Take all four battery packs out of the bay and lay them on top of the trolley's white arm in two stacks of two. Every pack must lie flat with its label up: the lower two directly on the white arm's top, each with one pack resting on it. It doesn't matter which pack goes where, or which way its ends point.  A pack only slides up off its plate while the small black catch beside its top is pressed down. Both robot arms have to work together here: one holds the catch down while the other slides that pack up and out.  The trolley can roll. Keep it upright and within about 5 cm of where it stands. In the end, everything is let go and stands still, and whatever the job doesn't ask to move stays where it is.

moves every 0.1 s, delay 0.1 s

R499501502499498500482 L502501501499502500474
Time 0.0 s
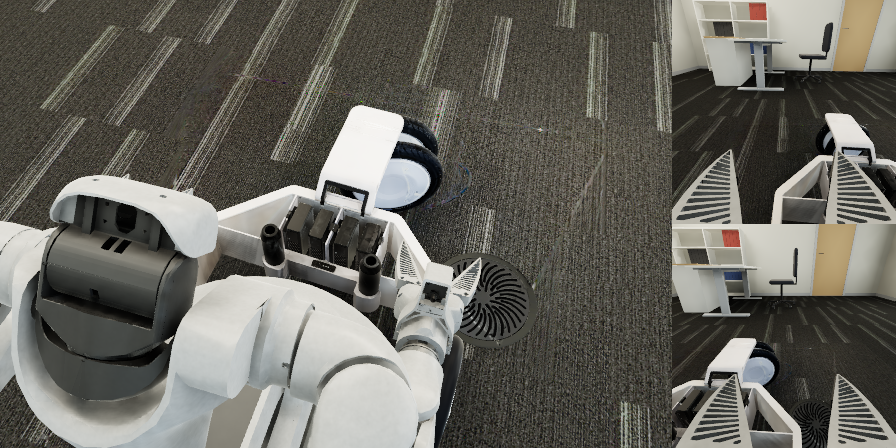C555 R546703382527537589596499472119e478660233 L416704420526539588596499472119e370655263

R498501504498496501482 L504502502499504500474
R494501509497492502473 L511503504497508499463
R492501512496489503484 L515505505495511499477
R490501516495486503474 L519504508495513499463
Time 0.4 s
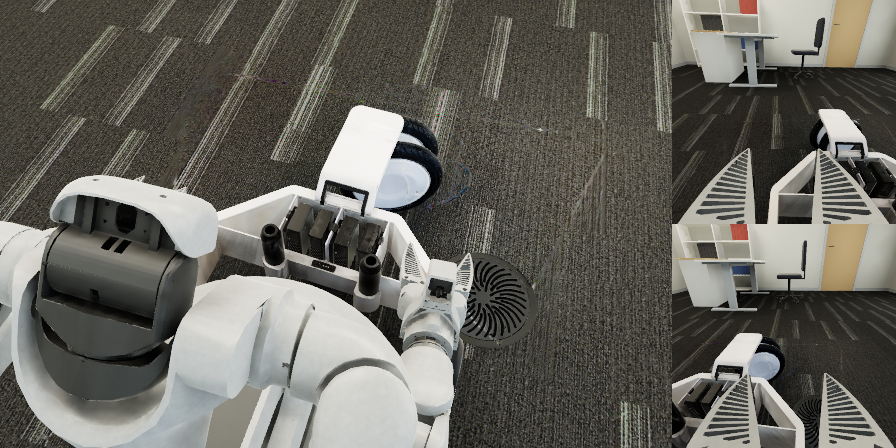C555 R544705384517543589598500481080e486669237 L419706421535543583593497463064e366661269

R488501518494484503483e561554528 L522503510495514499477e475535541
R487500521493483503473e575554538 L523504510494515500463e472537551
R488501522492483503483 L523507510493515501476
R487501525491482502493 L524506511493515501475
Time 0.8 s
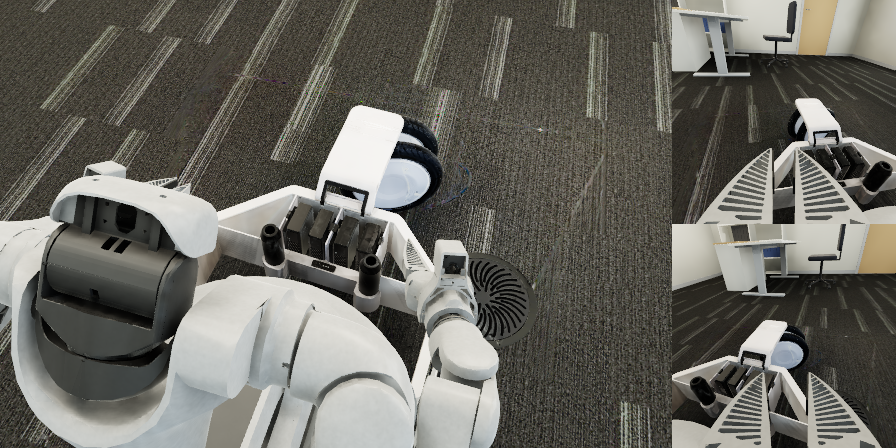C555 R538708390494553585600506504042e511686250 L427709424550551570584492446010e358674287

R487501527490480502500e595518566 L524506513493515502489
R492499522493485500500e577502551 L523506513492513504500
R501498516495491498500 L521506513492511504500e480510580
R492501515493490499500 L516502511495508503500e483498556
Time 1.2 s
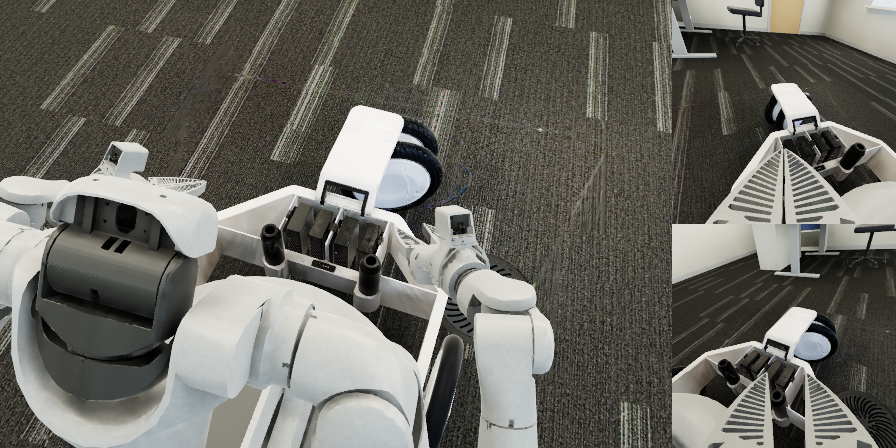C555 R533708397475561575597510524043e541690271 L438713427561560552572486432000e350682312

R491503518491489499500e567467533 L505502510498504504500
R495503520490490496500 L506503505498503503500
R494500523491491495500 L507504504497503503500
R496498522492493494500e545459546 L507505505496503504500e482478535
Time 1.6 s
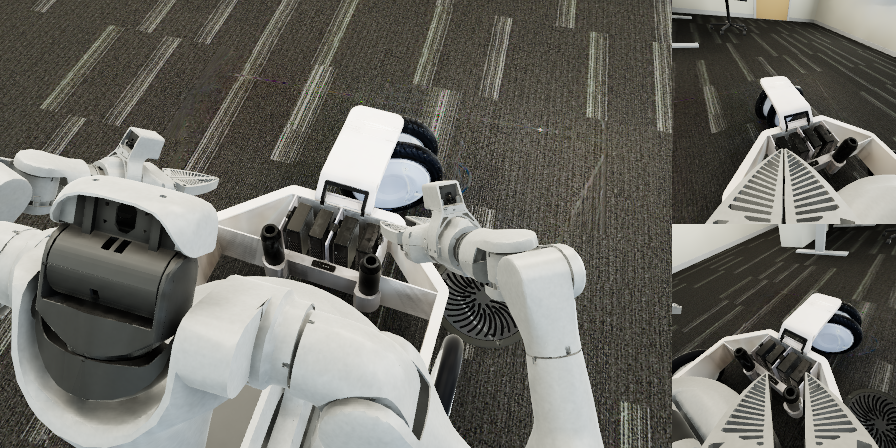C555 R525711403464571561592515537043e562679284 L442714429561564547569486429000e344679328

R498496522493495493500e541452541 L507505507496503505500e484476538
R499494521495498492500 L507504509497502505500
R502492520496500492500 L508503510497501504500
R502491519498501493500e521457527 L508503508497501505500e495479537
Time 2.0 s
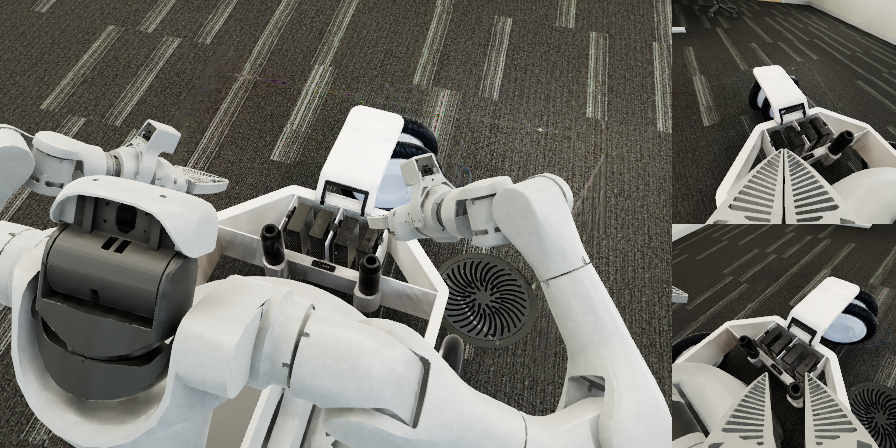C555 R520715407467581548590513540043e575664299 L446716430559570540567485428000e340671343

R504487521500502493500e514470528 L507503509497500506500e493471539
R502488519500503493500 L508503511497499507500
R498487519500503493500 L509503512497499507500
R496489517499503493500 L508500515498498507500e498450542
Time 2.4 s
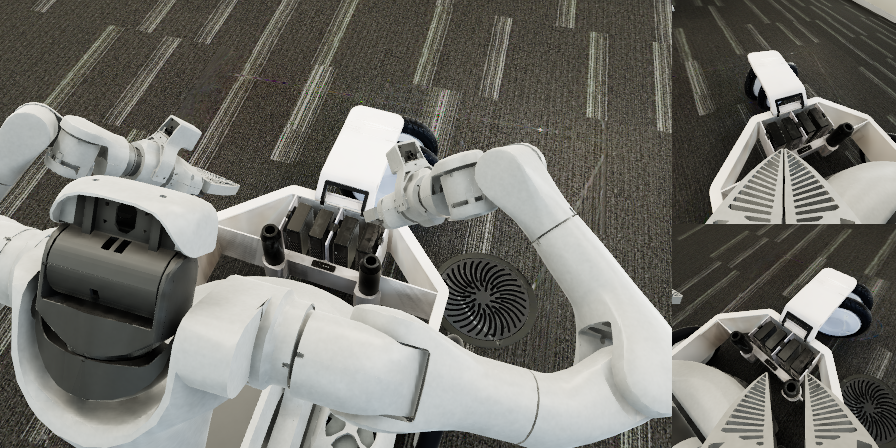C555 R520715411476586546593507537043e578657311 L451720429553578534568485428000e340660359

R495490517499503492500 L508499515499497507500e501448541
R495489516500504493500e500488531 L504499517500495507500
R494489516501504495500e504476523 L507496517500495506500
R497489514501504495500 L510496515500496505500e517488533
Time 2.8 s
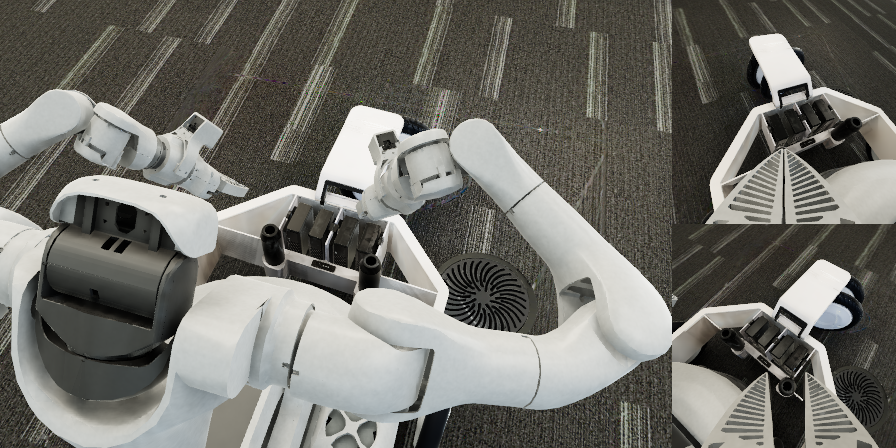C555 R517716413486590542595500532043e578653322 L454724430543585531572489431000e342648374

R500487513502504496500 L513495516500496504500e518491532
R500486514503503496500 L510494515501496504500
R499491510502503496500 L511494513501496502500
R499488513502503496500 L510497509500497502500
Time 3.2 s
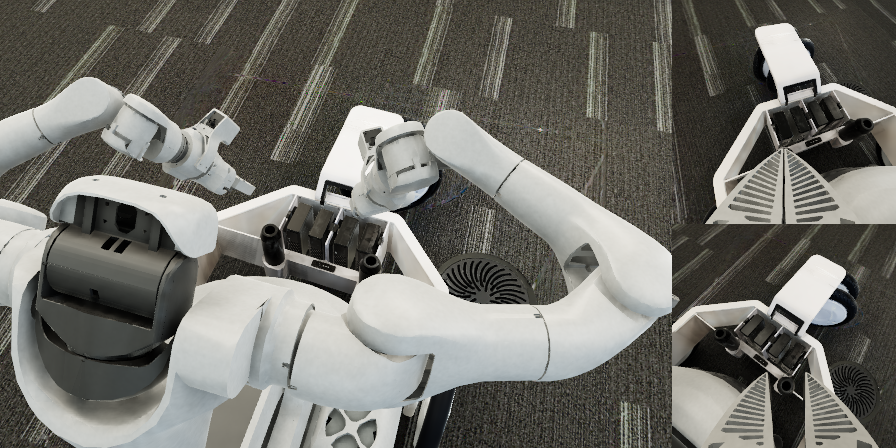C555 R516717414492591540596495528043e580642328 L458726432536588531575492435000e349645384

R499486515503504496500 L507497510500497502500e509471520
R498488515502504495500 L507493515502496501500
R496488514502504495500 L509493513501497501500
R495488517503506494500 L510497509500497501500
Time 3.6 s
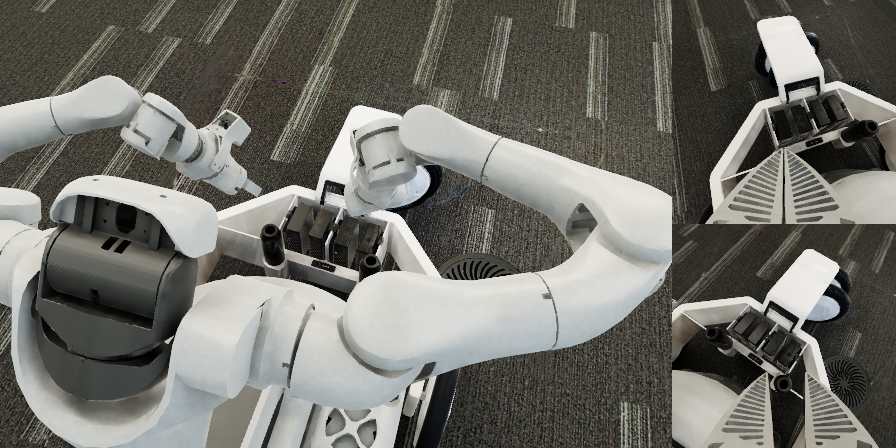C555 R515717416500592540597490523043e578627336 L460729433532590530578494437000e354637392

R494494515502508492500 L512496513501496501500
R492493519502509490500 L520505514500496501500e524485523
R491497518502510489500 L528510518499496500500
R491505517502512490500e441448551 L535520517498497496500
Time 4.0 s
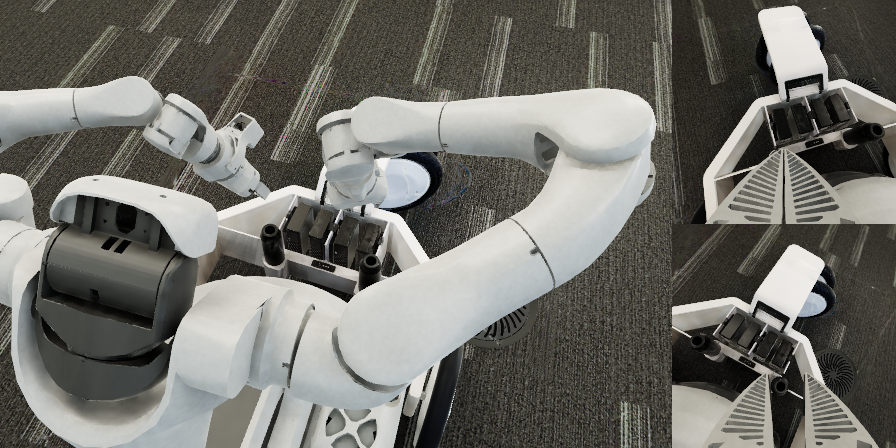C555 R513718418516591537597479510043e567608351 L466733436528591529581494441000e361634399

R490512516502513490500 L538530514498499493500
R488527518504514494500 L535536508497500490500e516516507
R488542517505515498500e455520536 L532536506496501489500e512516504
R490556512505513505500e476533524 L529530510498502488500
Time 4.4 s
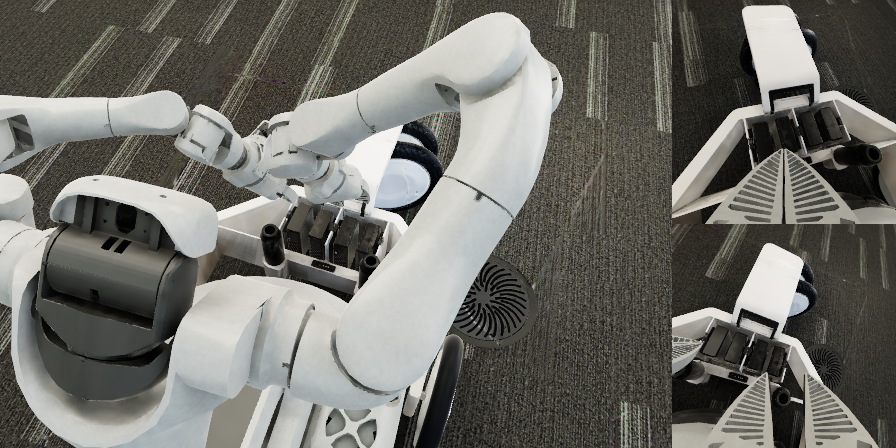C555 R509728425531588536595472488043e549603367 L480745441540588526579482441000e369640403

R488559514508510510500 L528531508498503488500
R491561512509507514500 L525533504497503489500
R492562510509506516500 L523533505498503489500
R497558508508505516500 L521531504498503489500
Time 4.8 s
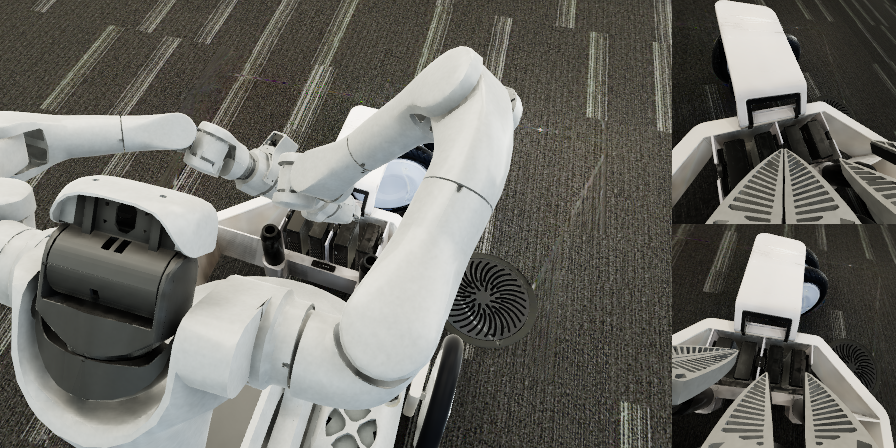C555 R504751432519588544597491476043e548618370 L492756444556580522571468438000e372647403

R499554507507503515500 L519529503498503490500
R501544505505502512500 L515525502499502493500
R502537504504502509500 L513522501499502494500
R502524503503501505500 L509516499499501496500e508516496
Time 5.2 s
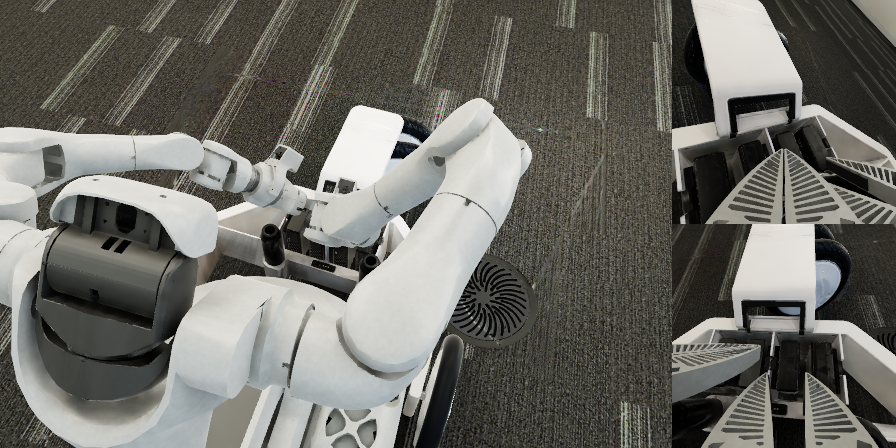C555 R503769435504586551596511474043e553633367 L499766445565573518564458436000e376654403

R503516500 L505512499e505512496
R502507501 L502508496
R502503501 L500504497
L499502499
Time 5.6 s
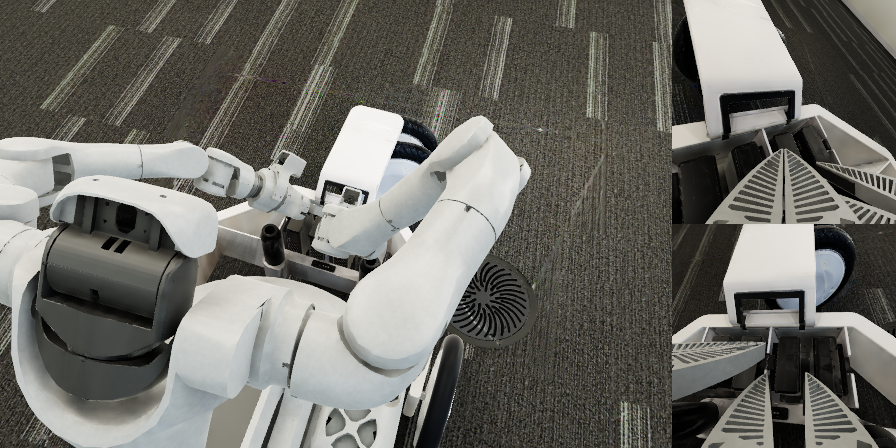C555 R504773435503585552596512473043e554637365 L500768445566573518564457436000e378657402

L499502499
L499502499
L499502499
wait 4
R500503501 L502504500500501500500
R500506501499500500500 L504508500
R500508500 L504510499
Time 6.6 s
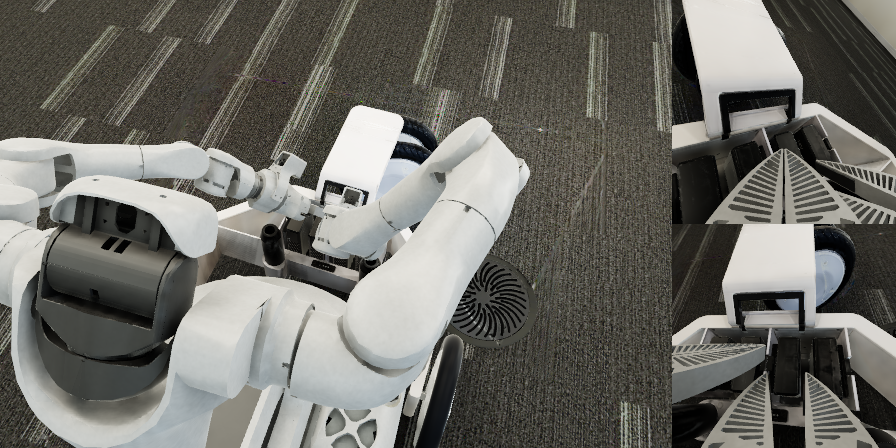C555 R504773436504585553596512474043e554638365 L500770445566573517563457435000e379658402

R499509498 L504511498
R498509497 L504510499
R498508497 L503509500
R498507498 L502506501
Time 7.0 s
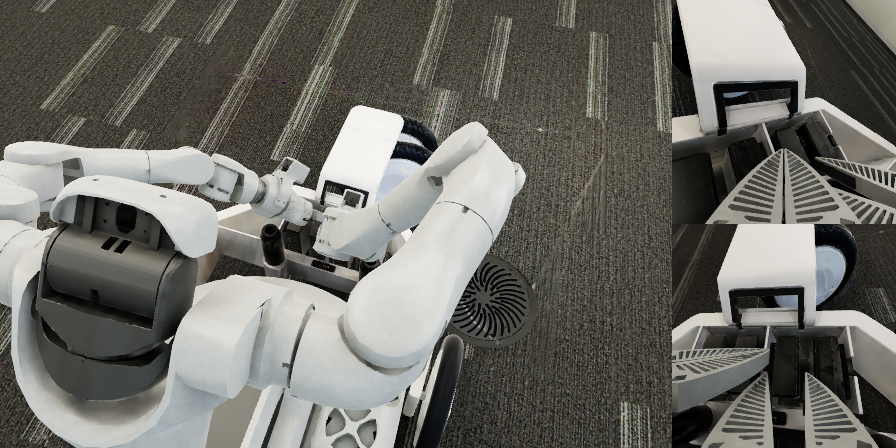C555 R504776436504585552596512474043e553640365 L501774445566573517563457435000e382660402

R498507498 L501504501
R498506498499500500496 L501502501
R498504498 L500502501
R498503498 L499502501
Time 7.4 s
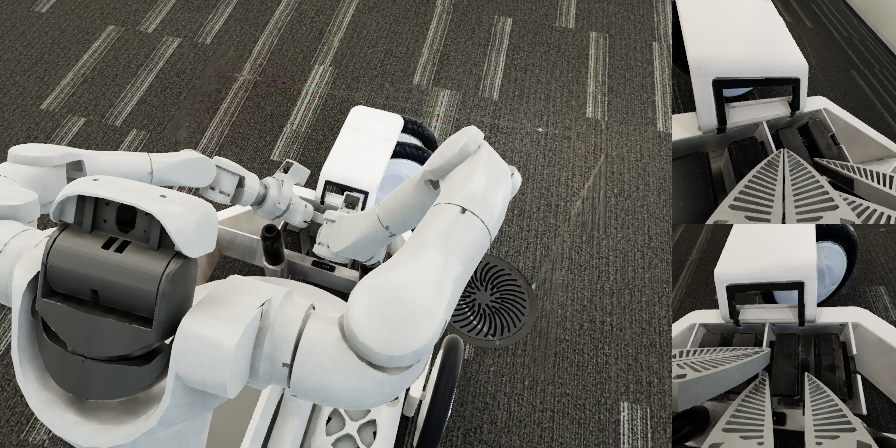C555 R504778436504585552596512474040e553642365 L501776445566573517563457435000e382660402

R499503498 L499502500
R499503498 L498502500
R499503498 L498502500
R499502498 L498502500
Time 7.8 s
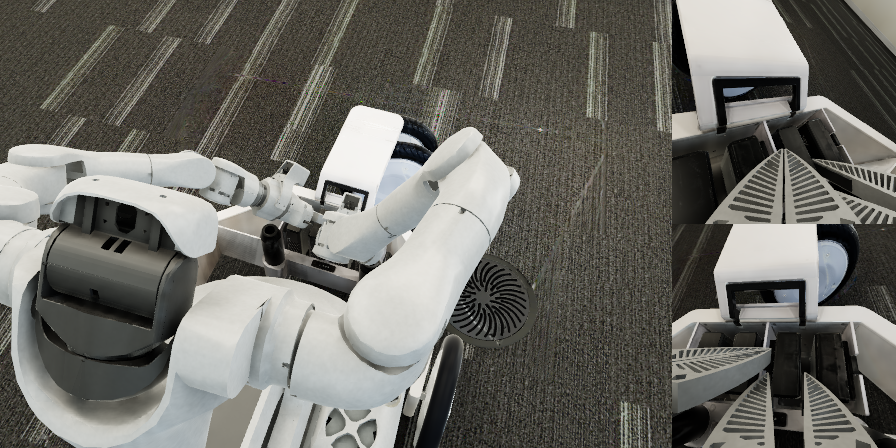C555 R504779436504585552596512474040e552642365 L501776445567573517563457435000e382661402

R499502497 L498502500
R500501497 L498501500
R500501497
R500501498 L498501501
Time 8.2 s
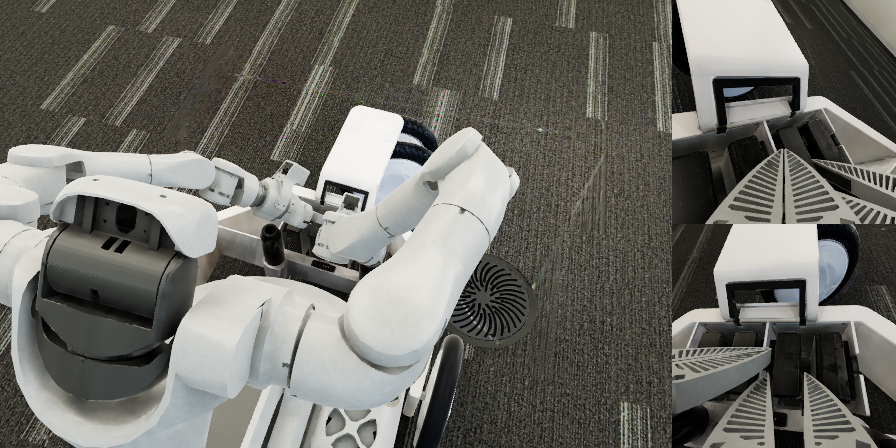C555 R504779436504585552596512474040e552642365 L501776445567572517563457435000e382661402

L499502501
L499502500
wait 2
R500500500500500500493 L498501500
R499500500500500500493 L498502500500499501500
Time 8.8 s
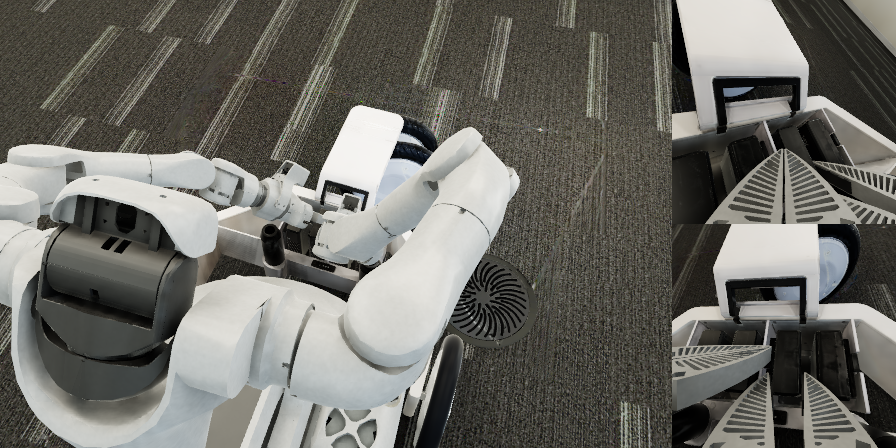C555 R504779435503586552596512474038e552642365 L501776445567572517563457435000e382661402

R500499500500501500485 L498502500
R500499500500500500485 L498502500
R500497501500500500463 L498502500
R500496502500500500463 L498502500
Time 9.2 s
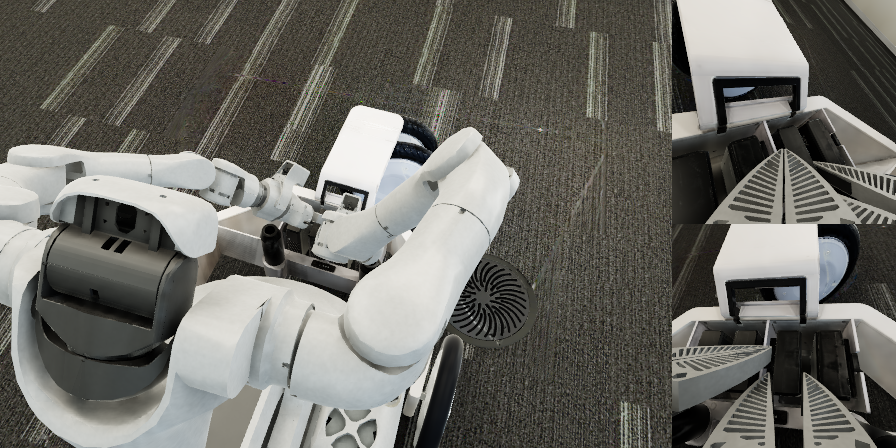C555 R504779435503586551596512473038e552642365 L501776445567573517563457435000e382661402

R501494503500500500463 L498502500
R501492503 L498502500
R501491503 L497498501
R500490503 L497493501
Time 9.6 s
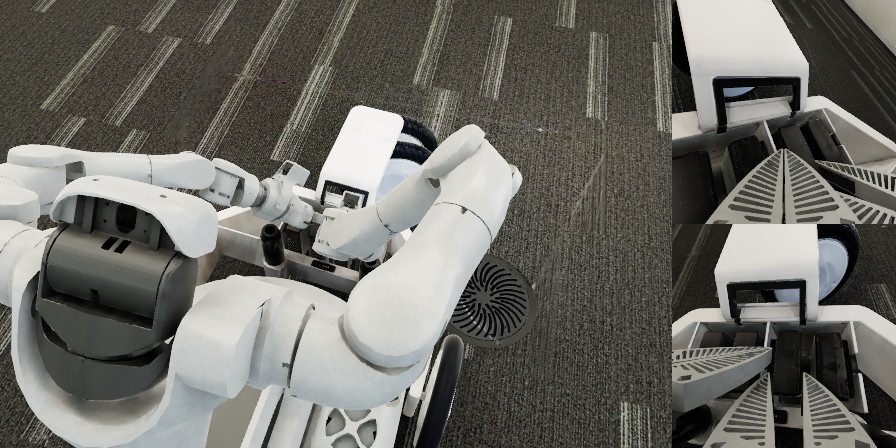C555 R504777435503586551596512473038e553641366 L501776444566573517563457435000e381660402

R500487503 L494483502
R500484503 L491475503500499502500
R500482503 L485467506502497503500
R500481504 L480464507504496505500
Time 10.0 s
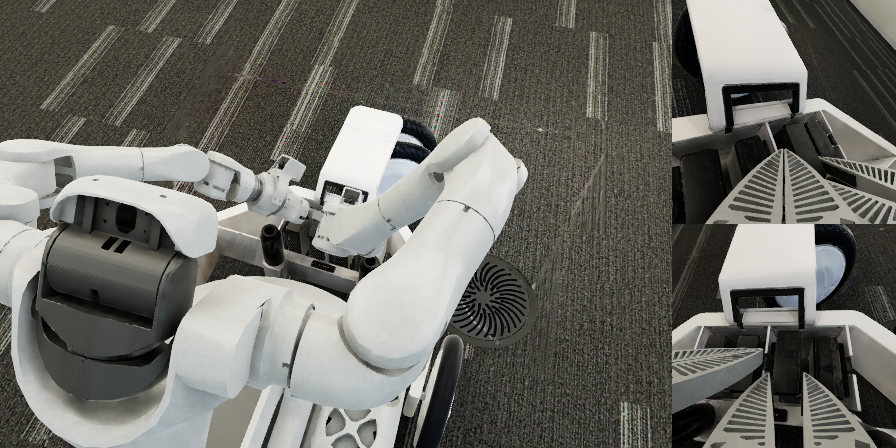C555 R504773435504586551596512473038e554637366 L497768445564575519566460437000e377656401

R499476506499501500490 L478468504505495507500
R500470508496501500490 L480472501505494508500
R501462512492501501490e510475495 L483477497504493509500e489496495
R501455518490502502490e510476494 L486479496504493509500e494499497
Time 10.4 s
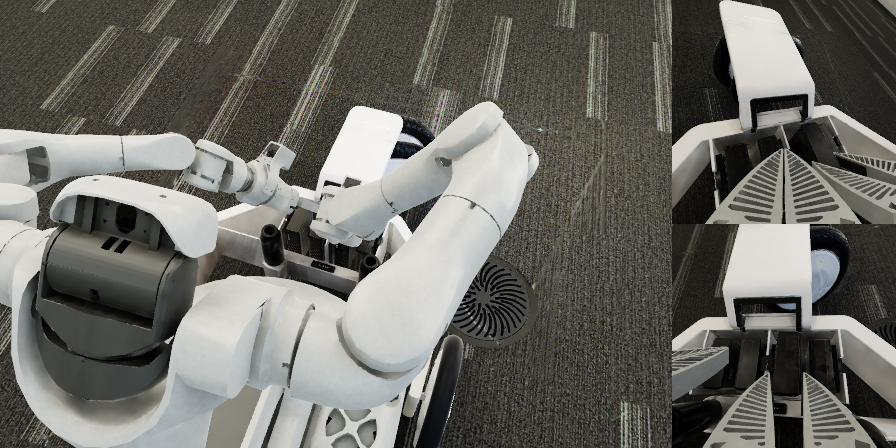C555 R504764435504590543595509471038e556630365 L488757447552580531576473441000e370651400

R504455517490500503490 L486485489503493509500
R507458514490498502490 L486484491503492508500
R504455515492495502490 L485480496504490507500
R503453514493493501490e503488497 L483480496504489507500
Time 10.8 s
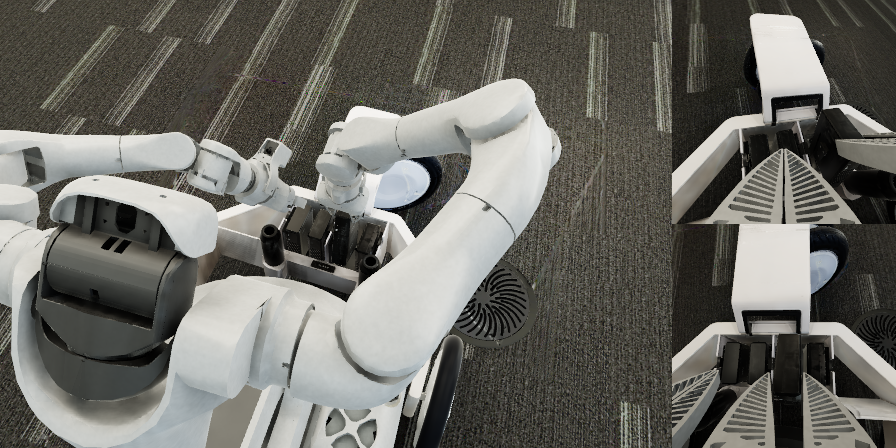C555 R505749437500596527595508471038e558621364 L480752445536584540586487450000e369650401

R503453509494490501490e504492496 L488485496503492504500
R505458504494488502490 L495487500502495501500
R507460500495484500490 L497482511503496500500
R504456505497482500490 L499479514504496499500
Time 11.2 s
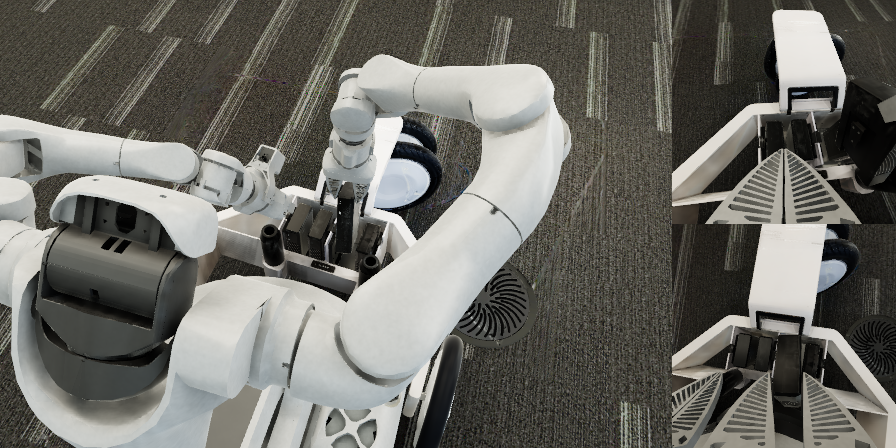C555 R506733437495599516599507487038e557616364 L474751441527586544590493457000e372644404

R505460506499478498490 L500484510503497499500
R508464506500476496490e493492505 L502486508502498499500
R509472506502475495490e494497505 L502490504e509482507
R510481504502476494490 L502493502501499500500e509484506
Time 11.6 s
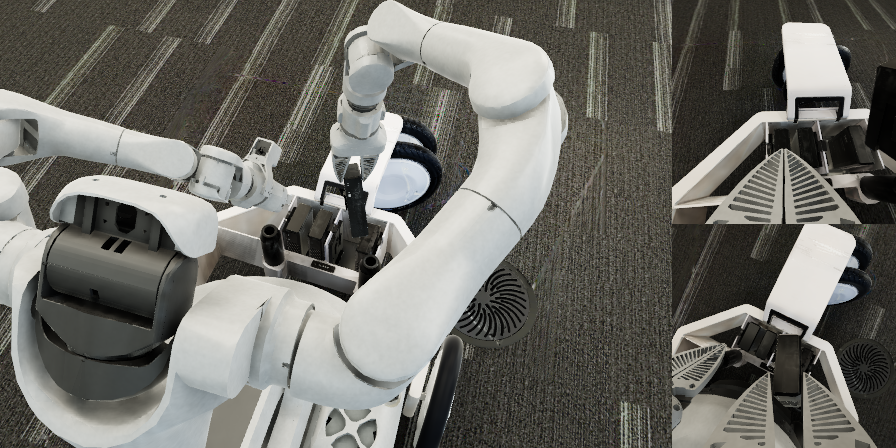C555 R509719438495599514598502521038e555612365 L472749442525585546591495460000e374636407

R511489502502477493490 L505490505
R509491505503478493490 L504494502
R508496505504479493490 L502497500
R509498504504480493490 L502498500e506489504
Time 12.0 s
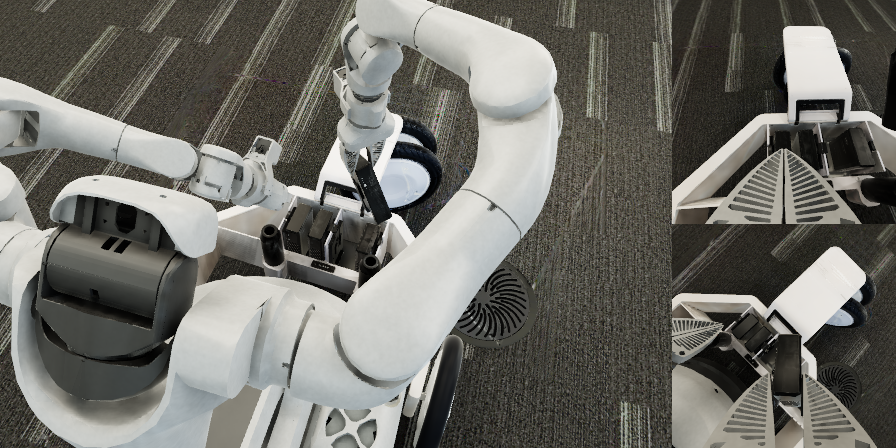C555 R514716440501599517586491550038e554611366 L473747444525584548591495460000e376633408

R510500506505480492490e504489494 L502498499e508487505
R510501506506479492490e506484492 L505493504
R509498512508478491490 L502498500
R508498516509477491490 L499501498
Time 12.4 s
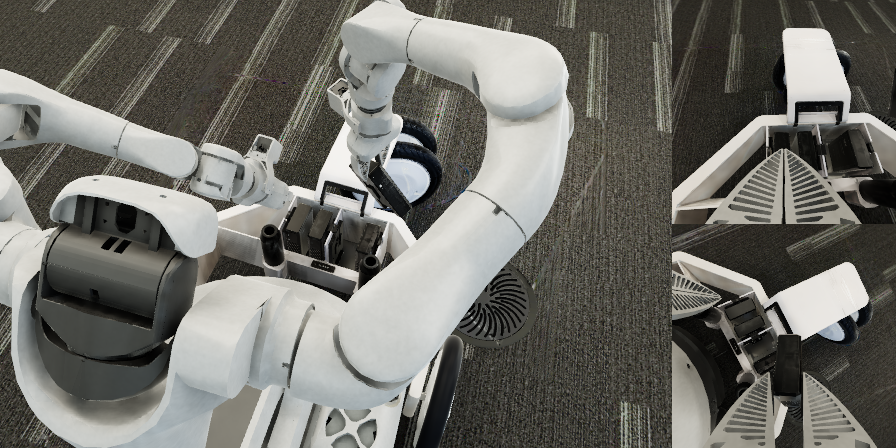C555 R519717442507597525566477572038e557609363 L474746444526584548592495460000e378630409

R511504513509477491490 L498502498e509487504
R510505513510477491490 Le511484505
R510505515512477491490 L504493506
R508507515513477491490
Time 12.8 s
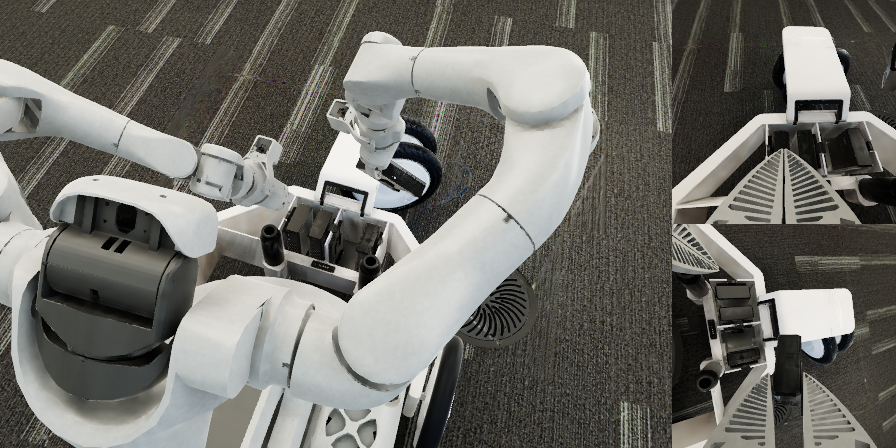C555 R526721446510591539535460584038e563609357 L474746444526584548591495460000e380627410

R507509516515478492490 L498502499
R506510518517479493490 L498502499e510487504
R504512518519481494490 L499502500e512484504
R501514517521482495490 L503495505
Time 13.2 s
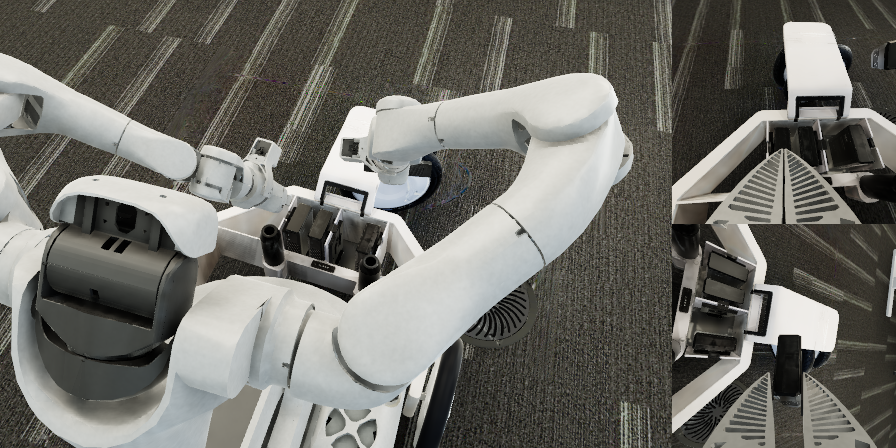C555 R531727450507581558508442581038e569612350 L473747443525585547591495460000e381626410

R497518514522485498490 L499500502
R495521512523488501490e514545480 L497502500
R494523511523490503490e510555481 L497502500e512486503
R497527507523493504490 Le514484503
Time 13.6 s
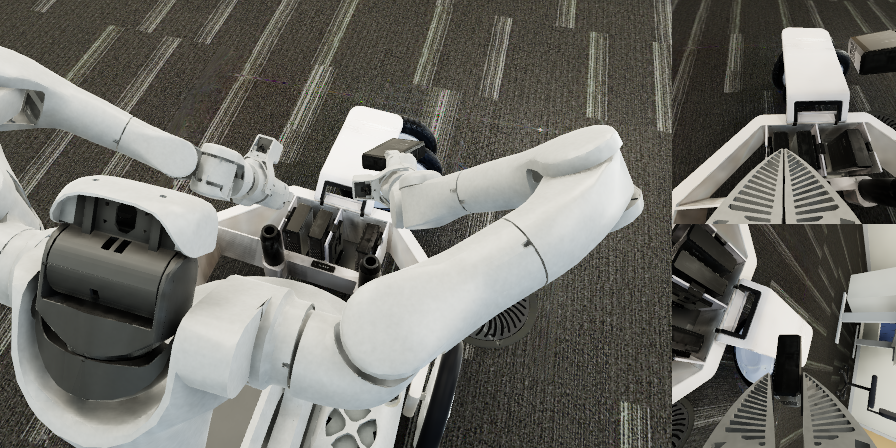C555 R530734458494555583491417555038e574628343 L472748442525585546592495460000e383623411

R496530504522495505490 L504494505
R492530504521495505490
R488526503517495505490 L497502499
R487525501514496504490e483556487 L498502499e514486502
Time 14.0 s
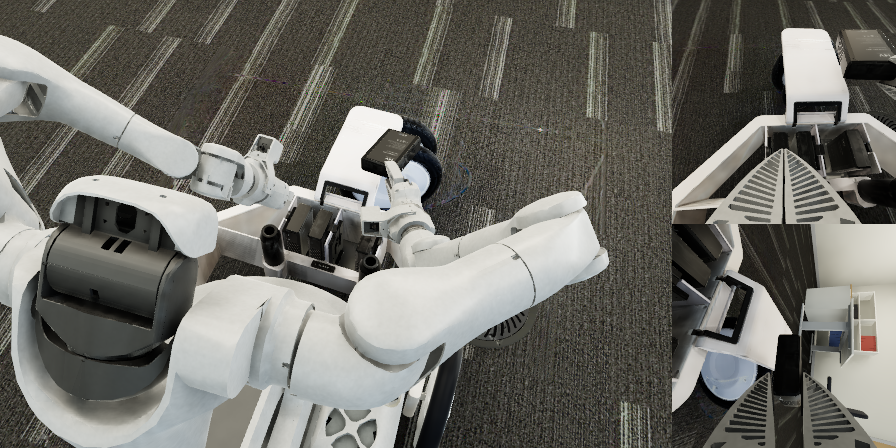C555 R531745461487530595494405529037e572650338 L473746444526584548591495460000e386620412

R488519501510497503490e485547485 Le516484502
R492517498507498503490 L504495504
R494515497503498502490
R490502502503498501490 L497502500
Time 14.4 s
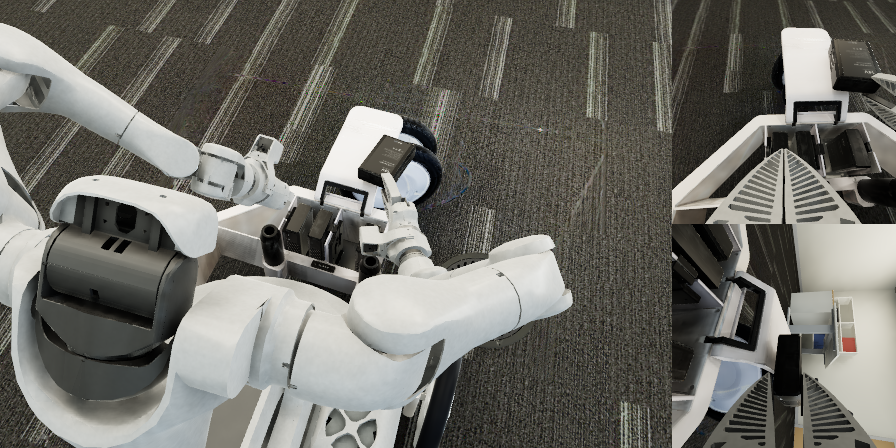C555 R530754460485522597497402521037e567665335 L474746444526584548591495460000e389617412

R491494504503498501490e497510492 L497502500e511489501
R493492504503498501490e499508492 L499501499e511489501
R499496500 L503496502
R498497500
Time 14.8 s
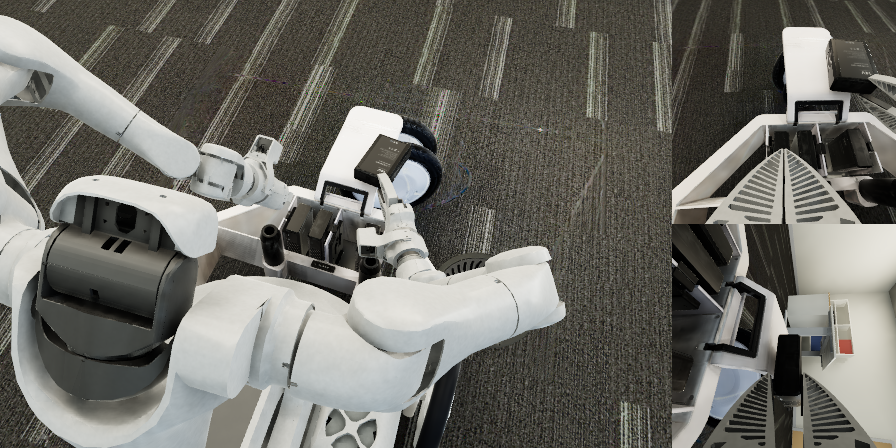C555 R528754461484520597497402520037e566668333 L474746444526584548591495460000e391615412

R495494502
R495494502
R496494502
R497495502
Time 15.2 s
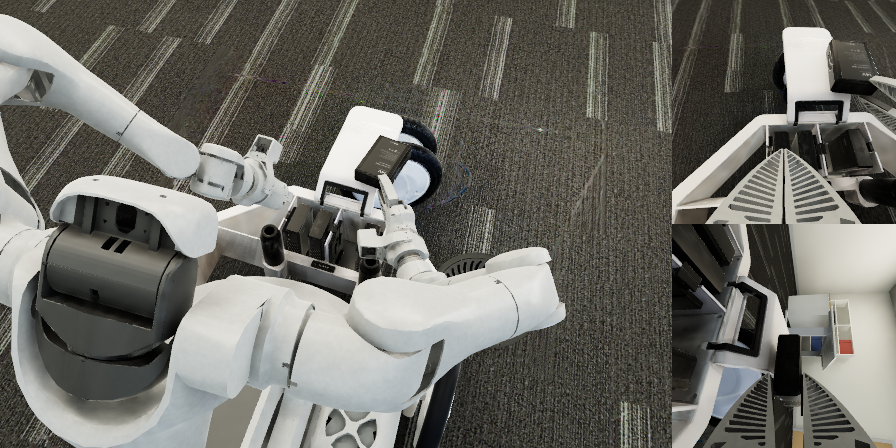C555 R528753461483519597497402519037e566668333 L473746444526584548592495460000e391615412

R498497502
R499497502
R499498501
hold
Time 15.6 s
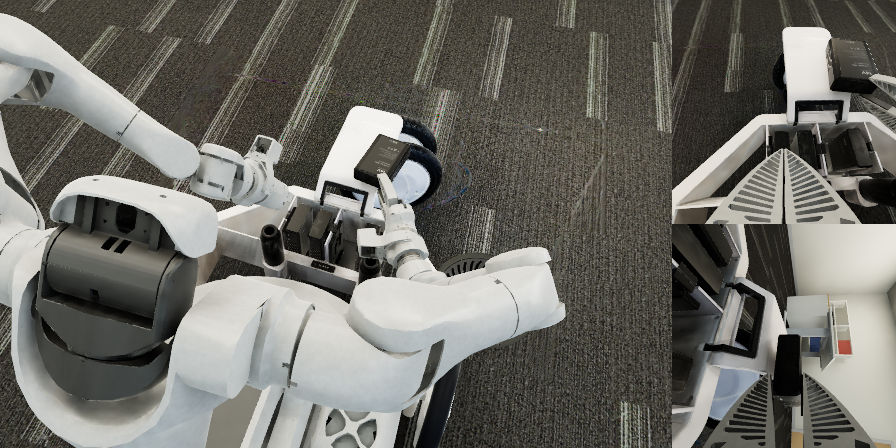C555 R527753461483519597497402518037e566668333 L473746444526584548592495460000e391614412

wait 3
R498500500501496500490
R497500499501492500490
R499506498501491500490
R500510499501491500490e493515492 Le510491500
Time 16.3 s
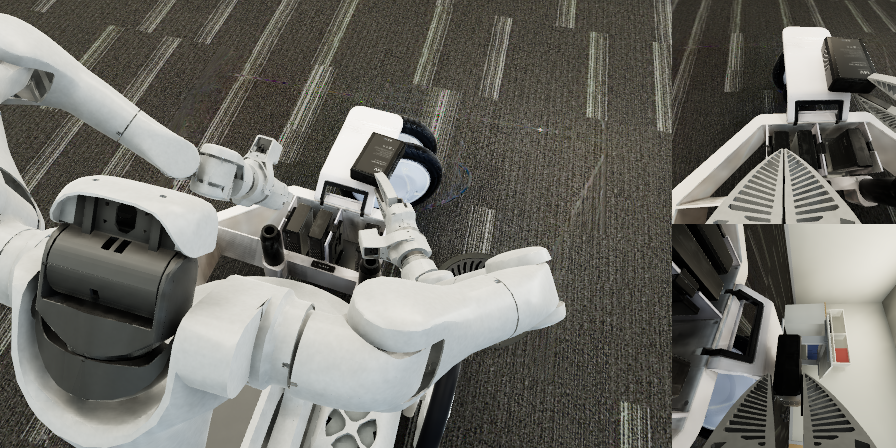C555 R526752462474516595496401516037e566669332 L473746444526584548592495460000e392614412

R500511498501494500490e492517490 Le513489500
R503517492499497500490 L504496503
R505517493498500500521
R500510498499500500521
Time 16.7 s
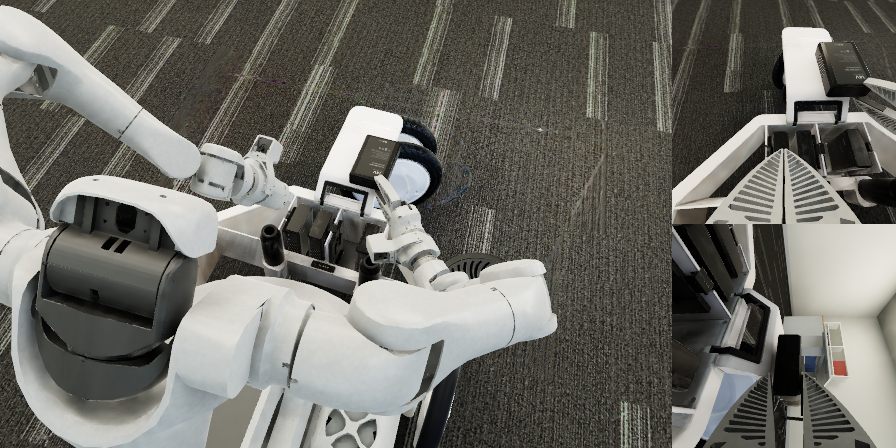C555 R526755461468515594495401514037e564673331 L474746444526584548591494460000e394612412

R501508498499500500520 L498501500e513490500
R502515494498500500505e496511489 L498501500e515488499
R504514489e499510484 L504496503
R510519480496501500500
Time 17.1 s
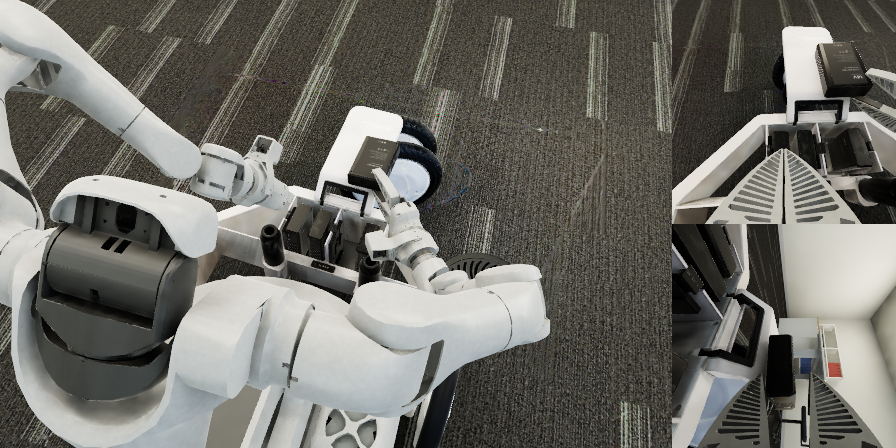C555 R525753462467511594496401511057e563675329 L474746444526584548591495460000e397610412

R514514473494502502500
R516508468493503504500 Le512491499
R514508472487507510474e520487470 Le513490499
R510509481482510516474e517486472 L502497502
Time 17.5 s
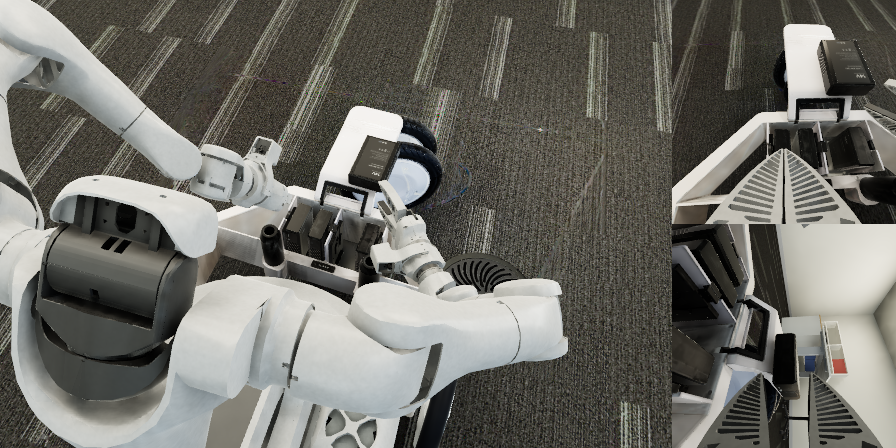C555 R528753454470516594504402518043e568672322 L474746444526584548591495460000e399608412

R502513483480512521465
R495515485479511522480 L498501500
R490512490480511522485 Le510493499
R489510492481511522500 Le511492499
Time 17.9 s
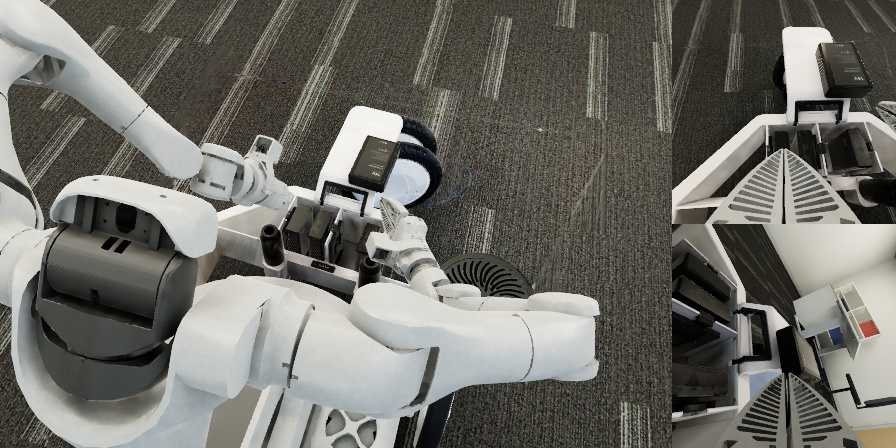C555 R528756450478532592537416539000e572668316 L473747443525585547592495460000e401607412

R487512492481510521500 L502498501
R487513492481510520500
R485512492481511520500
R482512492482511520500
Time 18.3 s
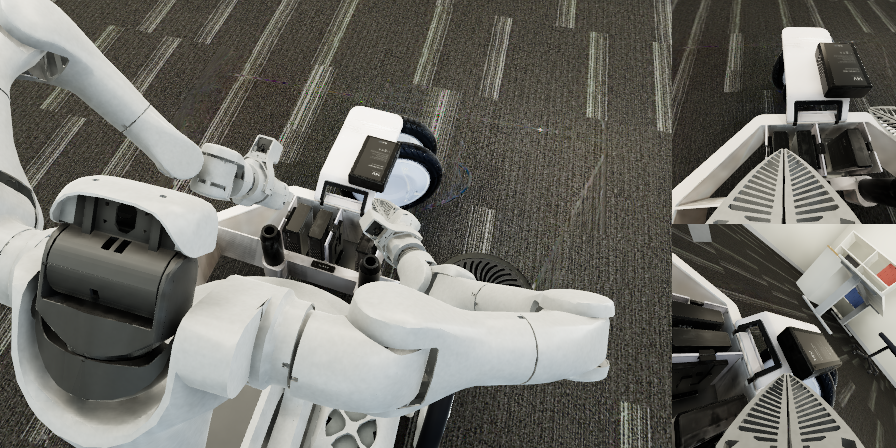C555 R523758450480547586567442547000e573665316 L473746444526584548591495460000e403606412

R480512491483510520500e498504501 L502503499500500499514e511497499
R479513490483510520500e497505502 L505506499500500499511e513500500
R477519484481510520500 L512511499499500499520
R475516485482509520500 L515518499498500499512
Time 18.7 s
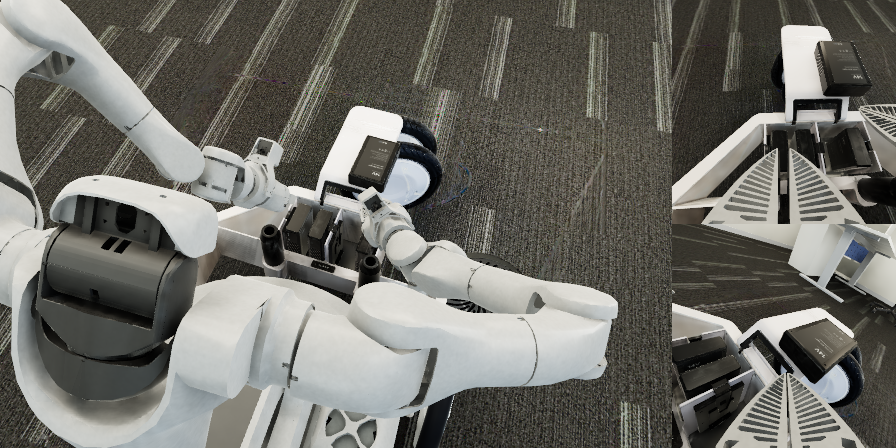C555 R517759449480559578586474543000e573666318 L476748444527584547592493460015e406607412

R474510489483509520500 L517525495498501499518
R476509489483510521500 L518530492497501499513
R476509490483510521500 L519531490496501499518
R477510490484509521500 L518531489496501499513
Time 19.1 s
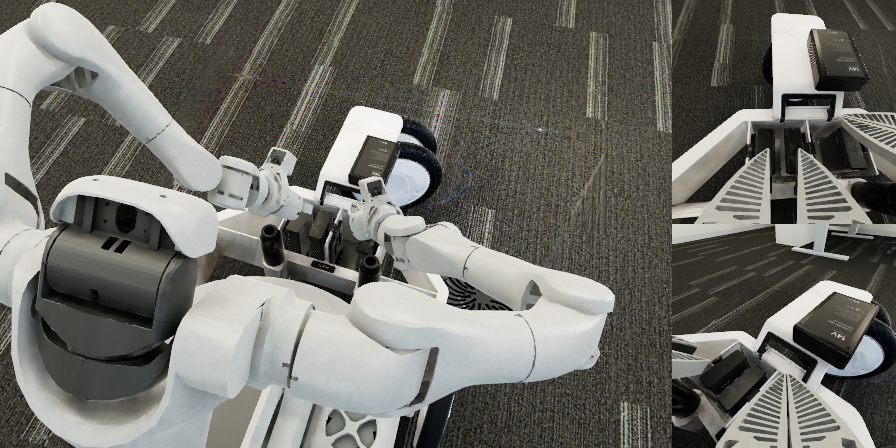C555 R509761448473568568595508530000e572666322 L483758442529585544591490460037e412615413

R477511491485508520500 L514531490497501499507
R478513491485509519500 L510530492
R478516491488507515500e490514506 L506525496
R478519491490504513500e488515504 L505520499e501521500
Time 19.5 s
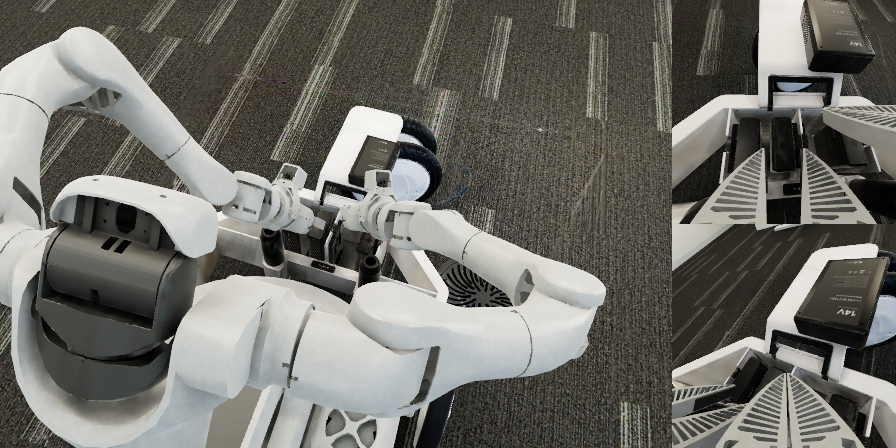C555 R503762449465571561593534513000e569668326 L487768440530586542591488460044e416624413

R481523486492502509500 L503514500e497515500
R486518489495500505500 L497512499
R489510492498499503500 L498506499
R491506492498499503500 L500502500
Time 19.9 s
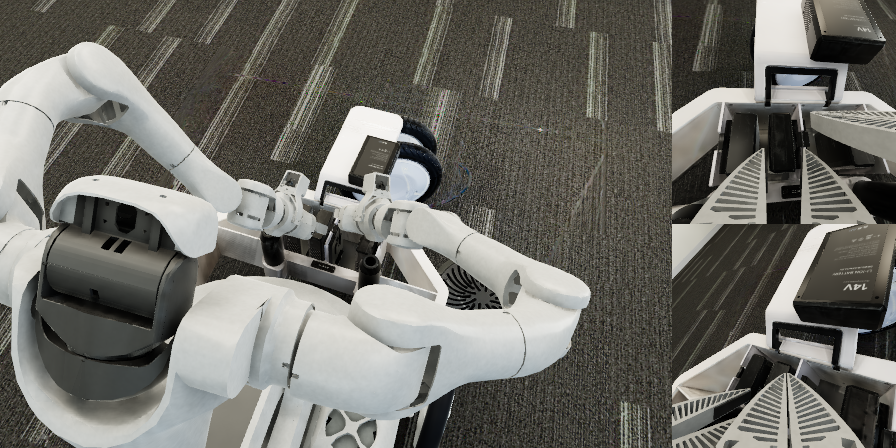C555 R500767448462572558591541509000e567671327 L488772440530586542591488460044e416628412

R492505492
R492504493
R492504492
R492504492
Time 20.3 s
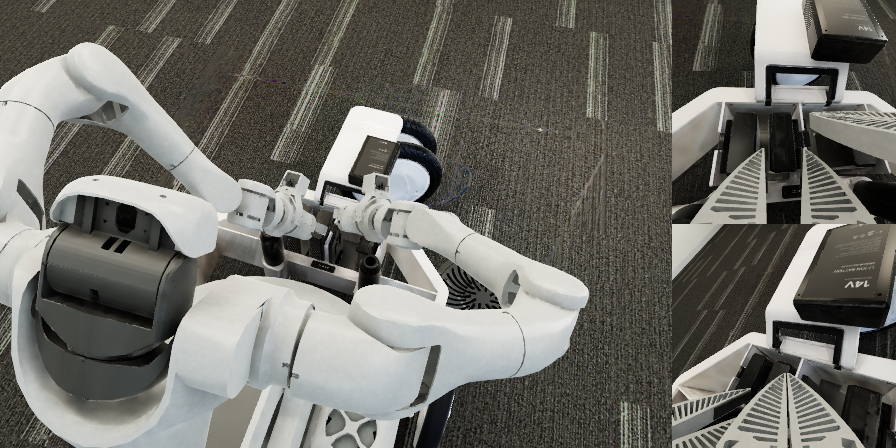C555 R499768447461572558591541509000e566672328 L488772440530586542591488460044e416628412

R495504493
R497503495
R498502497
R499502498
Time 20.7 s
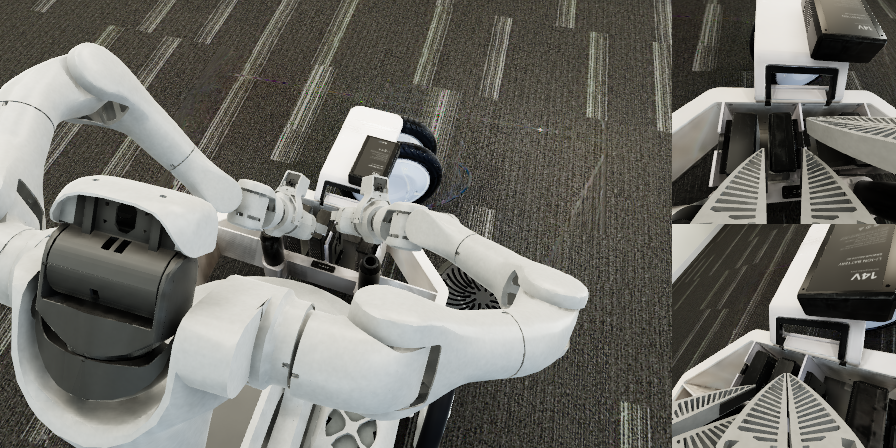C555 R498768446460572557590543509000e566672327 L488772440530586542591488460044e416628412

R500501498
hold
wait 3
R498504501 L500503500
R497508502501500500500 L500507500
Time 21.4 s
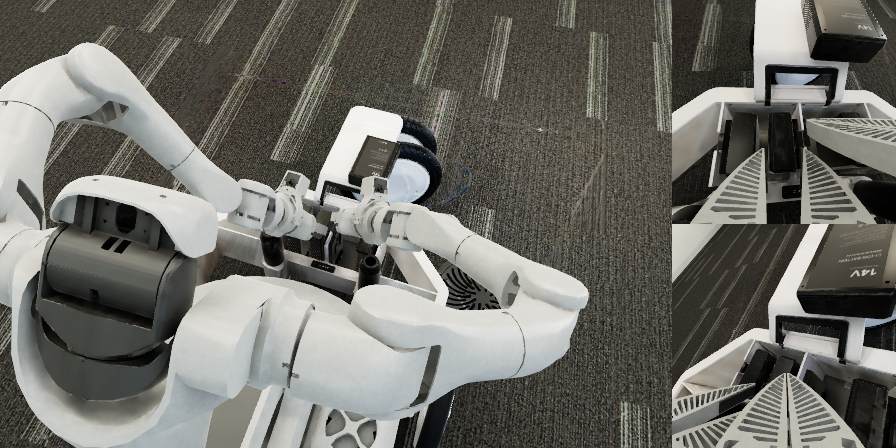C555 R498769446460572556590543509000e566672327 L488772440530586542591488459044e416629412

R497511503 L500508499
R497511504 L499508499
R498509504 L499508500
R498508504 L499508501
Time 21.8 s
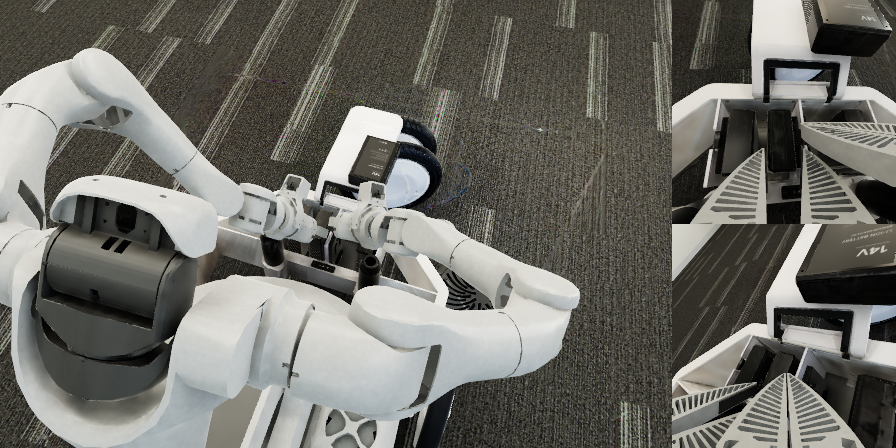C555 R496774445460572556590543509000e564674328 L488775440530586542591488459044e417631412

R500505504 L499506500
R500504504 L499506500
R501502503 L499505500499500500496
R501501502 L500504500
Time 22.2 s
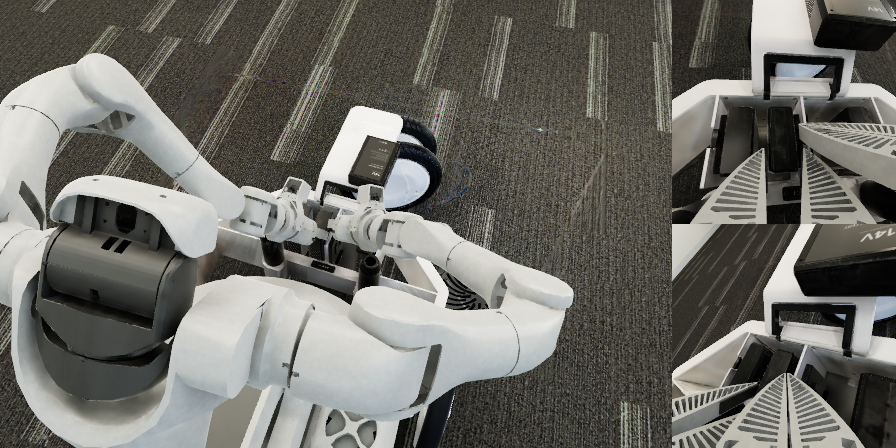C555 R496776446460572556590543509000e563675328 L488777440530586542591488459042e418633412

R500500500500500500500 L500500500500500500500
L500500500
hold
hold
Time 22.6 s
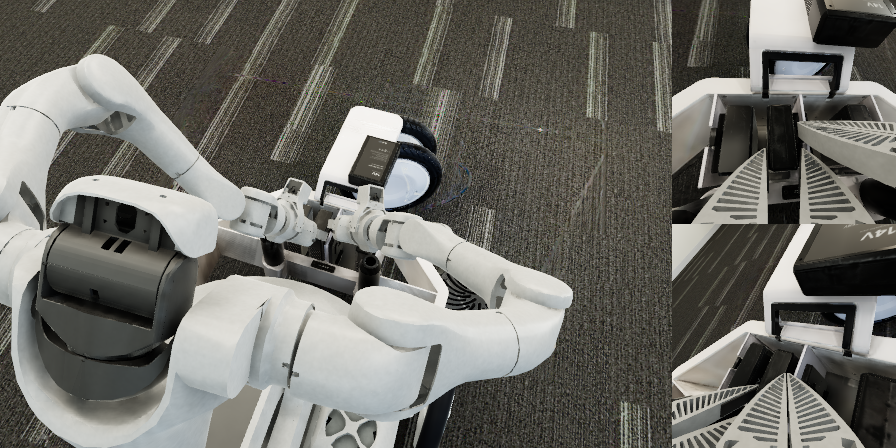C555 R496776446460572556590543509000e563675328 L488778439530586541590488459040e418633412

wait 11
R501500502 L500499502
R501499503501500499500 L499499503
R501499503 L499500503
R502500502 L499501503
R502501501500501499500 L499501502
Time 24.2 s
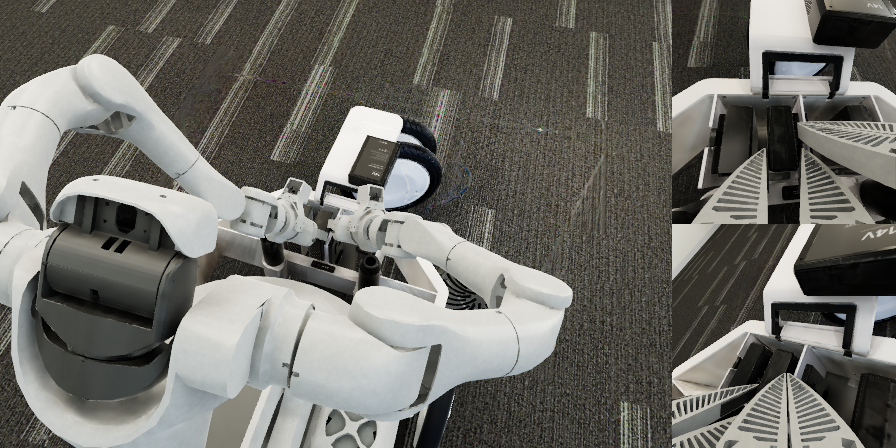C555 R496776446460572556590543509000e563675328 L489778440530586541590488459040e418633412

R502501501 L498502501
R503501501 L499502501
R503501501 L499502501
R503501501
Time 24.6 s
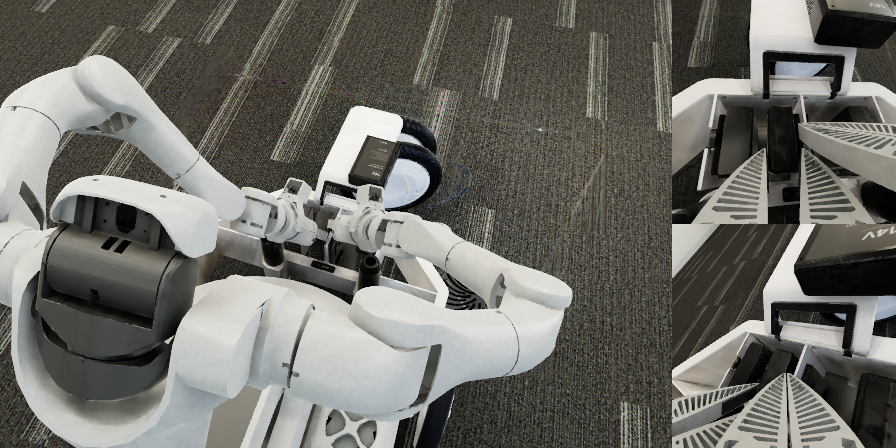C555 R496776446460572556590543509000e563675329 L489778440530586541590488459040e418633412

R503501501
R503501501
R503501501
R502501501
R502501501
R502501501
R502501500
R503501500 L499501500
R503502500499501500500 L499502500
R503502500 L499501500499500500492
R503502499 L499501500499500500492
R503502499 L499500500499500500484
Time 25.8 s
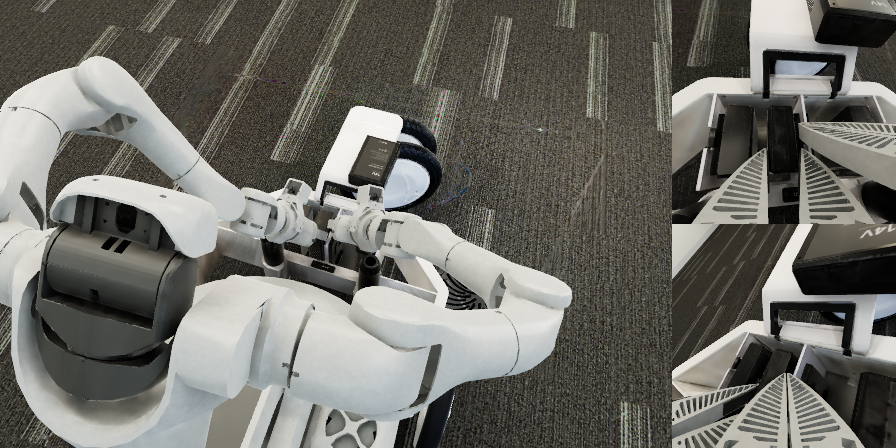C555 R496776446460572556590543508000e563675329 L489779440531586541590488459039e418634412

R503501500 L499499500500500500485
R503501500 L499498501500500500462
R503501499 L500496502500500500462
R503502499 L500494503500500500462
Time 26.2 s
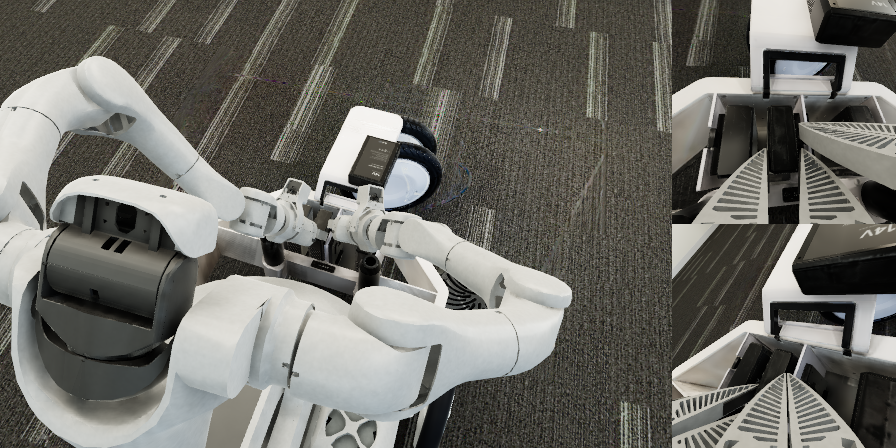C555 R496776446460572556590543508000e563675329 L489779440531586541590487459038e417633412

R503501500 L500492503
R503498499 L500490503
R503494499 L501489503
R507485498 L501487502
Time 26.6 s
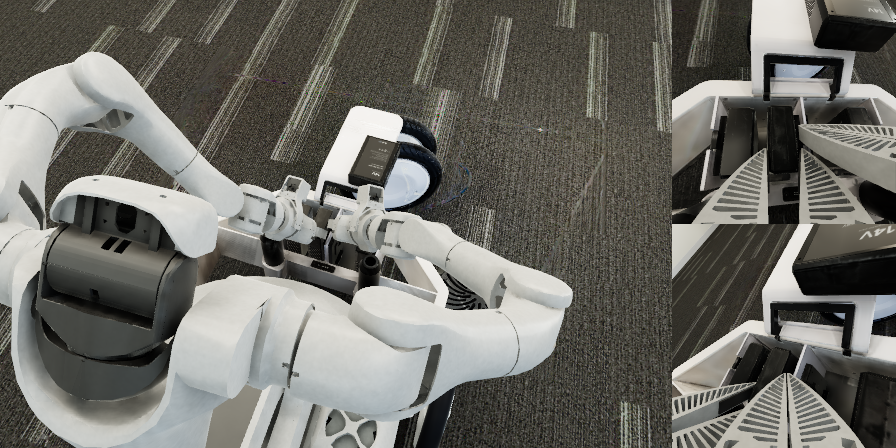C555 R496775446460572556590543508000e564674328 L488776440531586541590487459038e417631412

R509477497500500498500 L501484502
R515469496502500494500 L501481502
R520466492502500491500 L502480502
R524469489503499488500 L503474504497499501490
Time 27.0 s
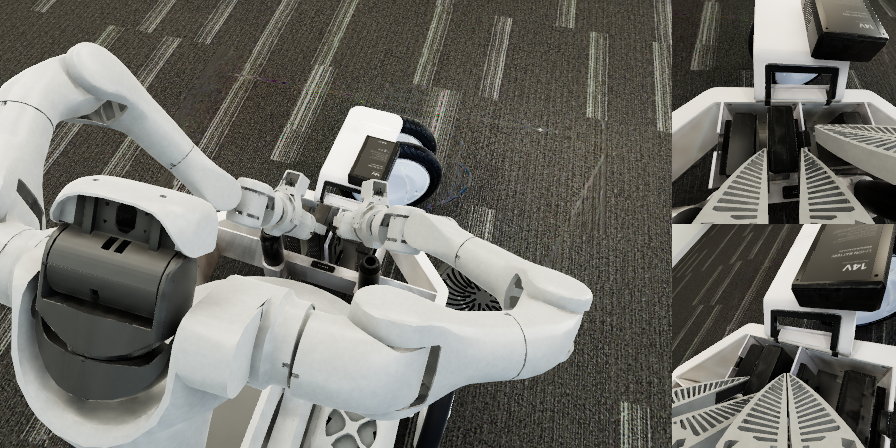C555 R501768443465575556592537508000e568671325 L488772440530586541590488459038e415627413

R525471488504499485500 L504467507495498503490e488473502
R525473486504499484500 L506458512492498505490e488466500
R524474484504499484500e508492485 L505455514489497507490
R523477485503499484500e506494486 L503453515490501507490
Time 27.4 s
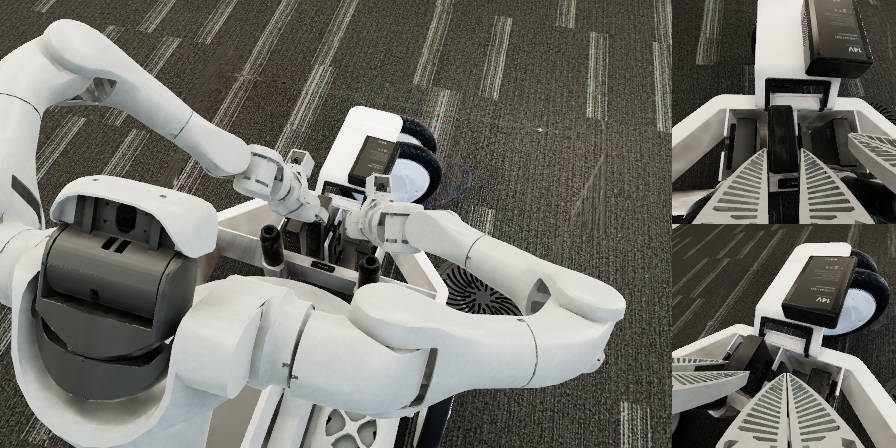C555 R513756437483578560599514510000e574664320 L488759441522593529593489465038e412615413

R520482483502499485500 L505451515492505506490
R516484488502499488500 L503452509492509504490
R513483493503499491500 L502451506493511504490e493479496
R509488496502499494500 L499453504495514504490e493484497
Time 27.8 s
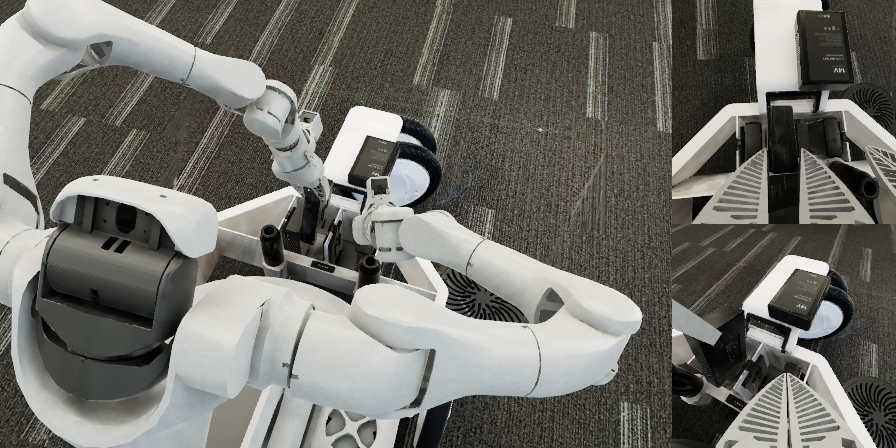C555 R520751431496579562599497510000e575662316 L489741443517597516589491455038e413603411

R505492497501499496500 L495457503495516503490
R502495500 L491460504498520504490
R500497501 L497457507501524504490
R500498501 L496464508504525505490
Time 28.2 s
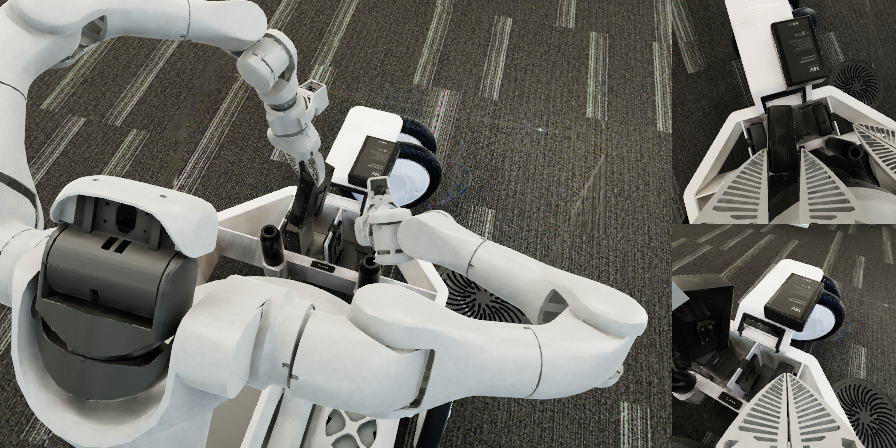C555 R522749430499578562599493511000e576661316 L487726445515599507574494433038e413598409

R500498501 L495470508505526506490e506490495
R500498501 L494479509507525506490e503493497
R500498502 L493488508508522505490
R500498501 L493494509509522506490
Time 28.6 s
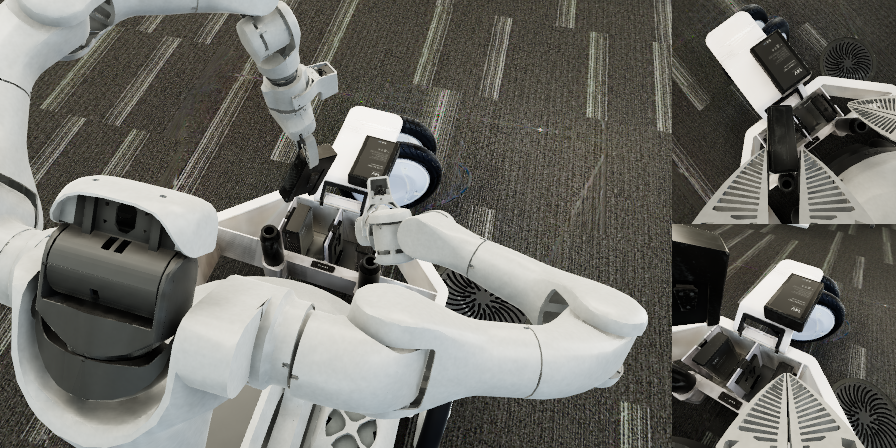C555 R522749430499578562599493511000e576661315 L484718449510599513546507412038e415594407

L497493511510523505490
L495497514513523505490e496487495
L495500513513524505490e495485495
L500498518516525504490
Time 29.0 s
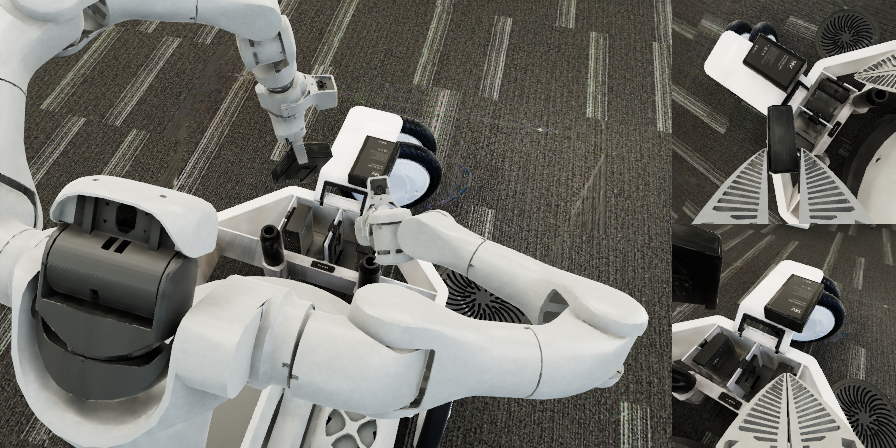C555 R522749430499578562599493511000e576661315 L481719454508596525514524404038e413592407

L502499521517524503490
L500505518517524502490
L501506520518524501490
L503507521519523499490
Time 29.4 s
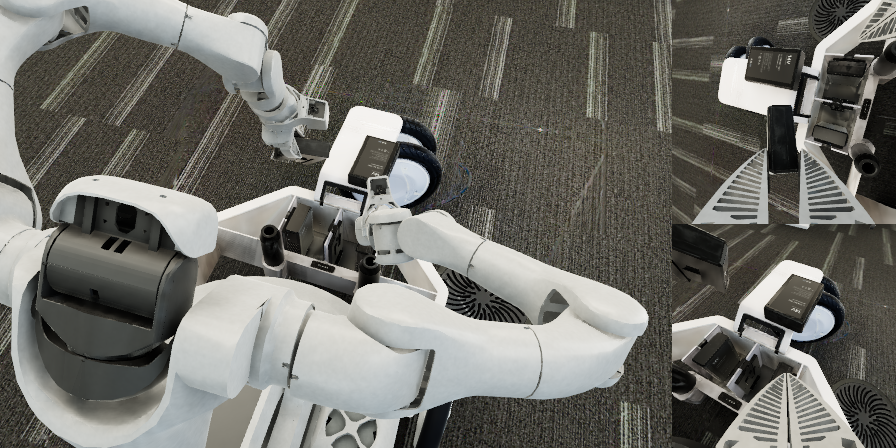C555 R522749430499578562599493511000e576661315 L480723462516589544480546413038e408591407

L504508520520523498490
L506510518521521496490
L507512516520520493490
L509516514520518489490e476541511
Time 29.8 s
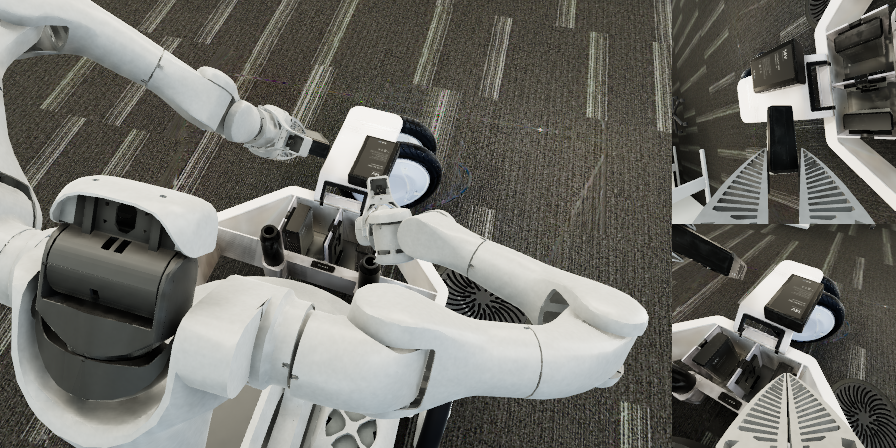C555 R522749430499578562599493511000e576661315 L480729470534573559459568440038e402600410

L509518511519516486490e476551511
L509522508518513483490
L507525507517511481490
L509523506516510480490
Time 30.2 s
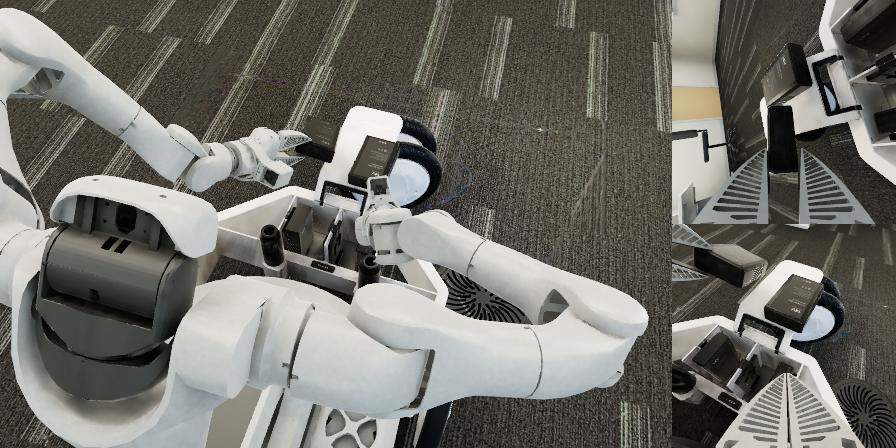C555 R522749430499578562599493511000e576661315 L484737474560545566467589469038e396621412

L507527502513509482490
L505526499509506486490
L507520497507504488490e496559485
L507513498506503491490e493547485
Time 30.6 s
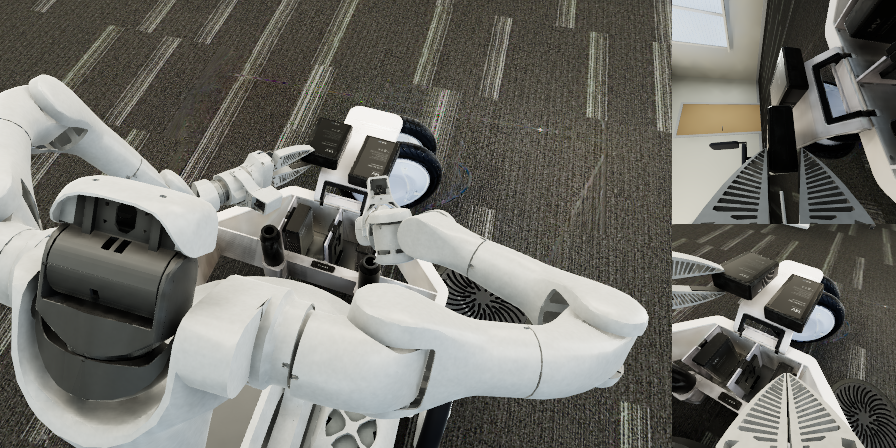C555 R522749430499578562599493511000e576661315 L488746475574522564484597484038e396645410

L498516498503501494490
L496514499501500497490
L505498500503501496490
L506492501503501497490e494508496
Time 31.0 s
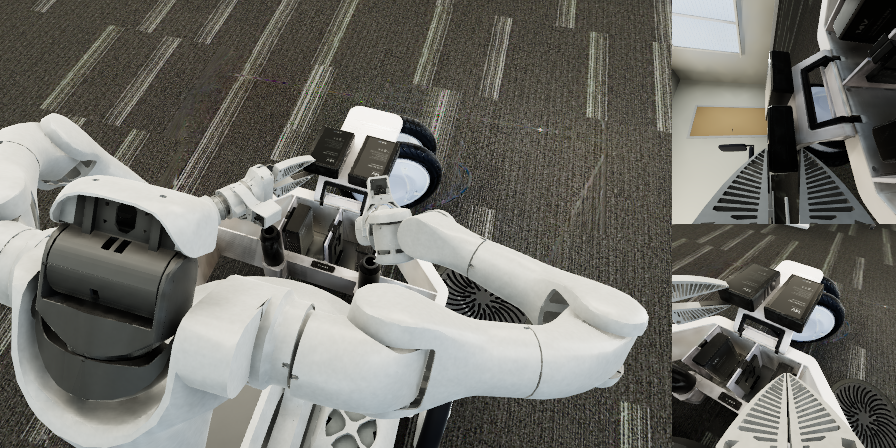C555 R522749430499578562599493511000e576661315 L486754474575519563488598486038e395656406

L505491502e492504497
L499494503
L500495503
L502490504
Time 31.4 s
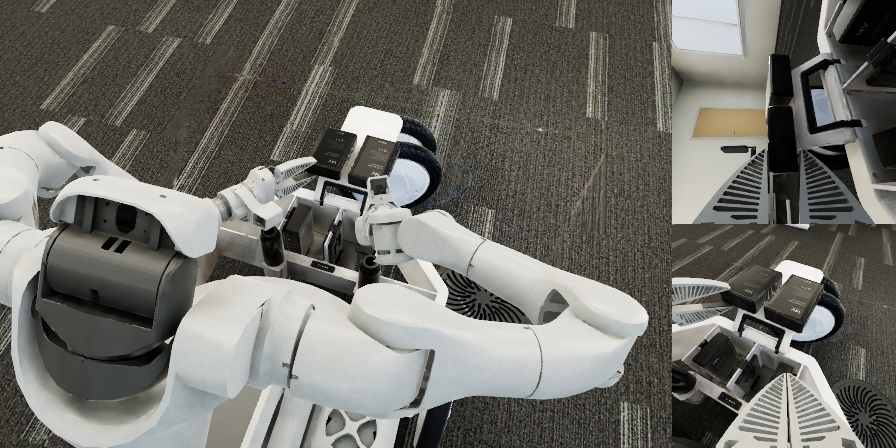C555 R522749430499578562599493511000e576661315 L487754474576518563488598486038e394658406

L502490504
L502491503
L502493502
L502496501
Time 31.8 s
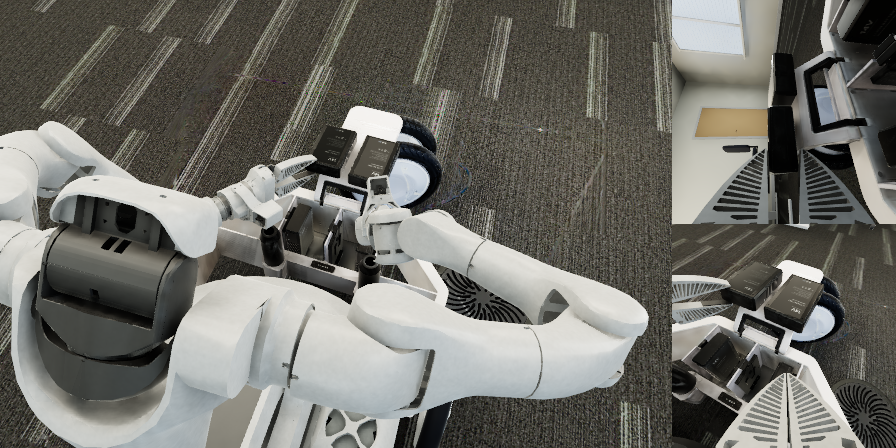C555 R522749430499578562599493511000e576661315 L487752474576516563489599487038e394658406

L501497501
hold
hold
hold
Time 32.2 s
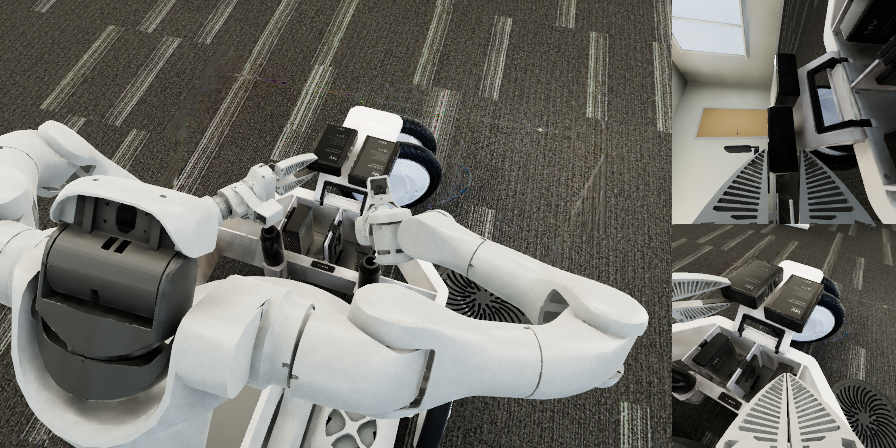C555 R522749430499578562599493511000e576661316 L487751474576516563489599488038e394658406

hold
R497501501500501501514 L501505498
R494502502499501501511 L503510497
R486504505497503503521 L503512496
R480505507495505504512 L502511496e495514492
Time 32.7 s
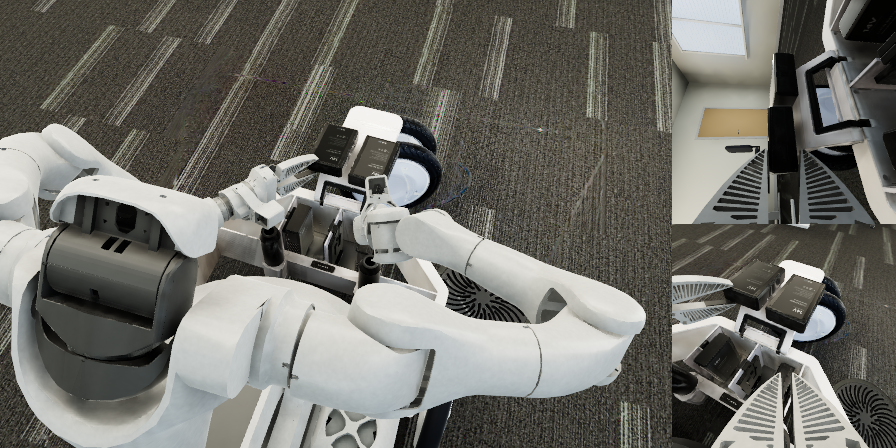C555 R519749431499579561599495509015e574663319 L488753474576516563489599489038e395660405

R474506510493505505518 L501509497500500499521e493514492
R469506511493505506513 L495515497499500500521
R468507512493506506519 L493518495498500502519
R466508512492506506513 L496516493
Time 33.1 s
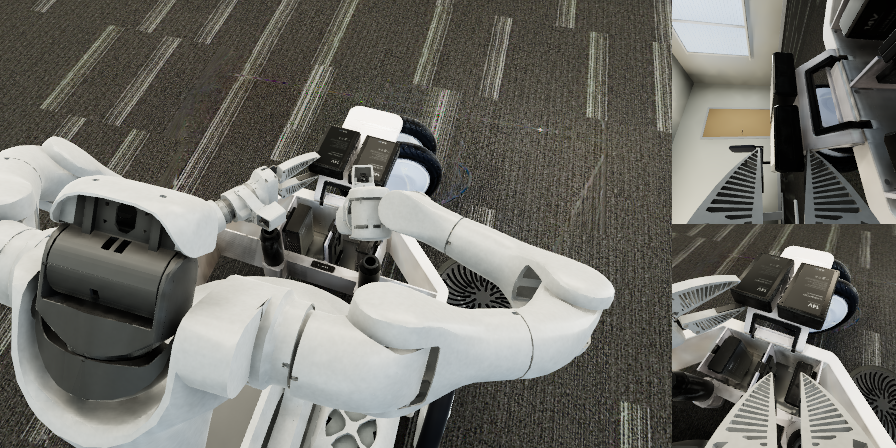C555 R509753434497585552600502502037e569666330 L489753475576512564491599491056e394664403

R466508514493506505507 L492515491e489508494
R466508513493507505500 L488514490e483507493
R465510511493507505500 L474516485496500503500
R469507516495507504500 L467514482496500504500
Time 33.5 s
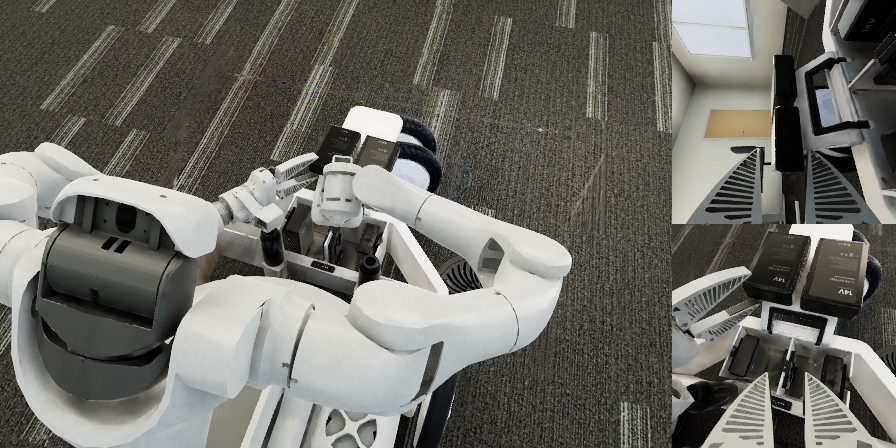C555 R496758437495590543599509492043e560668343 L486754472577513563491599491057e388663402

R469506517496508503500 L467511484495503510474
R468511512496508502500e476489533 L471510487493506516474e460465504
R468510514498508502500 L476511489492506519466e464460504
R468512513499508502500 L477518486491505521480
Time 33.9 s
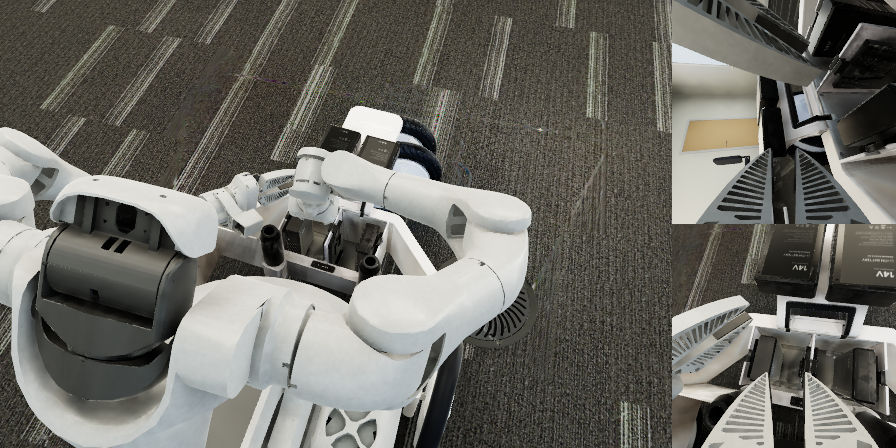C555 R484761442496592539597512481043e551665355 L476756466578531555473595485016e377653403

R472520506498507501500e472502518 L477519481493504521484
R477523505499506501500 L475514481495503519500
R485518508500504501500 L480519483496502514500
R491520502499503500500 L488523489497501511500
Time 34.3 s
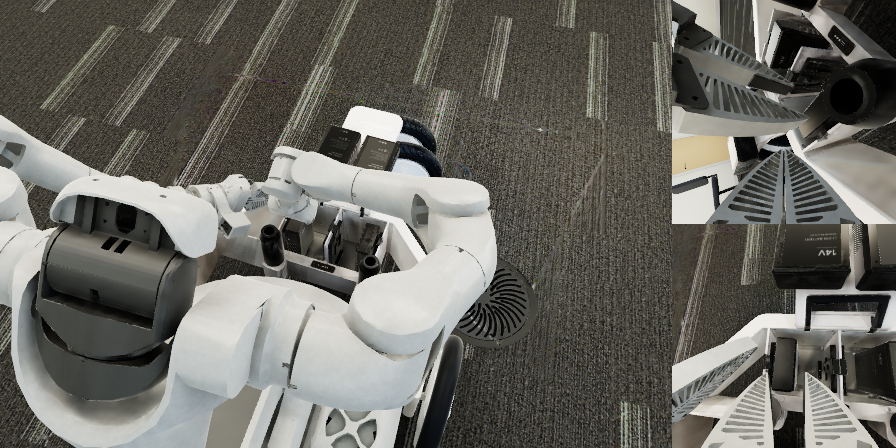C555 R475768446497593538595514473043e542666361 L470762459571552548451585481000e371643404

R496516499e493494508 L494524490497500507500
R498512498e498488509 L498520491497500504500
R501499506 L496517493497500503500
R501498504 L493514495498499502500e498506497
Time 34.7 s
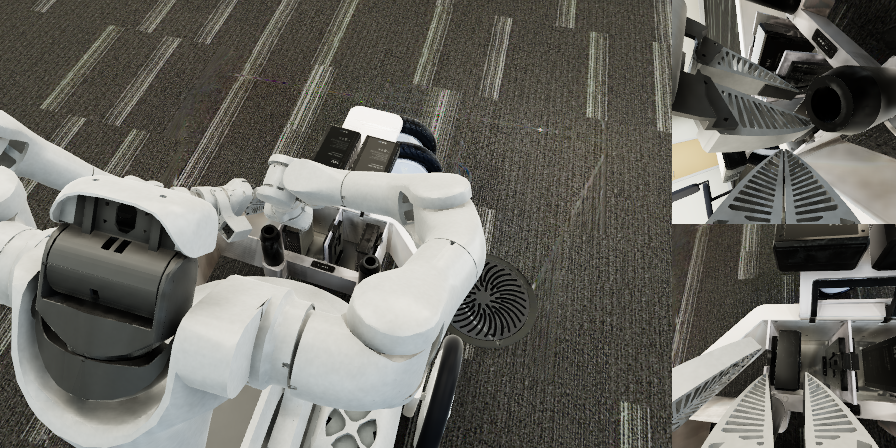C555 R474772446498593537595513472043e539665363 L470766458569555547447583482000e372643404

L492512494498499502500e496505497
R501502498 L490515491497500503500
R501503498 L492513493497500503500
R500502499 L493513493497500503500
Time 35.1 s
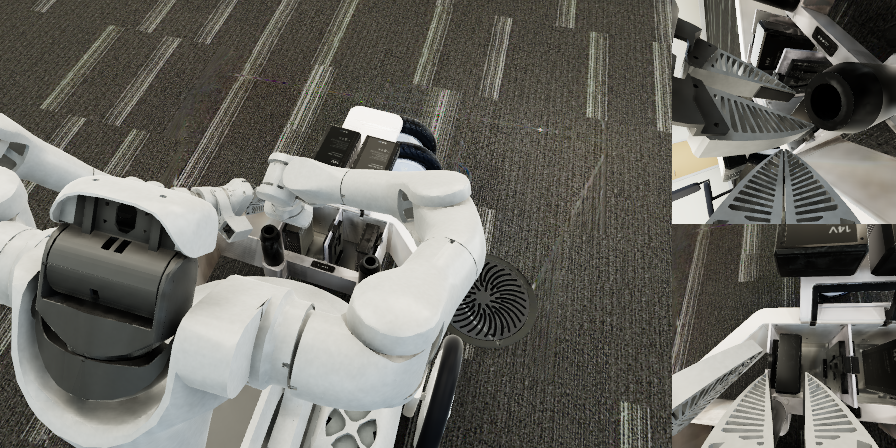C555 R474772446498593537595513472043e539665363 L469767457568556547446582481000e371644404

L496507496
L497505497
L498503498
L499502498
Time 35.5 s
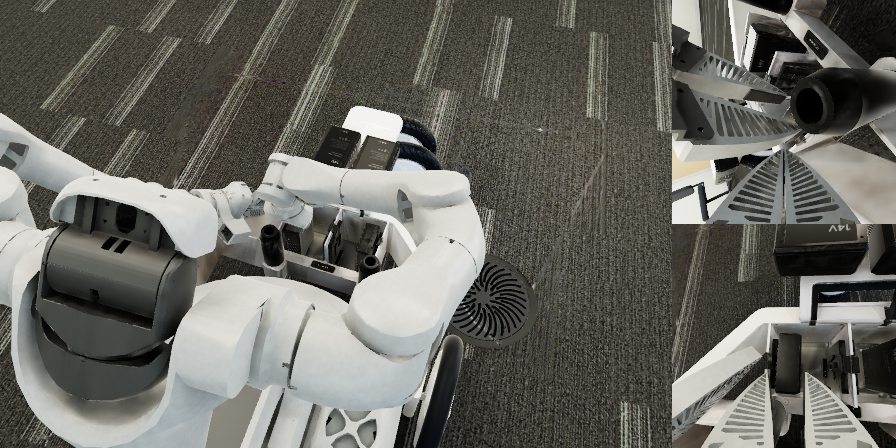C555 R474773446499593537595513472043e539665363 L469768456568557547445581480000e372644404

L499502499
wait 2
R500504499 L500504500501500499500
R501508499 L501508499
R500510499 L504510499
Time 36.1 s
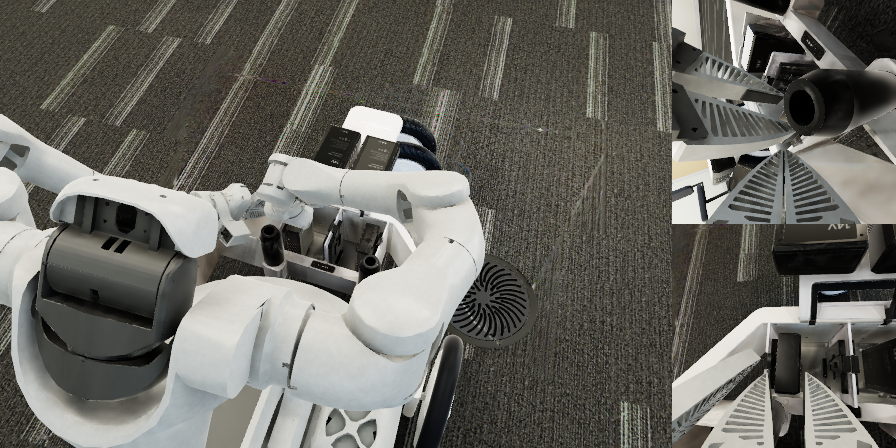C555 R474774445499593537595513471043e538664363 L468770456568557547445581480000e372645404

R500509500e499493505 L505510500
R500507501e499490507 L504509501
R500500507 L503508501
R500501505 L503505501
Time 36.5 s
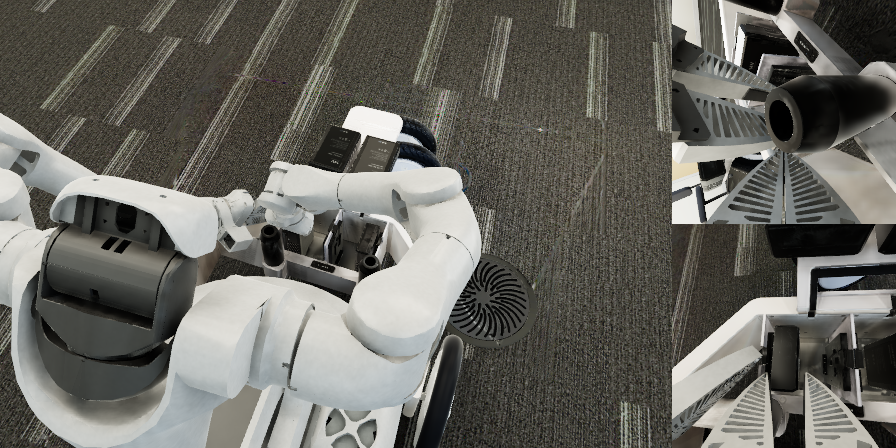C555 R475778444499593536595513472043e538664364 L469774455568557547445581480000e375648404

R499504502 L502504501
R499504501500500500496e498493505 L501502501
R499504500e498490506
R500499504 L501500500
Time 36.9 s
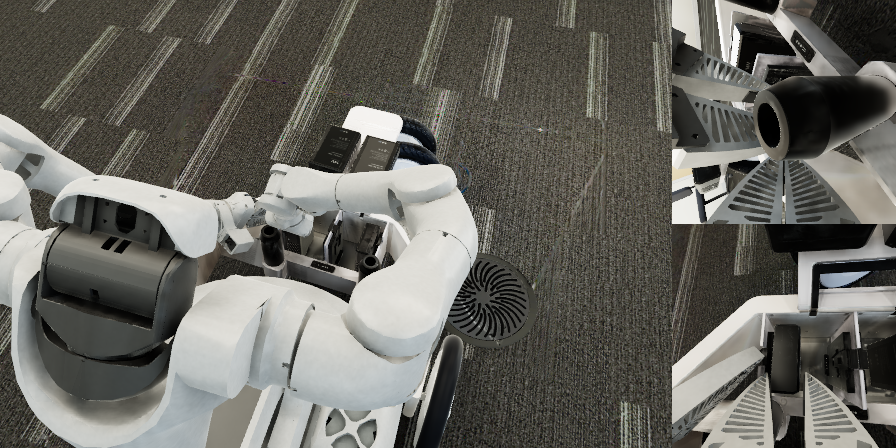C555 R474780444498593536595513472040e537663365 L469776455568557547446581480000e376650404

R501499503 L500501500
R501500502
R501500502 L500501500500499501500
Re500492504
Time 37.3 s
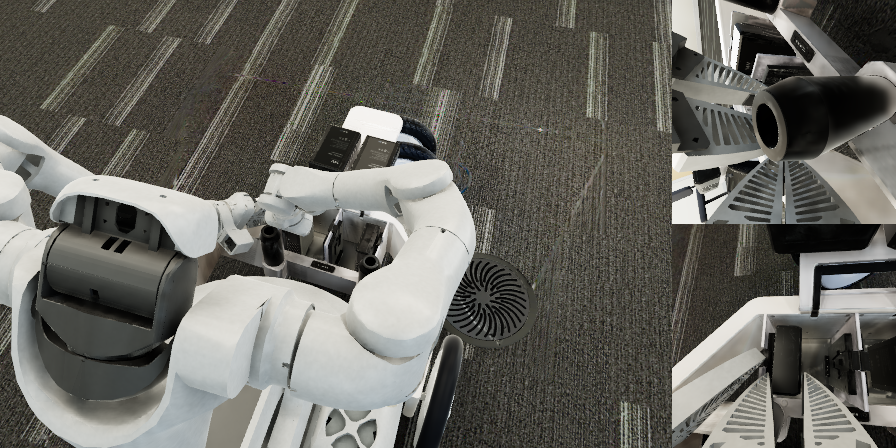C555 R474780445499593537595513471040e536661366 L469776455568557547446582480000e376650404

Re501492504
R501498502
hold
hold
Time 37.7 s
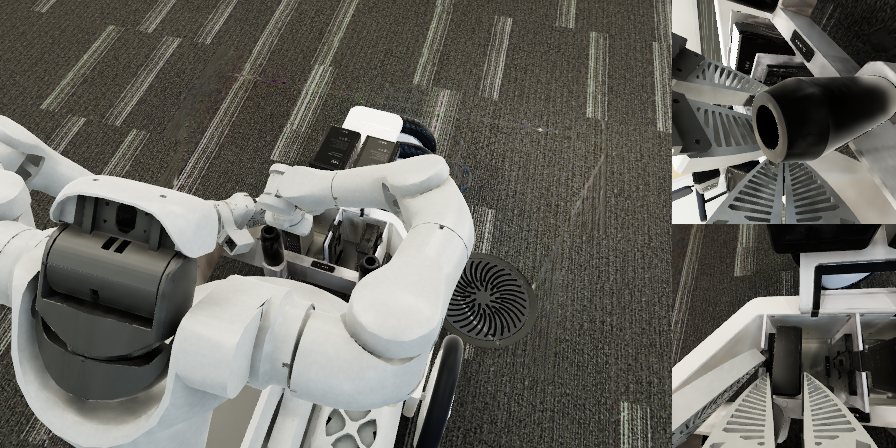C555 R474780445498593537595513471040e536660367 L469776455567557547445581480000e376650404

R500499501500500500493
R500499502500500500493
R501499502500500500485
R501498502500500500485
R501496502501500500463e499490506
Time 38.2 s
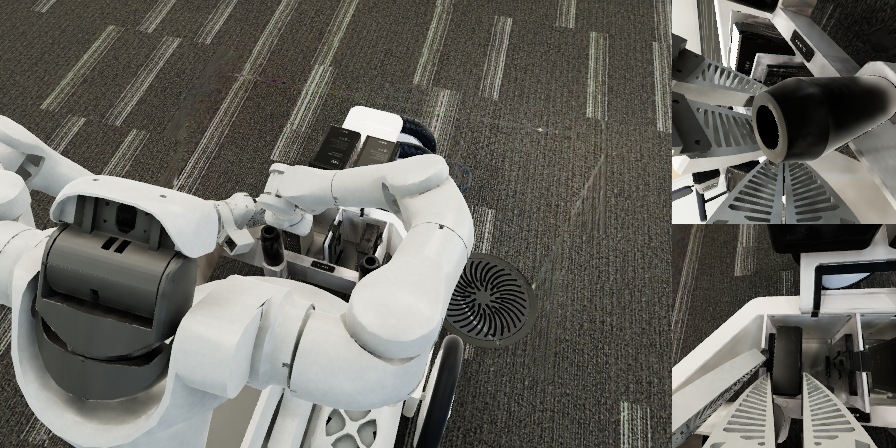C555 R474780445498593537595513472038e536659368 L469776455567557547445581480000e376650404

R501495503501500500463e499487507
R501492504501500499463
R501491504
R501491503
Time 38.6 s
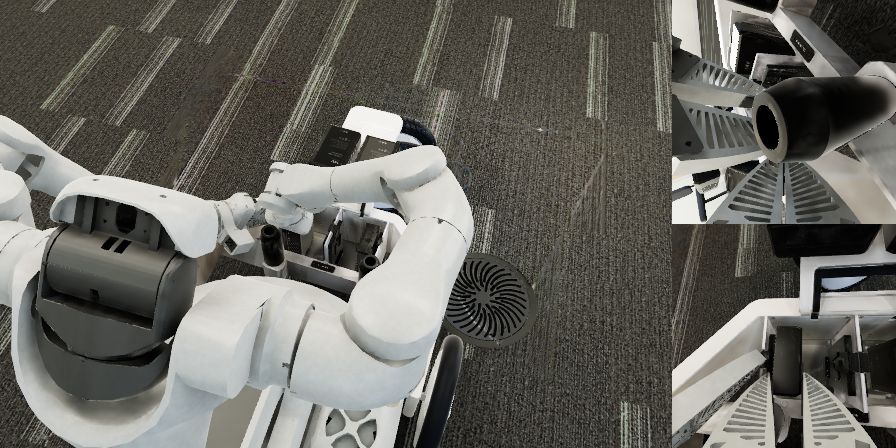C555 R474778445498593537595513472038e536656369 L469776455567557547445581480000e376650404

R500490503
R500487503
R500485503e503483506
R499482503e503481506
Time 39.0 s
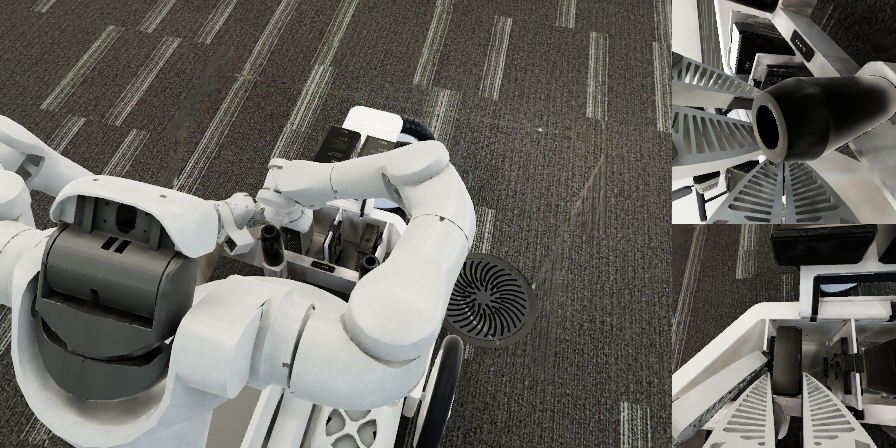C555 R474776445499593537595512472038e536655369 L469776455567557547445581480000e376650404

R500500500500500500490
R500500500
R500501501 L500499500
R500503501
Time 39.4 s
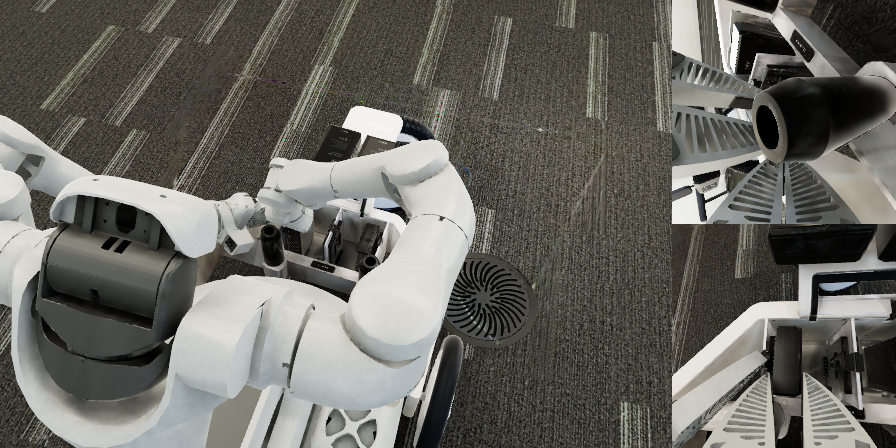C555 R474777445499593536595513471038e536655370 L469776455567557547445581480000e376650404

R500504501
R500502501
hold
hold
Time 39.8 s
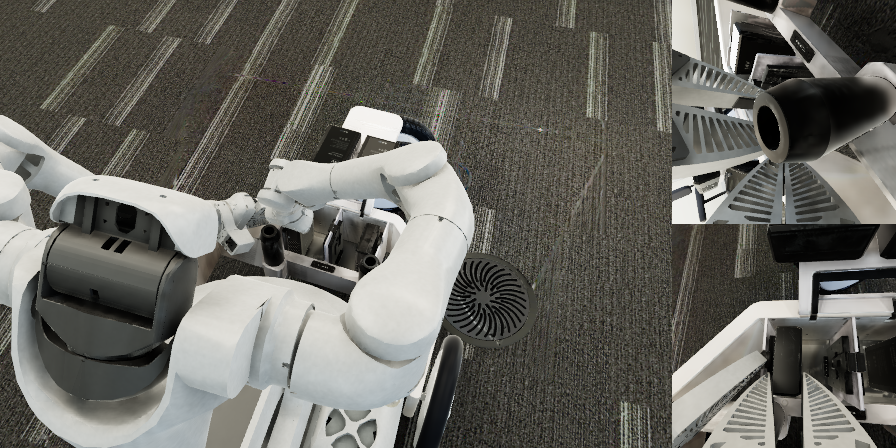C555 R474777445499593536595513471038e536655370 L469776455567557547445581480000e376650404

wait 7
R500500502 L499501500
R499500504
R499498504 L499501499
R500496503 L499502499
R500494501 L499502499
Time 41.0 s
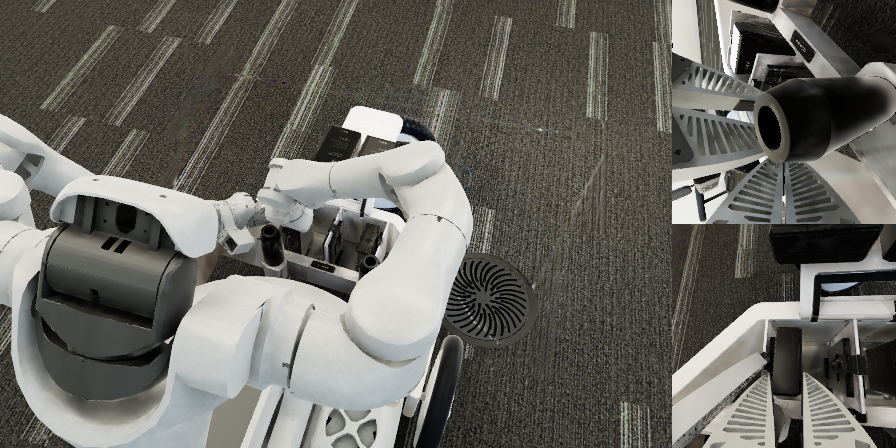C555 R474777446499593536595512471038e535655370 L469776455567557547445581480000e376650404

R499493501e500489505 L499502499
R499490501e501486505 L499502499
R499486501 L499502500
R498484500
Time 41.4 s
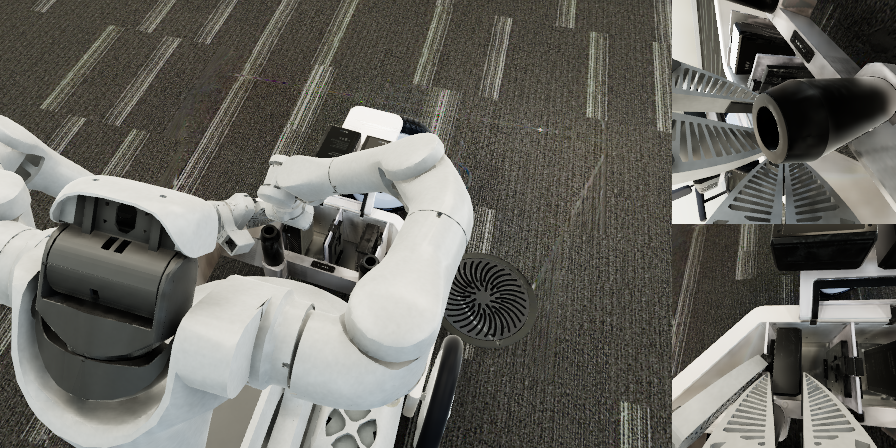C555 R474774446499593537595512472038e536651371 L469776455567557547445581480000e376650404

R499483500
R504475500499501504490 L499497500
R509469500498501507490 L498493500
R520460500495500512490 L496482501498498499500
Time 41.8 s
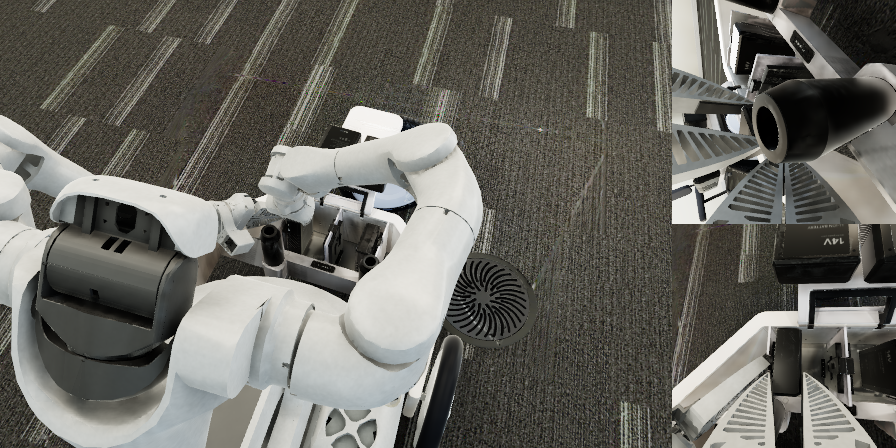C555 R477767445496594535595515471038e543645370 L469775455567557547445581479000e374648404

R527453501493499516490 L494473503497497498500
R531452501493499516490 L493471505492491495500
R531454501493499515490e534493475 L494474504487485492500
R528456501494497513490e525500479 L498478501486484491500
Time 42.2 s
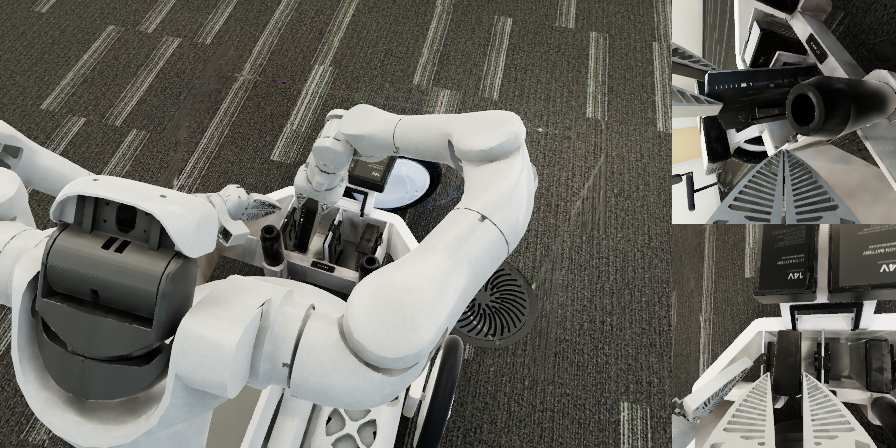C555 R487749444476594525591531472038e556637364 L465767455564559549454581463000e368643402

R529464495494495512490 L499483499486484491500
R527469488494492508490 L499486500486484491500
R520461492496490507490 L499489499486484492500
R515462490498484503490e494494507 L499491498486484492500e488500492
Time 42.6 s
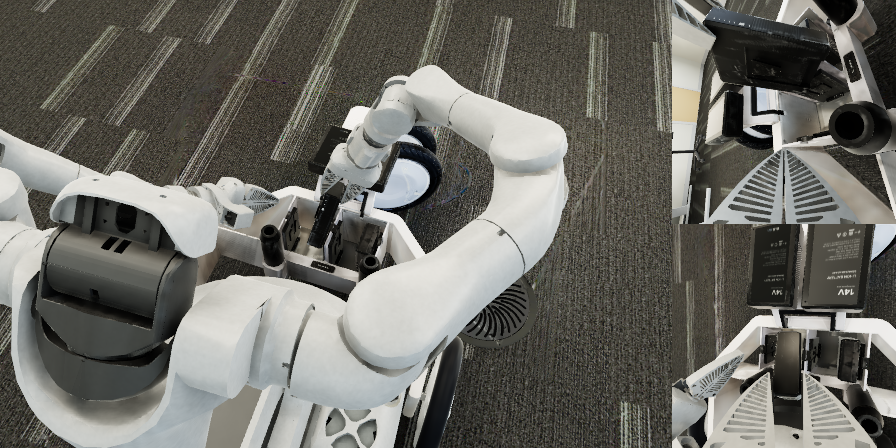C555 R500737440464592513590538478038e561635360 L465762455560562551475575438000e362640399

R515466485499479499490e489493511 L499490498486484492500e489500492
R509477478500475495490 L496495495486484492500
R504481477502473492490 L497493496487484492500
R497482482504473491490 L499490498487485493500
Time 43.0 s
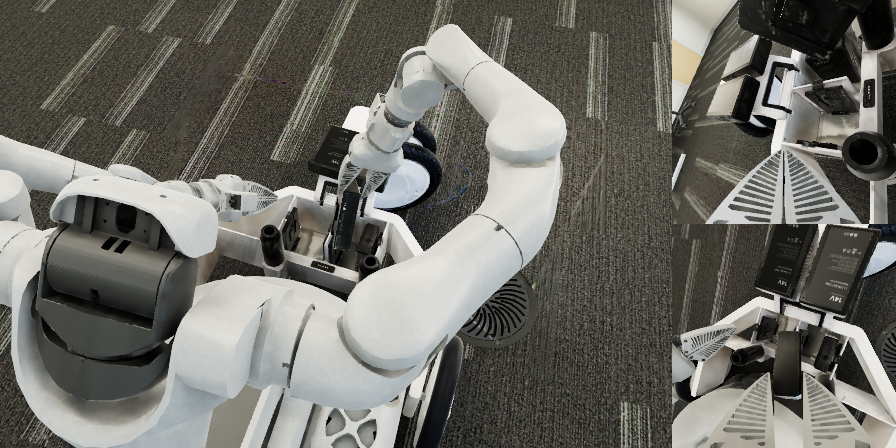C555 R508729433471596503595529509038e559631363 L464759454555566551500562421000e359639397

R495485480505472490490 L499490499487485493500
R496488481506472489490e500480501 L499489500488485492500
R496489483506472489490e502477499 L499490500488485492500
R499489487507472489490 L499490500488485492500
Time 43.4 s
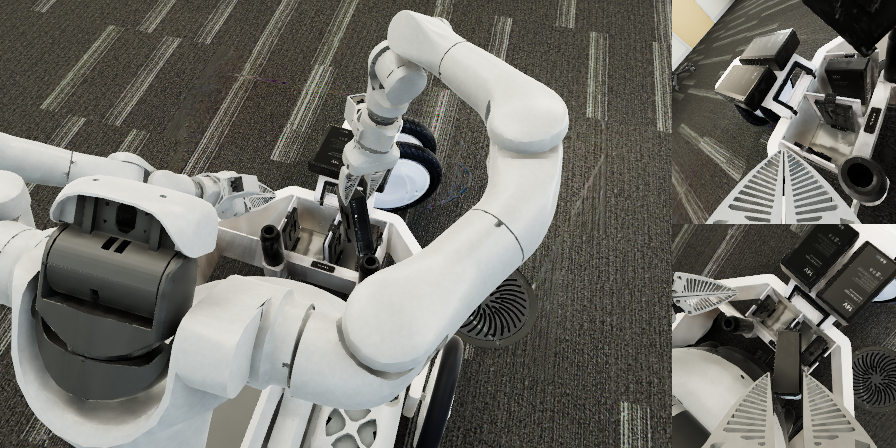C555 R510726426487599503588510547038e558626364 L463756453552570549524544413000e357637396

R498489489508472489490 L499490500488485493500
R499490488508472489490 L499490499487485493500
R502490491508472490490e507479493 L499489500488486492500
R505490495508473490490e509473490 L499489502489487493500
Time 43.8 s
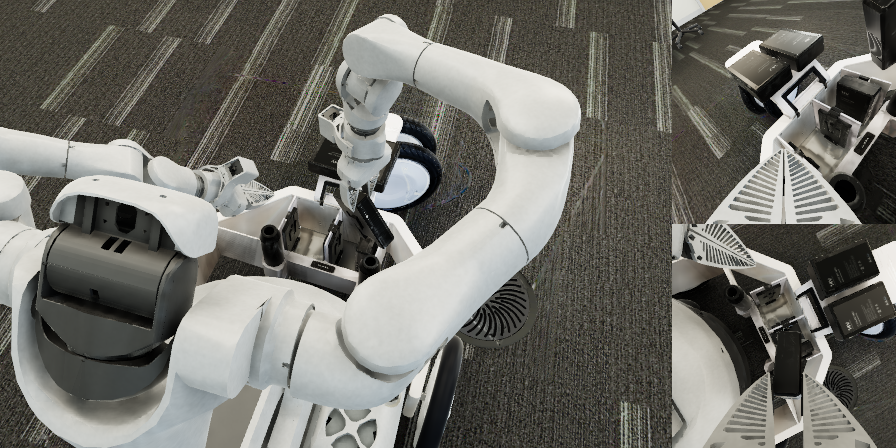C555 R513724423502599512562490577038e560621362 L462754451549574546546523414000e356635395

R504486500509473491490 L500488503490487493500
R504485507510474492490 L501489504493489494500
R506488505509475492490 L501490504494491495500
R507488508510476493490e513470478 L502492503496495497500
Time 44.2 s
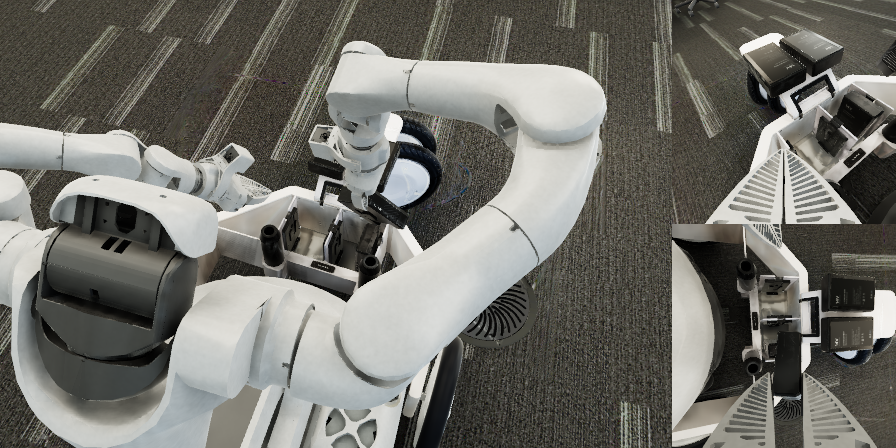C555 R517721424508597524532475591038e564613357 L461752451547577544559509420000e355634394

R507486512512477494490e514471475 L502493505499497498500
R507484517514478494490 L501495505
R507485521515478494490 L501495505
R508492522518481496490 L501495504
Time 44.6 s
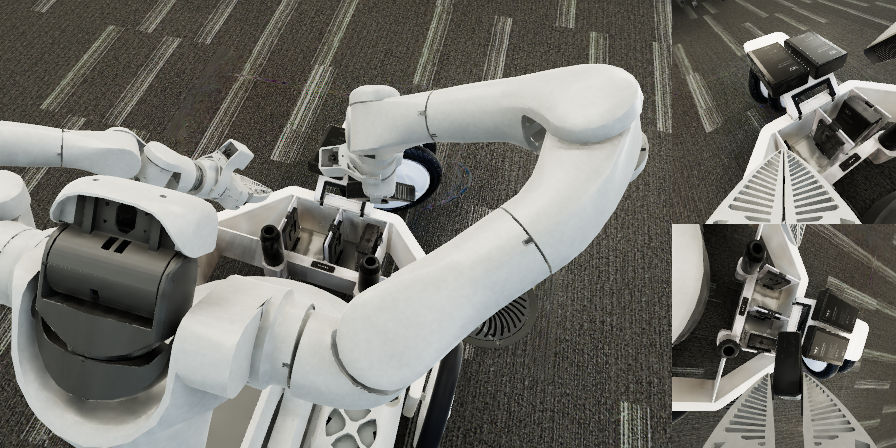C555 R522719429508591542499458591038e570605348 L462751451547577543562506422000e355633394

R507494526521483498490 L501496504
R504500528523489500490 L501497503
R501505527523495503490 L501497502
R500513523523499504490e511553488 L501498501
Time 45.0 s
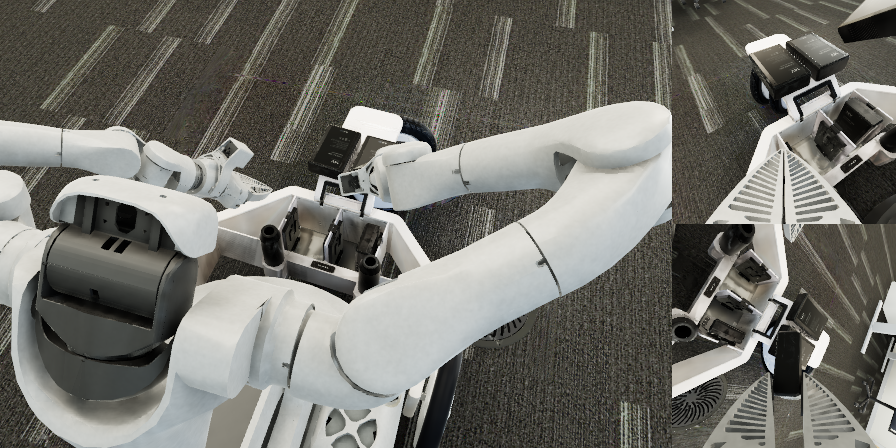C555 R525718442498571570480431569038e577613337 L462750452547576544562506422000e355633394

R503520517521502505490e508561490
R503523516520504506490
R502524516520505506490
R500526513519505506490
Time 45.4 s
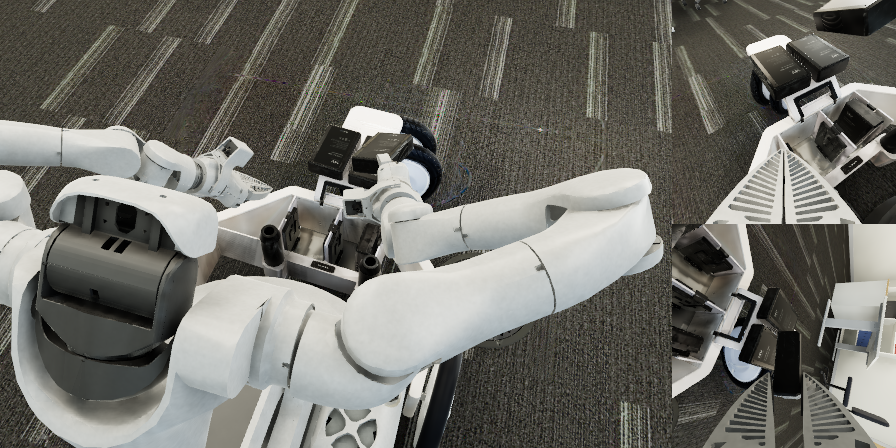C555 R526724451497546589488412546037e578635334 L462750452547576544562506422000e355633394

R499530510518505506490
R495530507515504505490
R492527505513502505490
R492524503510501504490e482548486
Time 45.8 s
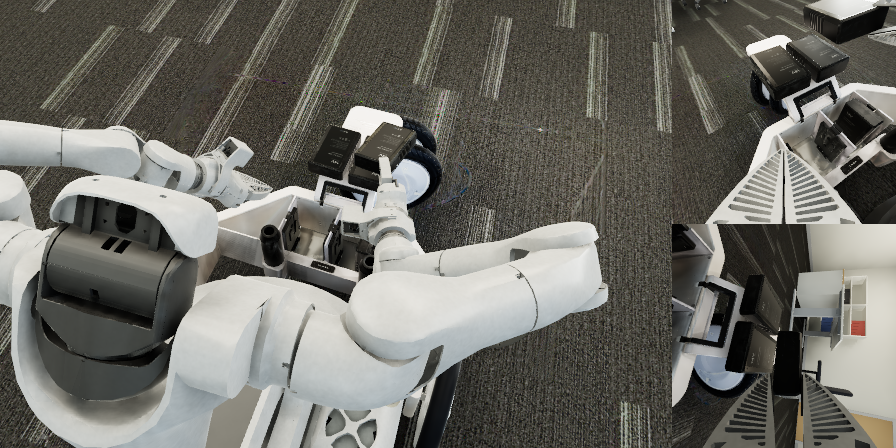C555 R527735455501526596496404526037e573657332 L462750452547576544562506422000e355633394

R493517505508501503490e483543483
R495515500504501502490
R497516496
R495499502
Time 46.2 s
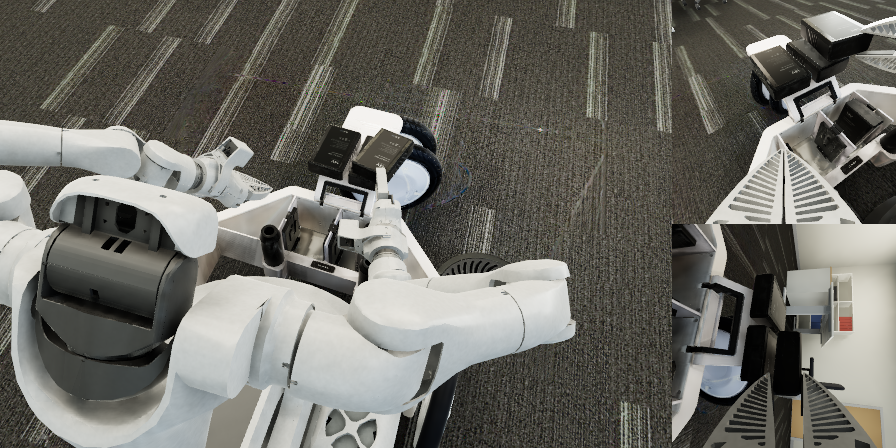C555 R526743455502522598499402522037e568669328 L462750452547576544562506422000e355633394

R496491505503500501490e497507495
R497490504504500501490e498506494
R500493501
R501495501
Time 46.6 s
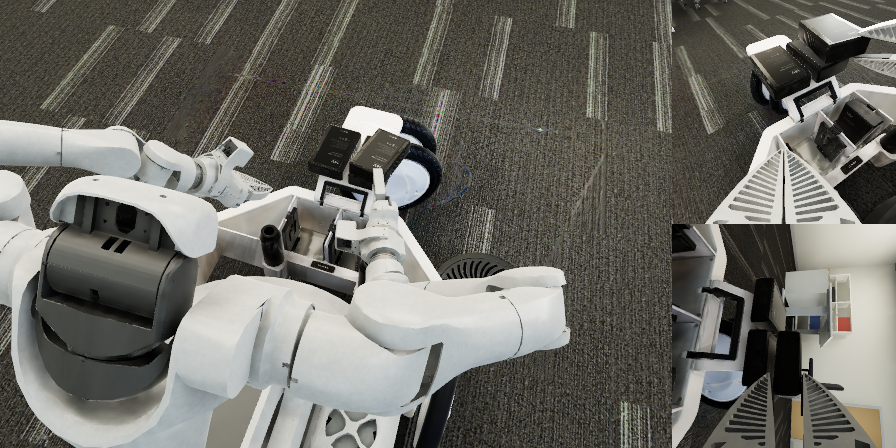C555 R525743456501520598499402520037e567671327 L462750452547576544562506422000e355633394

R499493503
R499494503
R500495502
R500496502
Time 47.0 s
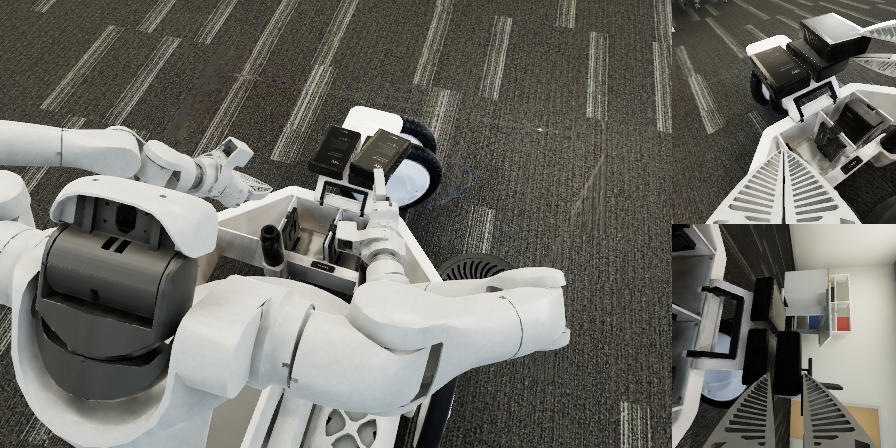C555 R525742456501519598499402519037e567671327 L462750452547576544562506422000e355633394

R500497502
hold
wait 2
R499500499500496500490 L502500499499499500514
R499500499500493501490 L504501498498498500511
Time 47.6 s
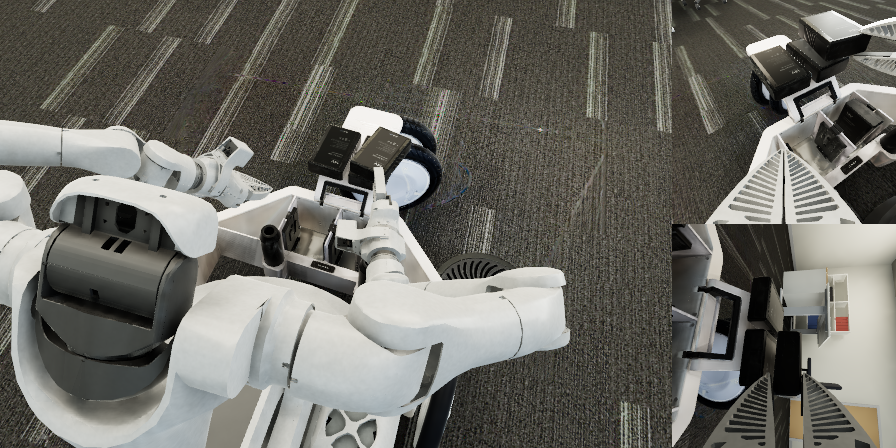C555 R524741456499518598500402518037e568670326 L462750451547577544563505423001e355633395

R501501499500492501490 L510501496497497501520
R503501499500492500490e508495486 L513502494496496502512
R502507499500491500490e505500485 L517504492494495503518
R503515496500492501490 L520505491493495503513
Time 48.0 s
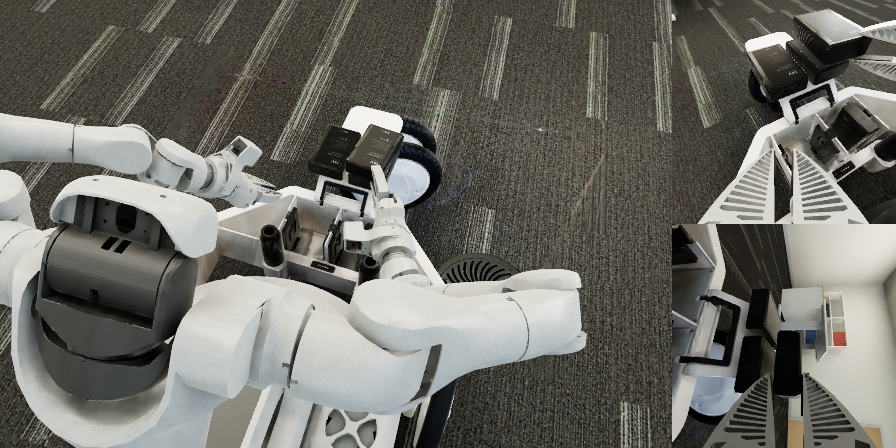C555 R523739457486515598498401515037e570668324 L467750449543580542568501427026e360634399

R503520495498495501490 L523504490493495503518
R500514497499497500490 L523504490493495503513
R498511497499498500528 L525505490493495503507
R498511497499499500528 L526505490492494503500
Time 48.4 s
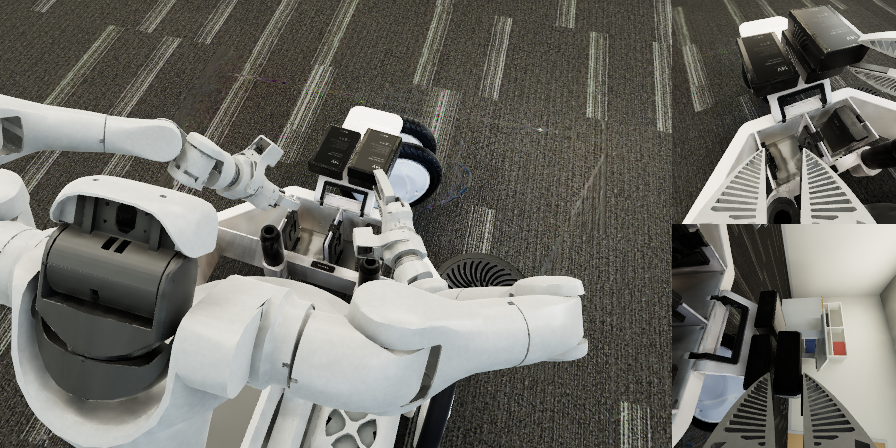C555 R524744457482516597498401516038e570669322 L476752445537586536574496433044e371636405

R498511495499500500526e496509493 L529506489492494502500
R500516493498500500505e496510490 L530506490492495502500e533510510
R503520484496501500500 L532508489492495501500
R504519481496501500500 L530513485492495502500
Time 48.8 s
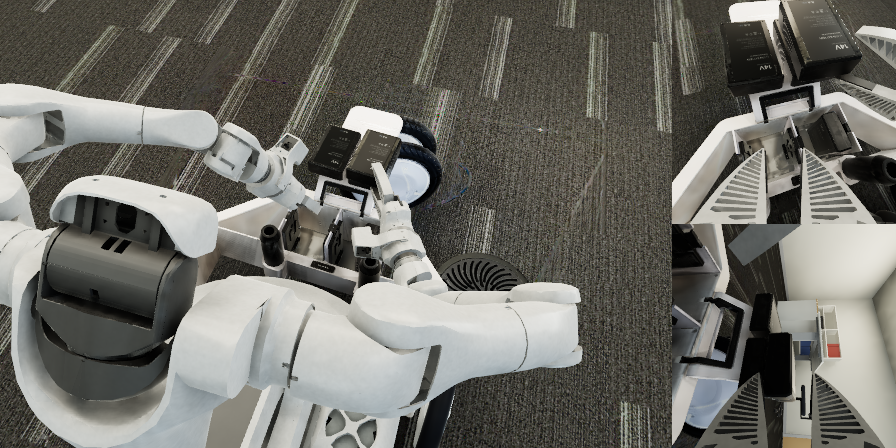C555 R523743456481513597498401513063e570670320 L488753441532590529580490441044e384639410

R505513474495500499500 L531513485493494502500
R507514465493499498500 L534511487494494501500
R510522461488498494475e515482471 L534513485496494500500
R511530462483496490475e515477472 L533514485497494500500e538504501
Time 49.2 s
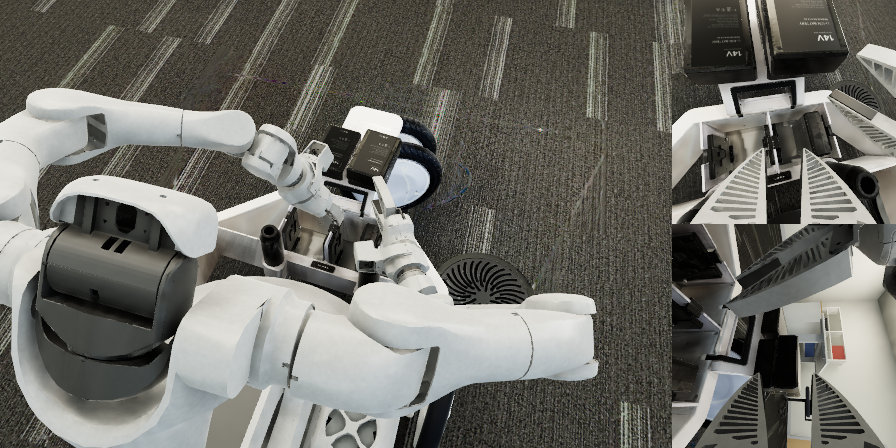C555 R523745447479518596496402517056e572667315 L499757436529593524584487448044e397642411

R514537468480496489463 L531516484498493500500e539503499
R515538476479497488477 L533513490500493500500
R516531485481497489478 L528517490500494500500
R518525488484497490491 L522522488500495500500
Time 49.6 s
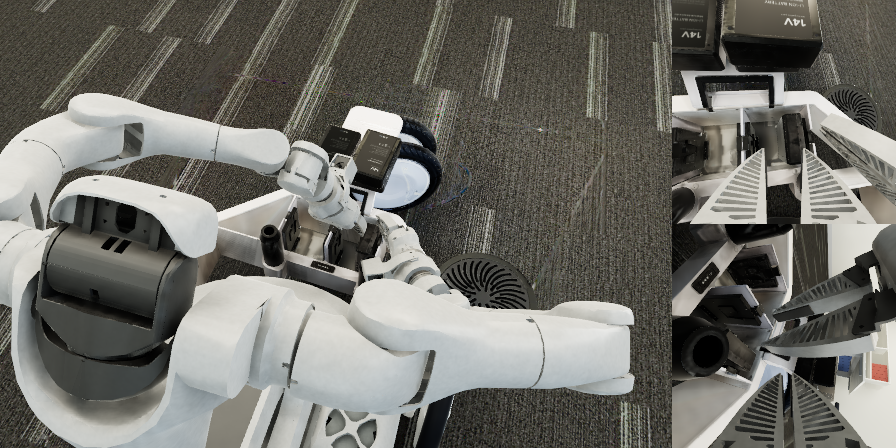C555 R527757437477544587480410540005e577659309 L512763431527593525589486457044e411645410

R512527491487498492500 L514522492501496500500e526504494
R505531491490499494500 L508521496e523498495
R500528491493499497500 L507509504
R500523492495500499500 L504505504
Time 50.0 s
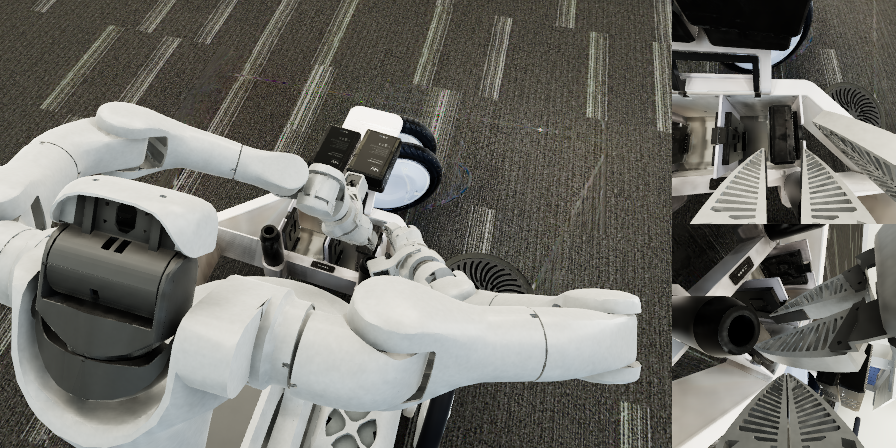C555 R530764436479557580469419550000e578657312 L517771428526593527591486461044e421648408

R500518491496501500500 L500504502
R500515490496501500500 L499503501e504496500
R502512491497501500500 L498503500e504496500
R503511491497501500500 L500499503
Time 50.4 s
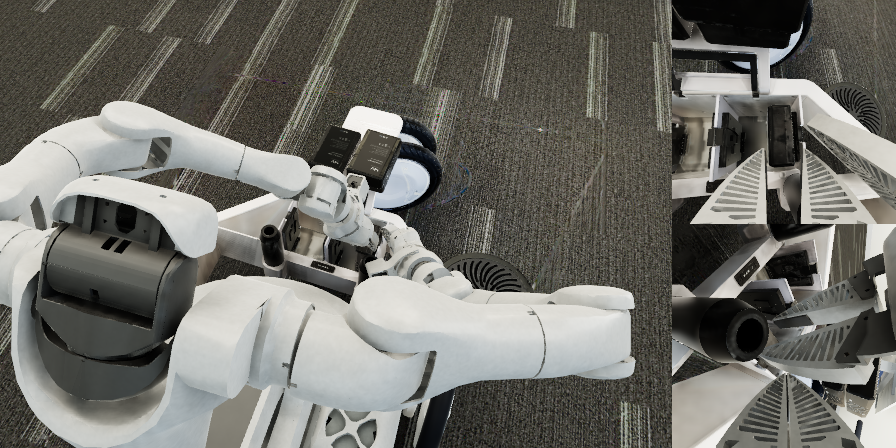C555 R529766436479557579469419550000e577658313 L517772428526593527591486461044e422647408

R503511491497501500500
R502512491496501499500
R502510492497501500500
R501505495
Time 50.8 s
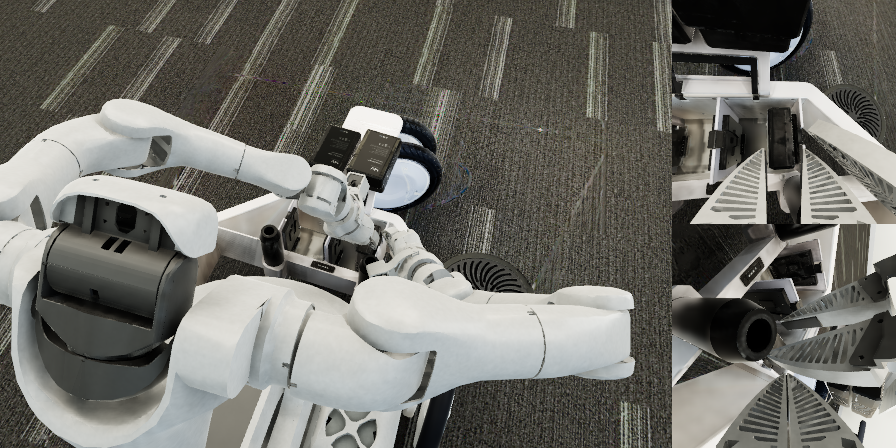C555 R530768435479559578469420552000e577658313 L517772429526593527591486461044e422646408

R501503497
R501502498
R501502499
R500501499
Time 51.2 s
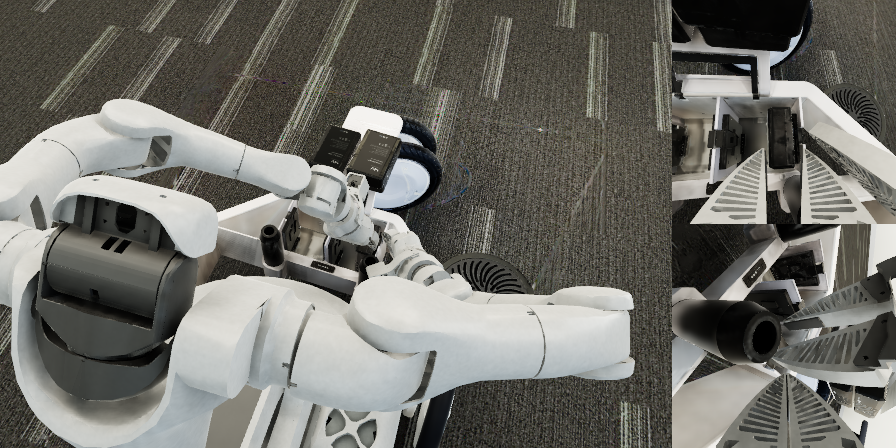C555 R530769434479559578470420552000e577658313 L517772429526593527591486461044e422646408

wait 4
R500501498 L499501500
R500502496 L499502501
R499504499501500499500 L499505501e508494499
R497505503 L499508500e511493499
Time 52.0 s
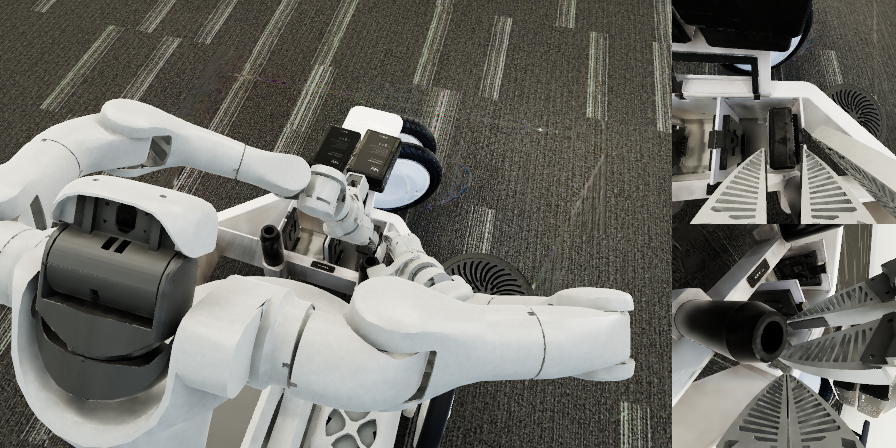C555 R530770433480559578470421553000e577658313 L516774428525593526591486461044e423646408

R497508504 L504503503
R498509505 L503503502
R499508505 L501506500
R499507505 L501508499e510498497
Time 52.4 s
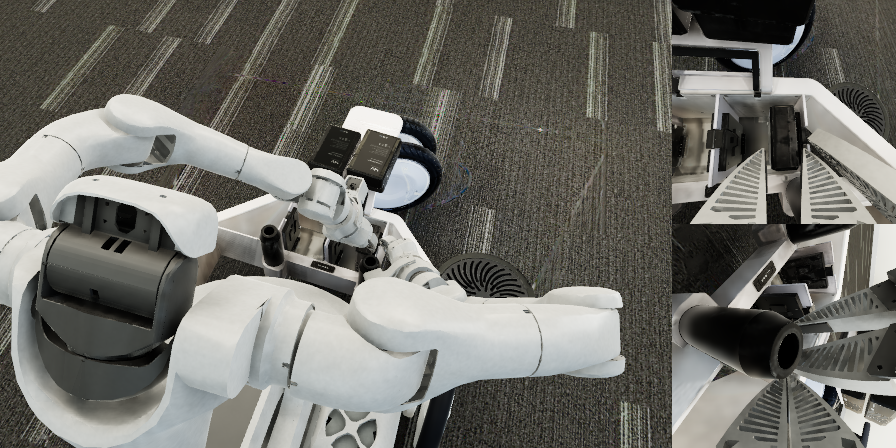C555 R528774433480559578469421553000e576661314 L516775429526593527591486461044e426645407

R500504505 L501507499e511496497
R501502504 L504502503
R500500500500500500500 L500500500
L500500500
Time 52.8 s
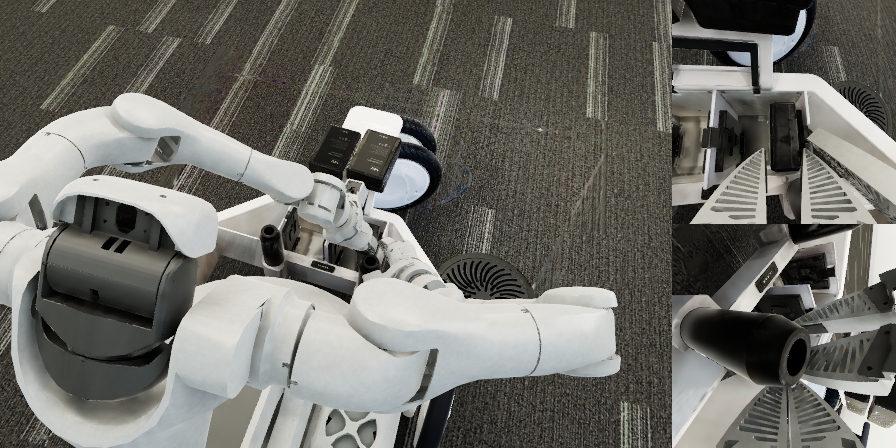C555 R528775432479559578470420552000e576661314 L517778429526593527591486461044e427644407

R500495503
R501490504
R501490504
R502494504
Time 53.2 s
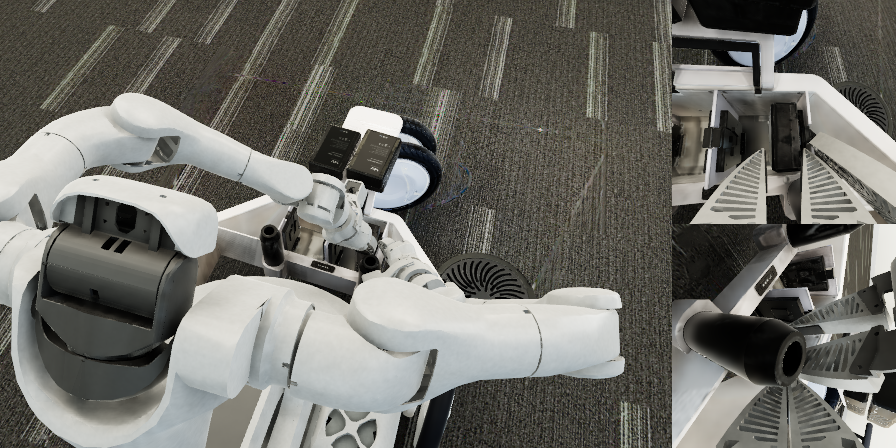C555 R528773432479560577470421553000e576660314 L516778429526593527591486461044e427644407

R502497503
R501497503
R502497503
R502497503
R502498503
R501499502
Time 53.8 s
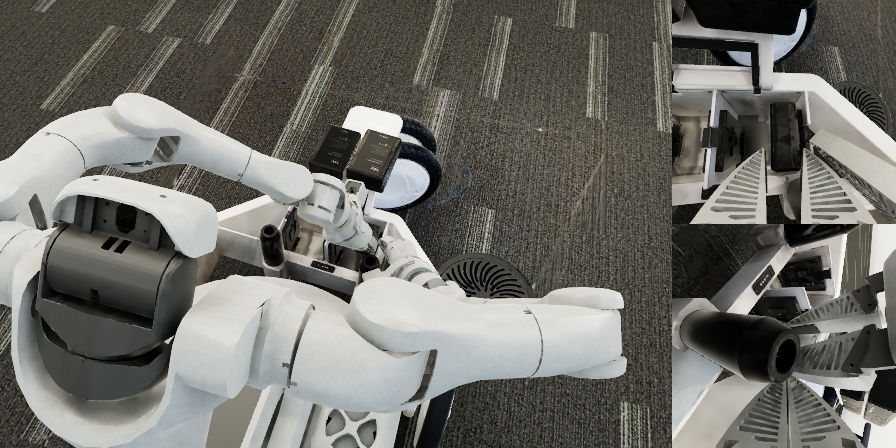C555 R528773432479559578470421553000e576660314 L516778429526593527591486461044e428644407

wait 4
R501500503
R502501504501500500500 L501500500500499501500
R501502504 L502501500500499501496
R499503503501499500500 L502502499e510494498
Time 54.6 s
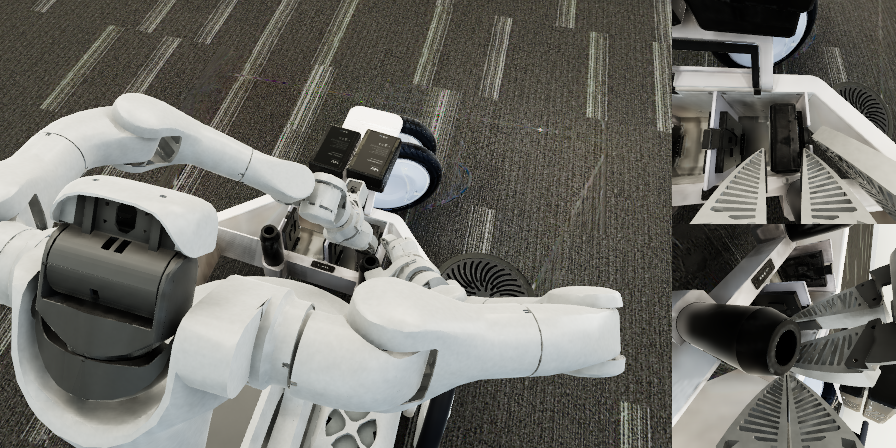C555 R529773434480559579469420552000e576660314 L517777430525593527591487461043e429644406

R497504501 L500503498e509493498
R497504500 L502499504
R496503500 L501500503
R496503500 L500502502
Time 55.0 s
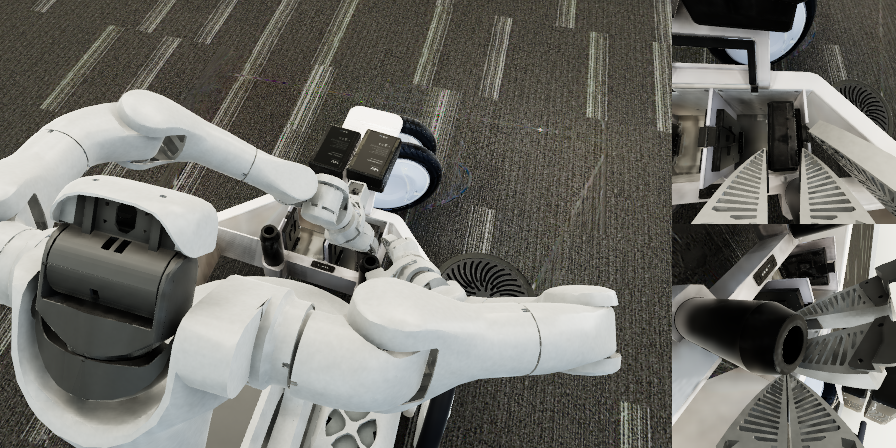C555 R530774435480558579468420551000e576661315 L517778429525593527591487461040e431642406

R496504500 L500502501
R496504500 L500502501
R497503499 L499503500e507495498
R497503498 L499503500e508494498
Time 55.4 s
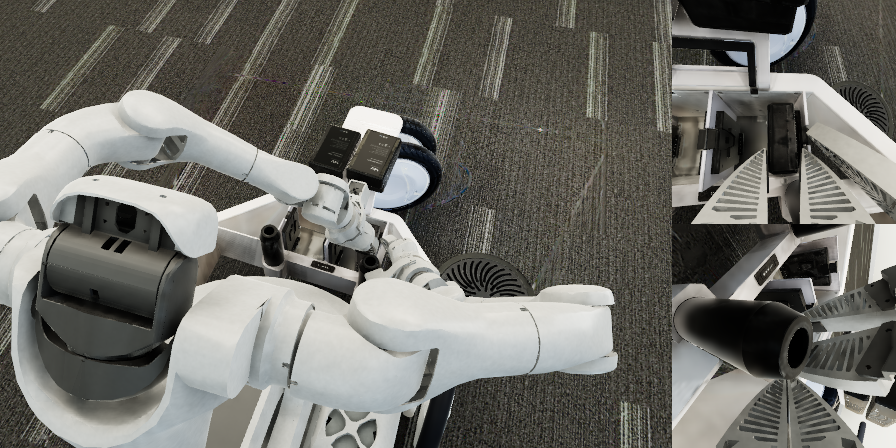C555 R529775435480558579467420551000e575662316 L517779428525593526591487461040e431642406

R498503498 L501498503
R498503498499501502500 L501498503
R498503498 L500500502
R498503497
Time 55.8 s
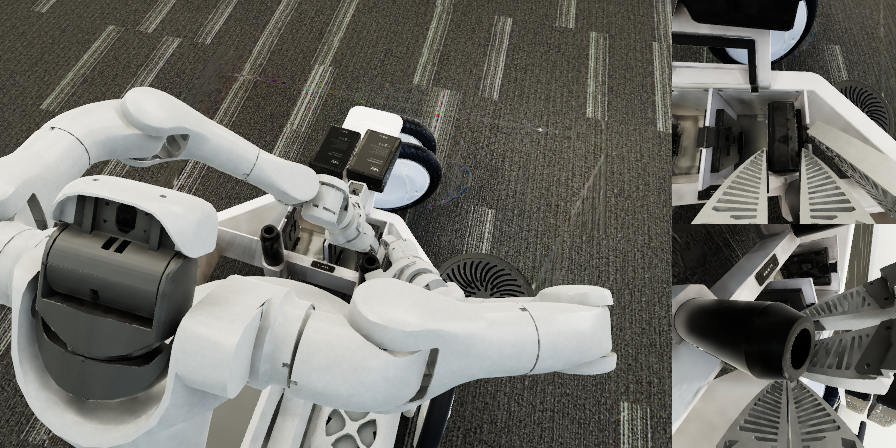C555 R529776435480558579468420551000e575662316 L517779429525593527591487462040e433641405

R498502497
R498502498 Le505495499
R498502498 Le504495499
R498502498
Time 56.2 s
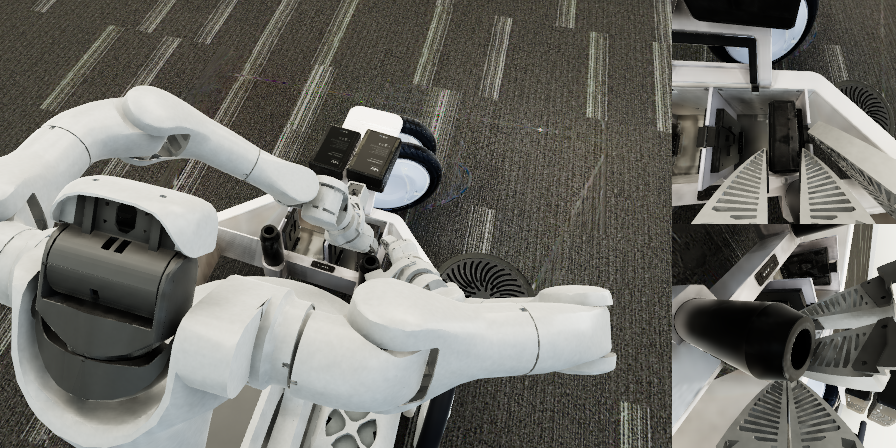C555 R529776435480558579469420551000e575662315 L517779429525593527591487461040e433640405

R498502498
R498501498
hold
hold
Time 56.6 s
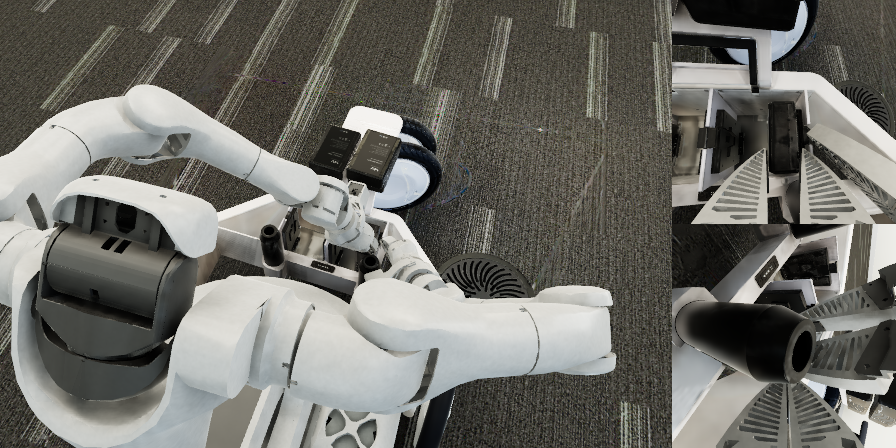C555 R529776435480558579469420551000e575662315 L517779429525593527591487462040e434640405

hold
R499501499499500500500
R498502499
R499501500
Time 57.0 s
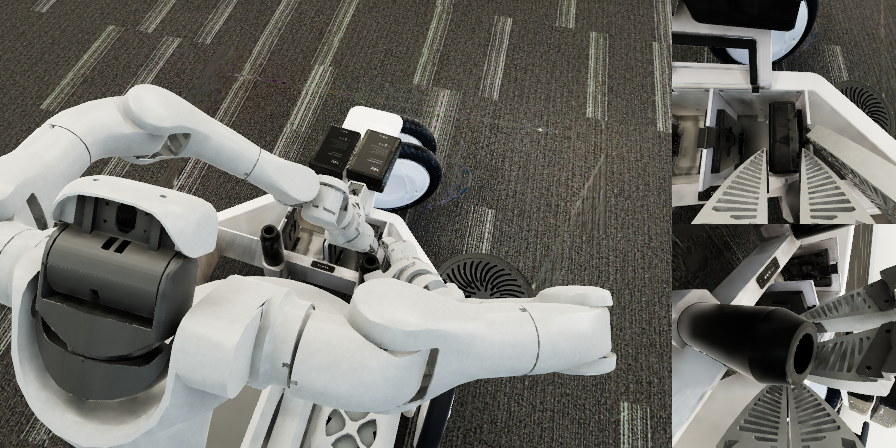C555 R529776434480559578469420552000e575662315 L517779429525593527591487462040e434640405

R499501500499500500500
hold
hold
hold
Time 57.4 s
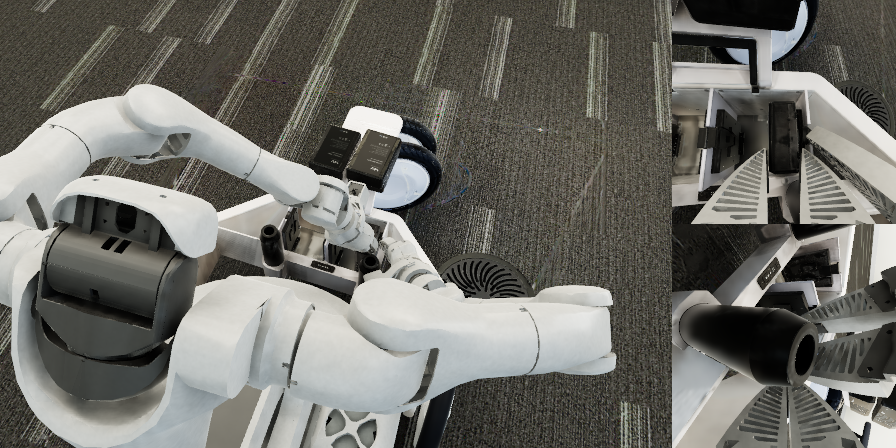C555 R529777434480559578469420552000e575662315 L517779429525593527591487462040e434640405

hold
L501500500500500500492
R499501500 L501500499500500501492
R499501500 L501499500500500501485
R500500500 L501498500500500500485
L501497501500501500463
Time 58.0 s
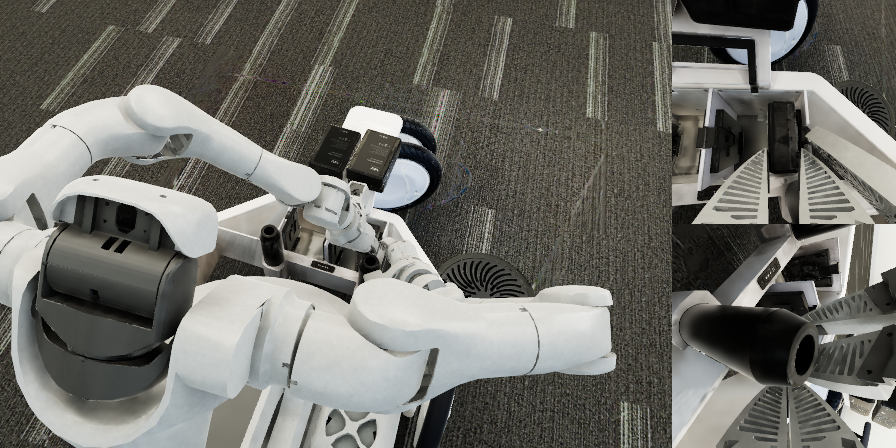C555 R529777434480559578469420552000e575662315 L517779429524593527592487462038e434640405

L501495502500501500463
L502493502500500500463
L502492502e504490500
L502492502e504489500
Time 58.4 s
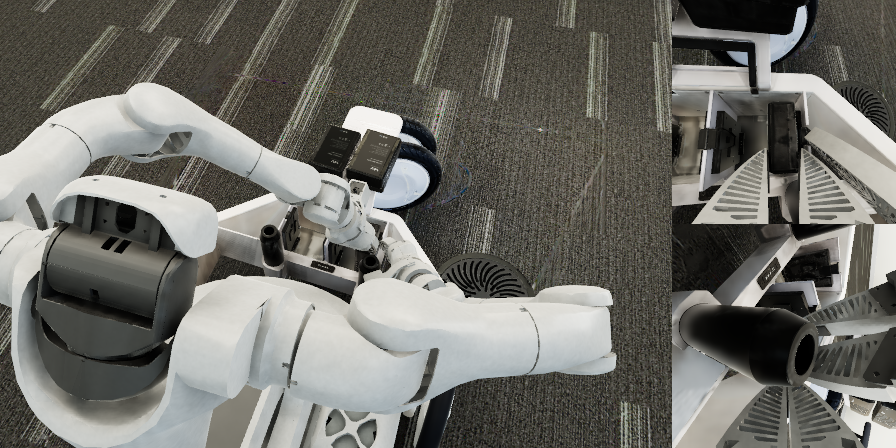C555 R529777434480559578469420552000e575662315 L517778429524593526592487462038e434638405

L503492502
L502490502
L502488501
L502485501
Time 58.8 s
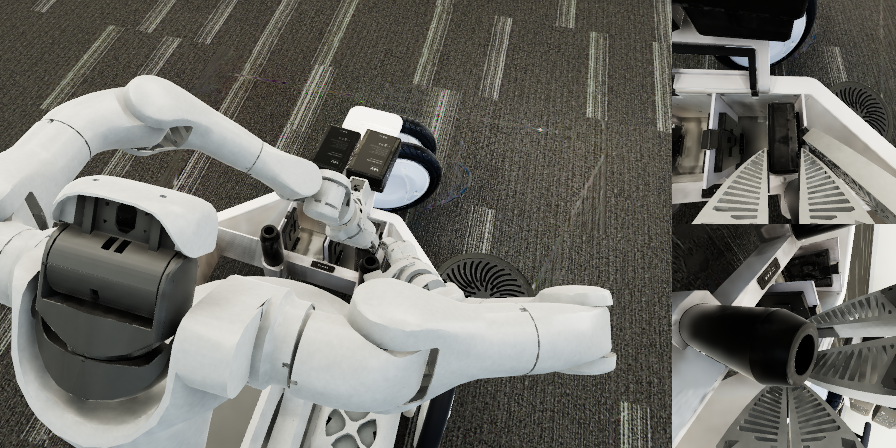C555 R529777434480559578469420552000e575662315 L517775429524593527591488461038e435635405

L502483502
R500496500 L501480503499500499490
R500492500 L500478503
R504481499500502501500 L491467507495501497490
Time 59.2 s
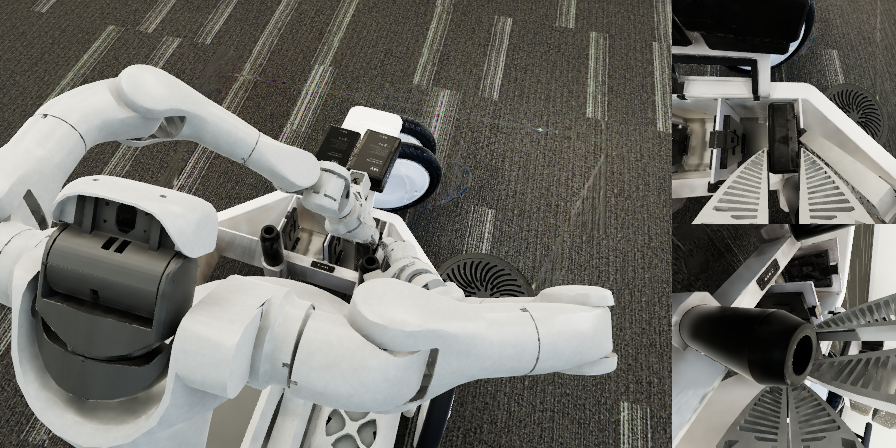C555 R528776433479560577470421553000e576661314 L517769429524594526592487462038e430630408

R507473498499504503500 L483458511491502494490
R510472499498510508500 L476450519489502493490
R512476499496515513500 L472449520488502493490
R508480500496517514500 L472450520489504494490
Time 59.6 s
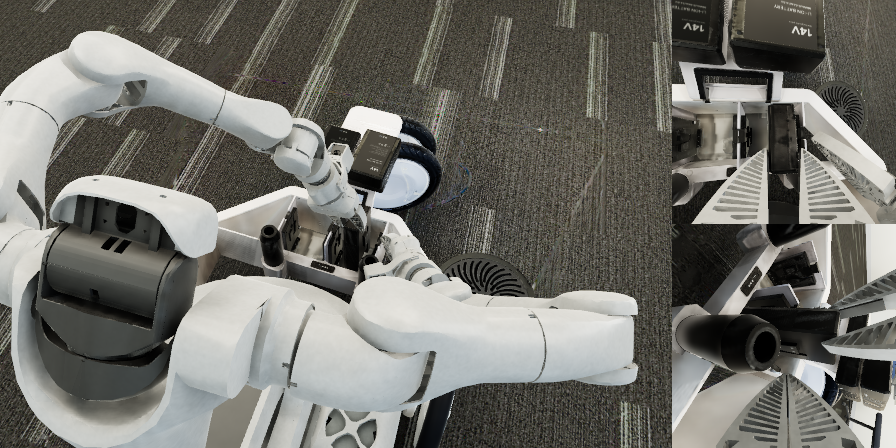C555 R530767431481561577487421560000e578657310 L507753432531594509589474462038e416620412

R506484500496517514500 L472452518490506494490e456483502
R504488499496517514500 L473455516493508497490e466488500
R505490498495517514500 L470462512494510499490
R504491498495516514500 L468468505497516503490
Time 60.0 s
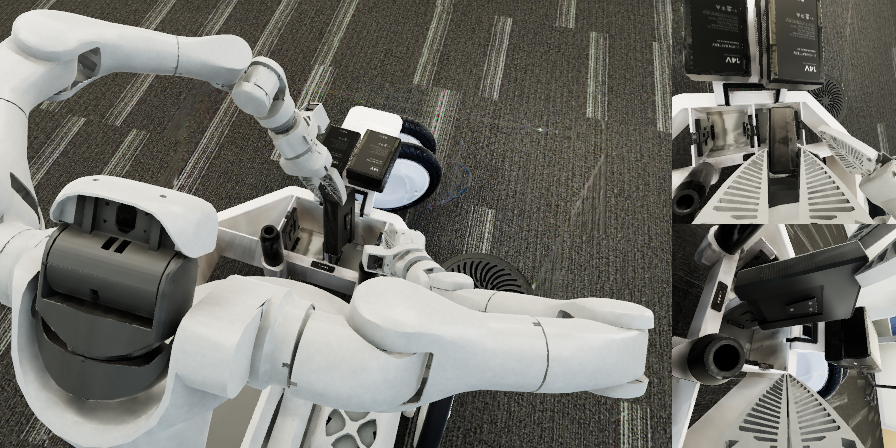C555 R530762430486564576520427565000e579656307 L495738436535594494583466456038e404612413

R504491498495516513500 L474466504500520504490
R504492498495516513500 L478471499505524507490
R503491498496515513500 L480477494507527509490
R504492498496515513500 L483482492509528509490
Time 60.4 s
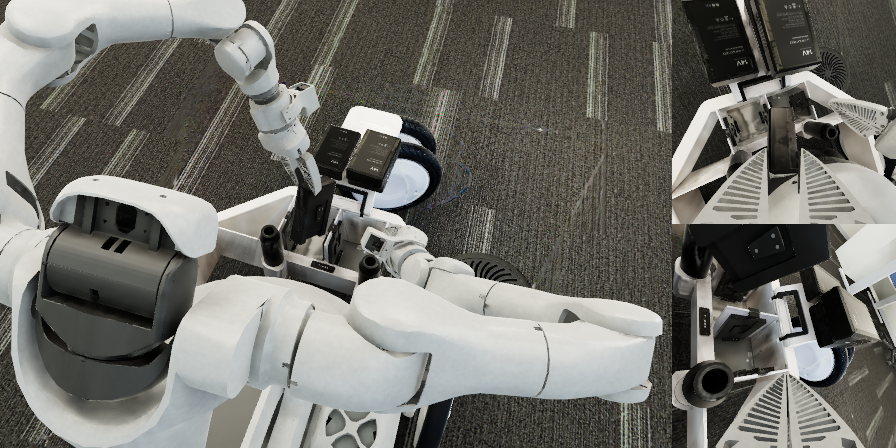C555 R530759430489566574545437563000e579655307 L485729437524596489570475434038e405606412

R504492498496515513500 L486486492510527509490
R503491498496515513500 L488489492511527509490
R502490498495515513500 L489490491512528509490
R502490499495515513500 L490491495513528508490e505478492
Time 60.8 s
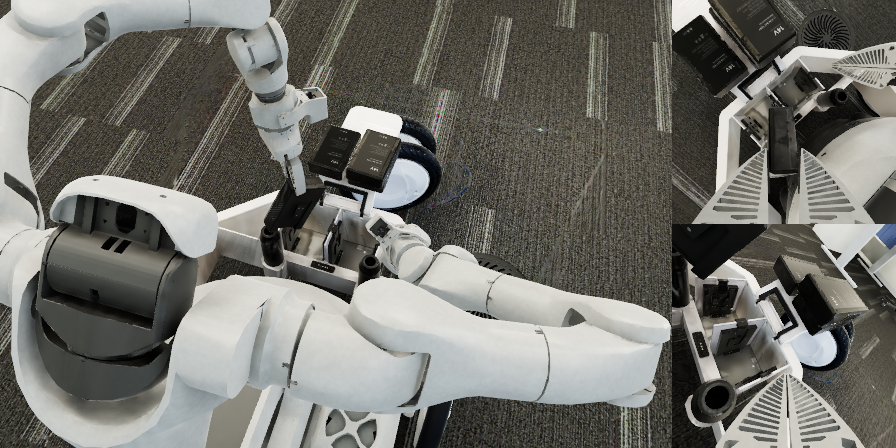C555 R530756427491571570572456553000e579654306 L478724435507600500537498407038e410599410

R502489501496515513500 L490491497513527507490e503476491
R503489502497515513500 L494488503515527505490
R503489501496516513500 L496488508516527503490
R503489501496515512500 L496489510515527502490
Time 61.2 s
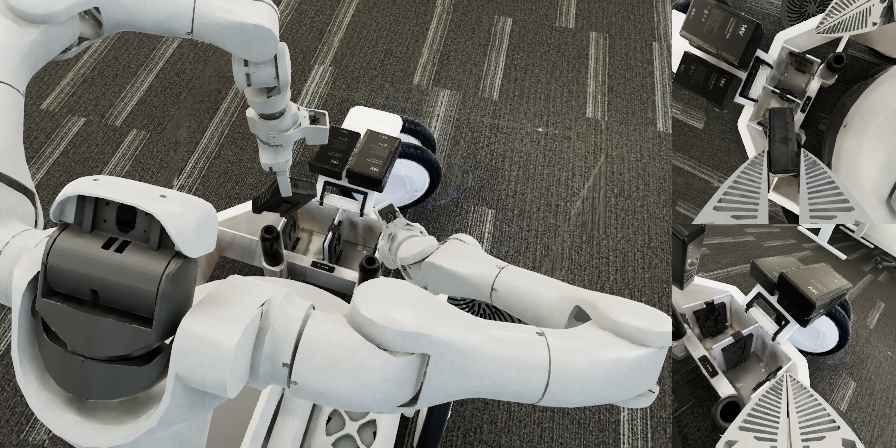C555 R530754426492574566590476537000e580653306 L474722435501598518499518402038e410592407

R503488502497513511500 L496489512515526502490e490477490
R504491502498511509500 L497489516515525501490e490473488
R504492503499509507500 L502485520516524499490
R503494502499506505500 L507484525517523496490
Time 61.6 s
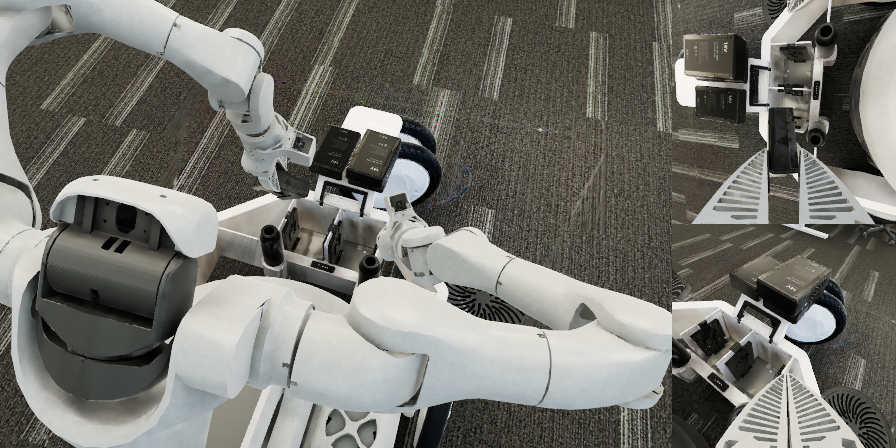C555 R530751425492576564597490524000e580652306 L471721439507594533468534411038e405587405

R503495503500503502500 L504488523515522496490
R503496503 L506490524516520494490
R503497502 L510490526517518492490
R502497502 L513493529518516489490
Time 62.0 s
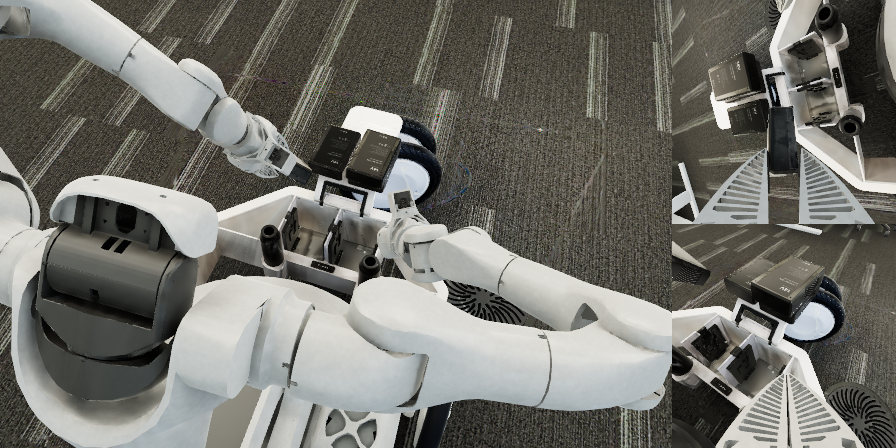C555 R530750425491576564598494520000e580652306 L472719449526583550446555436038e395587404

R502497503 L515496530518515486490
R501498502 L517502529518510483490
L518508526517507481490
L517515524516504480490
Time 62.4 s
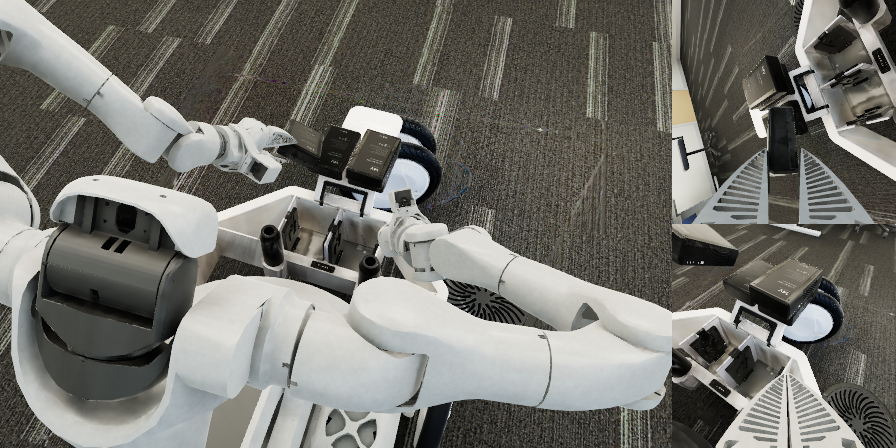C555 R530750426492576564598493520000e580651306 L476720458547564560450576458038e389596407

L514520522514501480490
L513524518513499481490
L513526515512499482490
L512526510511499484490e498576495
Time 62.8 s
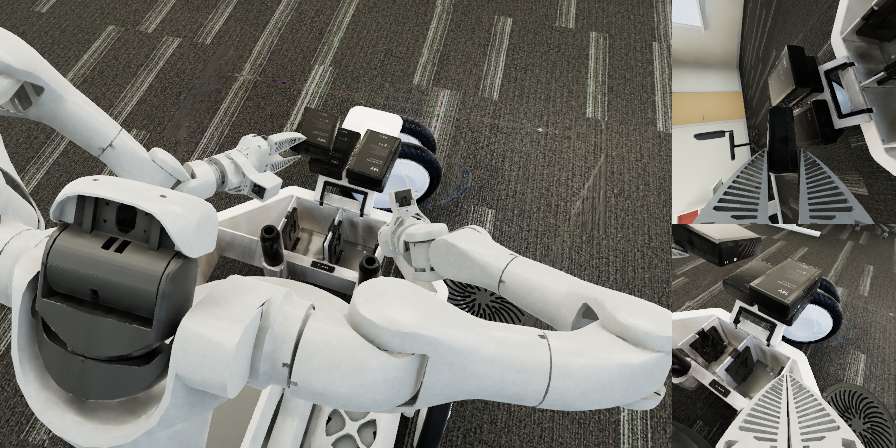C555 R530750426492576564598493520000e580651306 L482729468562534571475594477038e387625411

L511525506509500487490e497570490
L504524502505499491490
L501523501503499494490
L506508500504500495490
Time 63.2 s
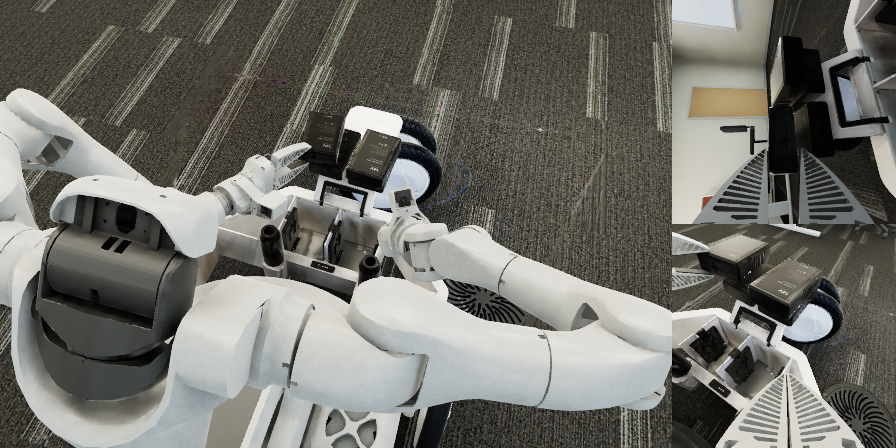C555 R530750426492576564598493520000e580652306 L484740470564521574487598483038e388647409

L507500501504501497490e492521491
L507494501503501498490e488513493
L498495501
L497497502
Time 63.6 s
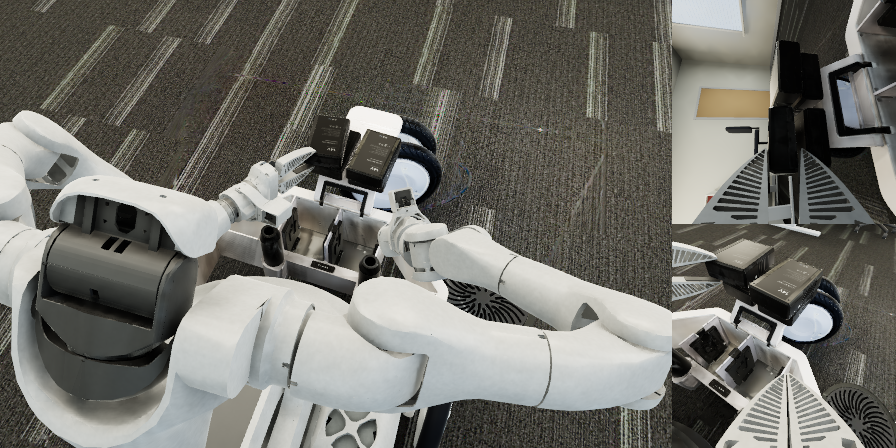C555 R530750426492576564598493520000e580652306 L485743470565520574489598484038e387653407

L502490503503500498490
L503490503503500498490
L503490504
L503491503
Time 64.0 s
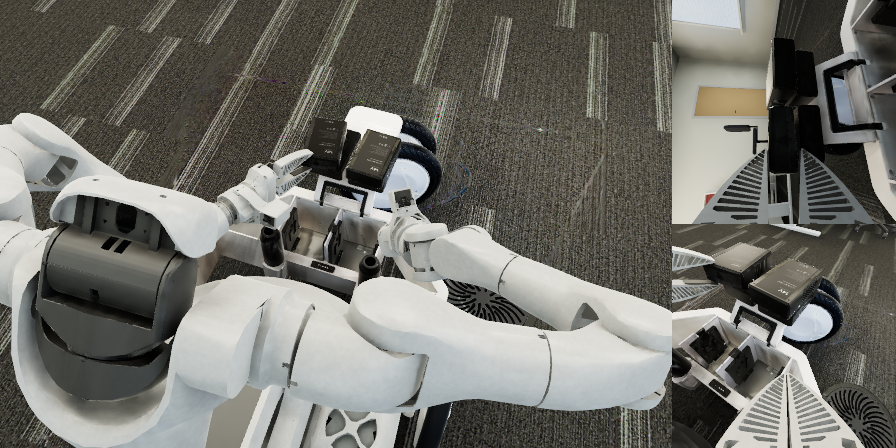C555 R530750426492576564598493520000e580652306 L485742470565518574489598485038e387653406

L502494502
L501496501
L500498501
hold
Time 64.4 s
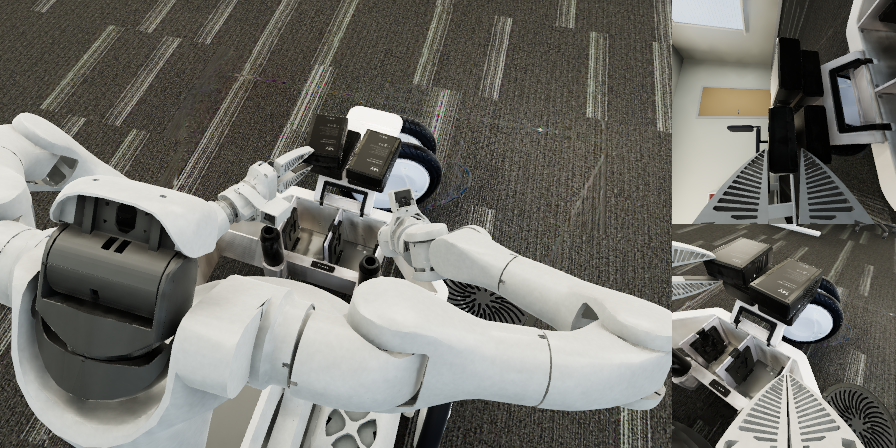C555 R530750426492576564598493520000e580652306 L486741470565517574490599486038e387653406

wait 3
L501500499500505500490
L501500497500509499490
L500506498499511499490
L500510500500511499490e490505495
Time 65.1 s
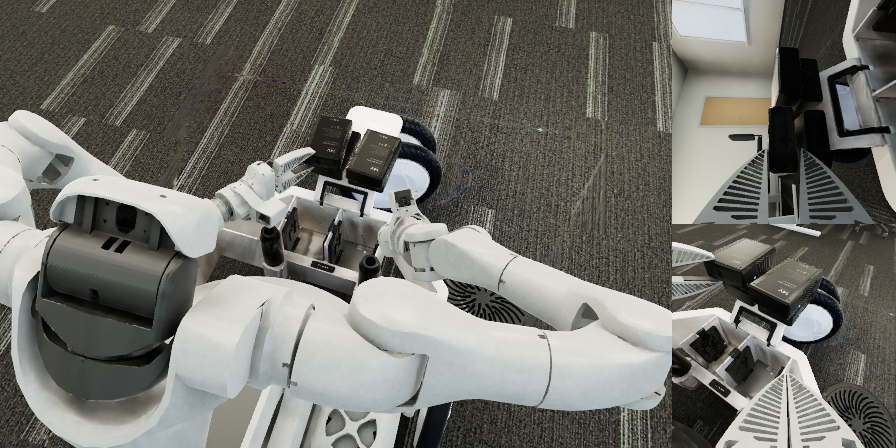C555 R530750426492576564598493520000e580652306 L487741469573515567490599488038e385653406

L499511501500507500490e491510494
L495514499499503500490
L495517498497501501528
L500510498498500500528
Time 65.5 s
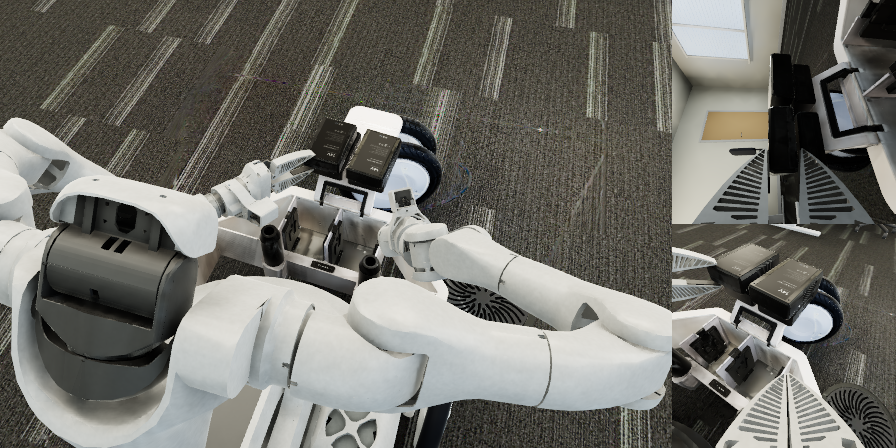C555 R530750426492576564598493520000e580652306 L486743470577514562490599490038e383655405

L500509497499500500526e496509495
L495516495498500502505e493510493
L489518493497499502500
L488516491496499502500
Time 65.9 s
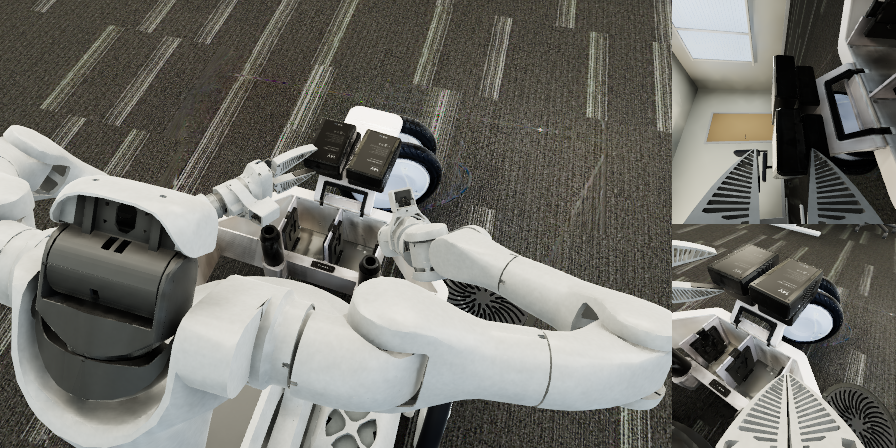C555 R530750426492576564598493520000e580652306 L487743470578512562491599492064e382657403

L484510487497499502500
L479508483497500502500
L475501483498499502500e470495489
L474495483498499502500e466493487
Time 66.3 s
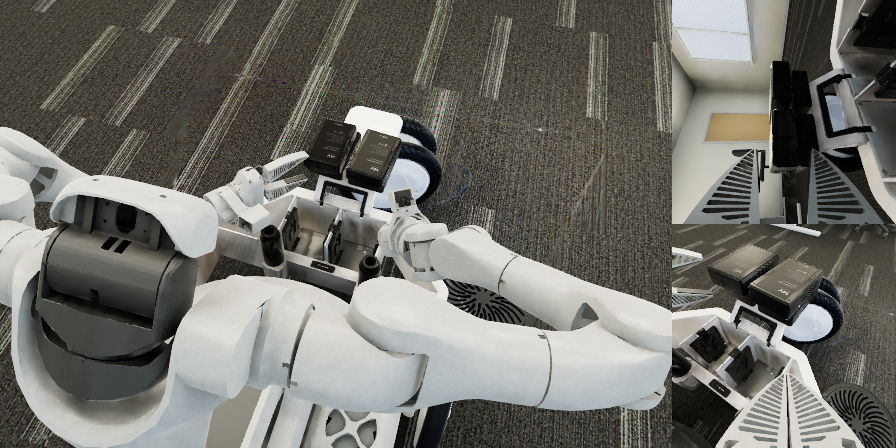C555 R530750426492576564598493520000e580652306 L482740464578511561492599492064e376655401

L474500485496498502500
L480500489496498502500
L487501493497499502500
L491503496498499502500
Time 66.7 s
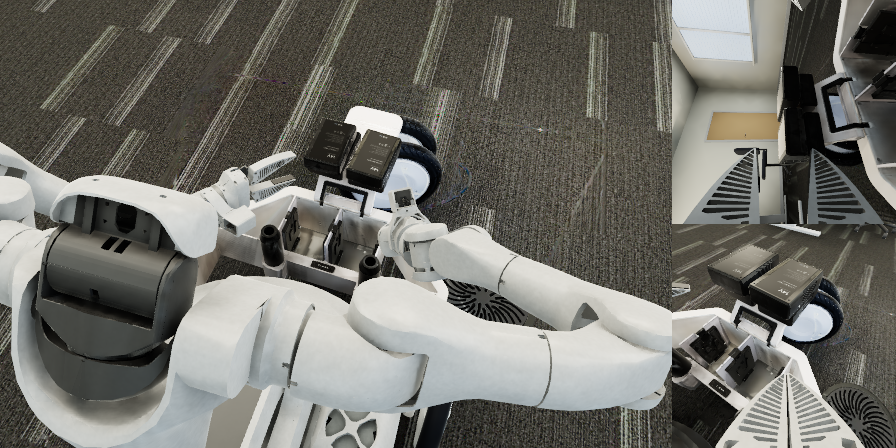C555 R530750426492576564598493520000e580652306 L475736460578512562492599491064e367652398

L494507497498499502500
L496510497497500502500e495502496
L496511497497500502500e496502496
L495514495497499502500
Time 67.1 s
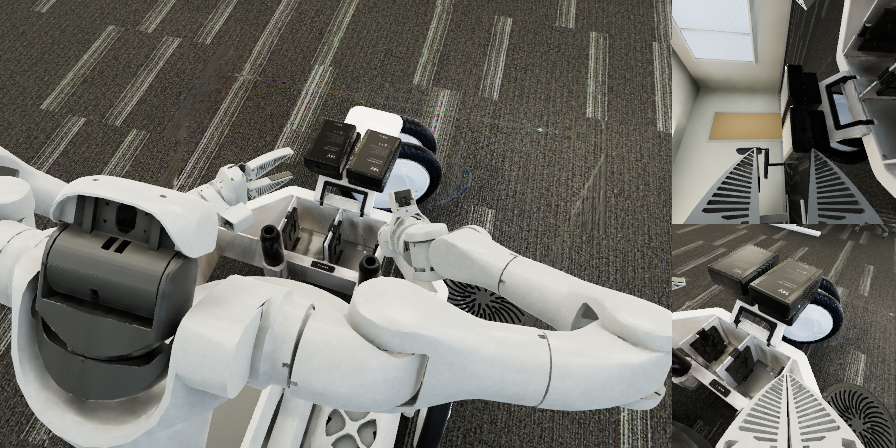C555 R530750426492576564598493520000e580652306 L475734461578511562492599492064e365651398

L496514495497499502500
L497512496497500502500
L498509498497500502500
L499505499
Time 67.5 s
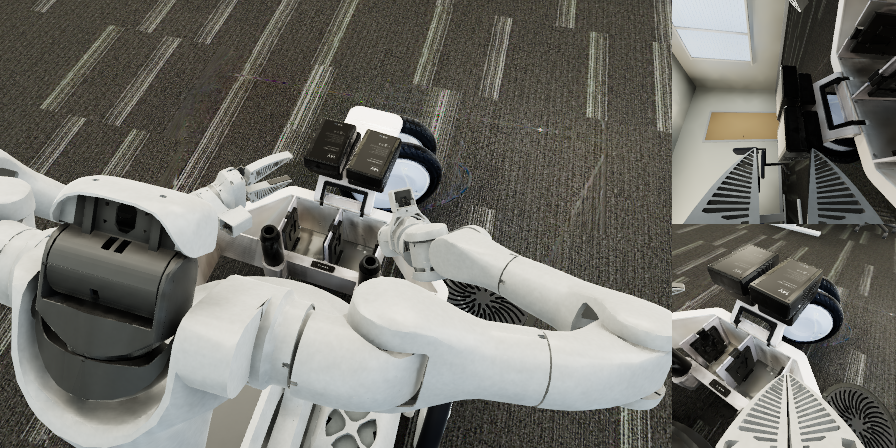C555 R530750426492576564598493520000e580652306 L474738459578514562490599490064e365652397

hold
hold
hold
R501500500500500500540
R500500500500500500540
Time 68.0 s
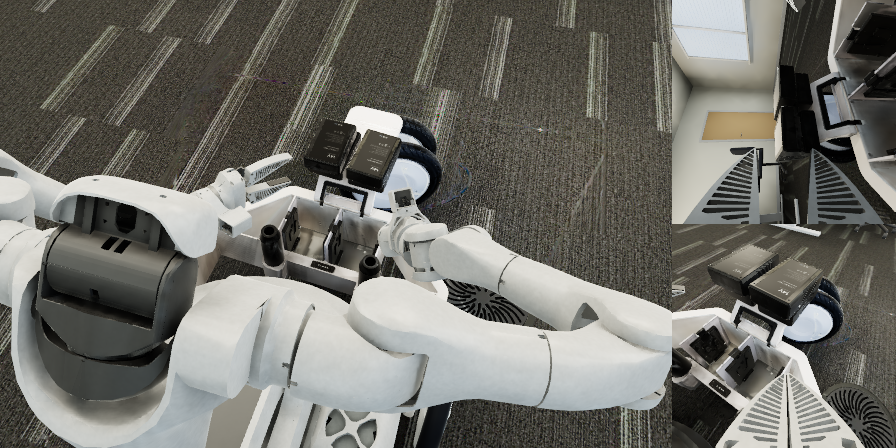C555 R530750426492576564598493520006e580652306 L474738459577515562489599489064e365652397

R500500500500500500540
R500500500500500500530
R500500500500500500521
R500500500500500500509
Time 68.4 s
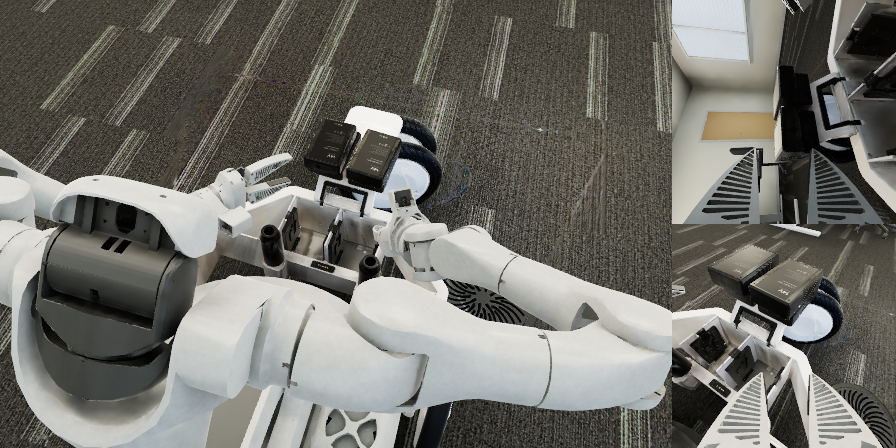C555 R530750426492576564598493520062e580652306 L474738459577515562489599489064e365652397

hold
hold
hold
hold
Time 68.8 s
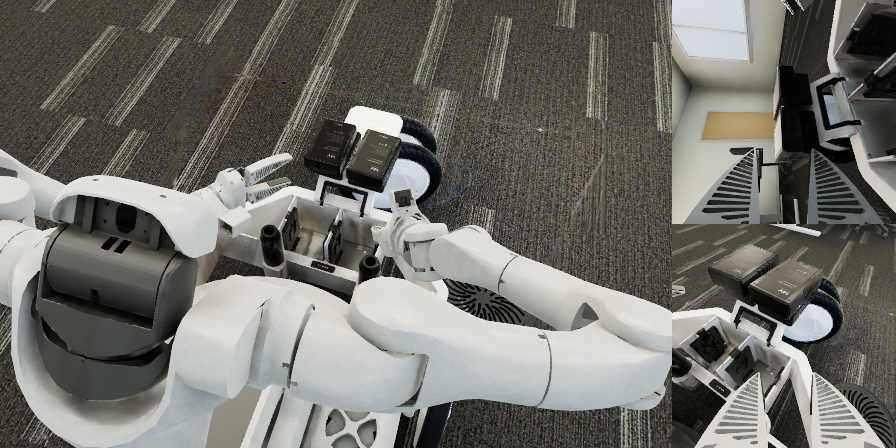C555 R530750426492576564598493520063e580652306 L474738459577515561489599489064e365652397

hold
hold
hold
hold
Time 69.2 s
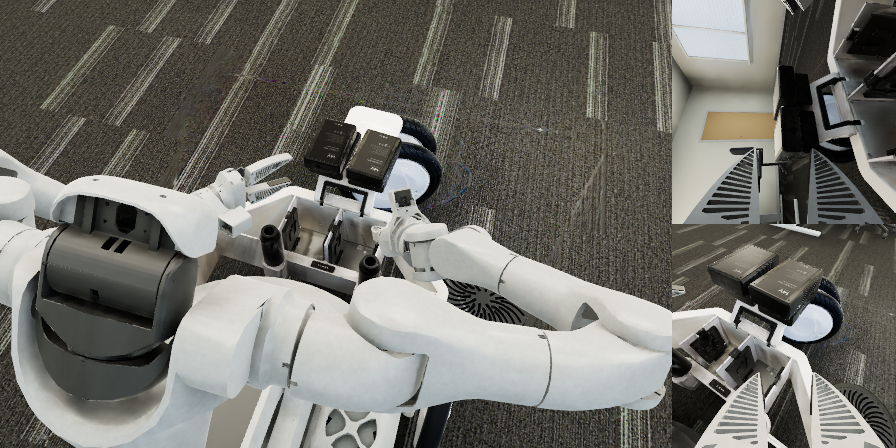C555 R530750426492576564598493520063e580652306 L474738459577515561489599489064e365652397

hold
hold
hold
hold
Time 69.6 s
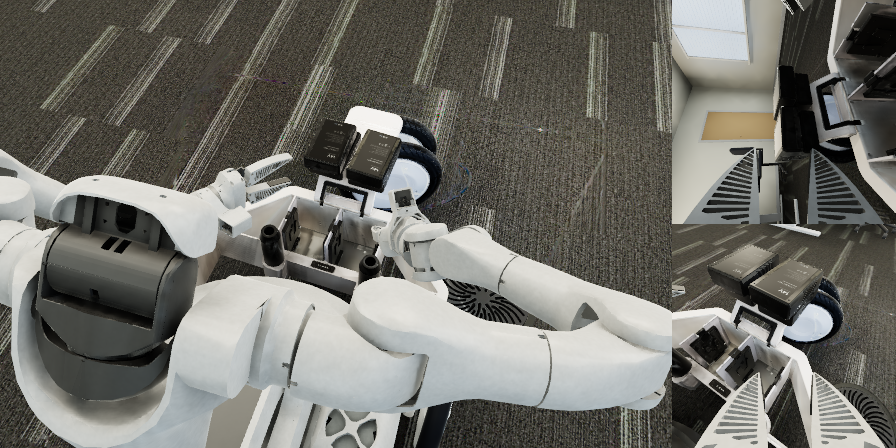C555 R530750426492576564598493520063e580652306 L474738459577515561489599489064e365652397

done
